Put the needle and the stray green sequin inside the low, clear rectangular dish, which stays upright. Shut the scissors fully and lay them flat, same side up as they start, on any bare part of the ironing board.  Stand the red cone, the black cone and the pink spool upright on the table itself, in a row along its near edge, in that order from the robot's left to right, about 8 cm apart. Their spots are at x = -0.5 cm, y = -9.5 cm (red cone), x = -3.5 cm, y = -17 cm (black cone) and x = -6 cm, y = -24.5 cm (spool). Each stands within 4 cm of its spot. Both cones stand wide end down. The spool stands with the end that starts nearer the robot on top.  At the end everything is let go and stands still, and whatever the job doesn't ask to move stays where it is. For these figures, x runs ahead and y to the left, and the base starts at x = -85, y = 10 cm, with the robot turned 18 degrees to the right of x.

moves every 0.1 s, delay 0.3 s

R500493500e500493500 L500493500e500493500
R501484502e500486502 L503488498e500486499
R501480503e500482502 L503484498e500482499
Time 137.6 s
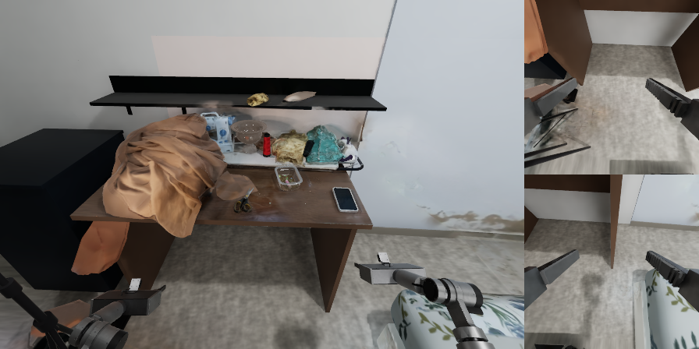C533 R602681379500570571600499501093e606635253 L405693364498569572600501501092e402638237 E500534

R500481502e500482502 L502484498e500482499
R500480502e500482501 L502484498e500482499
R500481501e500482501 L502484499e500482499
R500481501e500482501 L501484499e500482499
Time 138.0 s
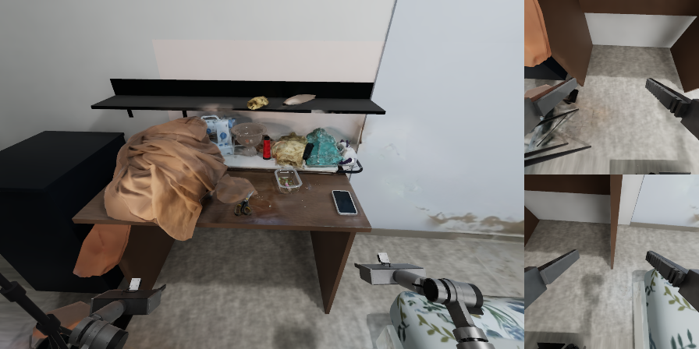C533 R598681378500570571600499501093e602636252 L401693363498569572600501502092e399639236 E500534

R501481502e500482501 L502483498e500482499
R501483502e500485502 L502486498e500485499
R500490502e500492501 L502494498e500492499
R501496501e500497501 L502499499e501497499
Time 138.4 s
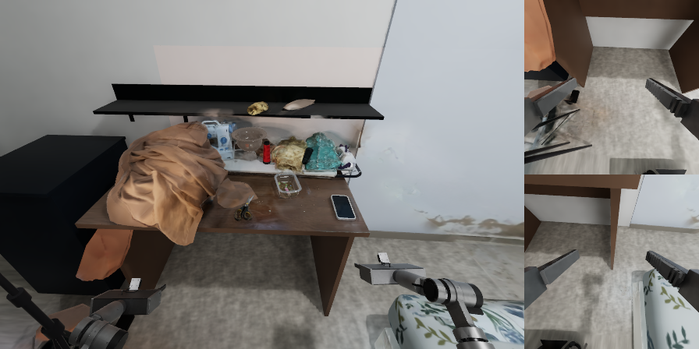C534 R600686376500570571600499501093e604642250 L403698361498569572600501502092e400644234 E500534

R501498501e500499501 L502501499e501499499
R500498502e500499501 L502501498e500499499
R500498502e500499501 L502501498e500499499
R500498501 L501501499
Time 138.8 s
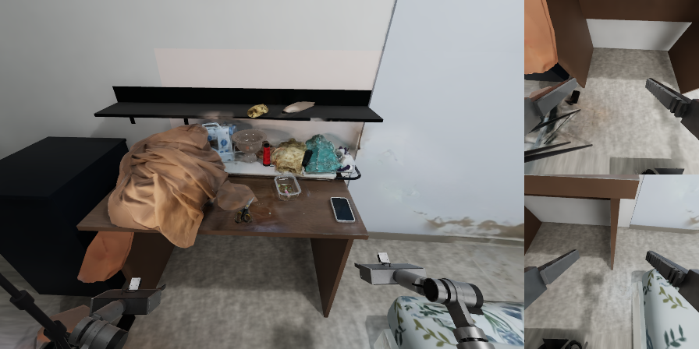C533 R599682378500570571600499501093e604637253 L402693363498569573600501502092e400639236 E500534

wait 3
L505500495
L510500491499501500500
L518502485498503500500
L524503480497503500500
L531505472496504500500
L536505468496505500500
L539506465496505500500
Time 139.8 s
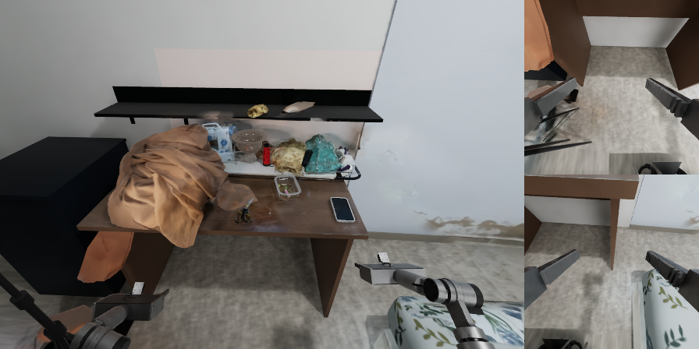C533 R599682378500570571600499501093e604637253 L407694359500570571600501499092e402639232 E500534

L541506463496505500500
L539506465496505500500
L536505468496504500500
L529503474497503500500
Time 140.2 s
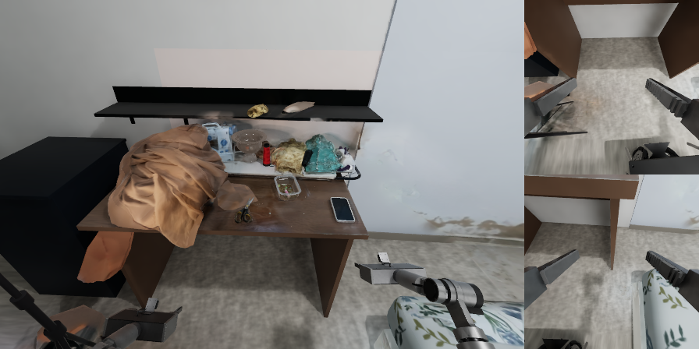C533 R599682378500570571600499501093e604637253 L423697345505574567600501492092e409639223 E500534

L523503479497503500500
L516502486
L510501491
L504500496
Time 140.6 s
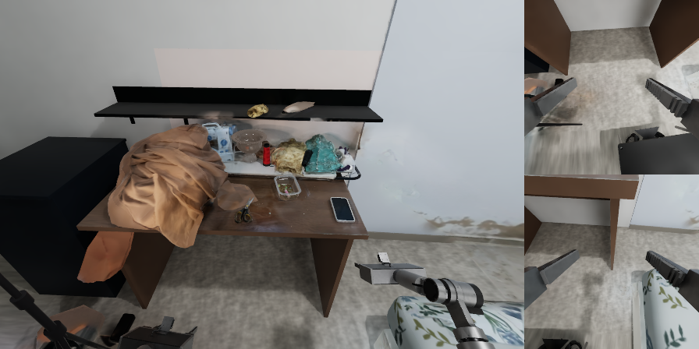C533 R599682378500570571600499501093e604637253 L438699332508578562599500486092e417637215 E500534

hold
hold
hold
R497497501500500501500e501499502
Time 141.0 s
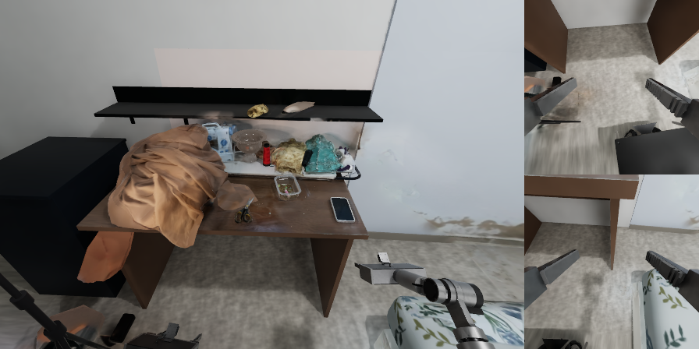C533 R599682378500570571600499501093e604637253 L441699329509578561599501485092e419636212 E500534

R488491503499499504500e504497507
R476482505498498507500e508495514
R467474504497498510500e512493519
R460470499494497512500e516490523
R456470491491495511500e519487527
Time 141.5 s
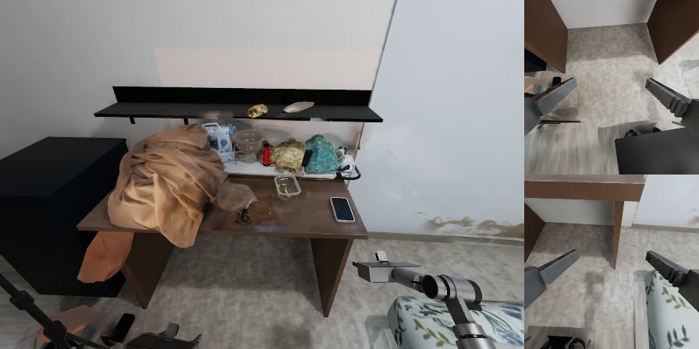C533 R595679379497571570600502502093e605636255 L441699329509578561599501485092e419636212 E500534

R455470482489494510500e520484529
R460474471486495508500e522481529
R470479461483496504500e523478529
R483484452481496500500e524475528
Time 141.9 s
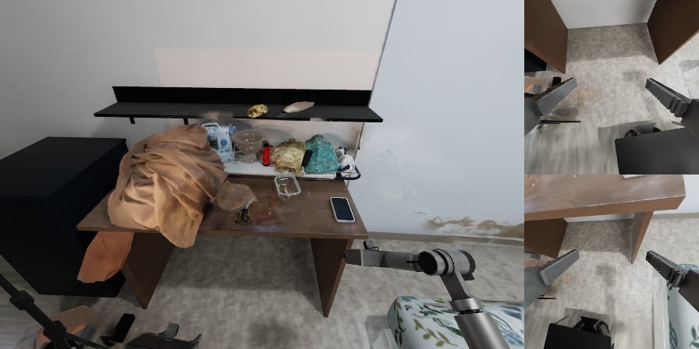C533 R577667376480577561598520506093e612631266 L441699329509578561599501485092e419636212 E500534

R496489446480498497500e524474525
R509492443480500493500e523474522
R521493444481500490500e521474519
R529493449483501488500e519475516
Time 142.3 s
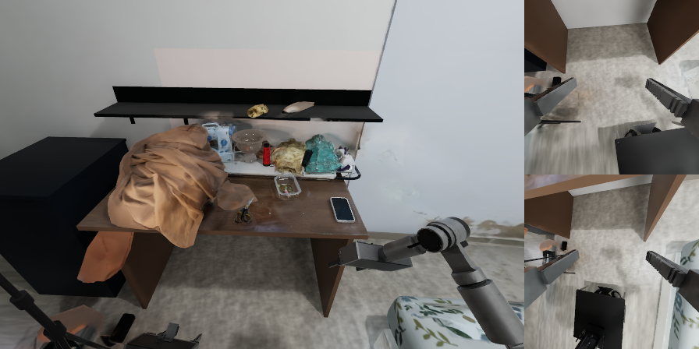C533 R566660357474589537596527505093e621622278 L441699329509578561599501485092e419636212 E500534

R531492455485503488500e516477513
R530491463488503489500e513481509
R524492473492502491500e510486506
R514495485496501495500e506492503
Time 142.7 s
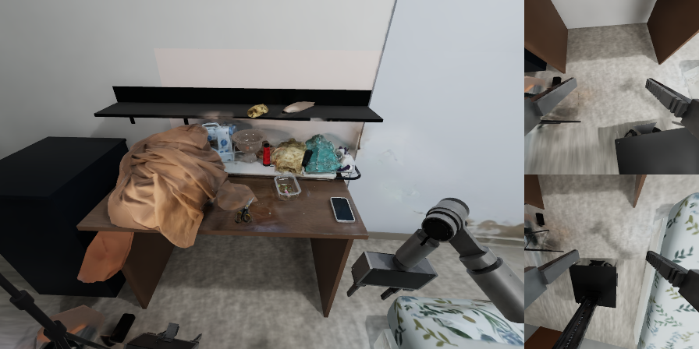C533 R575657334489599510599512497093e630612285 L441699329509578561599501485092e419636212 E500534

R505498495e502497501
hold
hold
hold
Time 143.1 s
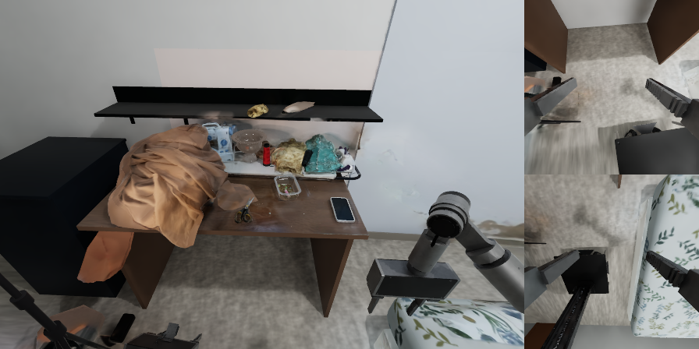C533 R583655324499600500600501494093e634607288 L441699329509578561599501485092e419636212 E500534

hold
B505498505
B509496511
B513494515
B516493517
B516492518
B517492518
B516492519
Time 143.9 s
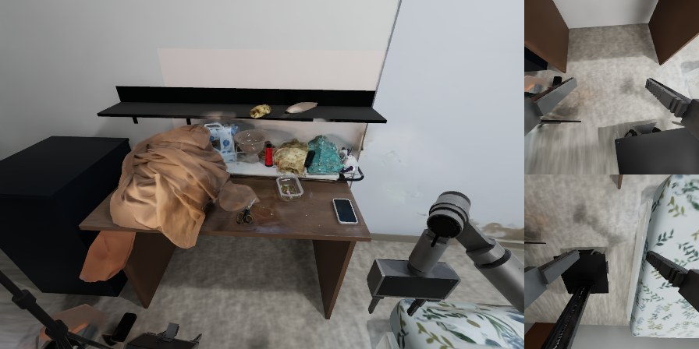C533 R583655325500600500600500495093e634607290 L441699330508578561599501486092e420636213 E500534

B517492519
B516492519
B516492519
B516492518
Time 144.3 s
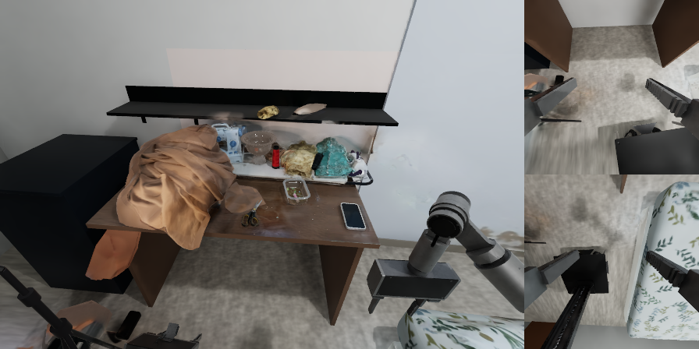C533 R584655326500600500600500495093e635607291 L442699330508578561599501486092e422636213 E500534

B516493518
B517493518
B517493518
B517492519
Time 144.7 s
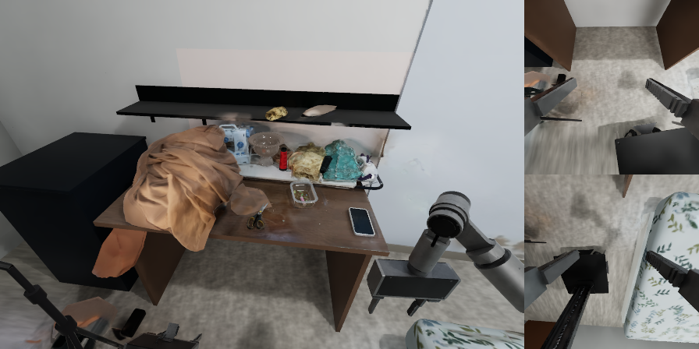C532 R584651326500600500600500494093e634604291 L442696332509578561599501485092e419632215 E500534

B516492519
B516492519
B516492519
B516492518
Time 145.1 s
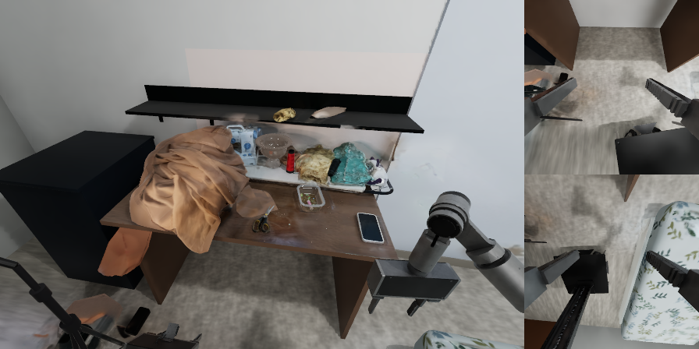C533 R584655325500600500600500494093e635607289 L442699330509578561599501485092e420636214 E500534

B516492518
B516492518
B516492519
B516492519
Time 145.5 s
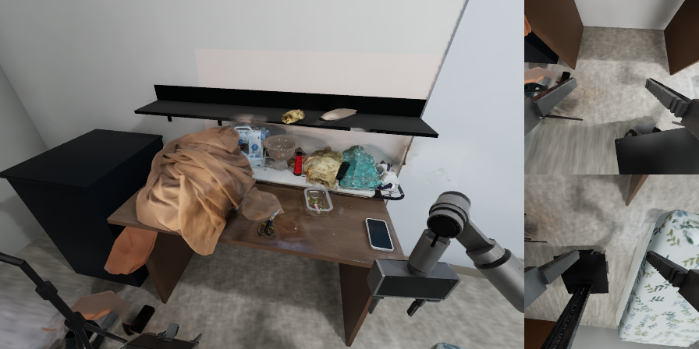C533 R583654324500600500600500494093e633606289 L441699330509578561599501485092e418635213 E500534

B517492519
B517492518
B517493518
B516493518
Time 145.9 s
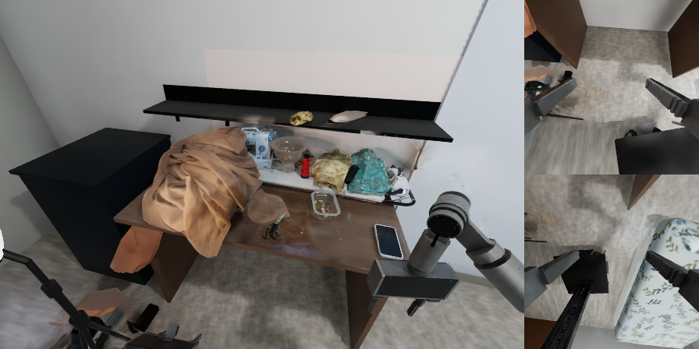C534 R588657321500600500600500495093e639609285 L446701325508578561599501486092e424638208 E500534

B516493519
B516492519
B516492519
B516492519
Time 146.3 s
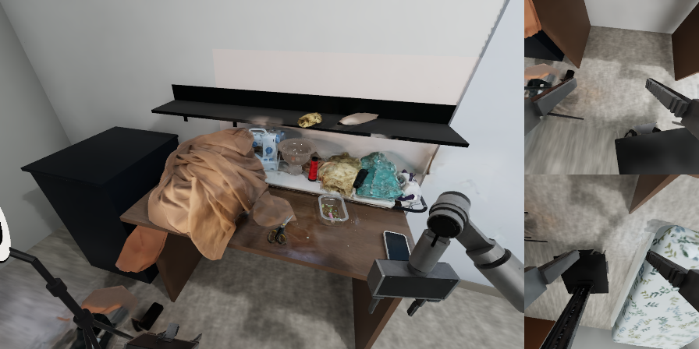C533 R584656325500600500600500494093e635608289 L442701330509578561599501485092e420637213 E500534

B516492518
B516492518
B516492518
B516492518
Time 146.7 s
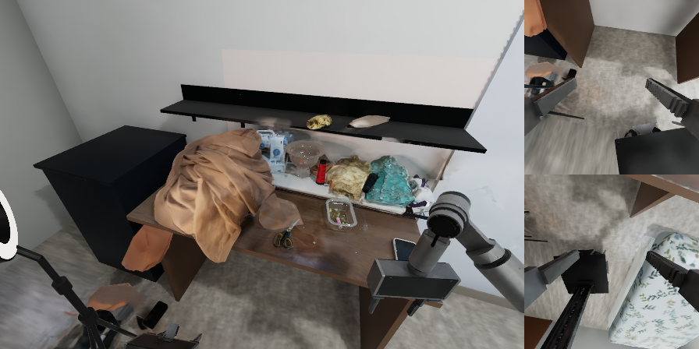C533 R583655324500600500600500494093e633607288 L441700330509578561599501485092e418636213 E500534

B516492519
B516492519
B516492519
B516492519
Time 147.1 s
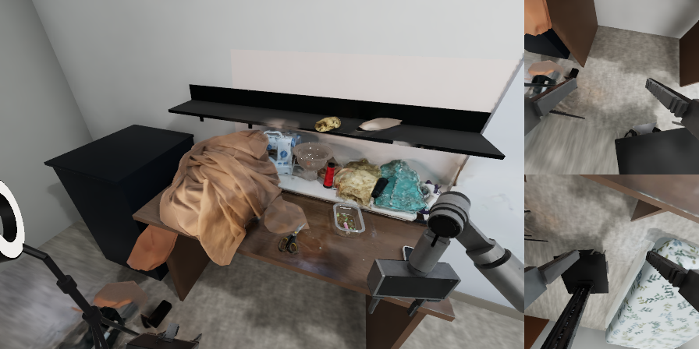C533 R583654328500600500600500495093e634606292 L441698332509578561599501485092e420635216 E500534

B516492518
B516492518
B516492519
B516493519
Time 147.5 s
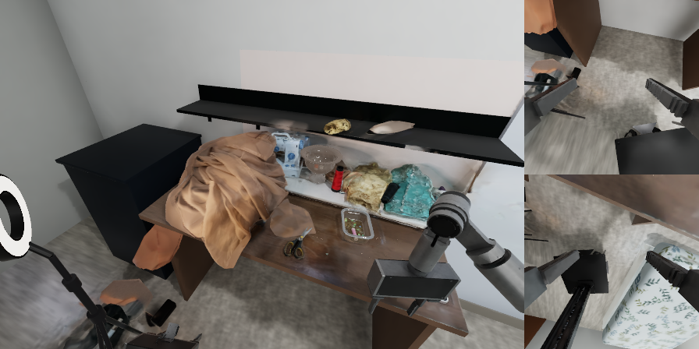C533 R581653327500600500600500495093e632605292 L439698332508578561599501486092e418634215 E500534

B517493519
B517492518
B517492518
B516492518
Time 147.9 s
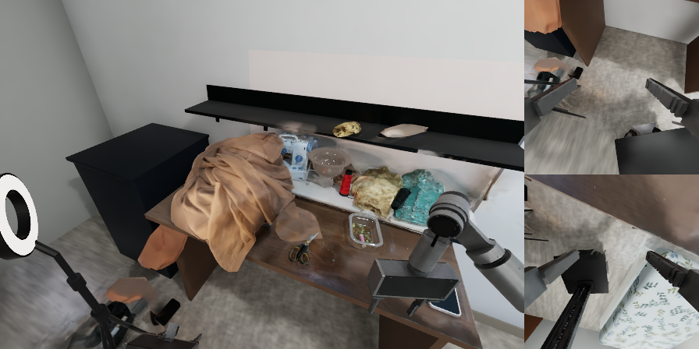C533 R582655324500600500600500495093e633607289 L440699329509578561599501485092e418635212 E500534

B516492519
B516492519
B516492519
B516492519
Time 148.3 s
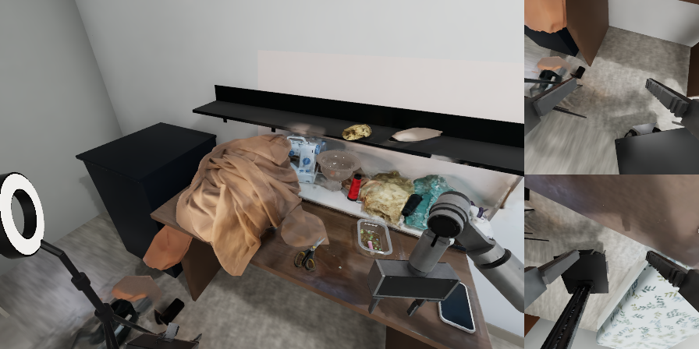C533 R583656322500600500600500494093e634608286 L441700327509578561599501485092e419637211 E500534

B516492518
B516493518
B516493518
B516493519
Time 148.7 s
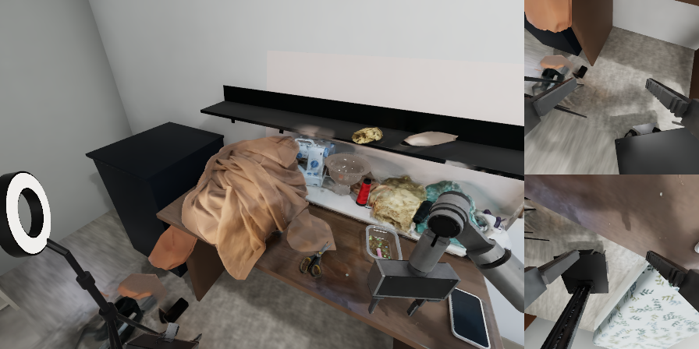C533 R581653323500600500600500494093e632605287 L439698328509578561599501485092e417634211 E500534

B516493519
B517493519
B517493519
B517493518
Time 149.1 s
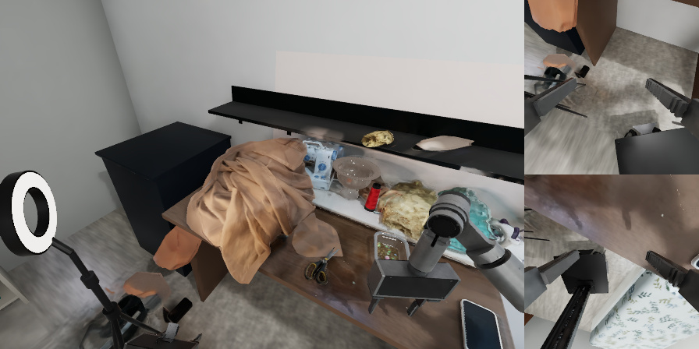C533 R582656327500600500600500496093e634608292 L440701330508578561599501486092e420637213 E500534

B517493518
B516493518
B516493519
B516493519
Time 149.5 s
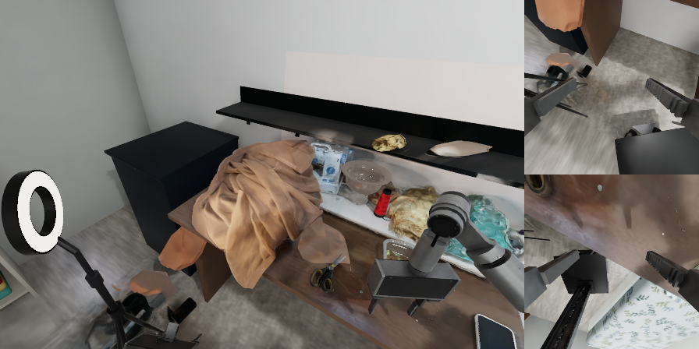C534 R586652323500600500600500494093e637604287 L444697328509578561599501485092e422633211 E500534

B517493519
B517493518
B517493518
B517493518
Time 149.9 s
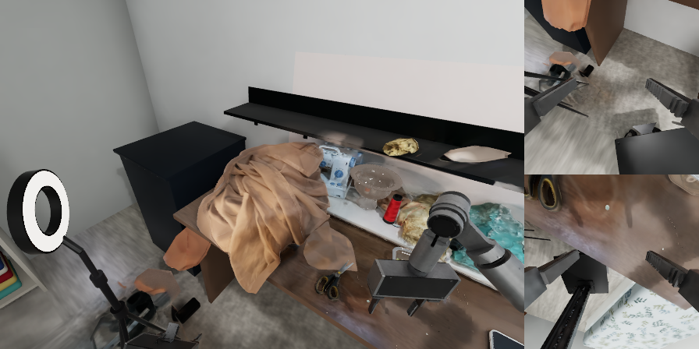C533 R585655325500600500600500495093e636607289 L443700329508578561599501486092e421636212 E500534

B516493519
B516494519
B516494519
B517494519
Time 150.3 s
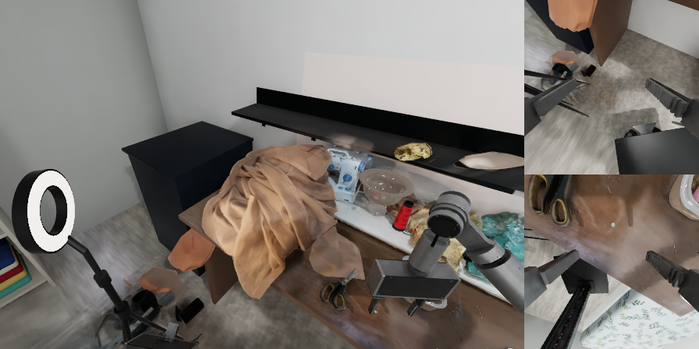C533 R586657322500600500600500494093e637610286 L444702327509578561599501485092e422638210 E500534

B512495513
B508497508
hold
hold
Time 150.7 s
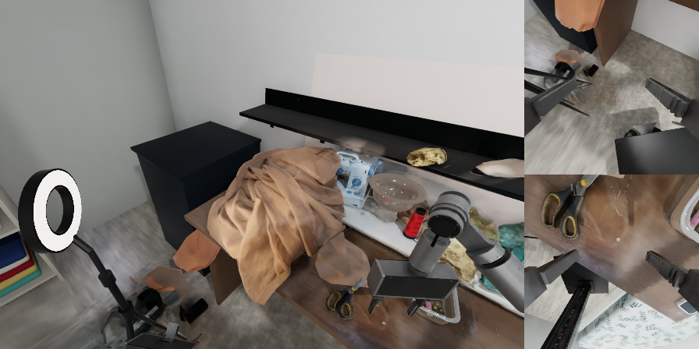C533 R584654325500600500600500495093e635606290 L442698330508578561599501486092e421635213 E500534

hold
hold
hold
E275572
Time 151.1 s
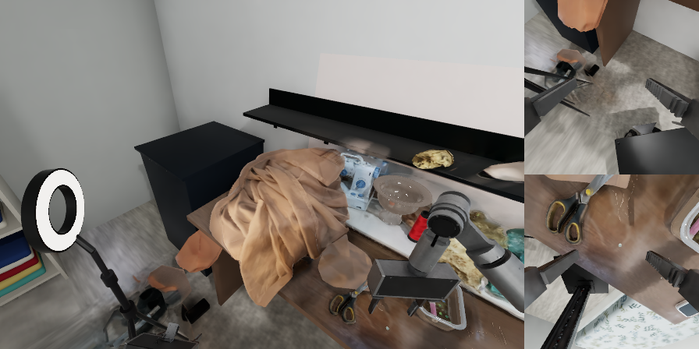C533 R585654325500600500600500495093e635606289 L443698329509578561599501485092e421635213 E497535

E275572
E322525
E392501
E463500
E494501
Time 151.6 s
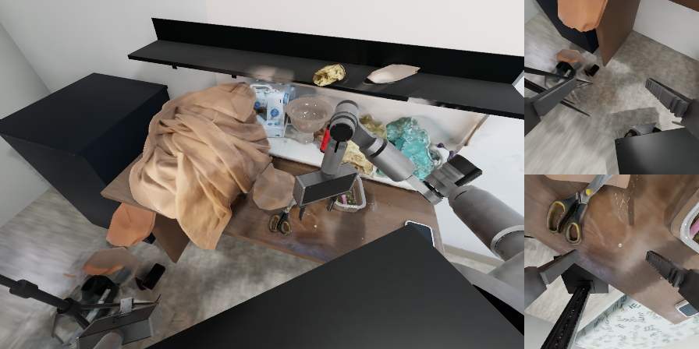C547 R542650350500600500594500534093e603603337 L410695298484578560597501525092e435631182 E474548

hold
hold
R501505501500500500460
R503510502500500500460
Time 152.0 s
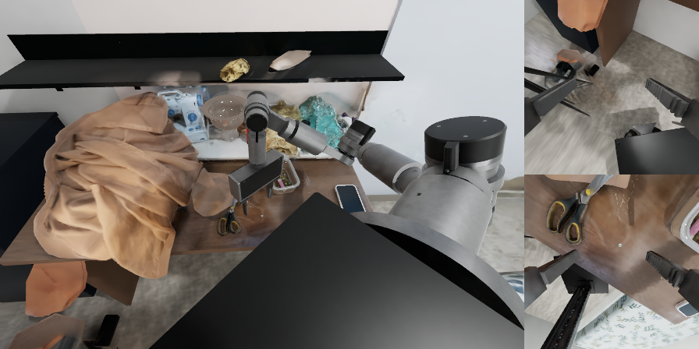C547 R496654355500600500575500566093e557606366 L392699258463578550581501559092e459635160 E455548

R505516504500501500460
R507522504500501499460e511512490
R507522504500500499467e511513489
R506522503500500500480
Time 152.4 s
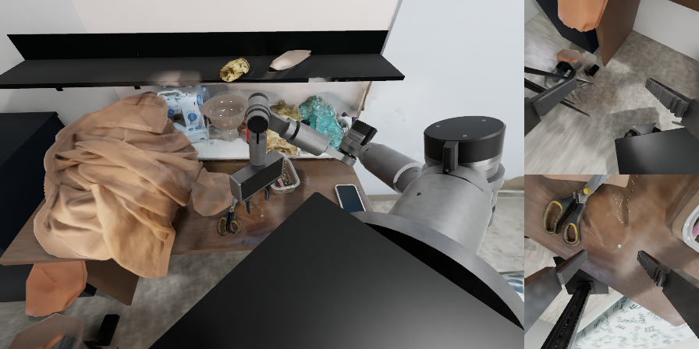C547 R496657356499600500575501566063e559607365 L392699258463578550581501559092e459635160 E455548

R504516503500500500492
R503509502
R501504501
R501500500
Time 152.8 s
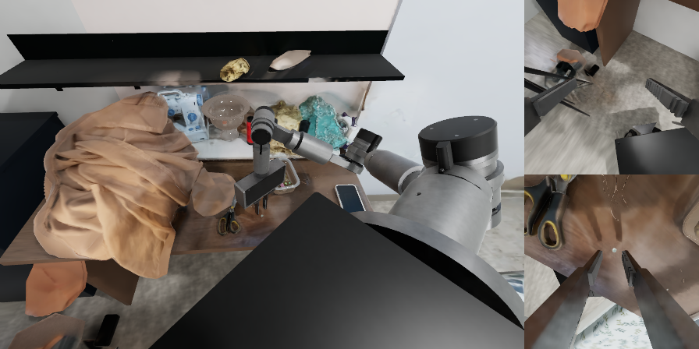C547 R499666357500600500575500566026e563611362 L392699258463578550581501559092e459635160 E455548

hold
hold
hold
R500502500
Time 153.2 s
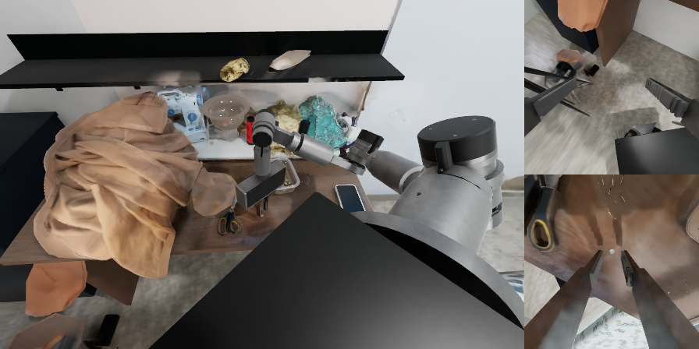C547 R500668358500600500575500566024e565612362 L392699258463578550581501559092e459635160 E455548

R500504500
R500503500
R500501500
R500502499
R500504499
R500504500
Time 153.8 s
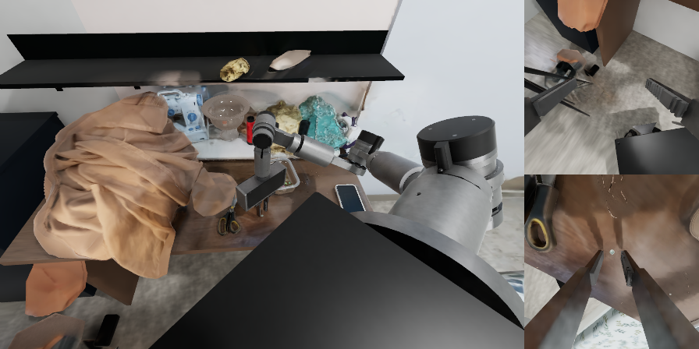C547 R500669358500600500575500566024e565612361 L392699258463578550581501559092e459635160 E455548

hold
R500502499
R500503499
R500504500
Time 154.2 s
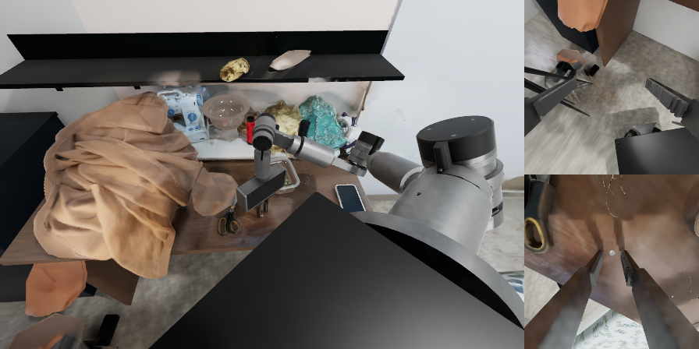C547 R500671358500600500575500566024e566613361 L392699258463578550581501559092e459635160 E455548

hold
R501502500
R500503500
R500503500
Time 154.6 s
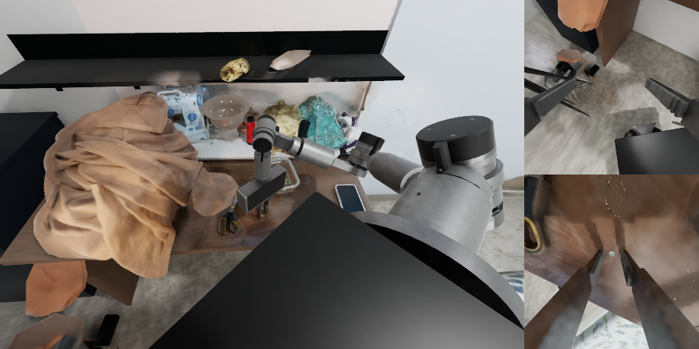C547 R500672357500600500575500566024e566613360 L392699258463578550581501559092e459635160 E455548

R500503500
R500504500
R500500500
R500500500
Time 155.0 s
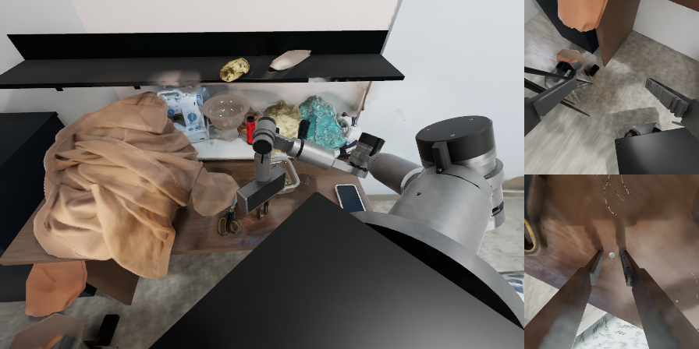C547 R500674357500600500575500566024e566614360 L392699258463578550581501559092e459635160 E455548

R501501500
R500498500
R500498500
hold
R500499500500500500482
R500499500500500500482
R500500500500500500492
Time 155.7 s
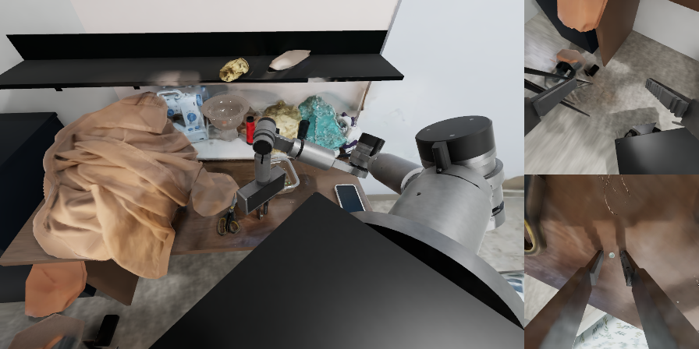C547 R500674357500600500575500566024e566614360 L392699258463578550581501559092e459635160 E455548

hold
hold
hold
R500495500500500500506
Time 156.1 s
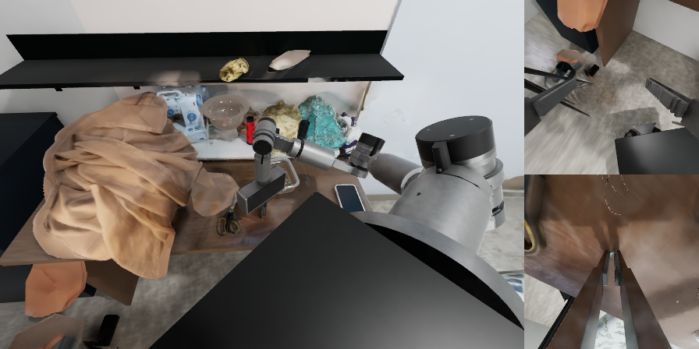C547 R500674357500600500575500566007e566614360 L392699258463578550581501559092e459635160 E455548

R500490500
R500483500
R500477500
R500486500
R500497500
hold
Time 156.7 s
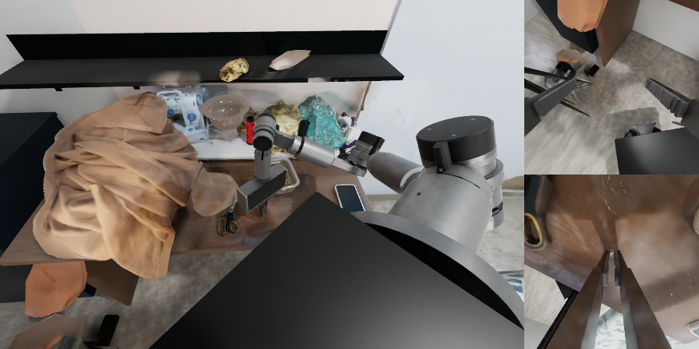C547 R500669357501600500575500566007e565613361 L392699258463578550581501559092e459635160 E455548

hold
R500494503
R501488507501500501500
R504483515502500502500
R506478522502500502500
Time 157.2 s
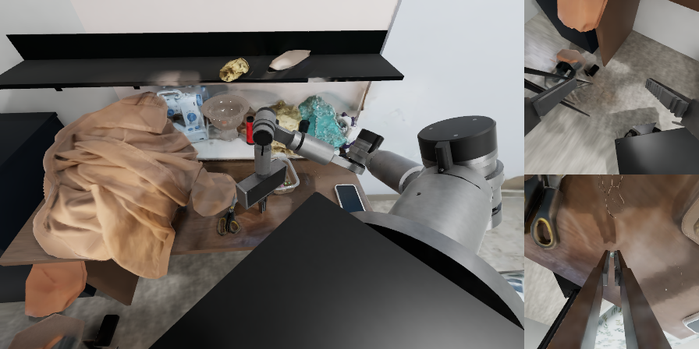C547 R500666357500600500575500566007e565611362 L392699258463578550581501559092e459635160 E455548

R510482535503500502500
R512488546504500503500
R514494552504501504500e523493503
R515498554504501504500e521495500
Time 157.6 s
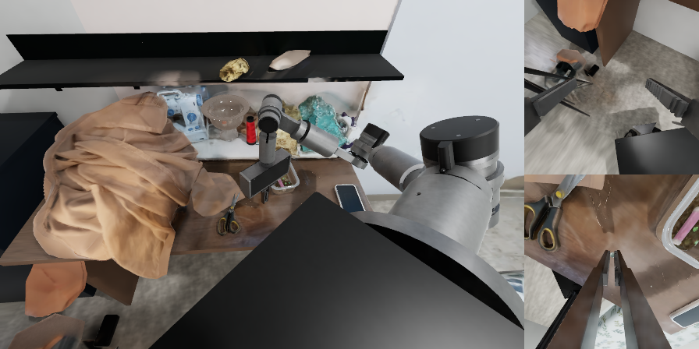C547 R502659365498600502575500566007e568608365 L392699258463578550581501559092e459635160 E455548

R515500551504501503500
R514501547504501502500
R511503538503500502500
R509504530502500502500
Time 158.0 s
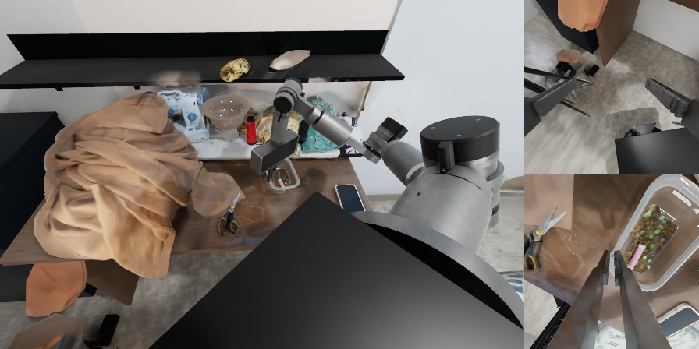C547 R508657390492599509575501566007e577604367 L392699258463578550581501559092e459635160 E455548

R506504520
R503502512
R501501506
Re499504497
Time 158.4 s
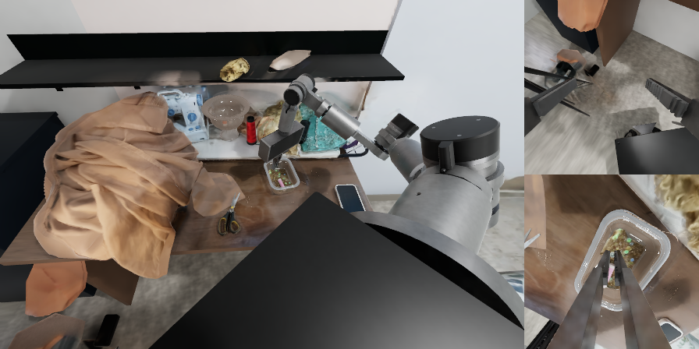C547 R512658402489599512575500566007e581602367 L392699258463578550581501559092e459635160 E455548

Re500504497
hold
hold
hold
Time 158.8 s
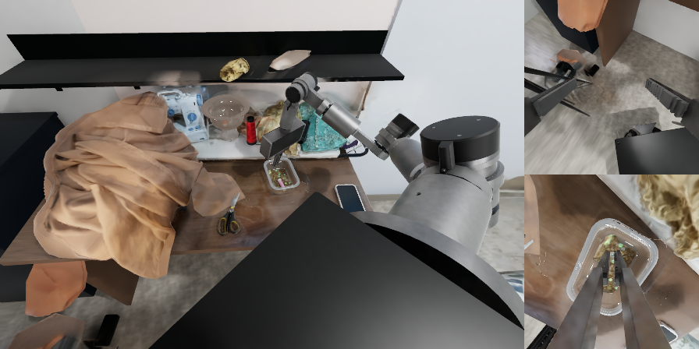C547 R513658406489599513576500566007e581602367 L392699258463578550581501559092e459635160 E455548

hold
hold
R501506499501500501500
R501512499
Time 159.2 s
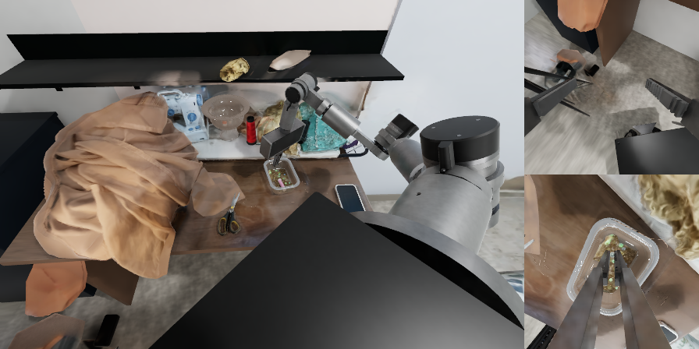C547 R513658406489599513575500566007e581603367 L392699258463578550581501559092e459635160 E455548

R502519499
R502524498
R502518498
R501512499
R500506499500501500514
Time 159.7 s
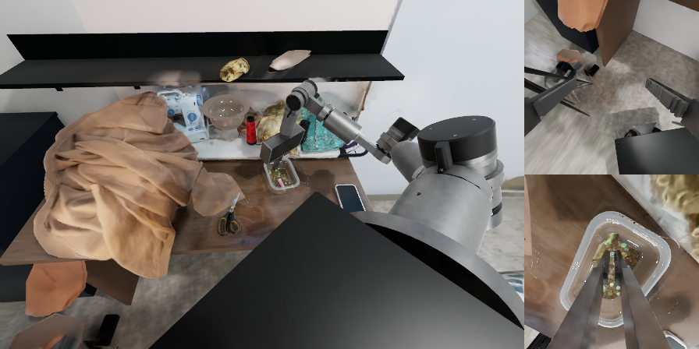C547 R513665405488598513575500566007e583604365 L392699258463578550581501559092e459635160 E455548

R500501500500501500514
R500499500500500500507
hold
hold
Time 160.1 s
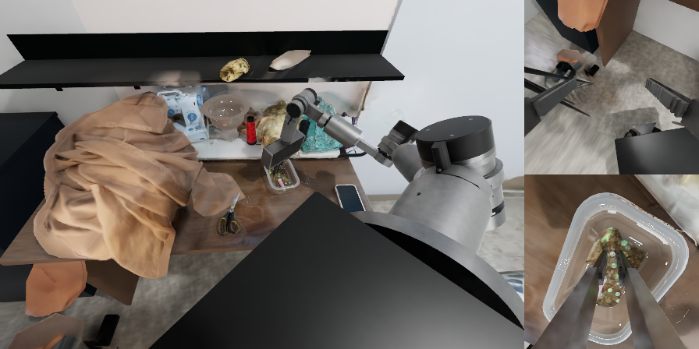C547 R513669405488598514576500565016e584605364 L392699258463578550581501559092e459635160 E455548

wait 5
R500492500
R499484500
R505474501
R512465502499501500500
R534477503497506499500
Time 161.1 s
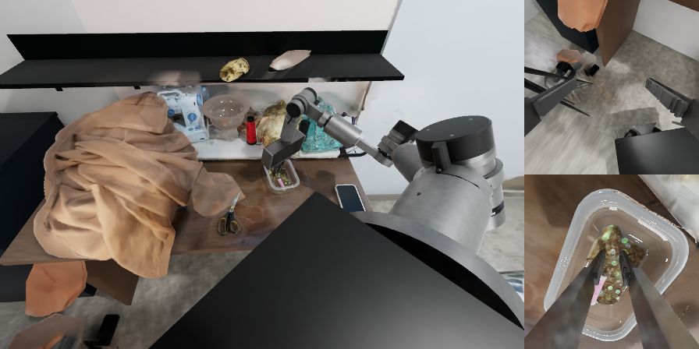C547 R514668404489598513575500566020e584605364 L392699258463578550581501559092e459635160 E455548

R553491504496510497500
R562498504495512496500
R563500504495512497500
R559505503495511497500
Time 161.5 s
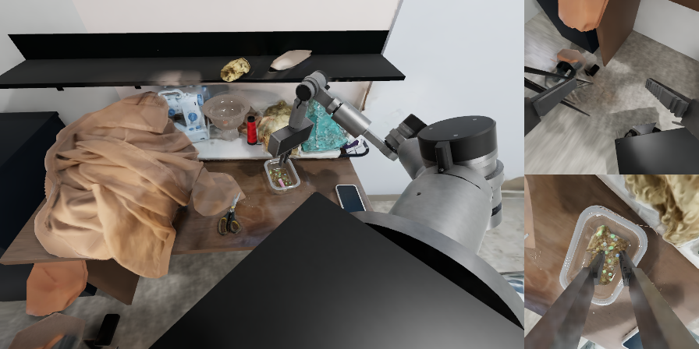C547 R523657405490599511579501561020e589600365 L392699258463578550581501559092e459635160 E455548

R557511503495511497500
R536522502496510497500
R516530501497509497500
R506524499497505499500
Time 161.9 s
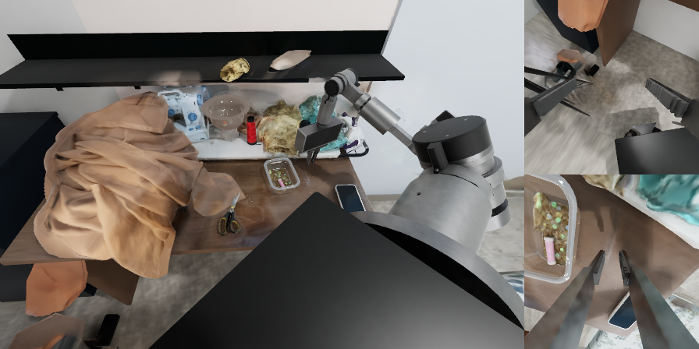C547 R549658407496600505589501546020e603596361 L392699258463578550581501559092e459635160 E455548

R501515499498502500500
R500507499
hold
hold
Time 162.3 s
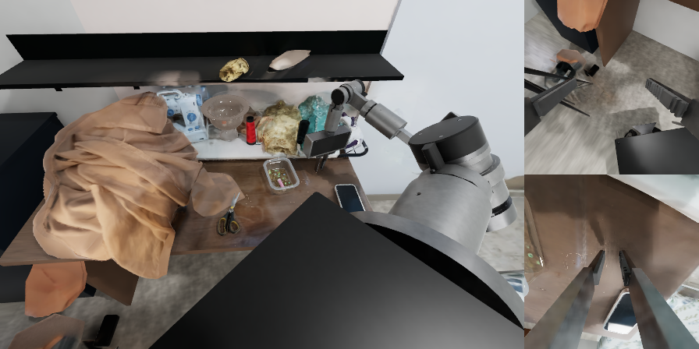C547 R557668408499600501593500536020e607596359 L392699258463578550581501559092e459635160 E455548

hold
R499493500500498500500
R498486500500496500500
R492477500500493499500
R487469501501489500500
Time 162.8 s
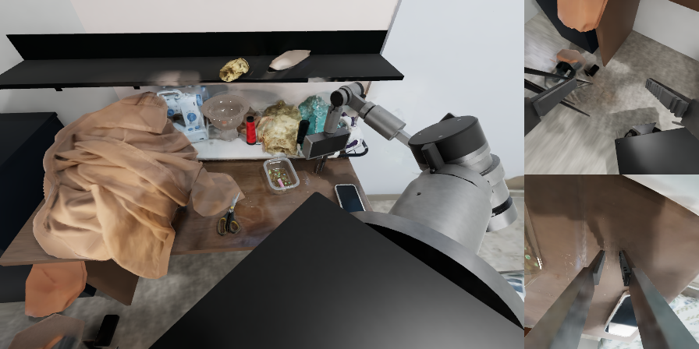C547 R556669407499600500593501537020e606596359 L392699258463578550581501559092e459635160 E455548

R469476502501485500500
R454486501500483500500
R444493501500483500500
R442497501500484500500
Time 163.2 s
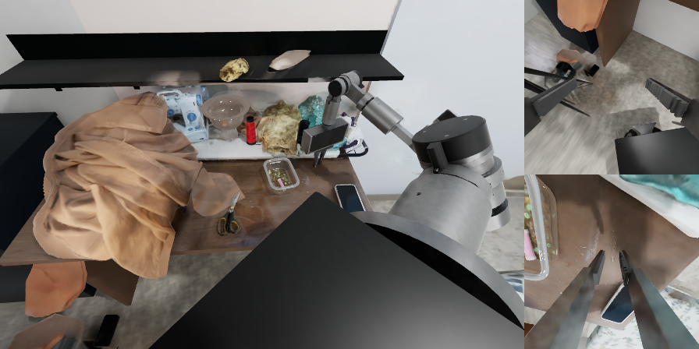C547 R550658407501600501586499551020e599596363 L392699259463578550581501559092e459635160 E455548

R441499501500483500500
R442499501500483500500
R441499500500483500500
R441499501500483500500e443500501
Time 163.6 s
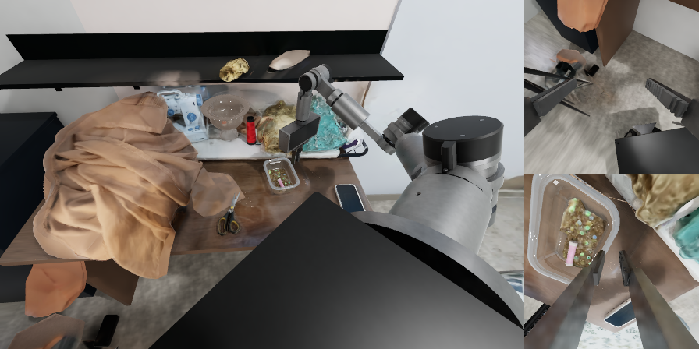C547 R528657407500600500572500570020e582598369 L392699258463578550581501559092e459635160 E455548

R444499501500485500500e444498498
R447500499500486500500
R458499500500488500500
R465498500500490501500
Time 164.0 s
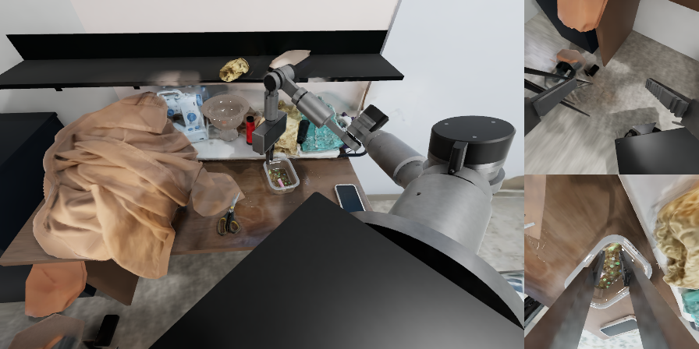C547 R501657408501600500549500587020e557597371 L392699258463578550581501559092e459635160 E455548

R477499500500494501500
R486499499500497500500
R494499499
R498500499
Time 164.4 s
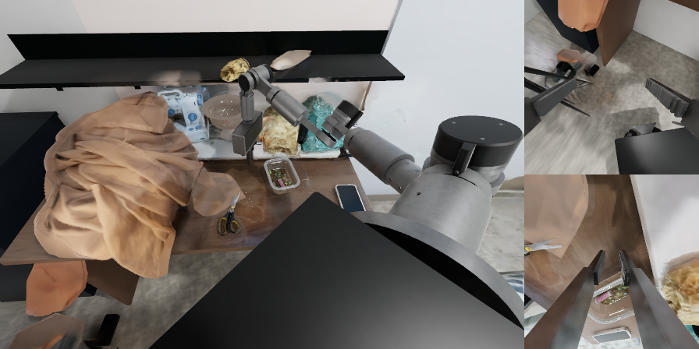C547 R487658408500600500536500593020e543594370 L392699258463578550581501559092e459635160 E455548

hold
hold
hold
L505500500 B503503500
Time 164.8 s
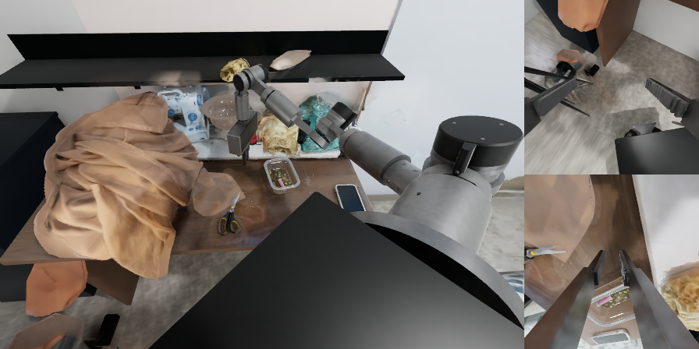C547 R484657408500600500534500594020e539594369 L392699258463578550581501559092e459635160 E455548

L510500501 B506507500
L511500501 B509510500
L511499501 B511513499
L511500501 B512513500
L511500501 B512513500
L511500501 B512513500
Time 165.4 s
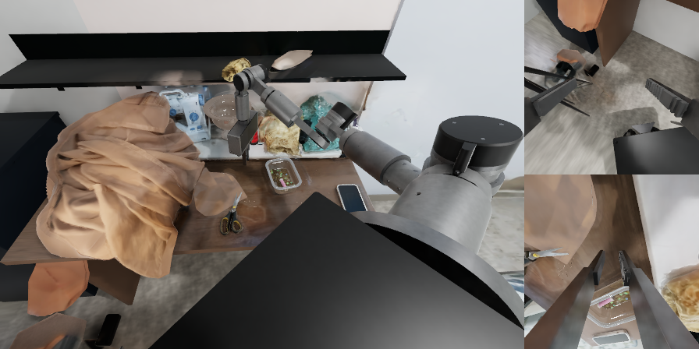C547 R486653409500600500534500594020e541590371 L397694260463578550580501560092e464630162 E455548

L511500501 B512513500
L511500501 B511513500
L511500501 B511513500
L511499500 B511513500
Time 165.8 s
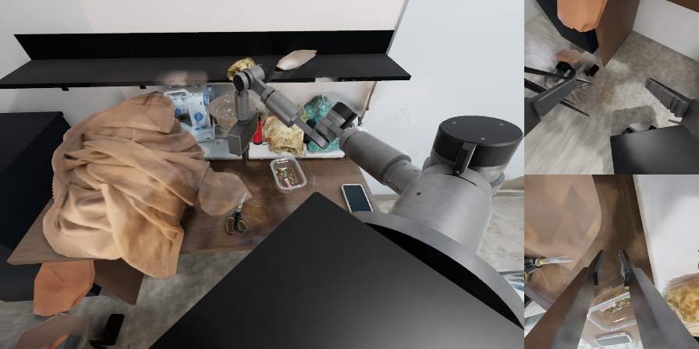C547 R486652411500600500534500594020e541589372 L403693262462578550580501560092e469627164 E455548

L511499500 B511513500
L511500501 B512513500
L511500501 B512513500
L511500501 B512513500
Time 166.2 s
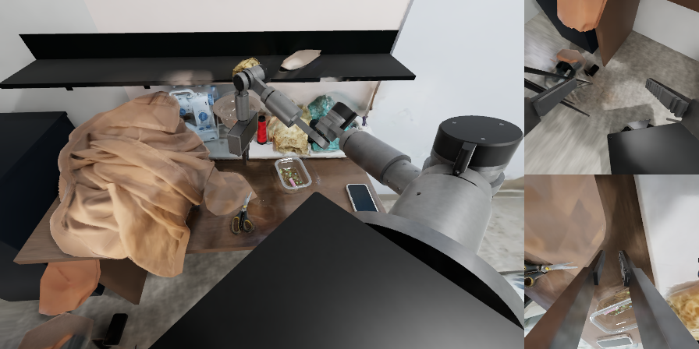C547 R487653411500600500535500594020e542590372 L407694264463578550581501559092e471626164 E455548

L511500501 B512513500
L511500501 B511513500
L512500501 B511513500
L512500501 B511513500
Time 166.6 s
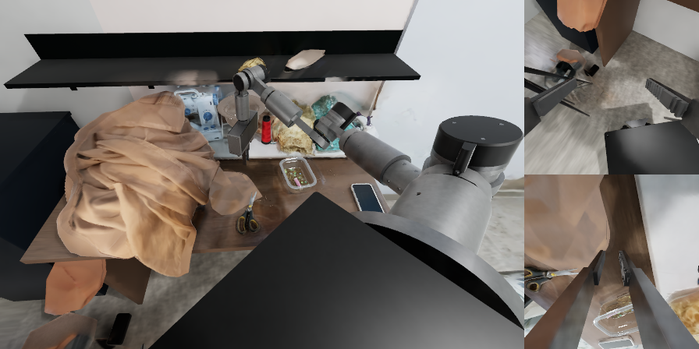C547 R485655409500600500535500594020e540592370 L409696262463578550581501559092e473626162 E455548

L511499500 B511513500
L511499500 B512513500
L506500501 B509509500
B506505500
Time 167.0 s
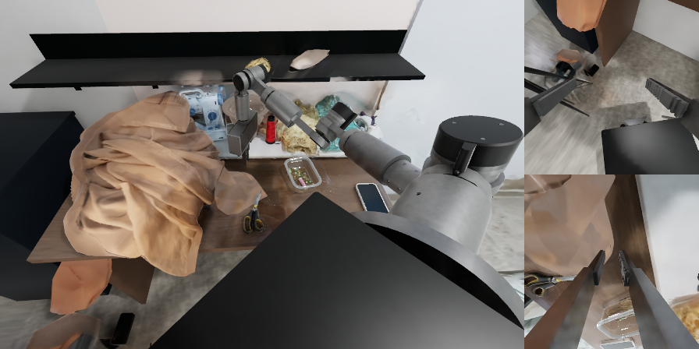C547 R485653408500600500535500594020e540590369 L414694262463578550581501559092e476623162 E455548

hold
hold
hold
hold
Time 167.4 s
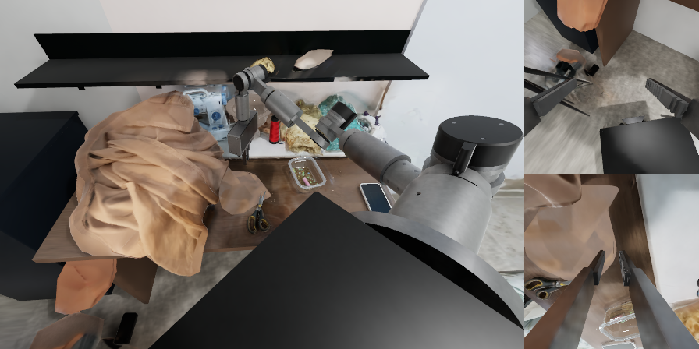C547 R487653408500600500534500594020e543590370 L421695261463579549580501560092e484622161 E455548

R501506500500500500495
R502512500500501500495
R503519500
R504525501500502500500
R503520500
R502513499e497509493
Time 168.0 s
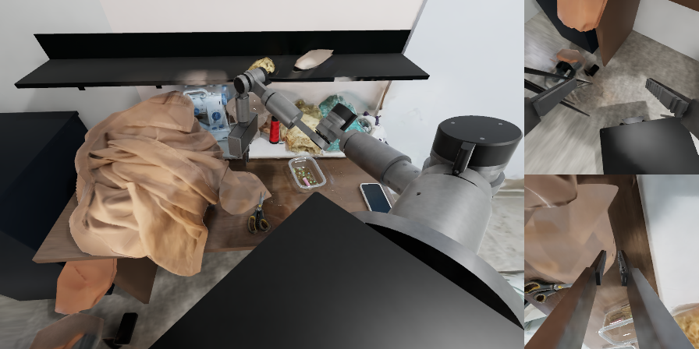C547 R487658409499600500534500594016e543592369 L421695261463579549580501560092e484622161 E455548

R501506500e496506494
hold
hold
hold
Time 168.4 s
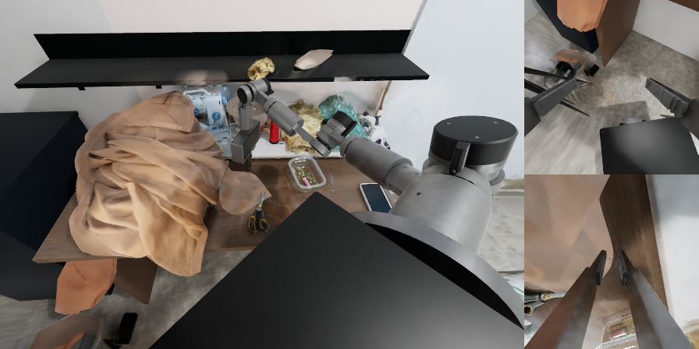C547 R489664409500600500536500593016e544595367 L421695261463579549580501560092e484622161 E455548

R499501499
R499503498
R499503498
R499503499
R499503499
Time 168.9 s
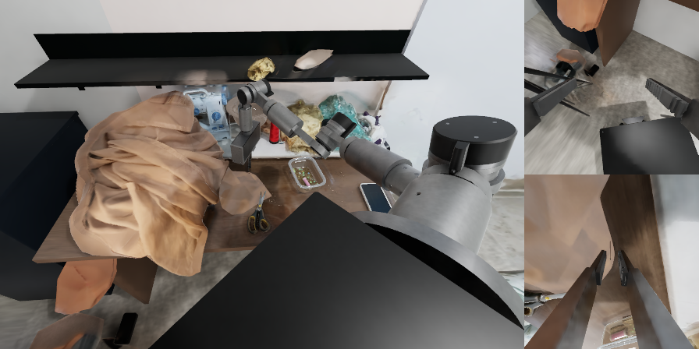C547 R489665409500600500536500593016e543596367 L421695261463579549580501560092e484622161 E455548

R499503498
R499503498e496505494
R499503499e495505494
R499504499
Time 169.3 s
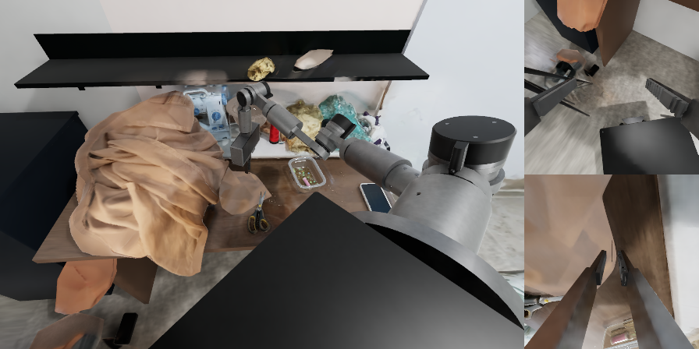C547 R488666408500600500536500593016e543597366 L421695261463579549580501560092e484622161 E455548

R500504500
R500503500
R500503500
R500504500
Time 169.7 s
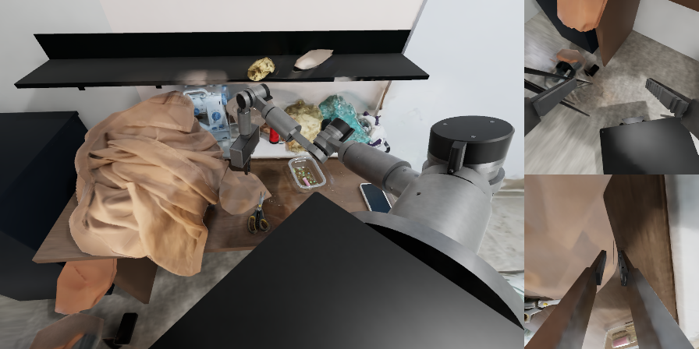C547 R488668408500600500536500593016e542598365 L421695261463579549580501560092e484622161 E455548

R500504500
R500500500
R500500500
hold
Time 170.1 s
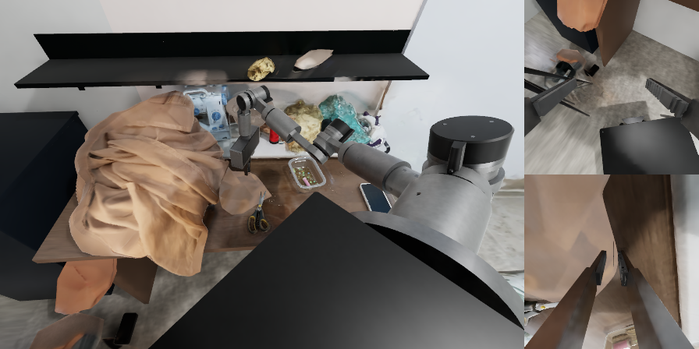C547 R488669408500600500536500593016e542598364 L421695261463579549580501560092e484622161 E455548

R501499500
hold
hold
R500499500500500500484
R500499500500500500484
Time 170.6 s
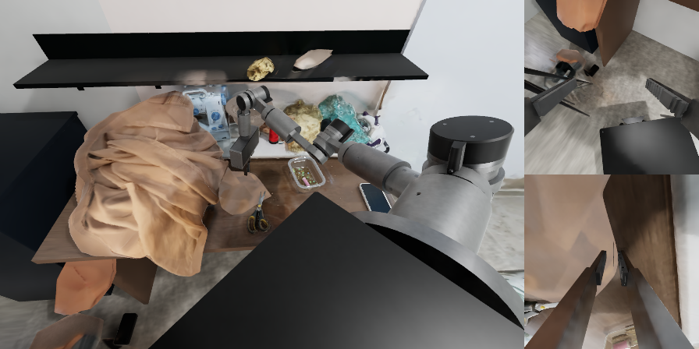C547 R487669408499600500536500593016e542598364 L421695261463579549580501560092e484622161 E455548

R501500500500500500494
hold
hold
hold
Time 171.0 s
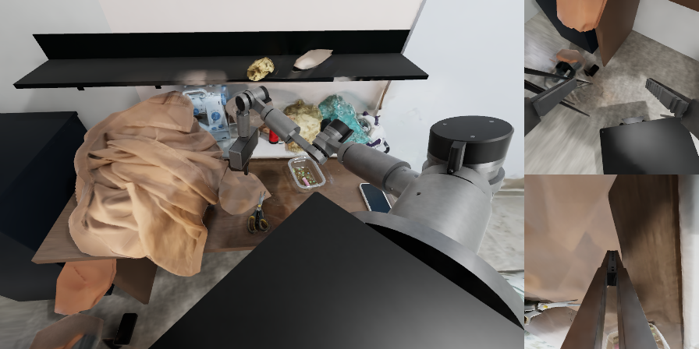C547 R487669407499600500535501594001e541599364 L421695261463579549580501560092e484622161 E455548

R499495499
R499491498
R499483497
R498477496
R498486497
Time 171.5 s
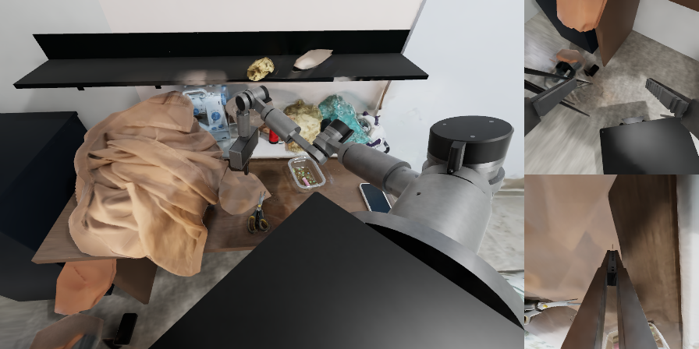C547 R487668407500600500535500594001e542598364 L421695261463579549580501560092e484622161 E455548

R499496500
hold
hold
hold
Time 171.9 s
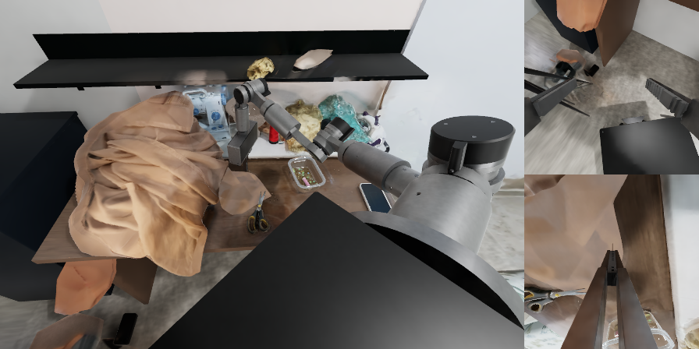C547 R486662406500600500535500594000e542598365 L421695261463579549580501560092e484622161 E455548

R506494500500503500500
R512489500501505501500
R523487501502509502500
R533484501502513502500
R546489502502516503500
R556494502503518504500
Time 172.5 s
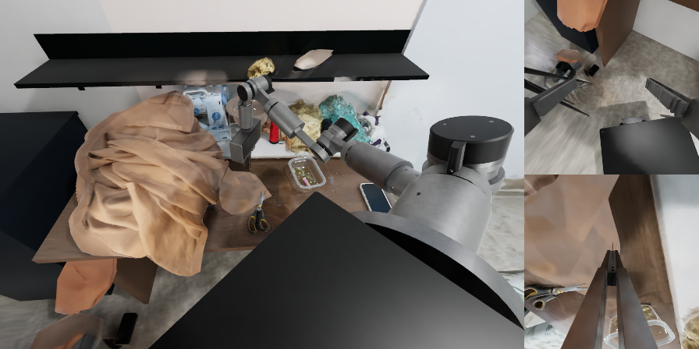C547 R490658406499600502541499591000e546599365 L421695261463579549580501560092e484622161 E455548

R562497502503519503500
R562497502503519503500e554512487
R559497502503518503500
R557498501503518503500
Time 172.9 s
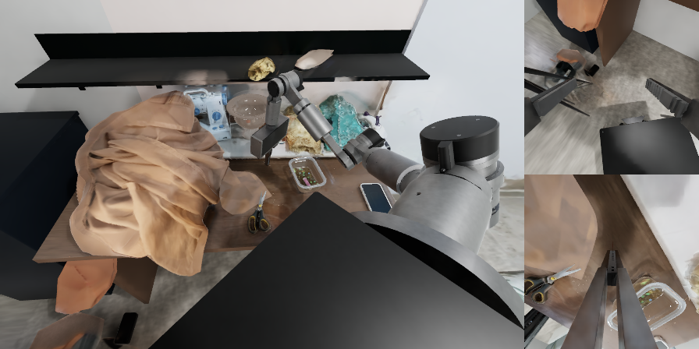C547 R514654407494600507565499576000e569605363 L421695261463579549580501560092e484622161 E455548

R547501501502515503500
R539504501502511502500
R526504500501508501500
R516504499500505500500
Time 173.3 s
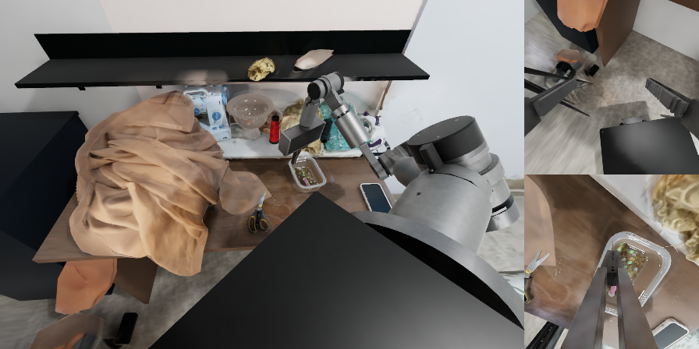C547 R536653408492599513582499558001e587608358 L421695261463579549580501560092e484622161 E455548

R507501500
hold
hold
hold
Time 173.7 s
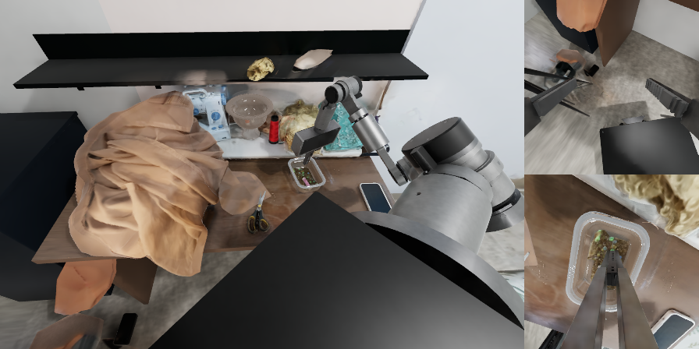C547 R545654408492598515587500549001e597608354 L421695261463579549580501560092e484622161 E455548

R500506500
R500512500
R500519500
R501524500
R501519500
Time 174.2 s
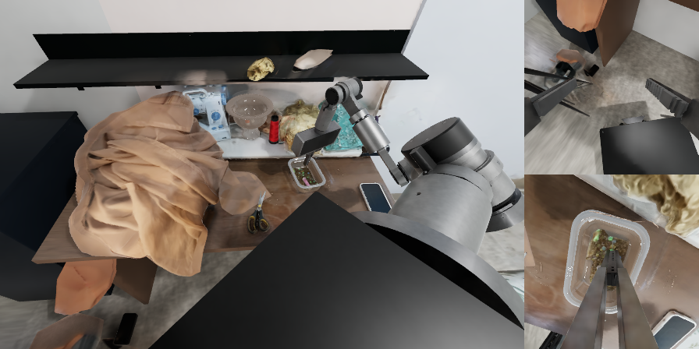C547 R546656409492598515587500549001e598609353 L421695261463579549580501560092e484622161 E455548

R500512500
R500506500501499500520
R500501500501499500520
R500500500500500500512
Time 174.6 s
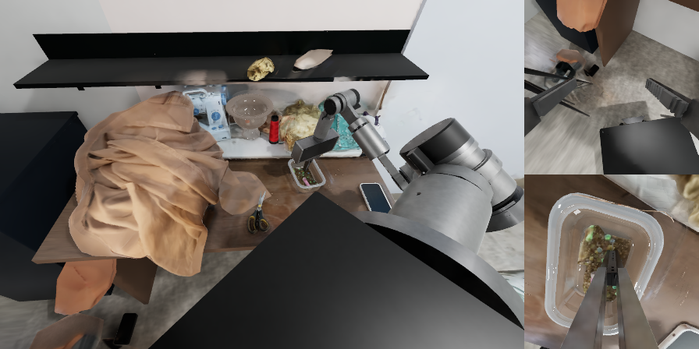C547 R546664409492598515588500548001e599610351 L421695261463579549580501560092e484622161 E455548

hold
hold
hold
hold
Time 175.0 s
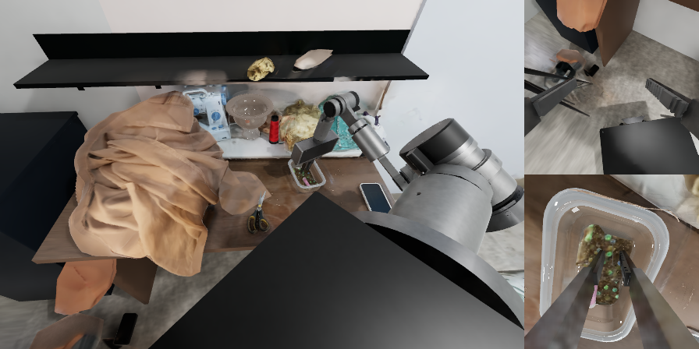C547 R546665409491598516587500549020e599611350 L421695261463579549580501560092e484622161 E455548

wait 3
R500492500
R500485500
R499474502
R497465503
R487460515503501502540
R478458526506501504540
R472458533508501505535
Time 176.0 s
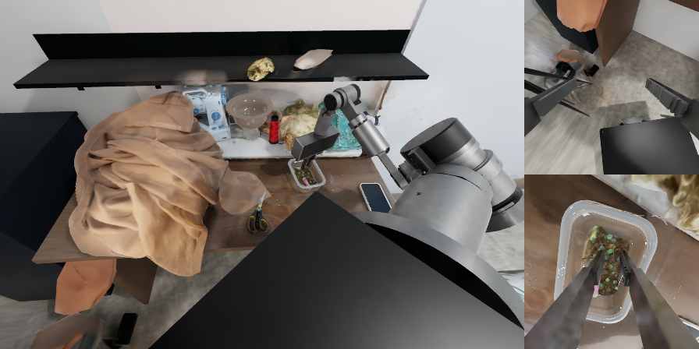C547 R546658409492599515587499549020e597609353 L421695261463579549580501560092e484622161 E455548

R470460535508501504522
R469461535508500504509
R469460535509500505500
R470463534509501505500
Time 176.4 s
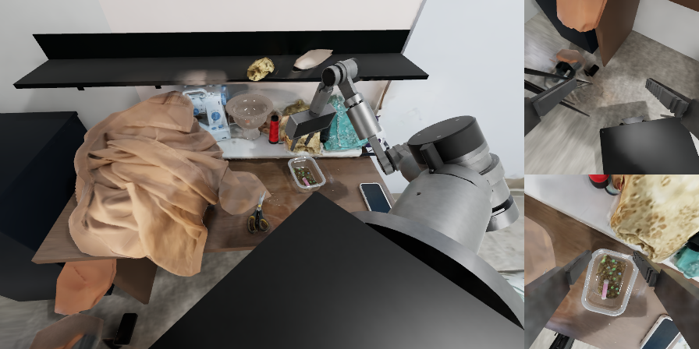C547 R537640420487596524588500547061e588604362 L421695261463579549580501560092e484622161 E455548

R471466533508501504500
R478488527507500504500
R483507522507500504500
R491513512504500502500
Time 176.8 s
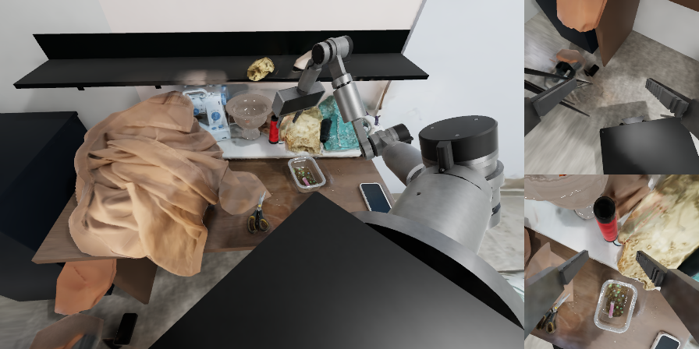C547 R522623437481591538589500546066e576599369 L421695261463579549580501560092e484622161 E455548

R497511504502500501500
R499506502
hold
hold
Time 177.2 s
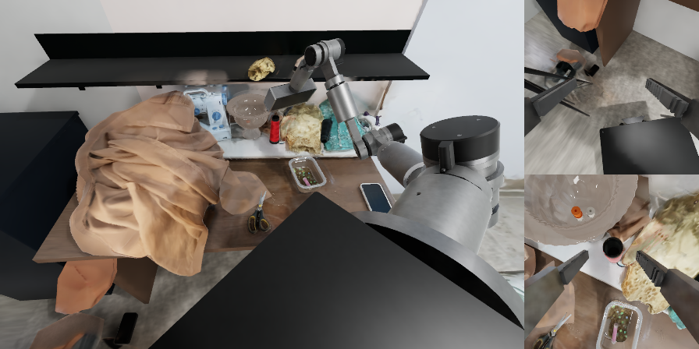C547 R517625443477587544589500547066e574599369 L421695261463579549580501560092e484622161 E455548

hold
R498506502500500500487
R497513505500500500487
R496519507500500500493
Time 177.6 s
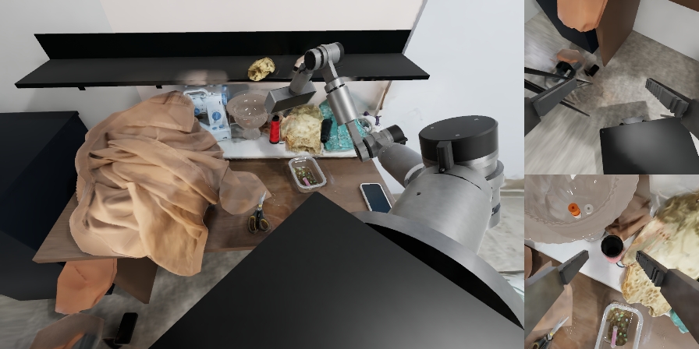C547 R517627443477587544588500547066e574600368 L421695261463579549580501560092e484622161 E455548

R496524508
R497519506
R497513504
R499506502500500500460
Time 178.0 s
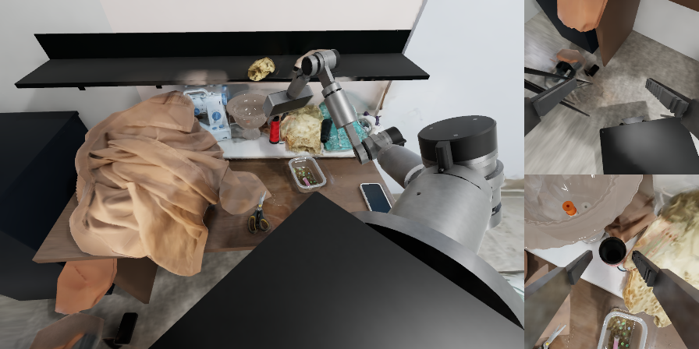C547 R516633446477586545589500546054e574601367 L421695261463579549580501560092e484622161 E455548

R500501500500500500460
R500500500500500500460
R500500500500500500465
R500499500500500500465
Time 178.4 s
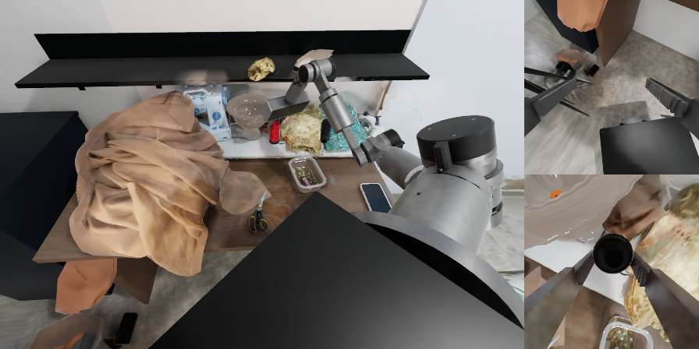C547 R515638447477587544589500546037e573603366 L421695261463579549580501560092e484622161 E455548

R500499500500500500465
R500493497
R501486495
R501485495
R500487495
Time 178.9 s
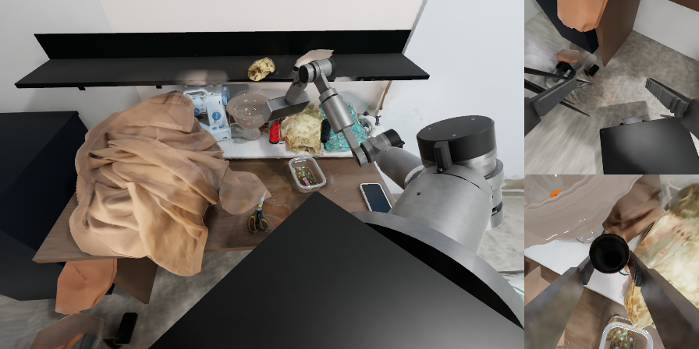C547 R515637446477587544588500547037e573602366 L421695261463579549580501560092e484622161 E455548

R500493497
R500498500
hold
hold
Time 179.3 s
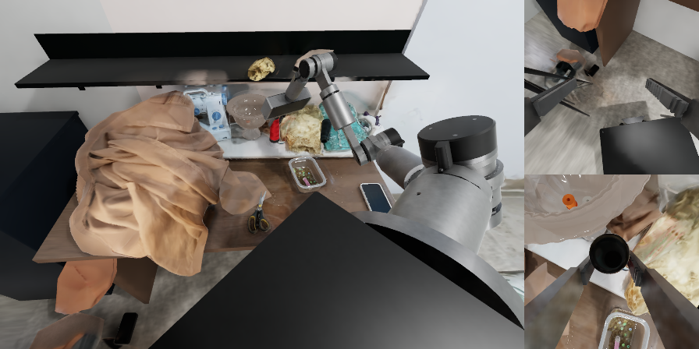C547 R515633444477587544588499547037e573602367 L421695261463579549580501560092e484622161 E455548

R501499492
R503498485500499500490
R505497474500497500490
R508499464500497500490
R510500453500496500490
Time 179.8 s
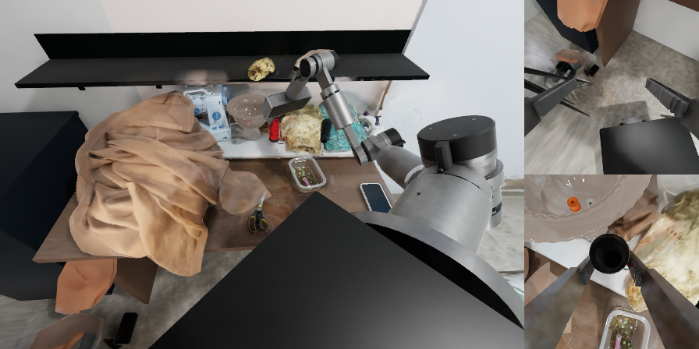C547 R515632443476586544588500547037e574602366 L421695261463579549580501560092e484622161 E455548

R512501445500495500490
R514502442500495500490
R513502441500495500490
R513502440500495499490
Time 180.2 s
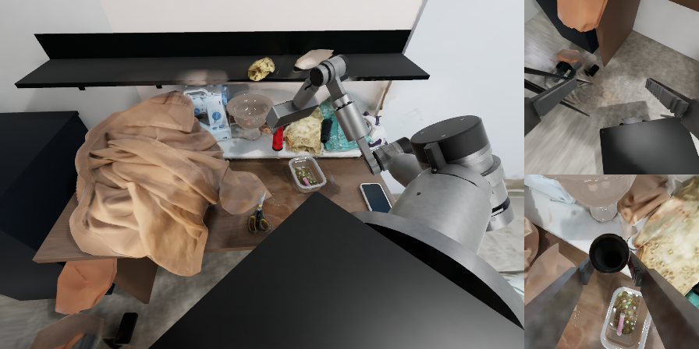C547 R518631425473586543585500552037e583607361 L421695261463578549580501560092e484622161 E455548

R513503441500495499490
R513503440500495500490e530499481
R513502440499495500490e528497482
R513508443500495499490
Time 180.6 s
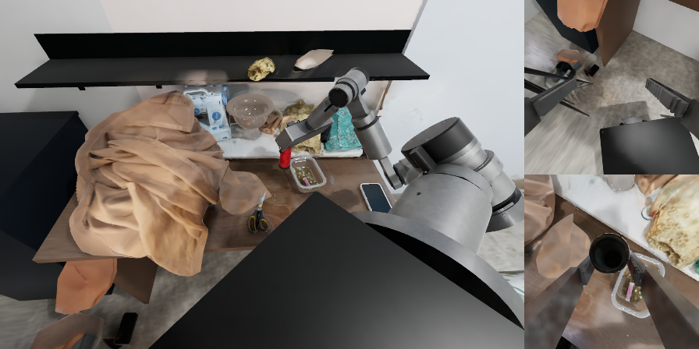C547 R525631396470586541581500559037e597610351 L421695261463579549580501560092e484622161 E455548

R512514445500495499490
R509524460
R506532474
R505527483
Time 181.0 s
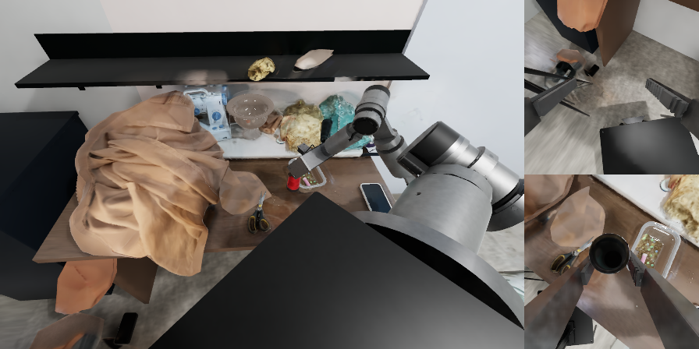C547 R530634374468586539577499564037e608611342 L421695261463579549580501560092e484622161 E455548

R503520489
R501514495
R501510498
R501505499500500500529
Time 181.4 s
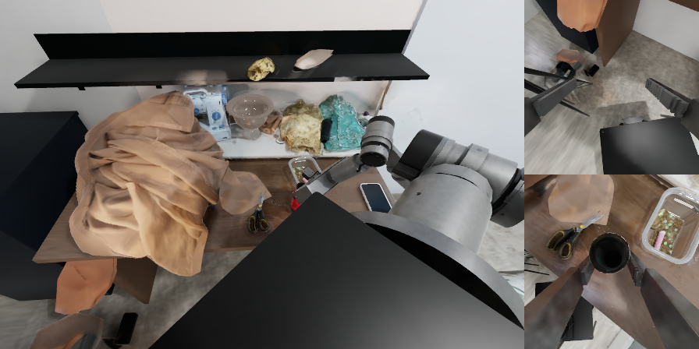C547 R533645363468587538576499565037e618611329 L421695261463579549580501560092e484622161 E455548

R500501500500500500529
R500499501500500500524
R500500500500500500511
hold
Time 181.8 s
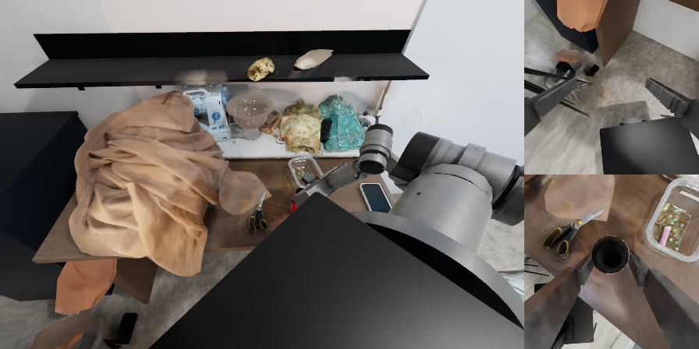C547 R533648362467586538576500565047e621610326 L421695261463579549580501560092e484622161 E455548

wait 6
R500492500
R500484500
R501472501
R501462501
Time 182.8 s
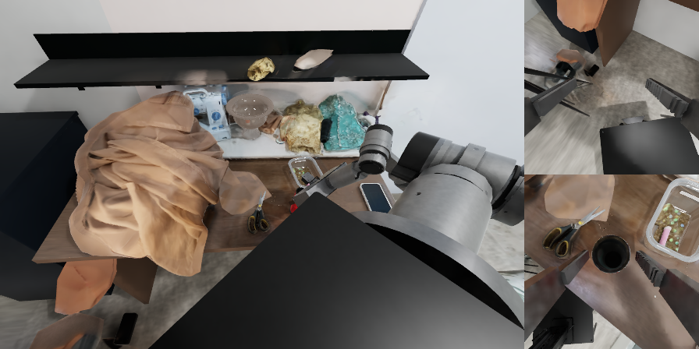C547 R533648362468587538576500565064e620611327 L421695261463579549580501560092e484622161 E455548

R493462509501505501488
R486464516503509501488
R469494506506517502494
R455525494508524503500
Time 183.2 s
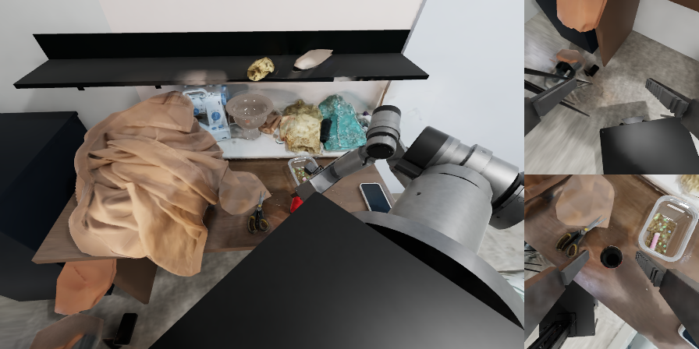C547 R533636363469587539577499564062e609613336 L421695261463578549580501560092e484622161 E455548

R451533488508524503500
R453533487508524502500e437520479
R458536489507524502500e448515475
R462537494508524502500
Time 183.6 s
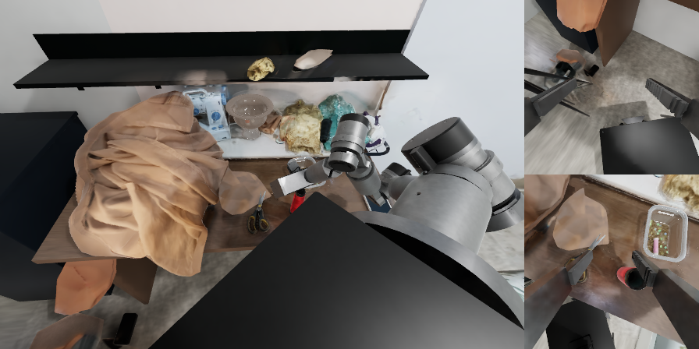C547 R519638364480582554592497538054e579621345 L421695261463578549580501560092e484622161 E455548

R477535499506519501500
R491531506505516501500
R497521507504511501500
R500513504502506500500
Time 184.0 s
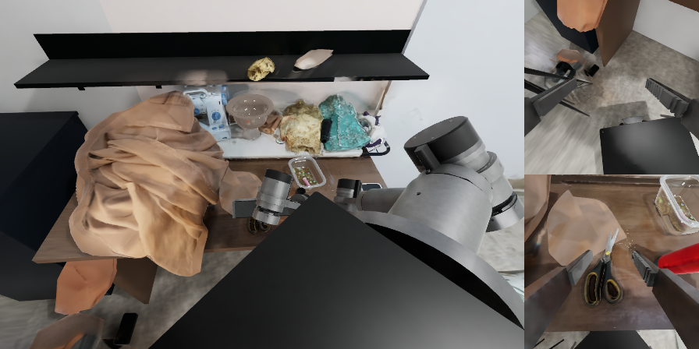C547 R503654360500575566600498502054e559628334 L421695261462578549580501560092e484622161 E455548

R500505502
hold
hold
hold
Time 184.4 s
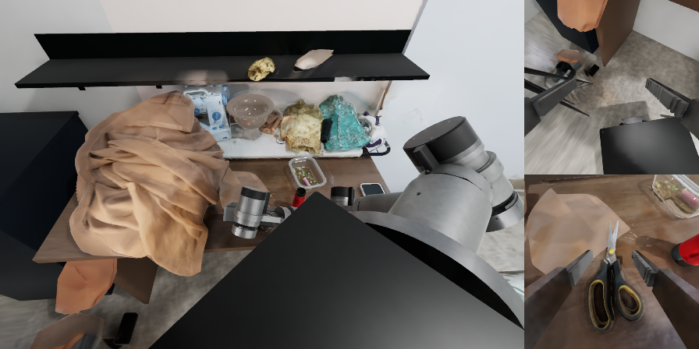C547 R502662363510572569599499487054e556630329 L421695261463578549580501560092e484622161 E455548

R500502500
R500504501
R499504501
hold
R500502500
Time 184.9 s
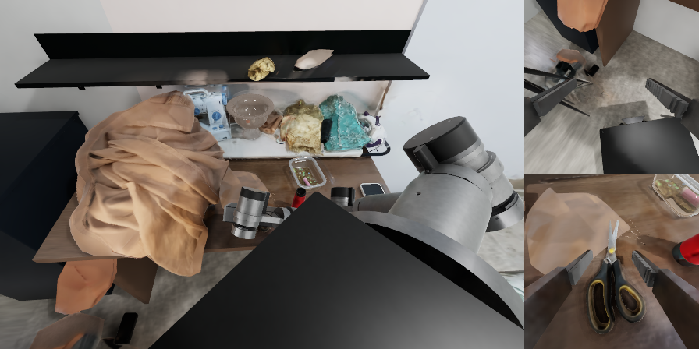C547 R501663363510572569599499487054e556630329 L421695261463578549580501560092e484622161 E455548

R500503501
R500504501
R500503500
R499502500
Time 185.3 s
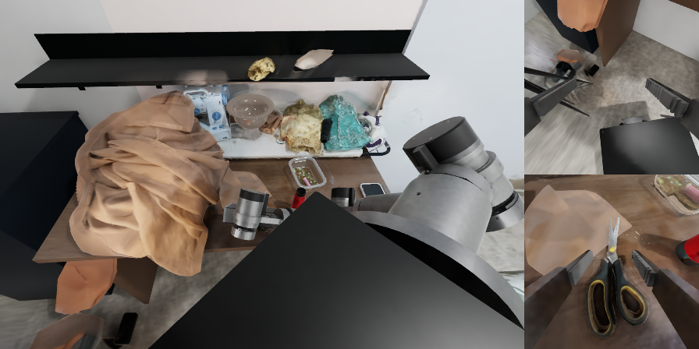C547 R501664363510572569599499487054e556630329 L421695261463578549580501560092e484622161 E455548

R499503501
R500504501500499501500
R500502500
R500502500
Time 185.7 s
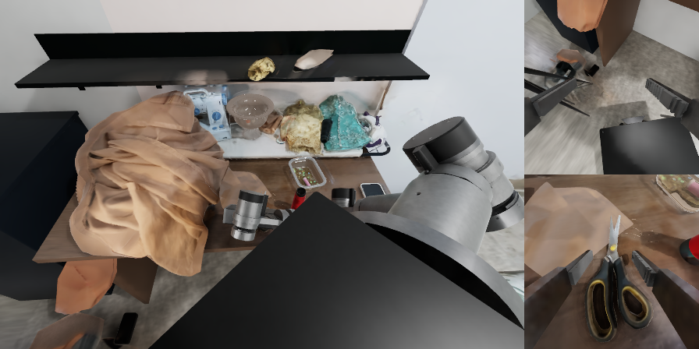C547 R501666364509572569599499487054e557630328 L421695261463578549580501560092e484622161 E455548

R500504500
R500504500
R500504500
R500504500
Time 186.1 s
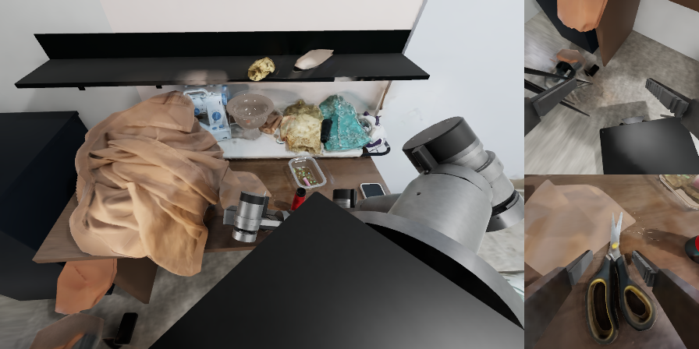C547 R500667363508572569599501488054e558630328 L421695261463578549580501560092e484622161 E455548

R500500500
R500500500
R500501500
R500499499
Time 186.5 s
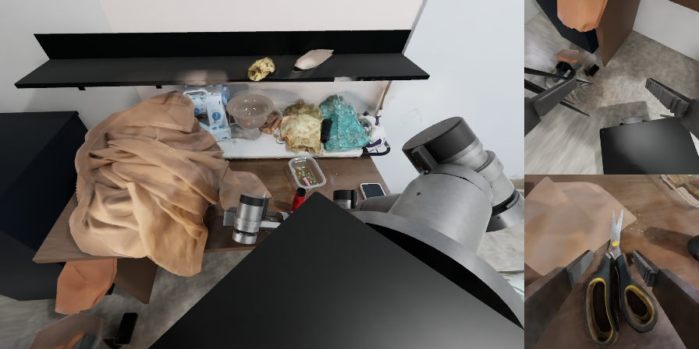C547 R500668363508572569599500489054e558631328 L421695261463578549580501560092e484622161 E455548

R501498499
R501498499
hold
R500500500500500499460
R500500500500500499460
R500500500500500500460
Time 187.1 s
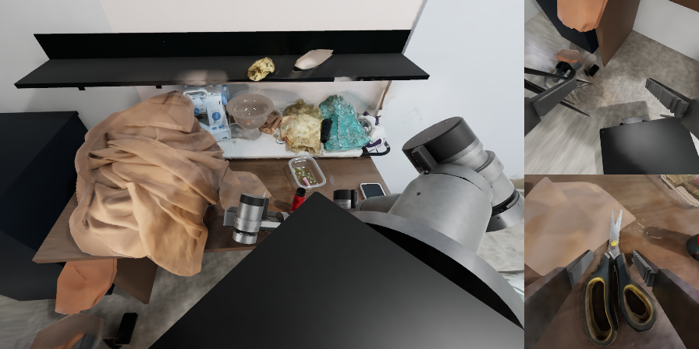C547 R501668363508572569599500488054e558631328 L421695261463578549580501560092e484622161 E455548

R500500500500500500471
R500499500500500500474
R500500500500500500474
R499500500500500500474
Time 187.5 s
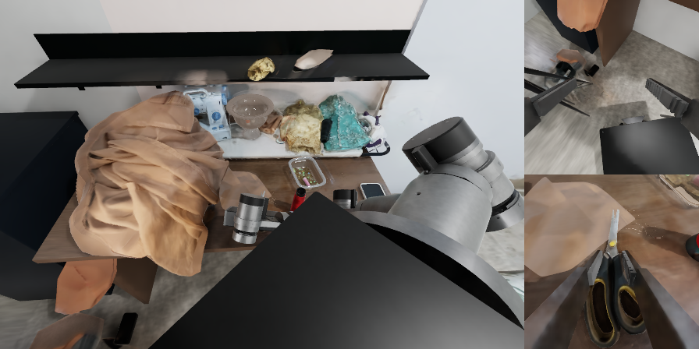C547 R501668363508572569599500488027e558631328 L421695261463578549580501560092e484622161 E455548

R500495500
R500491500
R500483500
R500477500
R499486500
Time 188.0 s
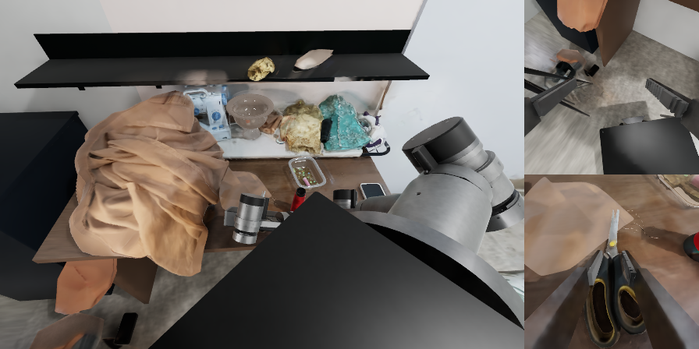C547 R501667363509572569599500488027e558630328 L421695261463578549580501560092e484622161 E455548

R499497500
hold
hold
R500492503500495500490
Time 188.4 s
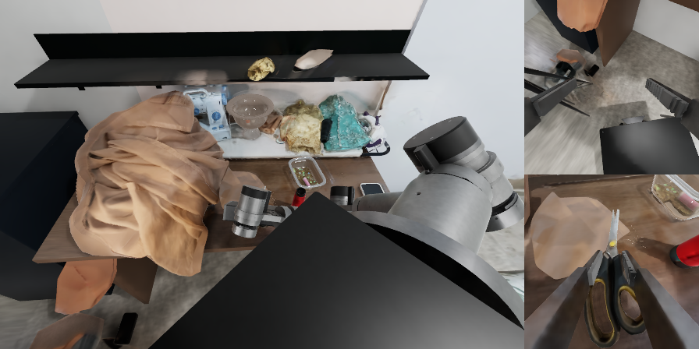C547 R501661363509572569599500487027e556629330 L421695261463578549580501560092e484622161 E455548

R500486505500490500490
R500477509500484500490
R499470512500478500490
R500471519500474500490
R500474525500472500490
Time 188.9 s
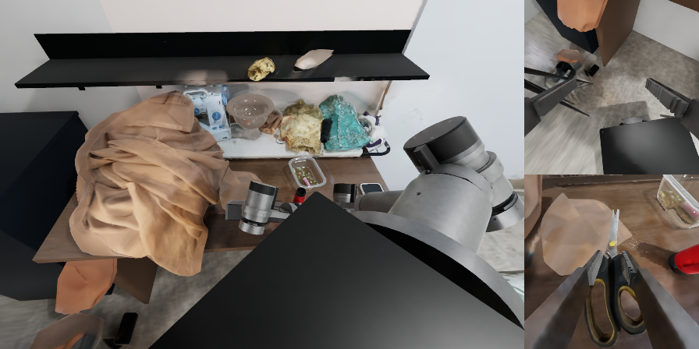C547 R501657364501572569600499499027e559628333 L421695261463578549580501560092e484622161 E455548

R500482533501471501490
R500489538501471501490
R502495542500472499490
R501498545500472499490
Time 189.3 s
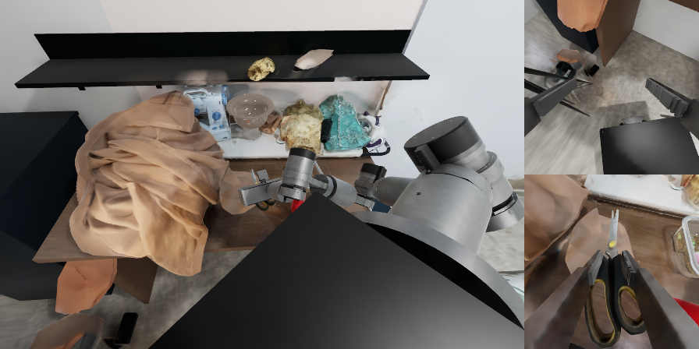C547 R499645373472572564592500540027e577620346 L421695261463578549580501560092e484622161 E455548

R504501547500472500490
R502499545499472501490
R501498536499479501490
R500497527499486501490
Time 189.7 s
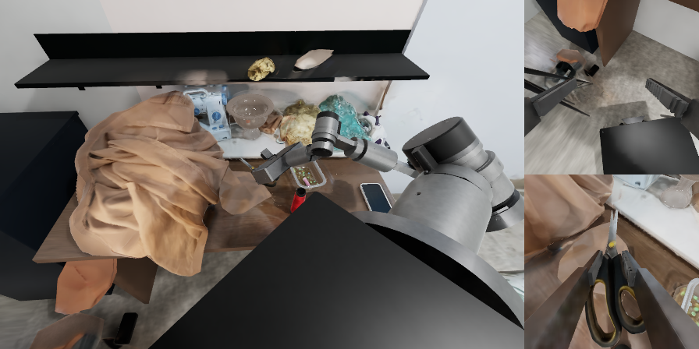C547 R498643391447572545564499577027e606602355 L421695261463578549580501560092e484622161 E455548

R499499523499486500490
R499500522499486501490
R498503530500483501490
R498508538500480500490
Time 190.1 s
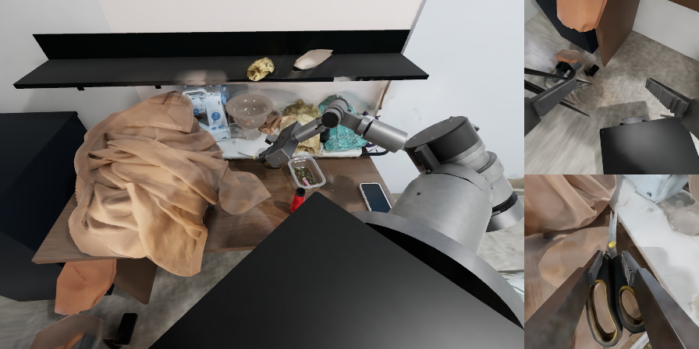C547 R499644405436573526537499593026e612594358 L421695261463578549580501560092e484622161 E455548

R498514540498489501490
R496519537
R498518529
R498515522
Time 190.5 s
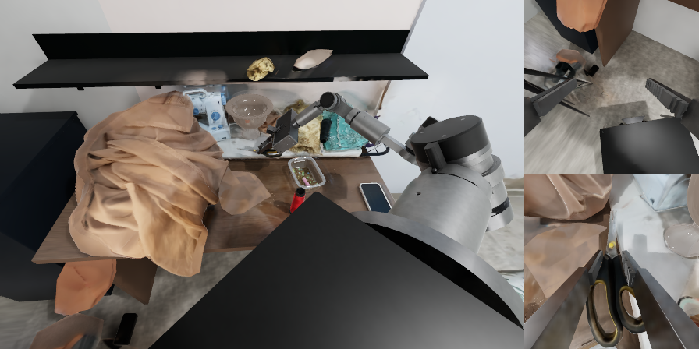C547 R499647420432572509512499599026e601597363 L421695261463578549580501560092e484622161 E455548

R498511516
R499507511
R499505509
R499505507
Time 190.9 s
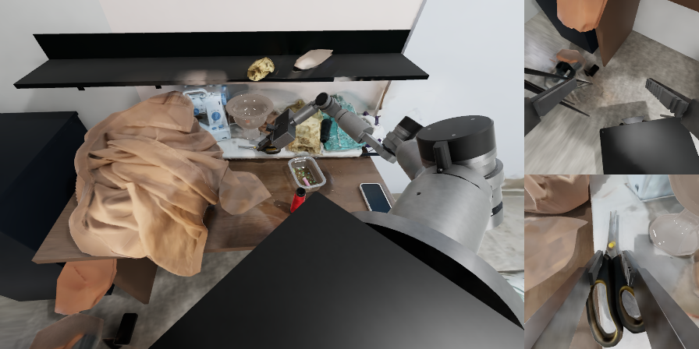C547 R498654432431572507511500599026e589599367 L421695261463578549580501560092e484622161 E455548

R499502504500500500519
R500500501500500500519
R500500500500500500514
hold
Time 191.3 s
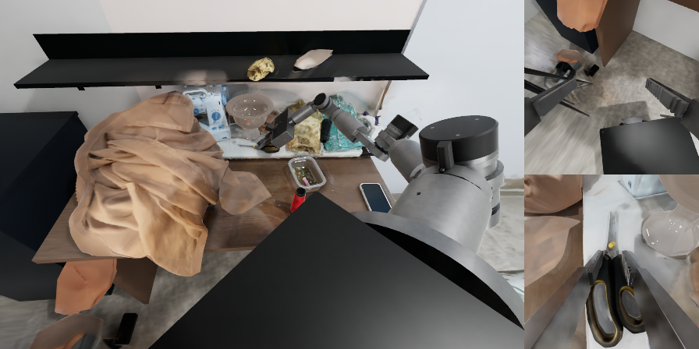C547 R498656436430572507511501599028e585599368 L421695261463578549580501560092e484622161 E455548

hold
hold
hold
hold
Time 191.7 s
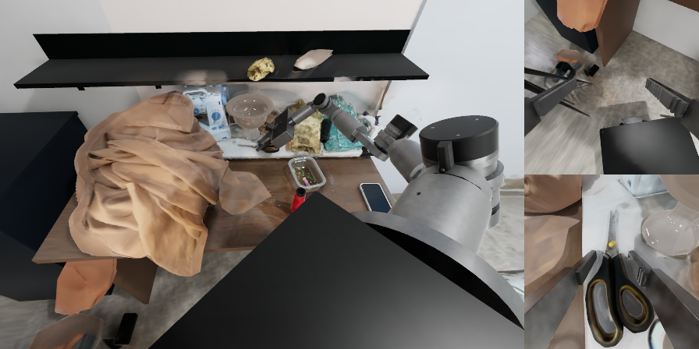C547 R498656436431572507511501599044e585598368 L421695261463578549580501560092e484622161 E455548

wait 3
R505496499
R511491498
R518485494501501499500
R524481490501503499500
R530479479500505498500
R534479470499506497500
R534481463499506496523
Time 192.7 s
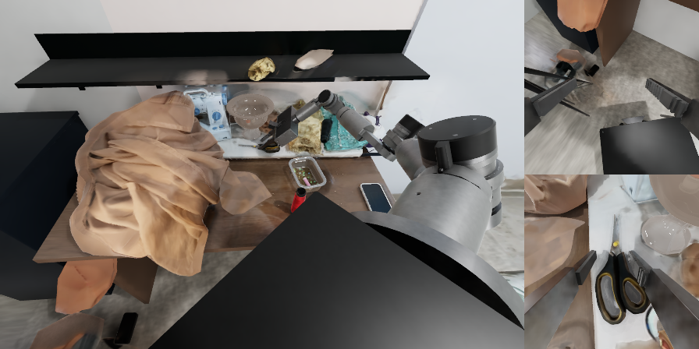C547 R502651433431572508512500599044e592597366 L421695261463578549580501560092e484622161 E455548

R532482458498507495523
R527486453498507495513
R523489450499507496500
R521491449499507496500
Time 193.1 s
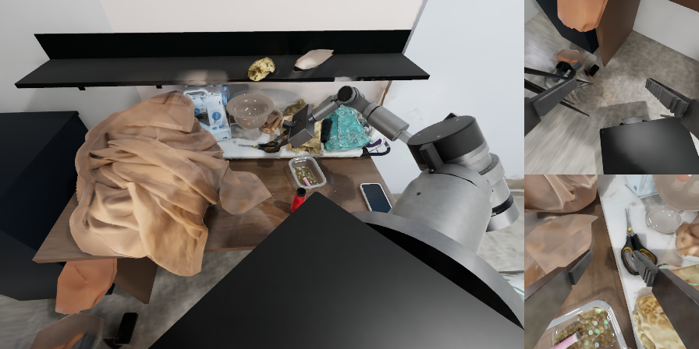C547 R516642419435575513521501598060e614590358 L421695261463578549580501560092e484622161 E455548

R521491448499507495500
R520491449499507495500
R520491449499506496500
R520490448500506496500
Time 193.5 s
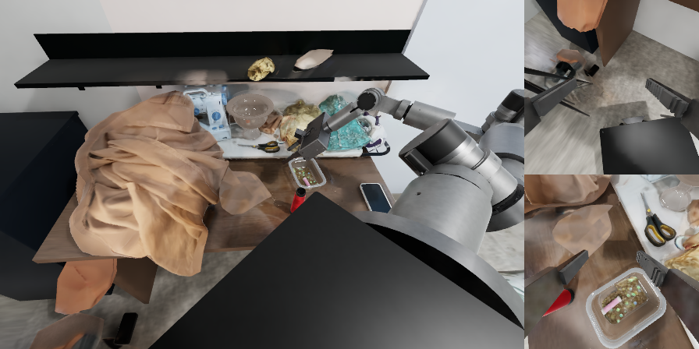C547 R525637397441579518532502595066e632570350 L421695261463578549580501560092e484622161 E455548

R520489448500507496500
R518492453500506496500
R516495455499506496500e505486486
R508507473499506496500
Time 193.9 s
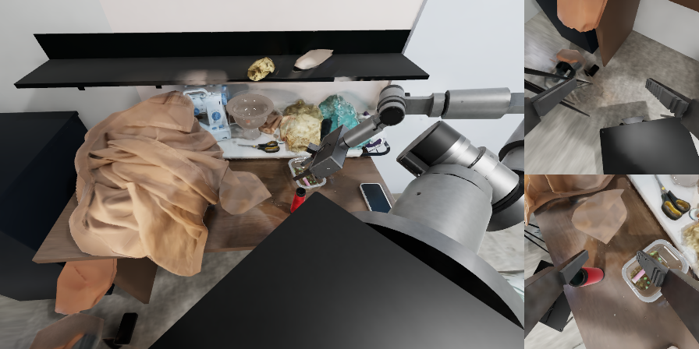C547 R533633374449583522543502590066e638546343 L421695261463579549580501560092e484622161 E455548

R499520488500505497500
R496517495500503499500
R495510499500501499500
R498505501
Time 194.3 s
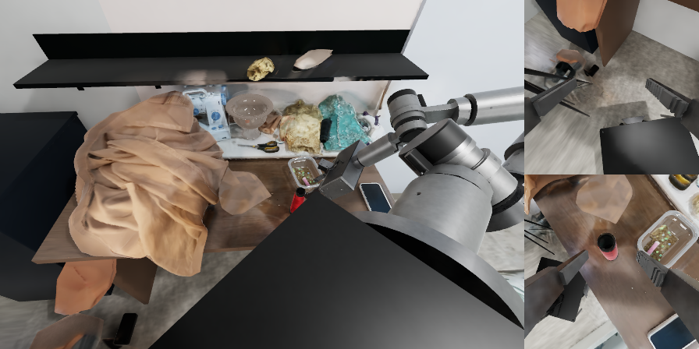C547 R540634359457586526552500585066e640542340 L421695261463578549580501560092e484622161 E455548

hold
hold
hold
hold
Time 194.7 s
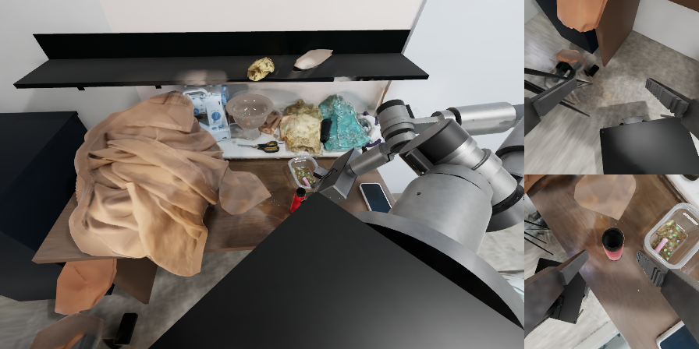C547 R538639358458587527553500585066e638553344 L421695261463578549580501560092e484622161 E455548

R496506502499500500486
R493512504499500500486
R489518505500500501493
R487523507
R490518505
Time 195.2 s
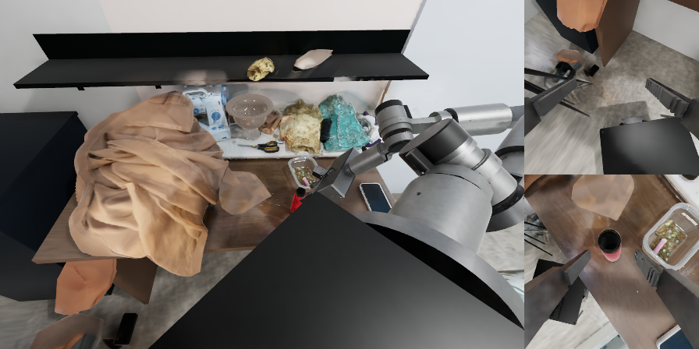C547 R537640360458587527554500584058e637555345 L421695261463578549580501560092e484622161 E455548

R493512503
R496506501499500500460
R499501500499500500460
R500500500500500500460
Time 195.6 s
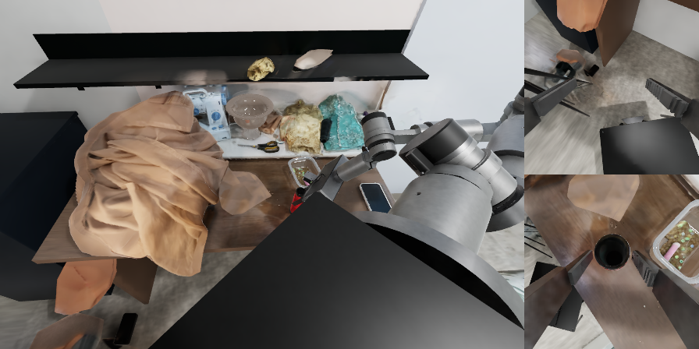C547 R533648362458586527554500584054e634566349 L421695261463578549580501560092e484622161 E455548

R500500500500500500465
R500500500500500500465
R500500500500500500465
R501493497
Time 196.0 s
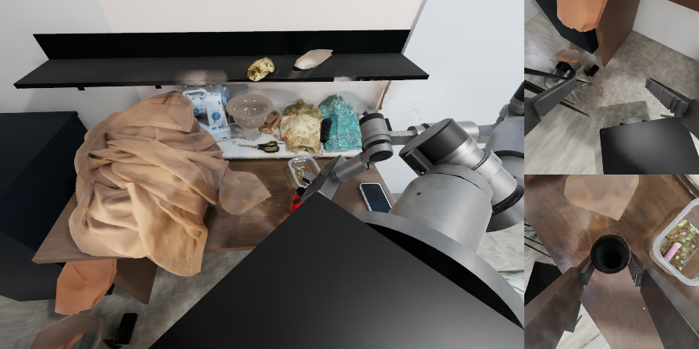C547 R532649362458587527554500584036e634567349 L421695261463578549580501560092e484622161 E455548

R501486494
R500486494
R500487495
R500493498
hold
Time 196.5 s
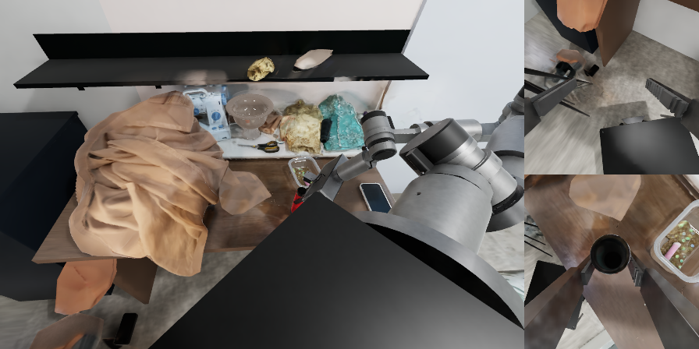C547 R532645360458587526553501585036e634566349 L421695261463578549580501560092e484622161 E455548

hold
hold
R493499498500499500490
R486498496500497500490
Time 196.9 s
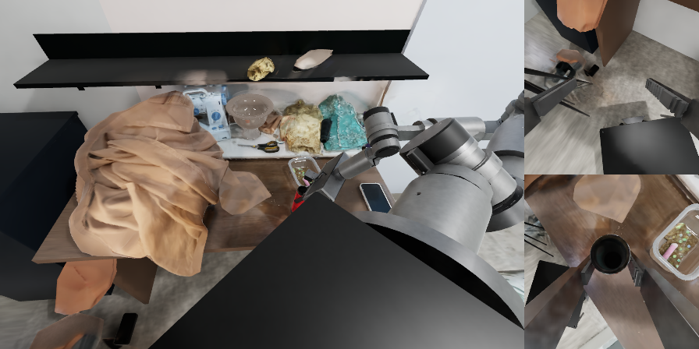C547 R532643359458587526553501585036e634566349 L421695261463578549580501560092e484622161 E455548

R475497493500495500490
R467497490500494500490
R457497487500492501490
R449497486500490501490
R454502487500492501490
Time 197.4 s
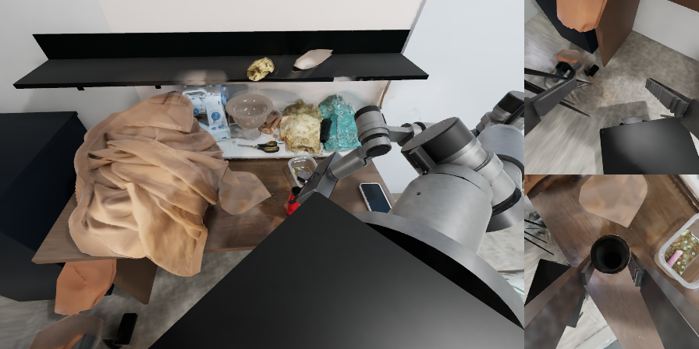C547 R526643357458587524550500587036e626578353 L421695261463578549580501560092e484622161 E455548

R461508489500496500490
R473510492e465524501
R482509494
R492509497
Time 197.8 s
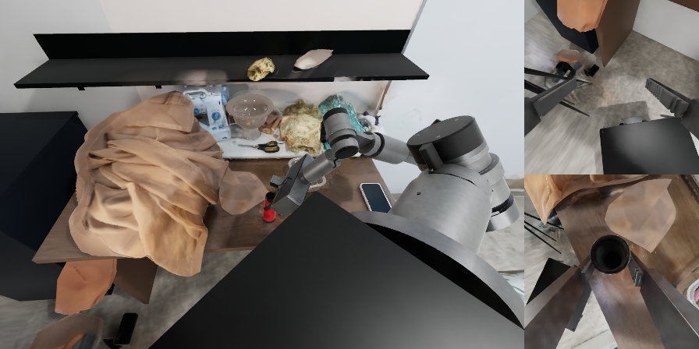C547 R506644352454587519539500592036e605598360 L421695261462578549580501560092e484622161 E455548

R498508499
R500504500500500500529
R500501501500500500529
R500500500500500500524
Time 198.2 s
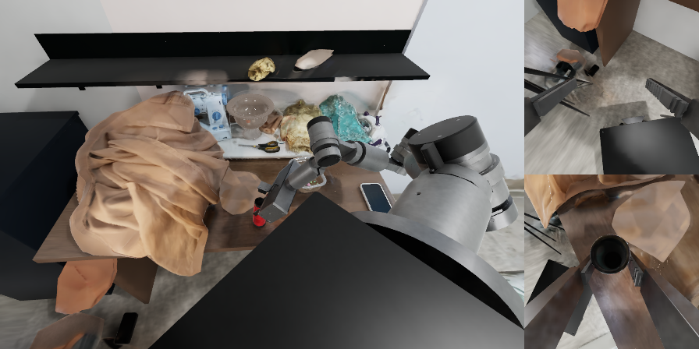C547 R500647350454587519539500592036e596604360 L421695261463578549580501560092e484622161 E455548

R500500500500500500511
hold
hold
hold
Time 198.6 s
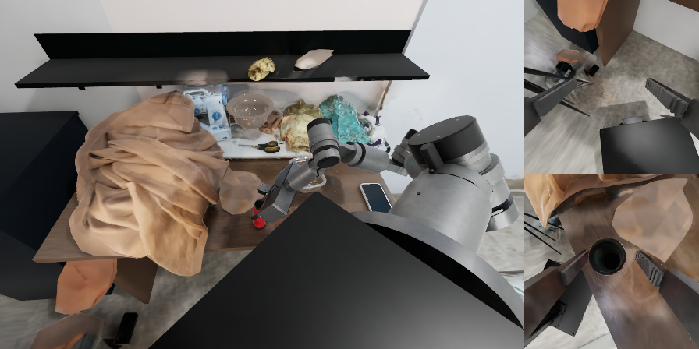C547 R500648350454587519538501592064e597604359 L421695261463578549580501560092e484622161 E455548

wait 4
R506498497
R513496494
R523494492
R531492490
R532495515501508501500
R529498540501516501500
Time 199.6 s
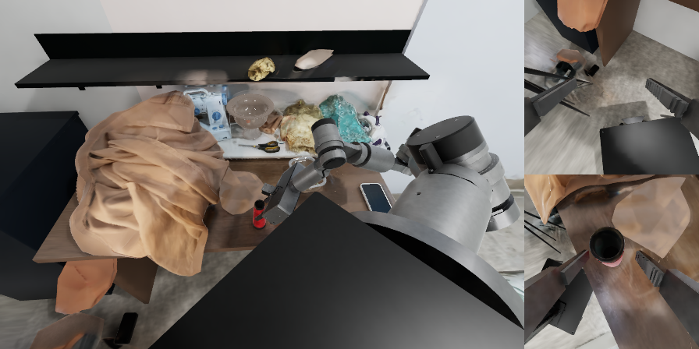C547 R505647348454587519538500592064e603601358 L421695261463578549580501560092e484622161 E455548

R530496550502519500490
R530494552502519500490
R531494551501519500495
R531493550501519500500
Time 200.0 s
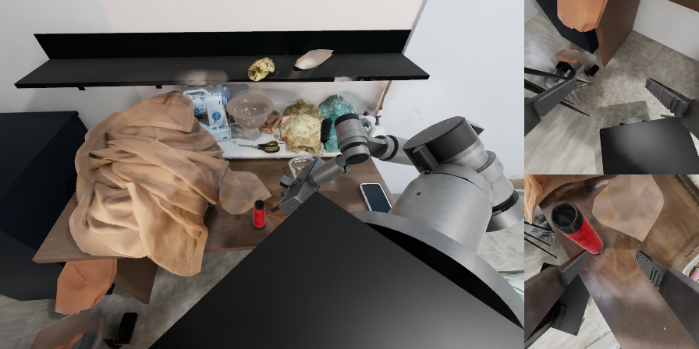C547 R516645358456586527552500586062e616591356 L421695261463578549580501560092e484622161 E455548

R531492550502519501500
R531492550502519501500
R531492550501519500500
R530492550501519500500
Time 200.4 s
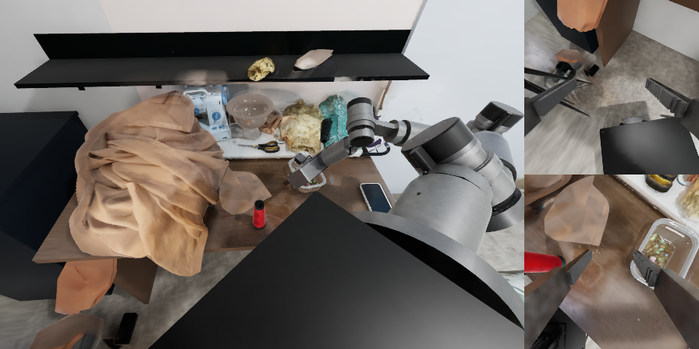C547 R529642380465585540575499567056e625581354 L421695261463578549580501560092e484622161 E455548

R530492550501519501500
R530492550501519501500
R530492549502519500500
R530493549502519501500
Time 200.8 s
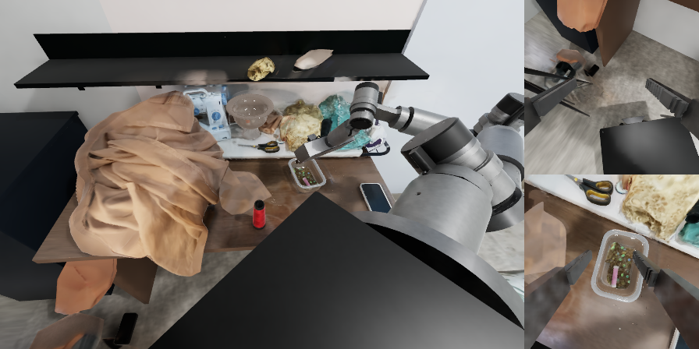C547 R542639402478584550591498542056e628576353 L421695261463578549580501560092e484622161 E455548

R529492550501519501500
R529492549501519501500
R526496546501518501500
R525500544501518501500
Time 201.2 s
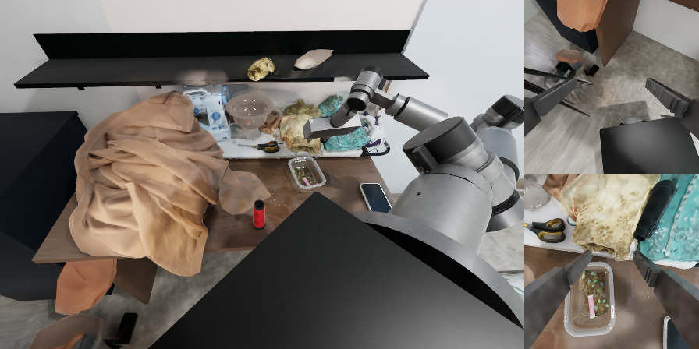C547 R557636425494582556599498513056e625578355 L421695261463578549580501560092e484622161 E455548

R516510531501515501500
R508519521501513501500
R504516512501508500500
R501510505501504500500
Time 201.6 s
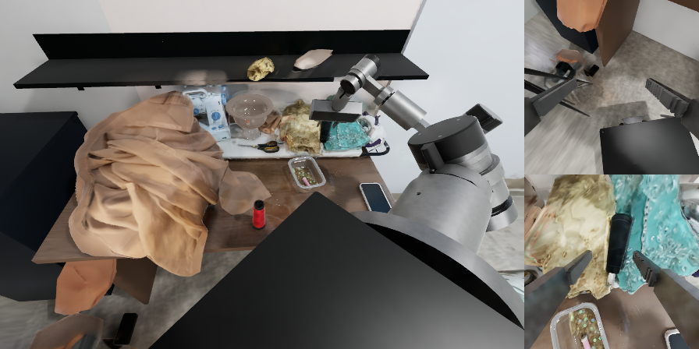C547 R568635445509581558599499486056e617585359 L421695261463578549580501560092e484622161 E455548

R500505502
hold
hold
hold
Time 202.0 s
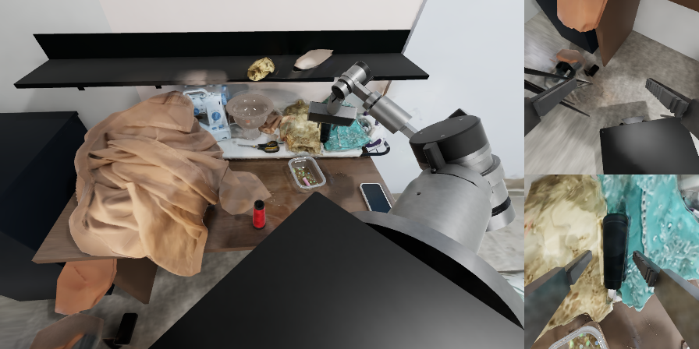C547 R570641449515581557597500475056e612589361 L421695261463578549580501560092e484622161 E455548

R500501500
R500503499
R500504499
R500505499499501500500
R500503499
R500502499
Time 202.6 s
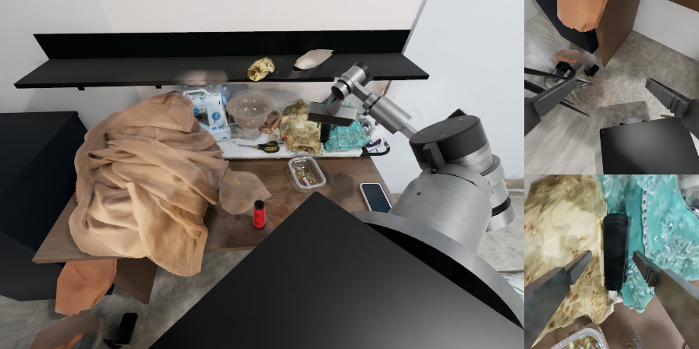C547 R570641449515580558597500475056e612589361 L421695261463578549580501560092e484622161 E455548

R500503499500501500500
R500504499
R500505499
R500503500
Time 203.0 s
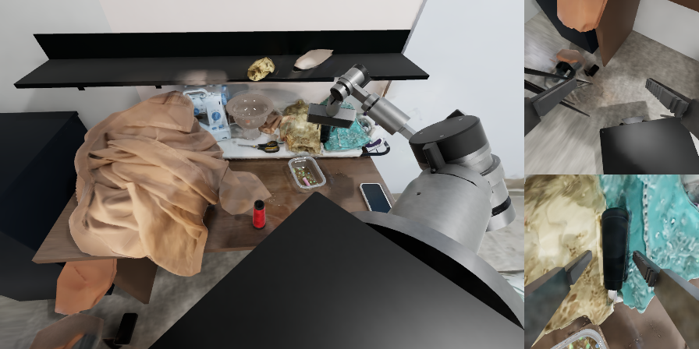C547 R570643449515581557596500474056e611590361 L421695261463578549580501560092e484622161 E455548

R500502500500501500500
R500504499
R500505499500501500500
R500504499
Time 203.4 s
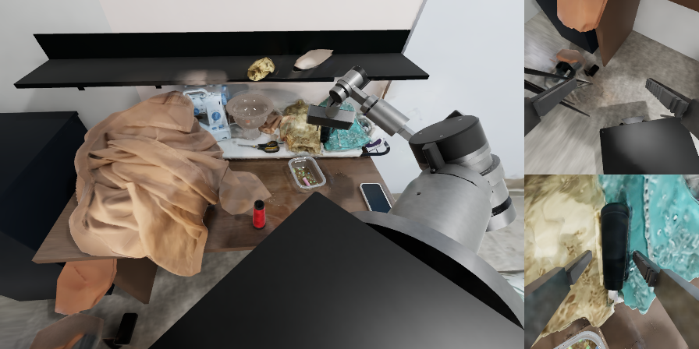C547 R570644449516581557596500473056e611590361 L421695261463578549580501560092e484622161 E455548

R500502499
R500503500
R500504500
R500504500
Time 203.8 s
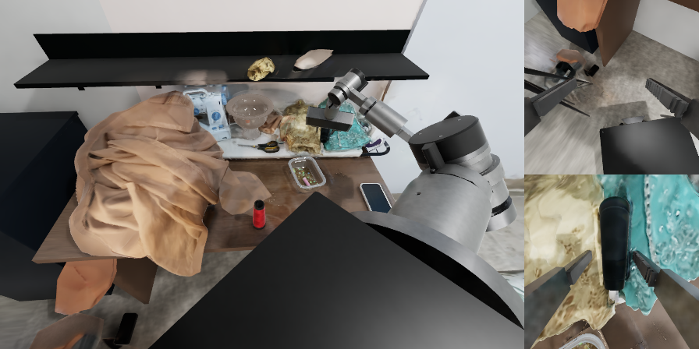C547 R570646448517581557596500472056e611591361 L421695261463578549580501560092e484622161 E455548

R500500500
R500500500
hold
hold
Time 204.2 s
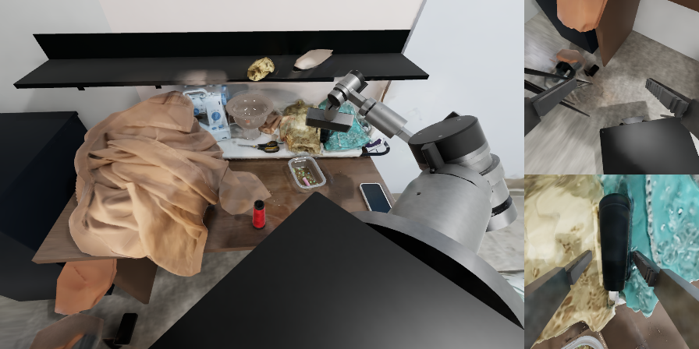C547 R569647448516581557596500472056e611591360 L421695261463578549580501560092e484622161 E455548

R500500500500500500460
R500500500500500500460
R500500500500500500460
R500501500500500500466
R500500499500500500466
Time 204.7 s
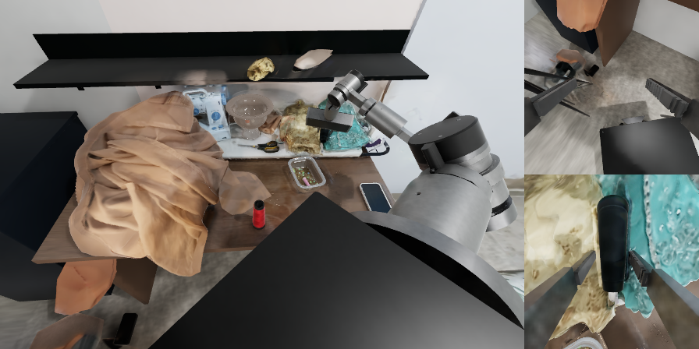C547 R570647449517580557596501471035e611591360 L421695261463578549580501560092e484622161 E455548

R500500500500500500466
R500495499
R500490497
R500482495
R501476494
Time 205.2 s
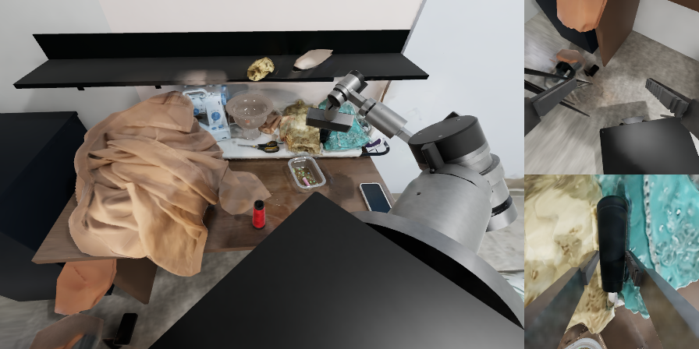C547 R570647449517580557596501471035e611591360 L421695261463578549580501560092e484622161 E455548

R501484497
R500495500
hold
hold
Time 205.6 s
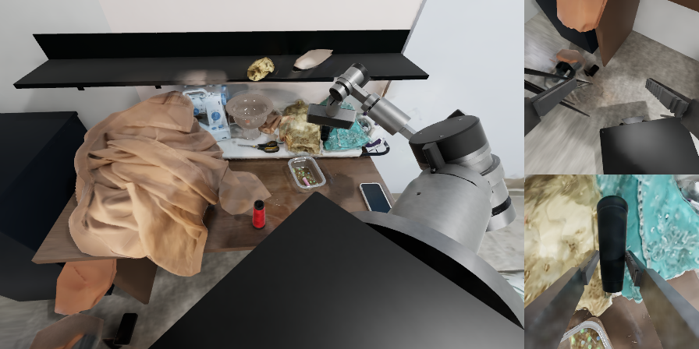C547 R570640446517581556596500471035e612590361 L421695261463578549580501560092e484622161 E455548

hold
R497497494501502504490
R494494488503505508490
R490491480506508515490
R486489472507510520490
R485490467508512522490
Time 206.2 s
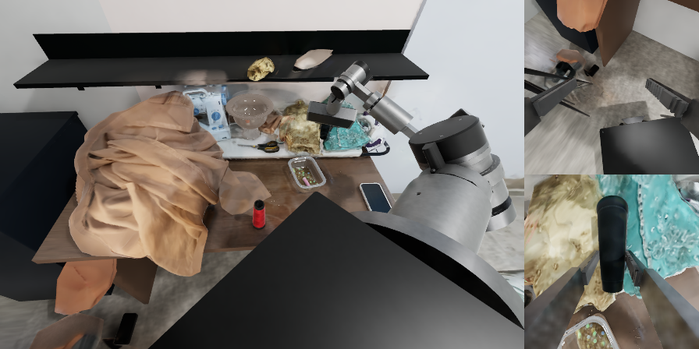C547 R568639444514581557595505469035e614588360 L421695261463578549580501560092e484622161 E455548

R484491464509513523490
R483495462508512523490
R483497462508512524490
R483498462509512524490
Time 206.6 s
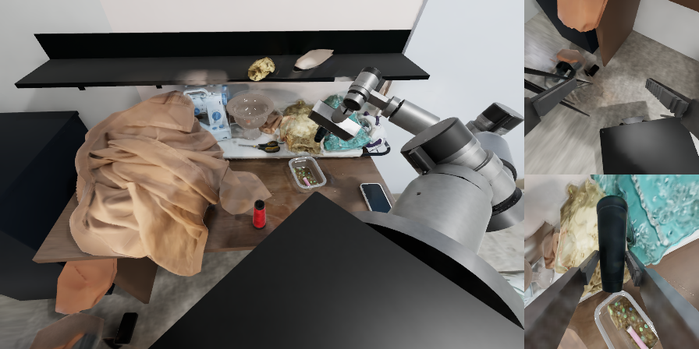C547 R561635432499576565581539456035e625580353 L421695261463578549580501560092e484622161 E455548

R482498462509513523490
R481499462509513523490
R480499462509512524490
R481501463505511525490
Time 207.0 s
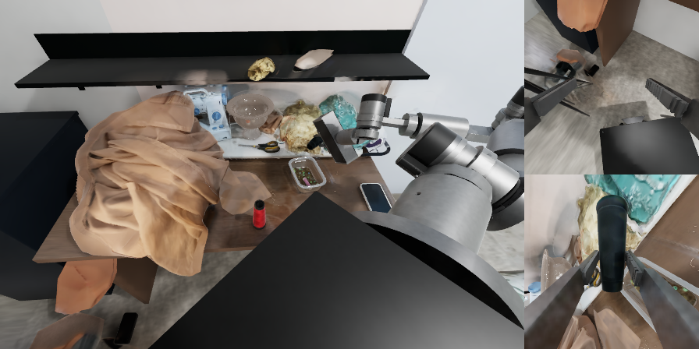C547 R554633415487564576549570449035e633573348 L421695261463578549580501560092e484622161 E455548

R482503463501511525490e494575426
R487507463493511525490
R484507463487508527490
R484504467487507527490e490526418
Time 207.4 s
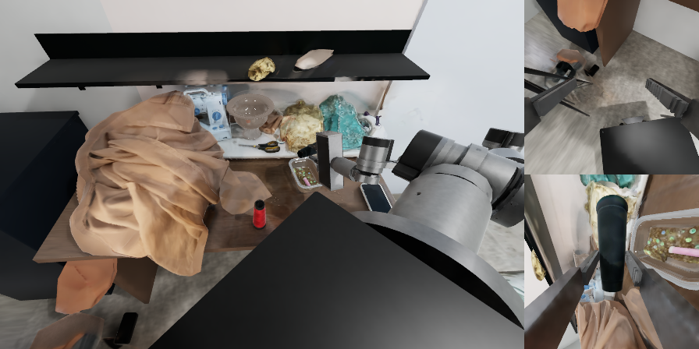C547 R545633399480550585510587451035e630592335 L421695261463578549580501560092e484622161 E455548

R485508465487507527490e486518413
R485507466487507527490
R485506466487507526490
R485505466487507526490e479488424
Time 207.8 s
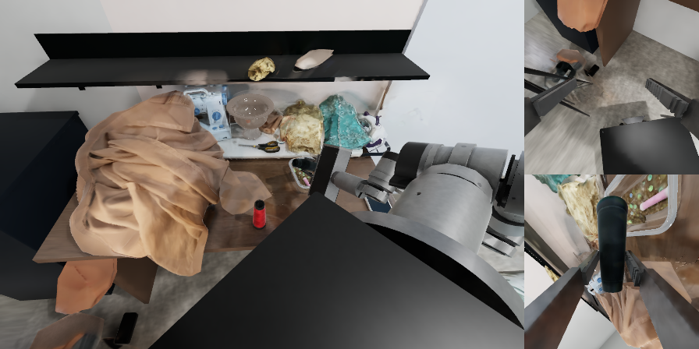C547 R537635383468553578466571438035e626608298 L421695261463578549580501560092e484622161 E455548

R484505466487507527490e480479429
R485506468487508527490
R486506469488508526490
R487512471490506522490
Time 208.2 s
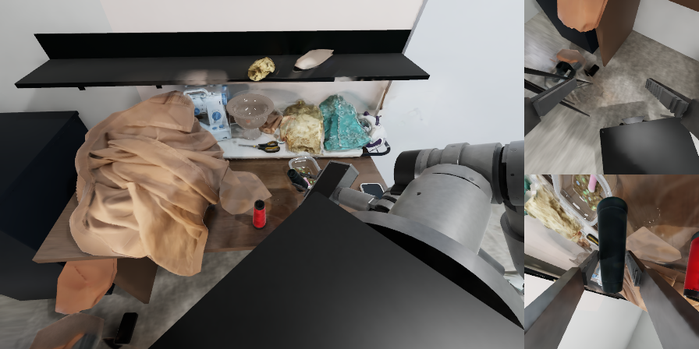C547 R531636369455553572440542432035e621606271 L421695261463579549580501560092e484622161 E455548

R488518473491504518490
R490522478495502509490
R492524484e489499488
R495518490e489501491
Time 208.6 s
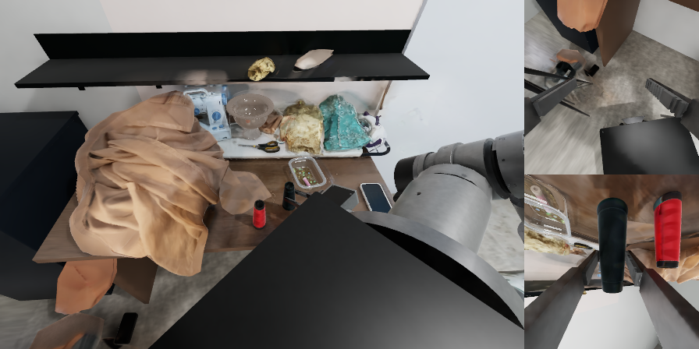C547 R524641356444547568425506434035e618595254 L421695261463579549580501560092e484622161 E455548

R498511495
R499504498
hold
hold
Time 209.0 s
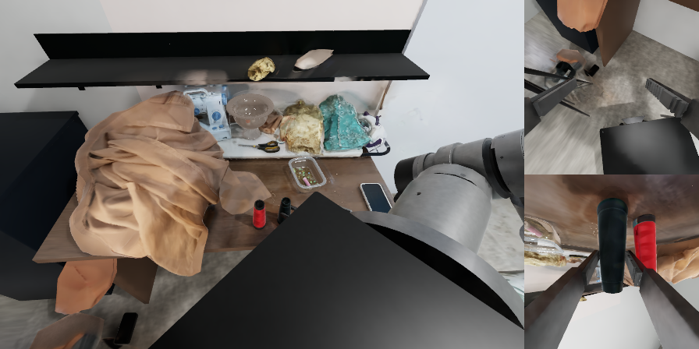C547 R522650350443546568424500435035e616593250 L421695261463579549580501560092e484622161 E455548

hold
R500502500
R499504500
R499503500
R500503500
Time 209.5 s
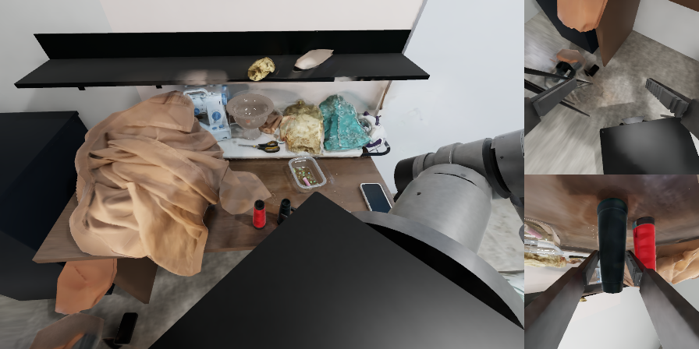C547 R522651350443546568424500435035e616594250 L421695261463579549580501560092e484622161 E455548

R500504500
R500504500e495501497
R500503500e495501497
R500504500
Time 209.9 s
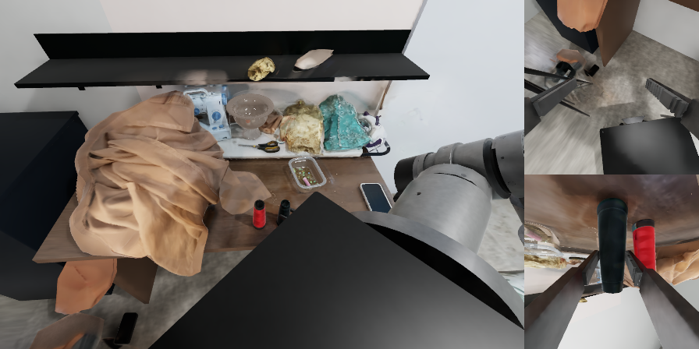C547 R522653350443546568423499436035e616594250 L421695261463579549580501560092e484622161 E455548

R500504500
R500504500
R500500500
R500500500
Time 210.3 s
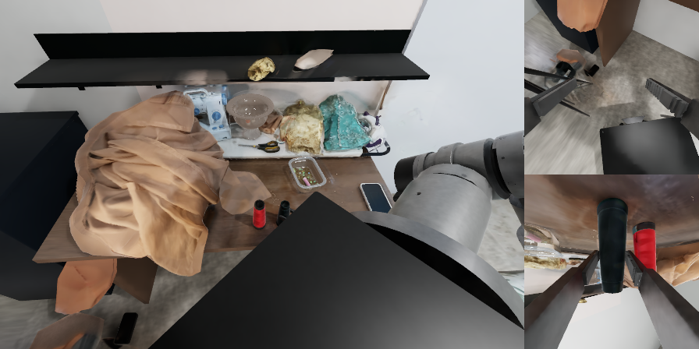C547 R522654350443546568423500436035e615595250 L421695261463579549580501560092e484622161 E455548

hold
hold
R500500500500500500524
R500500500500500500524
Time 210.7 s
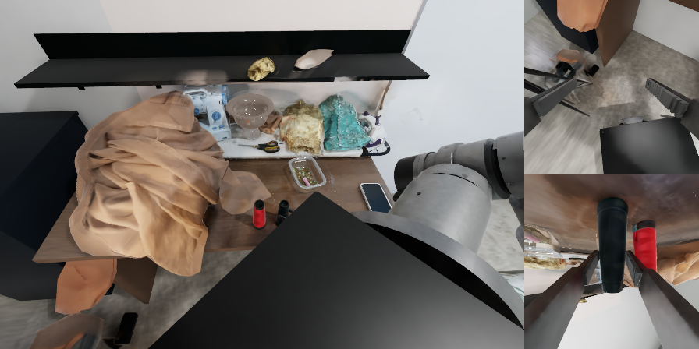C547 R521654350442545568423499436035e615596250 L421695261463579549580501560092e484622161 E455548

R500501500500500500519
R500500500500500500506
hold
hold
hold
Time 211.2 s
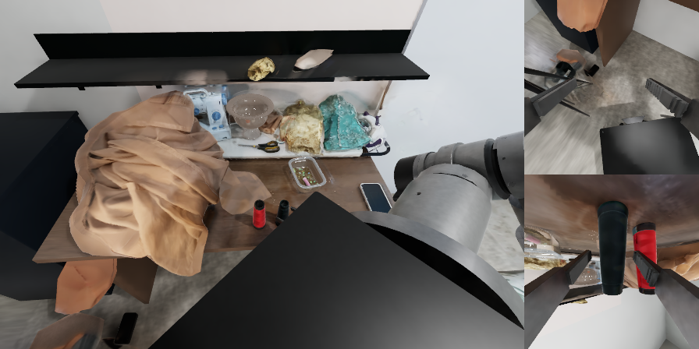C547 R521655350443546568423499436058e615595250 L421695261463579549580501560092e484622161 E455548

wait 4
R504497495
R509494489
R514492484
R517490481
R515491490505499496500
R512493498509498491500
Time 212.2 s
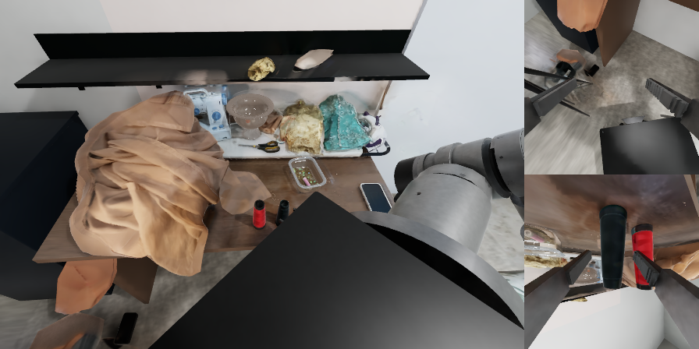C547 R524653347443546568424500436058e618591250 L421695261463579549580501560092e484622161 E455548

R509495505514496484500
R508496510519494480500
R507496514520494479500
R506496517520494479500
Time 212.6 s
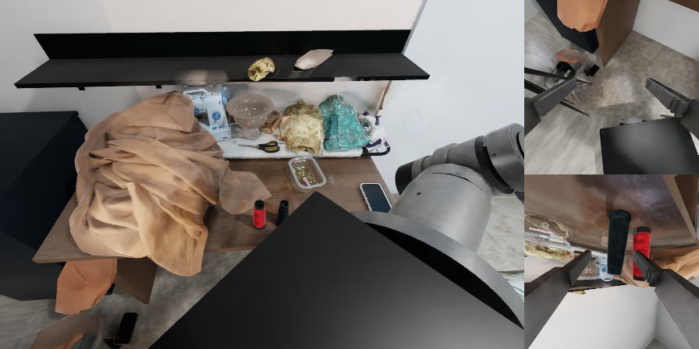C547 R530650344445544571426514434058e622583249 L421695261463579549580501560092e484622161 E455548

R506495518520494480500
R507496517520494479500
R506496517520494479500
R506496517520494480500
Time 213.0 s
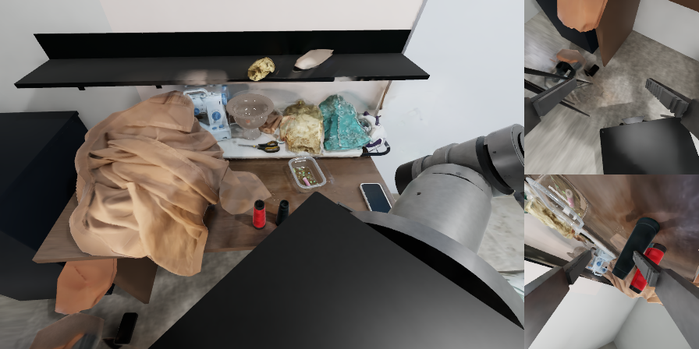C547 R533648350451537579444555438058e617585245 L421695261463579549580501560092e484622161 E455548

R506496517520494479500
R506497517520494479500
R506497517521494479500e502514512
R506497517521494479500e504514514
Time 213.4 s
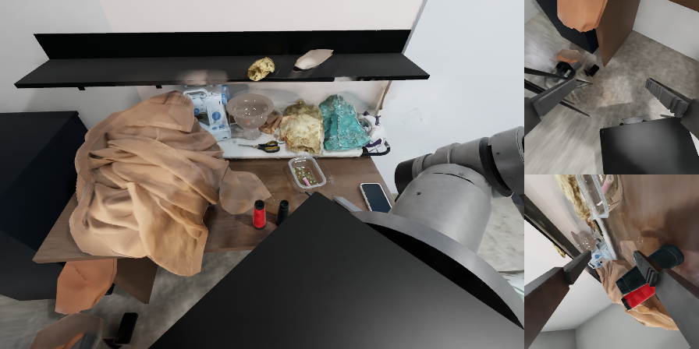C547 R536646359453526585477589460058e614591246 L421695261463579549580501560092e484622161 E455548

R505498517512490478475
R504499515503488476475
R505499514500487474484
R506500514498486473495
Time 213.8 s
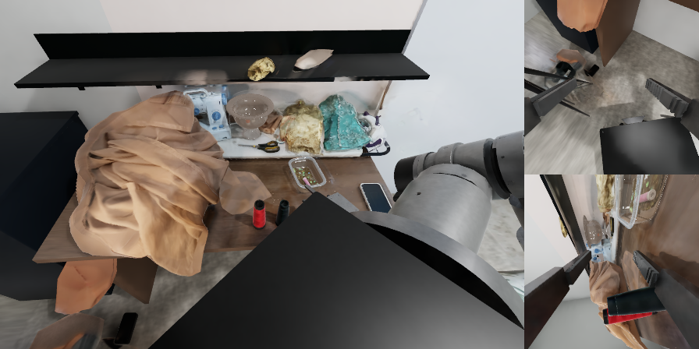C547 R538645367450518585510598486048e618594253 L421695261463578549580501560092e484622161 E455548

R506500514497485473500
R505500514498485473500
R506501514498486474500
R506500514498486474500
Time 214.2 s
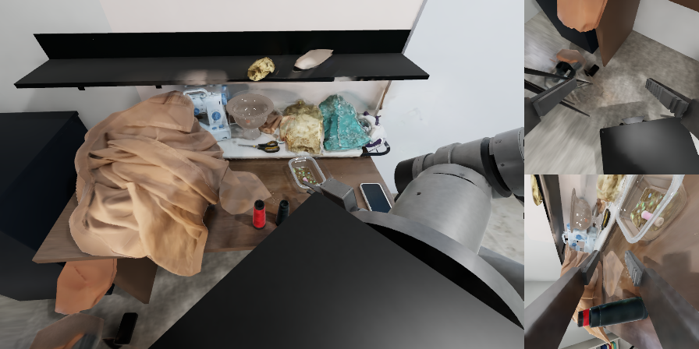C547 R541645372445538575546588490035e632589270 L421695261463578549580501560092e484622161 E455548

R505500515498485473500
R505500515497485473500
R505500514498486473500e487468583
R505501514498486473500e477472577
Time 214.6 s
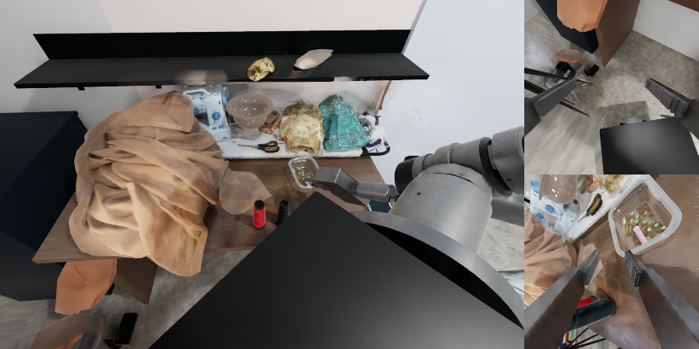C547 R544646378451562561579562500034e644578304 L421695261463578549580501560092e484622161 E455548

R503501512499489480500
R502499511500492486500
R500499508499493488500
R500500506499493488500
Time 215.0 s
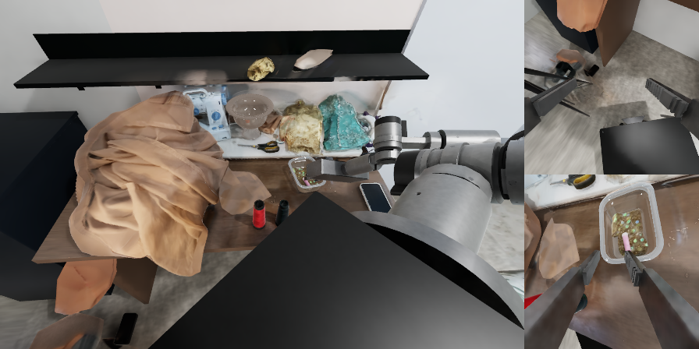C547 R546647384470581550595523520034e638569339 L421695261462578549580501560092e484622161 E455548

R500504509499494488500
R500509512499495489500
R498516513499497495500
R497522512
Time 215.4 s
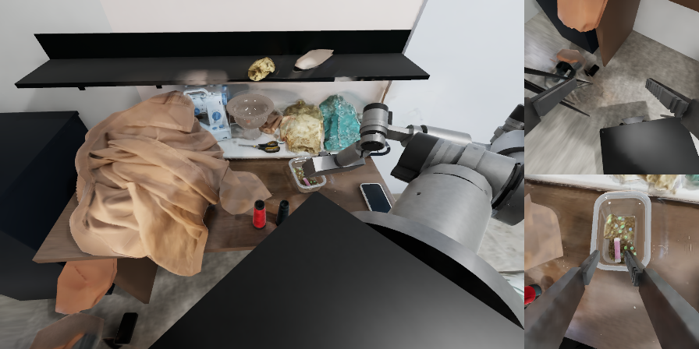C547 R548648387481587546596506529034e633579343 L421695261463578549580501560092e484622161 E455548

R499519507
R499512503
R499505502
R500501501
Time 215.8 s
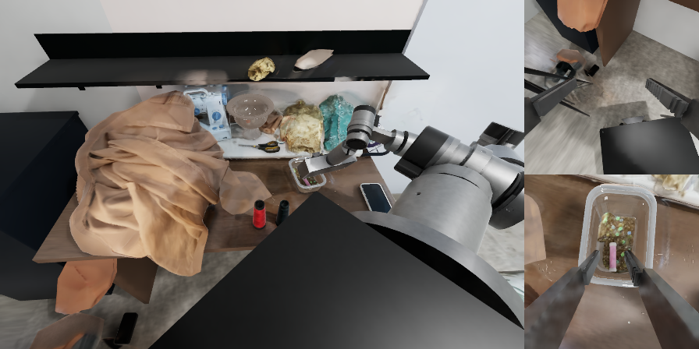C547 R547655392485588545595500532034e628589344 L421695261463578549580501560092e484622161 E455548

hold
hold
hold
R500505500
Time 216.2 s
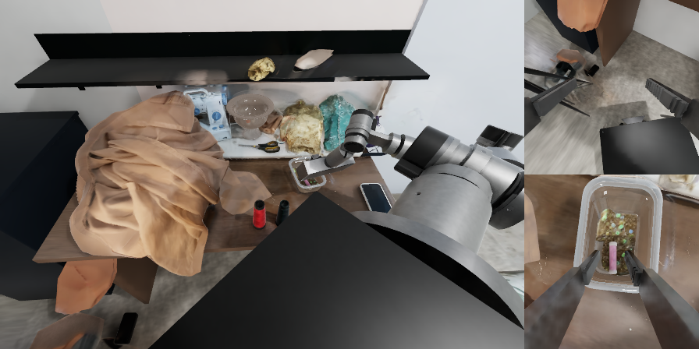C547 R547658392484588545595500532034e627591344 L421695261463578549580501560092e484622161 E455548

R500510501
R500515502
R499518502
R500514501
R500509501
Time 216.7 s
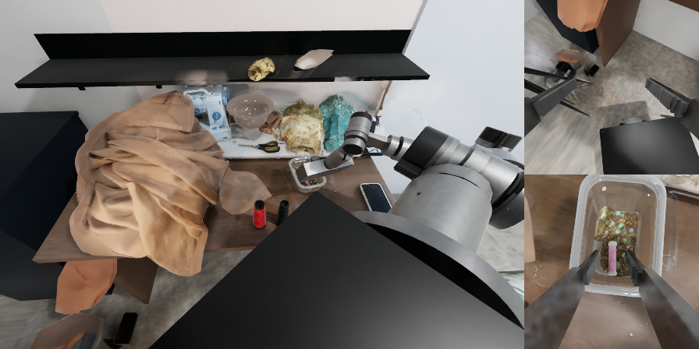C547 R547661393485588545595500532034e627591343 L421695261463578549580501560092e484622161 E455548

R500504501501500499466
R500501500500500499466
R500499500500500500477
R500499500500500500488
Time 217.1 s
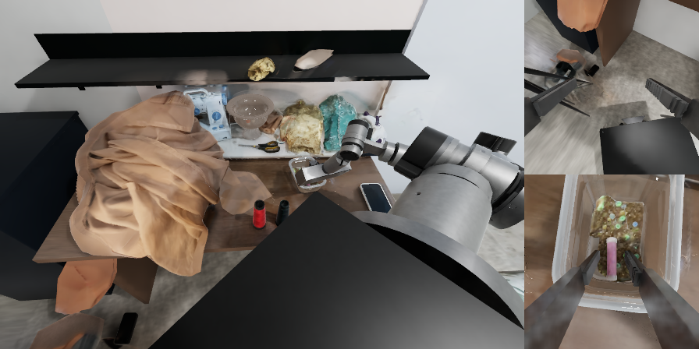C547 R547666394485588545595500532029e627594342 L421695261463578549580501560092e484622161 E455548

R500500500500500500488
R500500500500500500488
R500493500
R500487500
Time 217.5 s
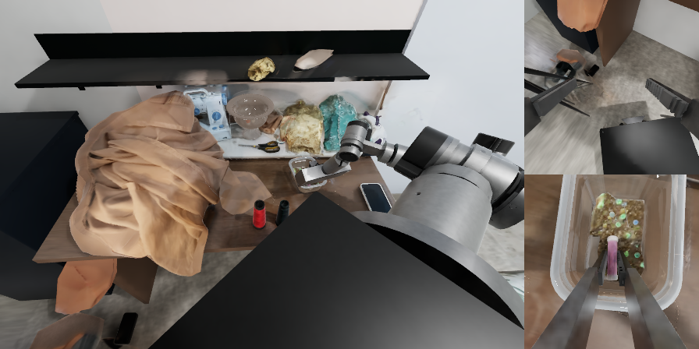C547 R547666394485588545595499532013e626594342 L421695261463578549580501560092e484622161 E455548

R499482499
R500477500
R500482501
R500488501
R500494500
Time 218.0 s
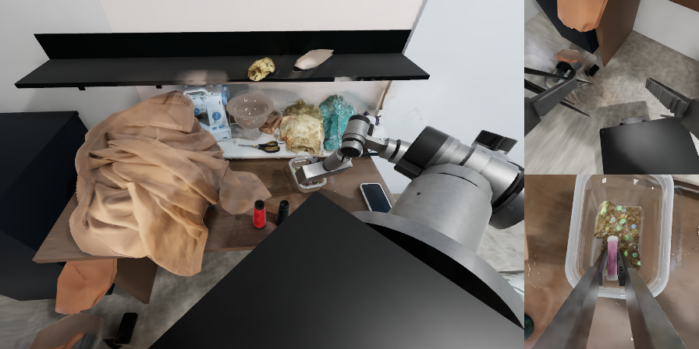C547 R547660393485588544594499533013e626593343 L421695261463578549580501560092e484622161 E455548

hold
hold
hold
R499492497497506509490
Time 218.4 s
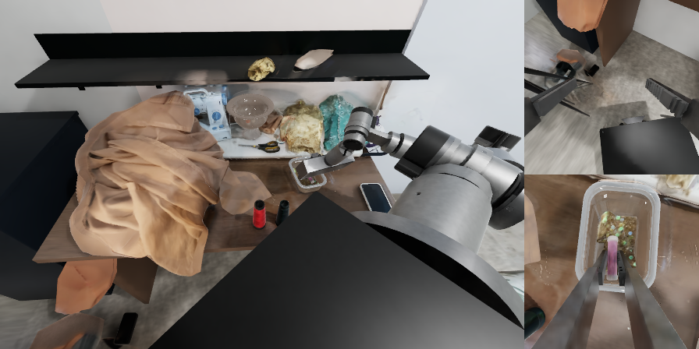C547 R547657393485588545594499533013e627590344 L421695261463578549580501560092e484622161 E455548

R498485495494512517490
R500486490493514520490
R500487486492516523490
R500491482491516523490
R498495478490517525490
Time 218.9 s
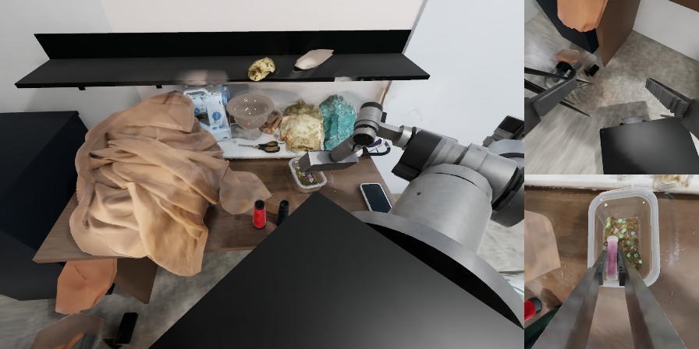C547 R545652392475587542596518520013e633582341 L421695261463578549580501560092e484622161 E455548

R502499475489519524490
R499500474490519524490
R497500476491518525490
R497501477491517525490
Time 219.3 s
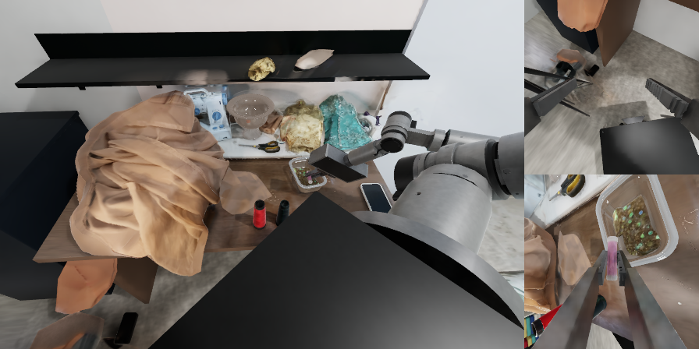C547 R544647383452578540581557487013e643571322 L421695261463578549580501560092e484622161 E455548

R499502481485515519490e500501468
R500503485479511515490e500498491
R498503486475509514490
R498502487473509513490
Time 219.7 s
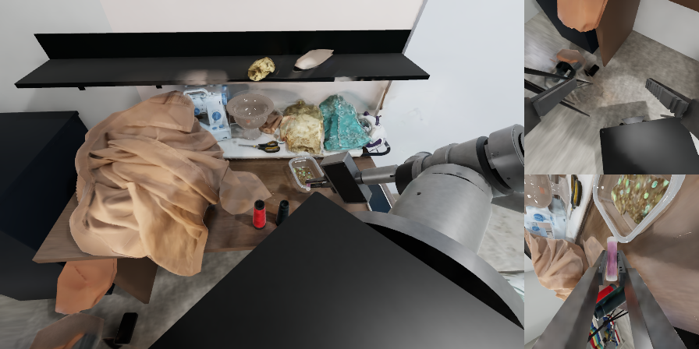C547 R543648374438566542555575462013e646576302 L421695261463578549580501560092e484622161 E455548

R498502487473508513490
R497503487473508514490
R497503488473508514490
R497503488472509513490
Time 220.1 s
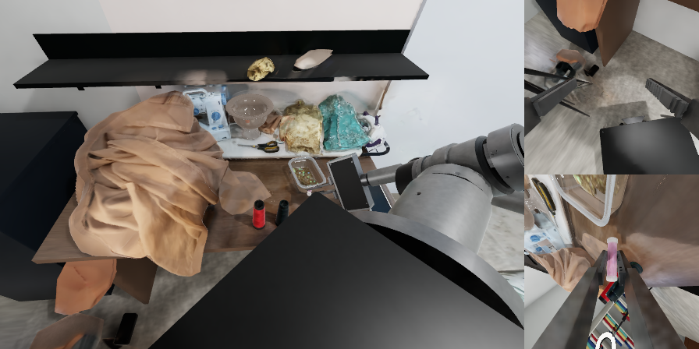C547 R543649368430566526532562429013e646576301 L421695261463578549580501560092e484622161 E455548

R497504489472509513490
R498505489473508513490e490524498
R497506489478506511490e490524495
R497507489483505509490
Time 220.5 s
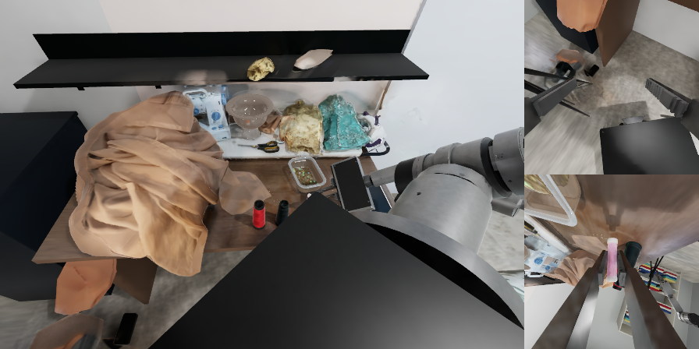C547 R542652362418557507509525404013e644582302 L421695261463578549580501560092e484622161 E455548

R498514487491503505490
R497520484
R498517487
R499512492
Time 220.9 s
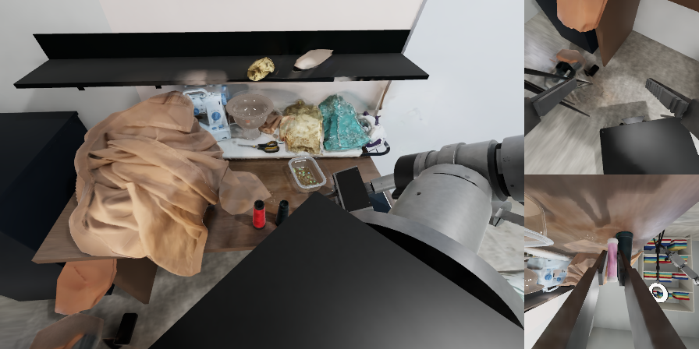C547 R541655357412548500501501400013e641589301 L421695261463578549580501560092e484622161 E455548

R499506497
hold
hold
hold
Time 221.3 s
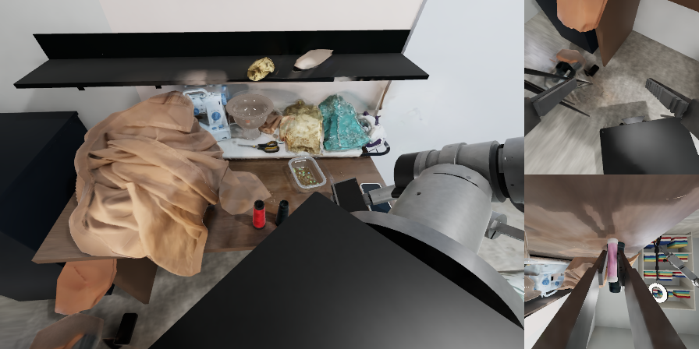C547 R540661352412547500500500400013e639593297 L421695261463578549580501560092e484622161 E455548

hold
R500501500
R500503499
R500504499501500499490
R500505500
R500505500
R500504500
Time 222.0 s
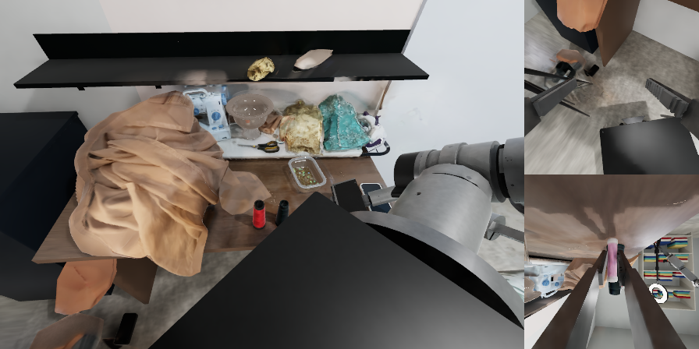C547 R540662353412548500500501400013e638594297 L421695261463578549580501560092e484622161 E455548

R500504500
R500504500
R500504500
R500504500
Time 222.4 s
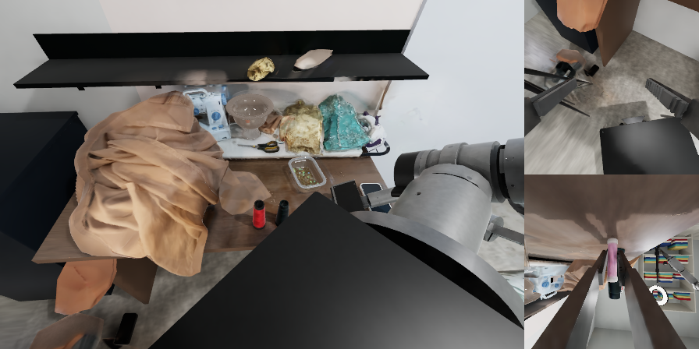C547 R540664353412548501500501400013e638595297 L421695261463578549580501560092e484622161 E455548

R500504500
R500500500
R500500500
hold
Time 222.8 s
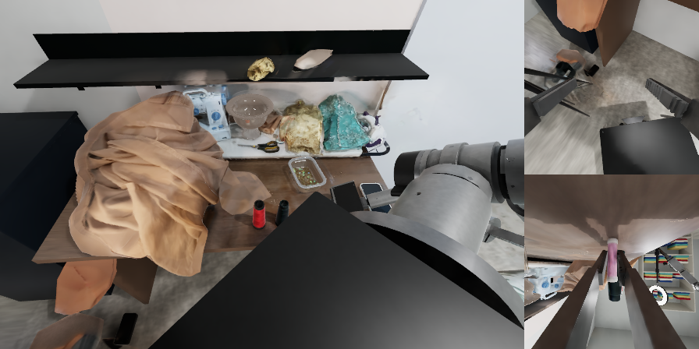C547 R540665353412547500500501400013e637596297 L421695261463578549580501560092e484622161 E455548

hold
R500501500500500500527
R500501500500500500527
R500500500500500500519
R500499500500500500506
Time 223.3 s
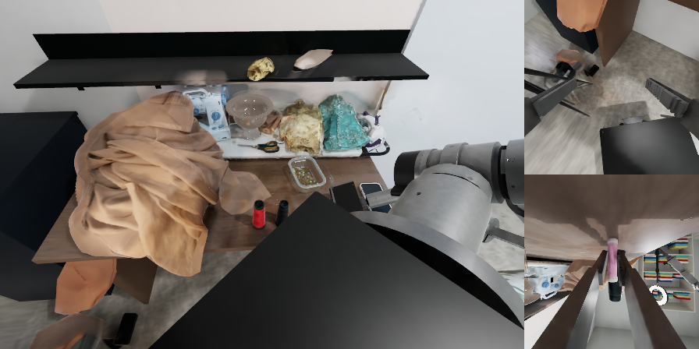C547 R540665353412547501500501400016e637596297 L421695261463578549580501560092e484622161 E455548

hold
hold
hold
hold
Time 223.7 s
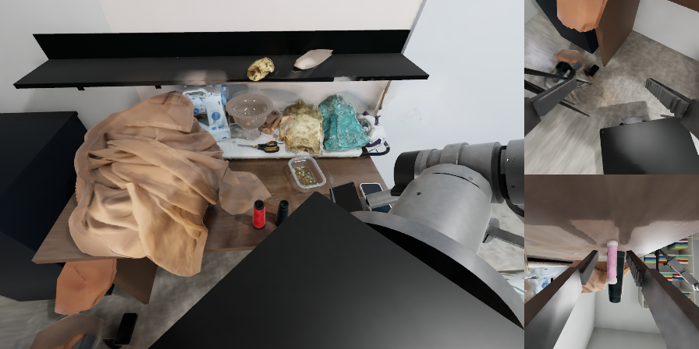C547 R540666353412548501500501400038e637596297 L421695261463578549580501560092e484622161 E455548

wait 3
R506497500
R511494500
R518490499
R524485499
R526478499
R527472499
R523474499
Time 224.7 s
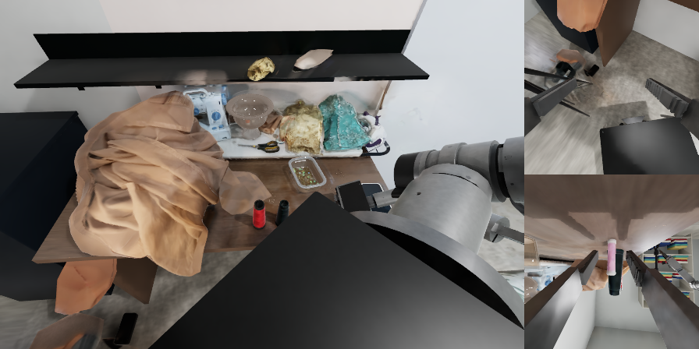C547 R546662353412548501500501400038e639592296 L421695261463578549580501560092e484622161 E455548

R517478499
R511485499
R508491500
R504495500
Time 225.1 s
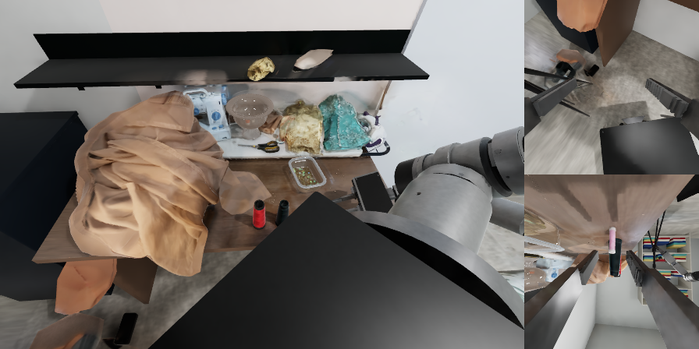C547 R556652353412548501500501400038e643582294 L421695261463578549580501560092e484622161 E455548

hold
hold
hold
hold
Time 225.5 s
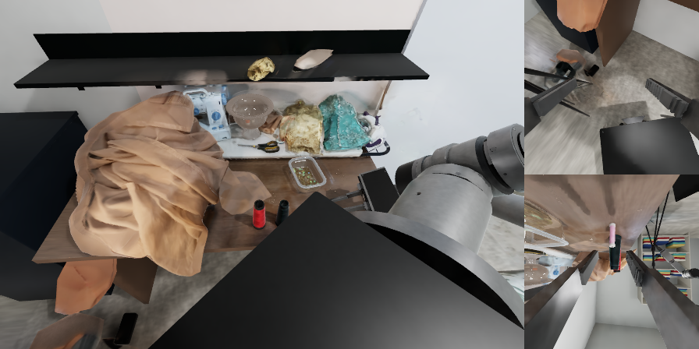C547 R559648353412548501500501400038e644579293 L421695261463578549580501560092e484622161 E455548

hold
hold
hold
hold
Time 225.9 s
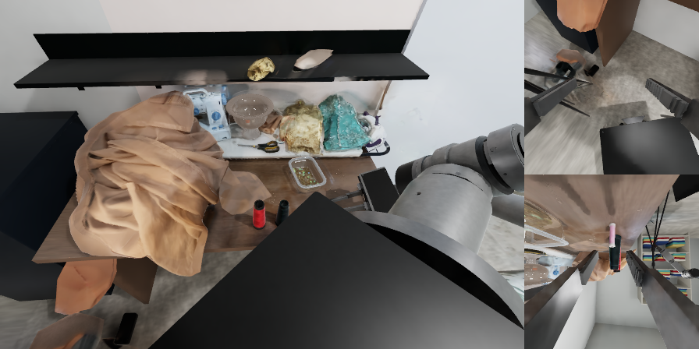C547 R559648353412548501500501400038e644579293 L421695261463578549580501560092e484622161 E455548

hold
hold
hold
hold
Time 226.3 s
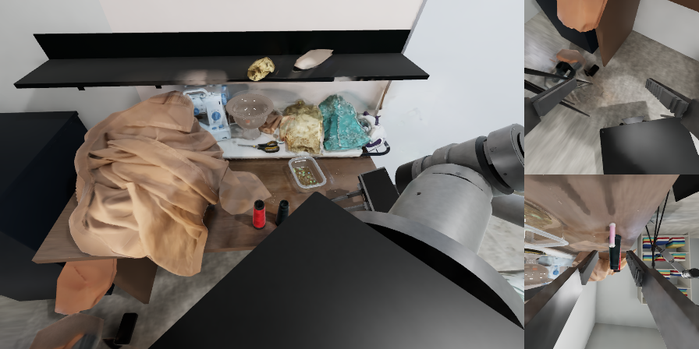C547 R559648353412548501500501400038e644579293 L421695261463578549580501560092e484622161 E455548

hold
hold
hold
hold
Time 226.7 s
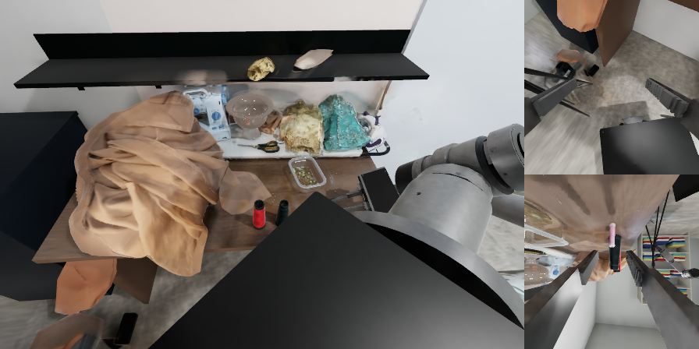C547 R559648353412548501500501400038e644579293 L421695261463578549580501560092e484622161 E455548

done
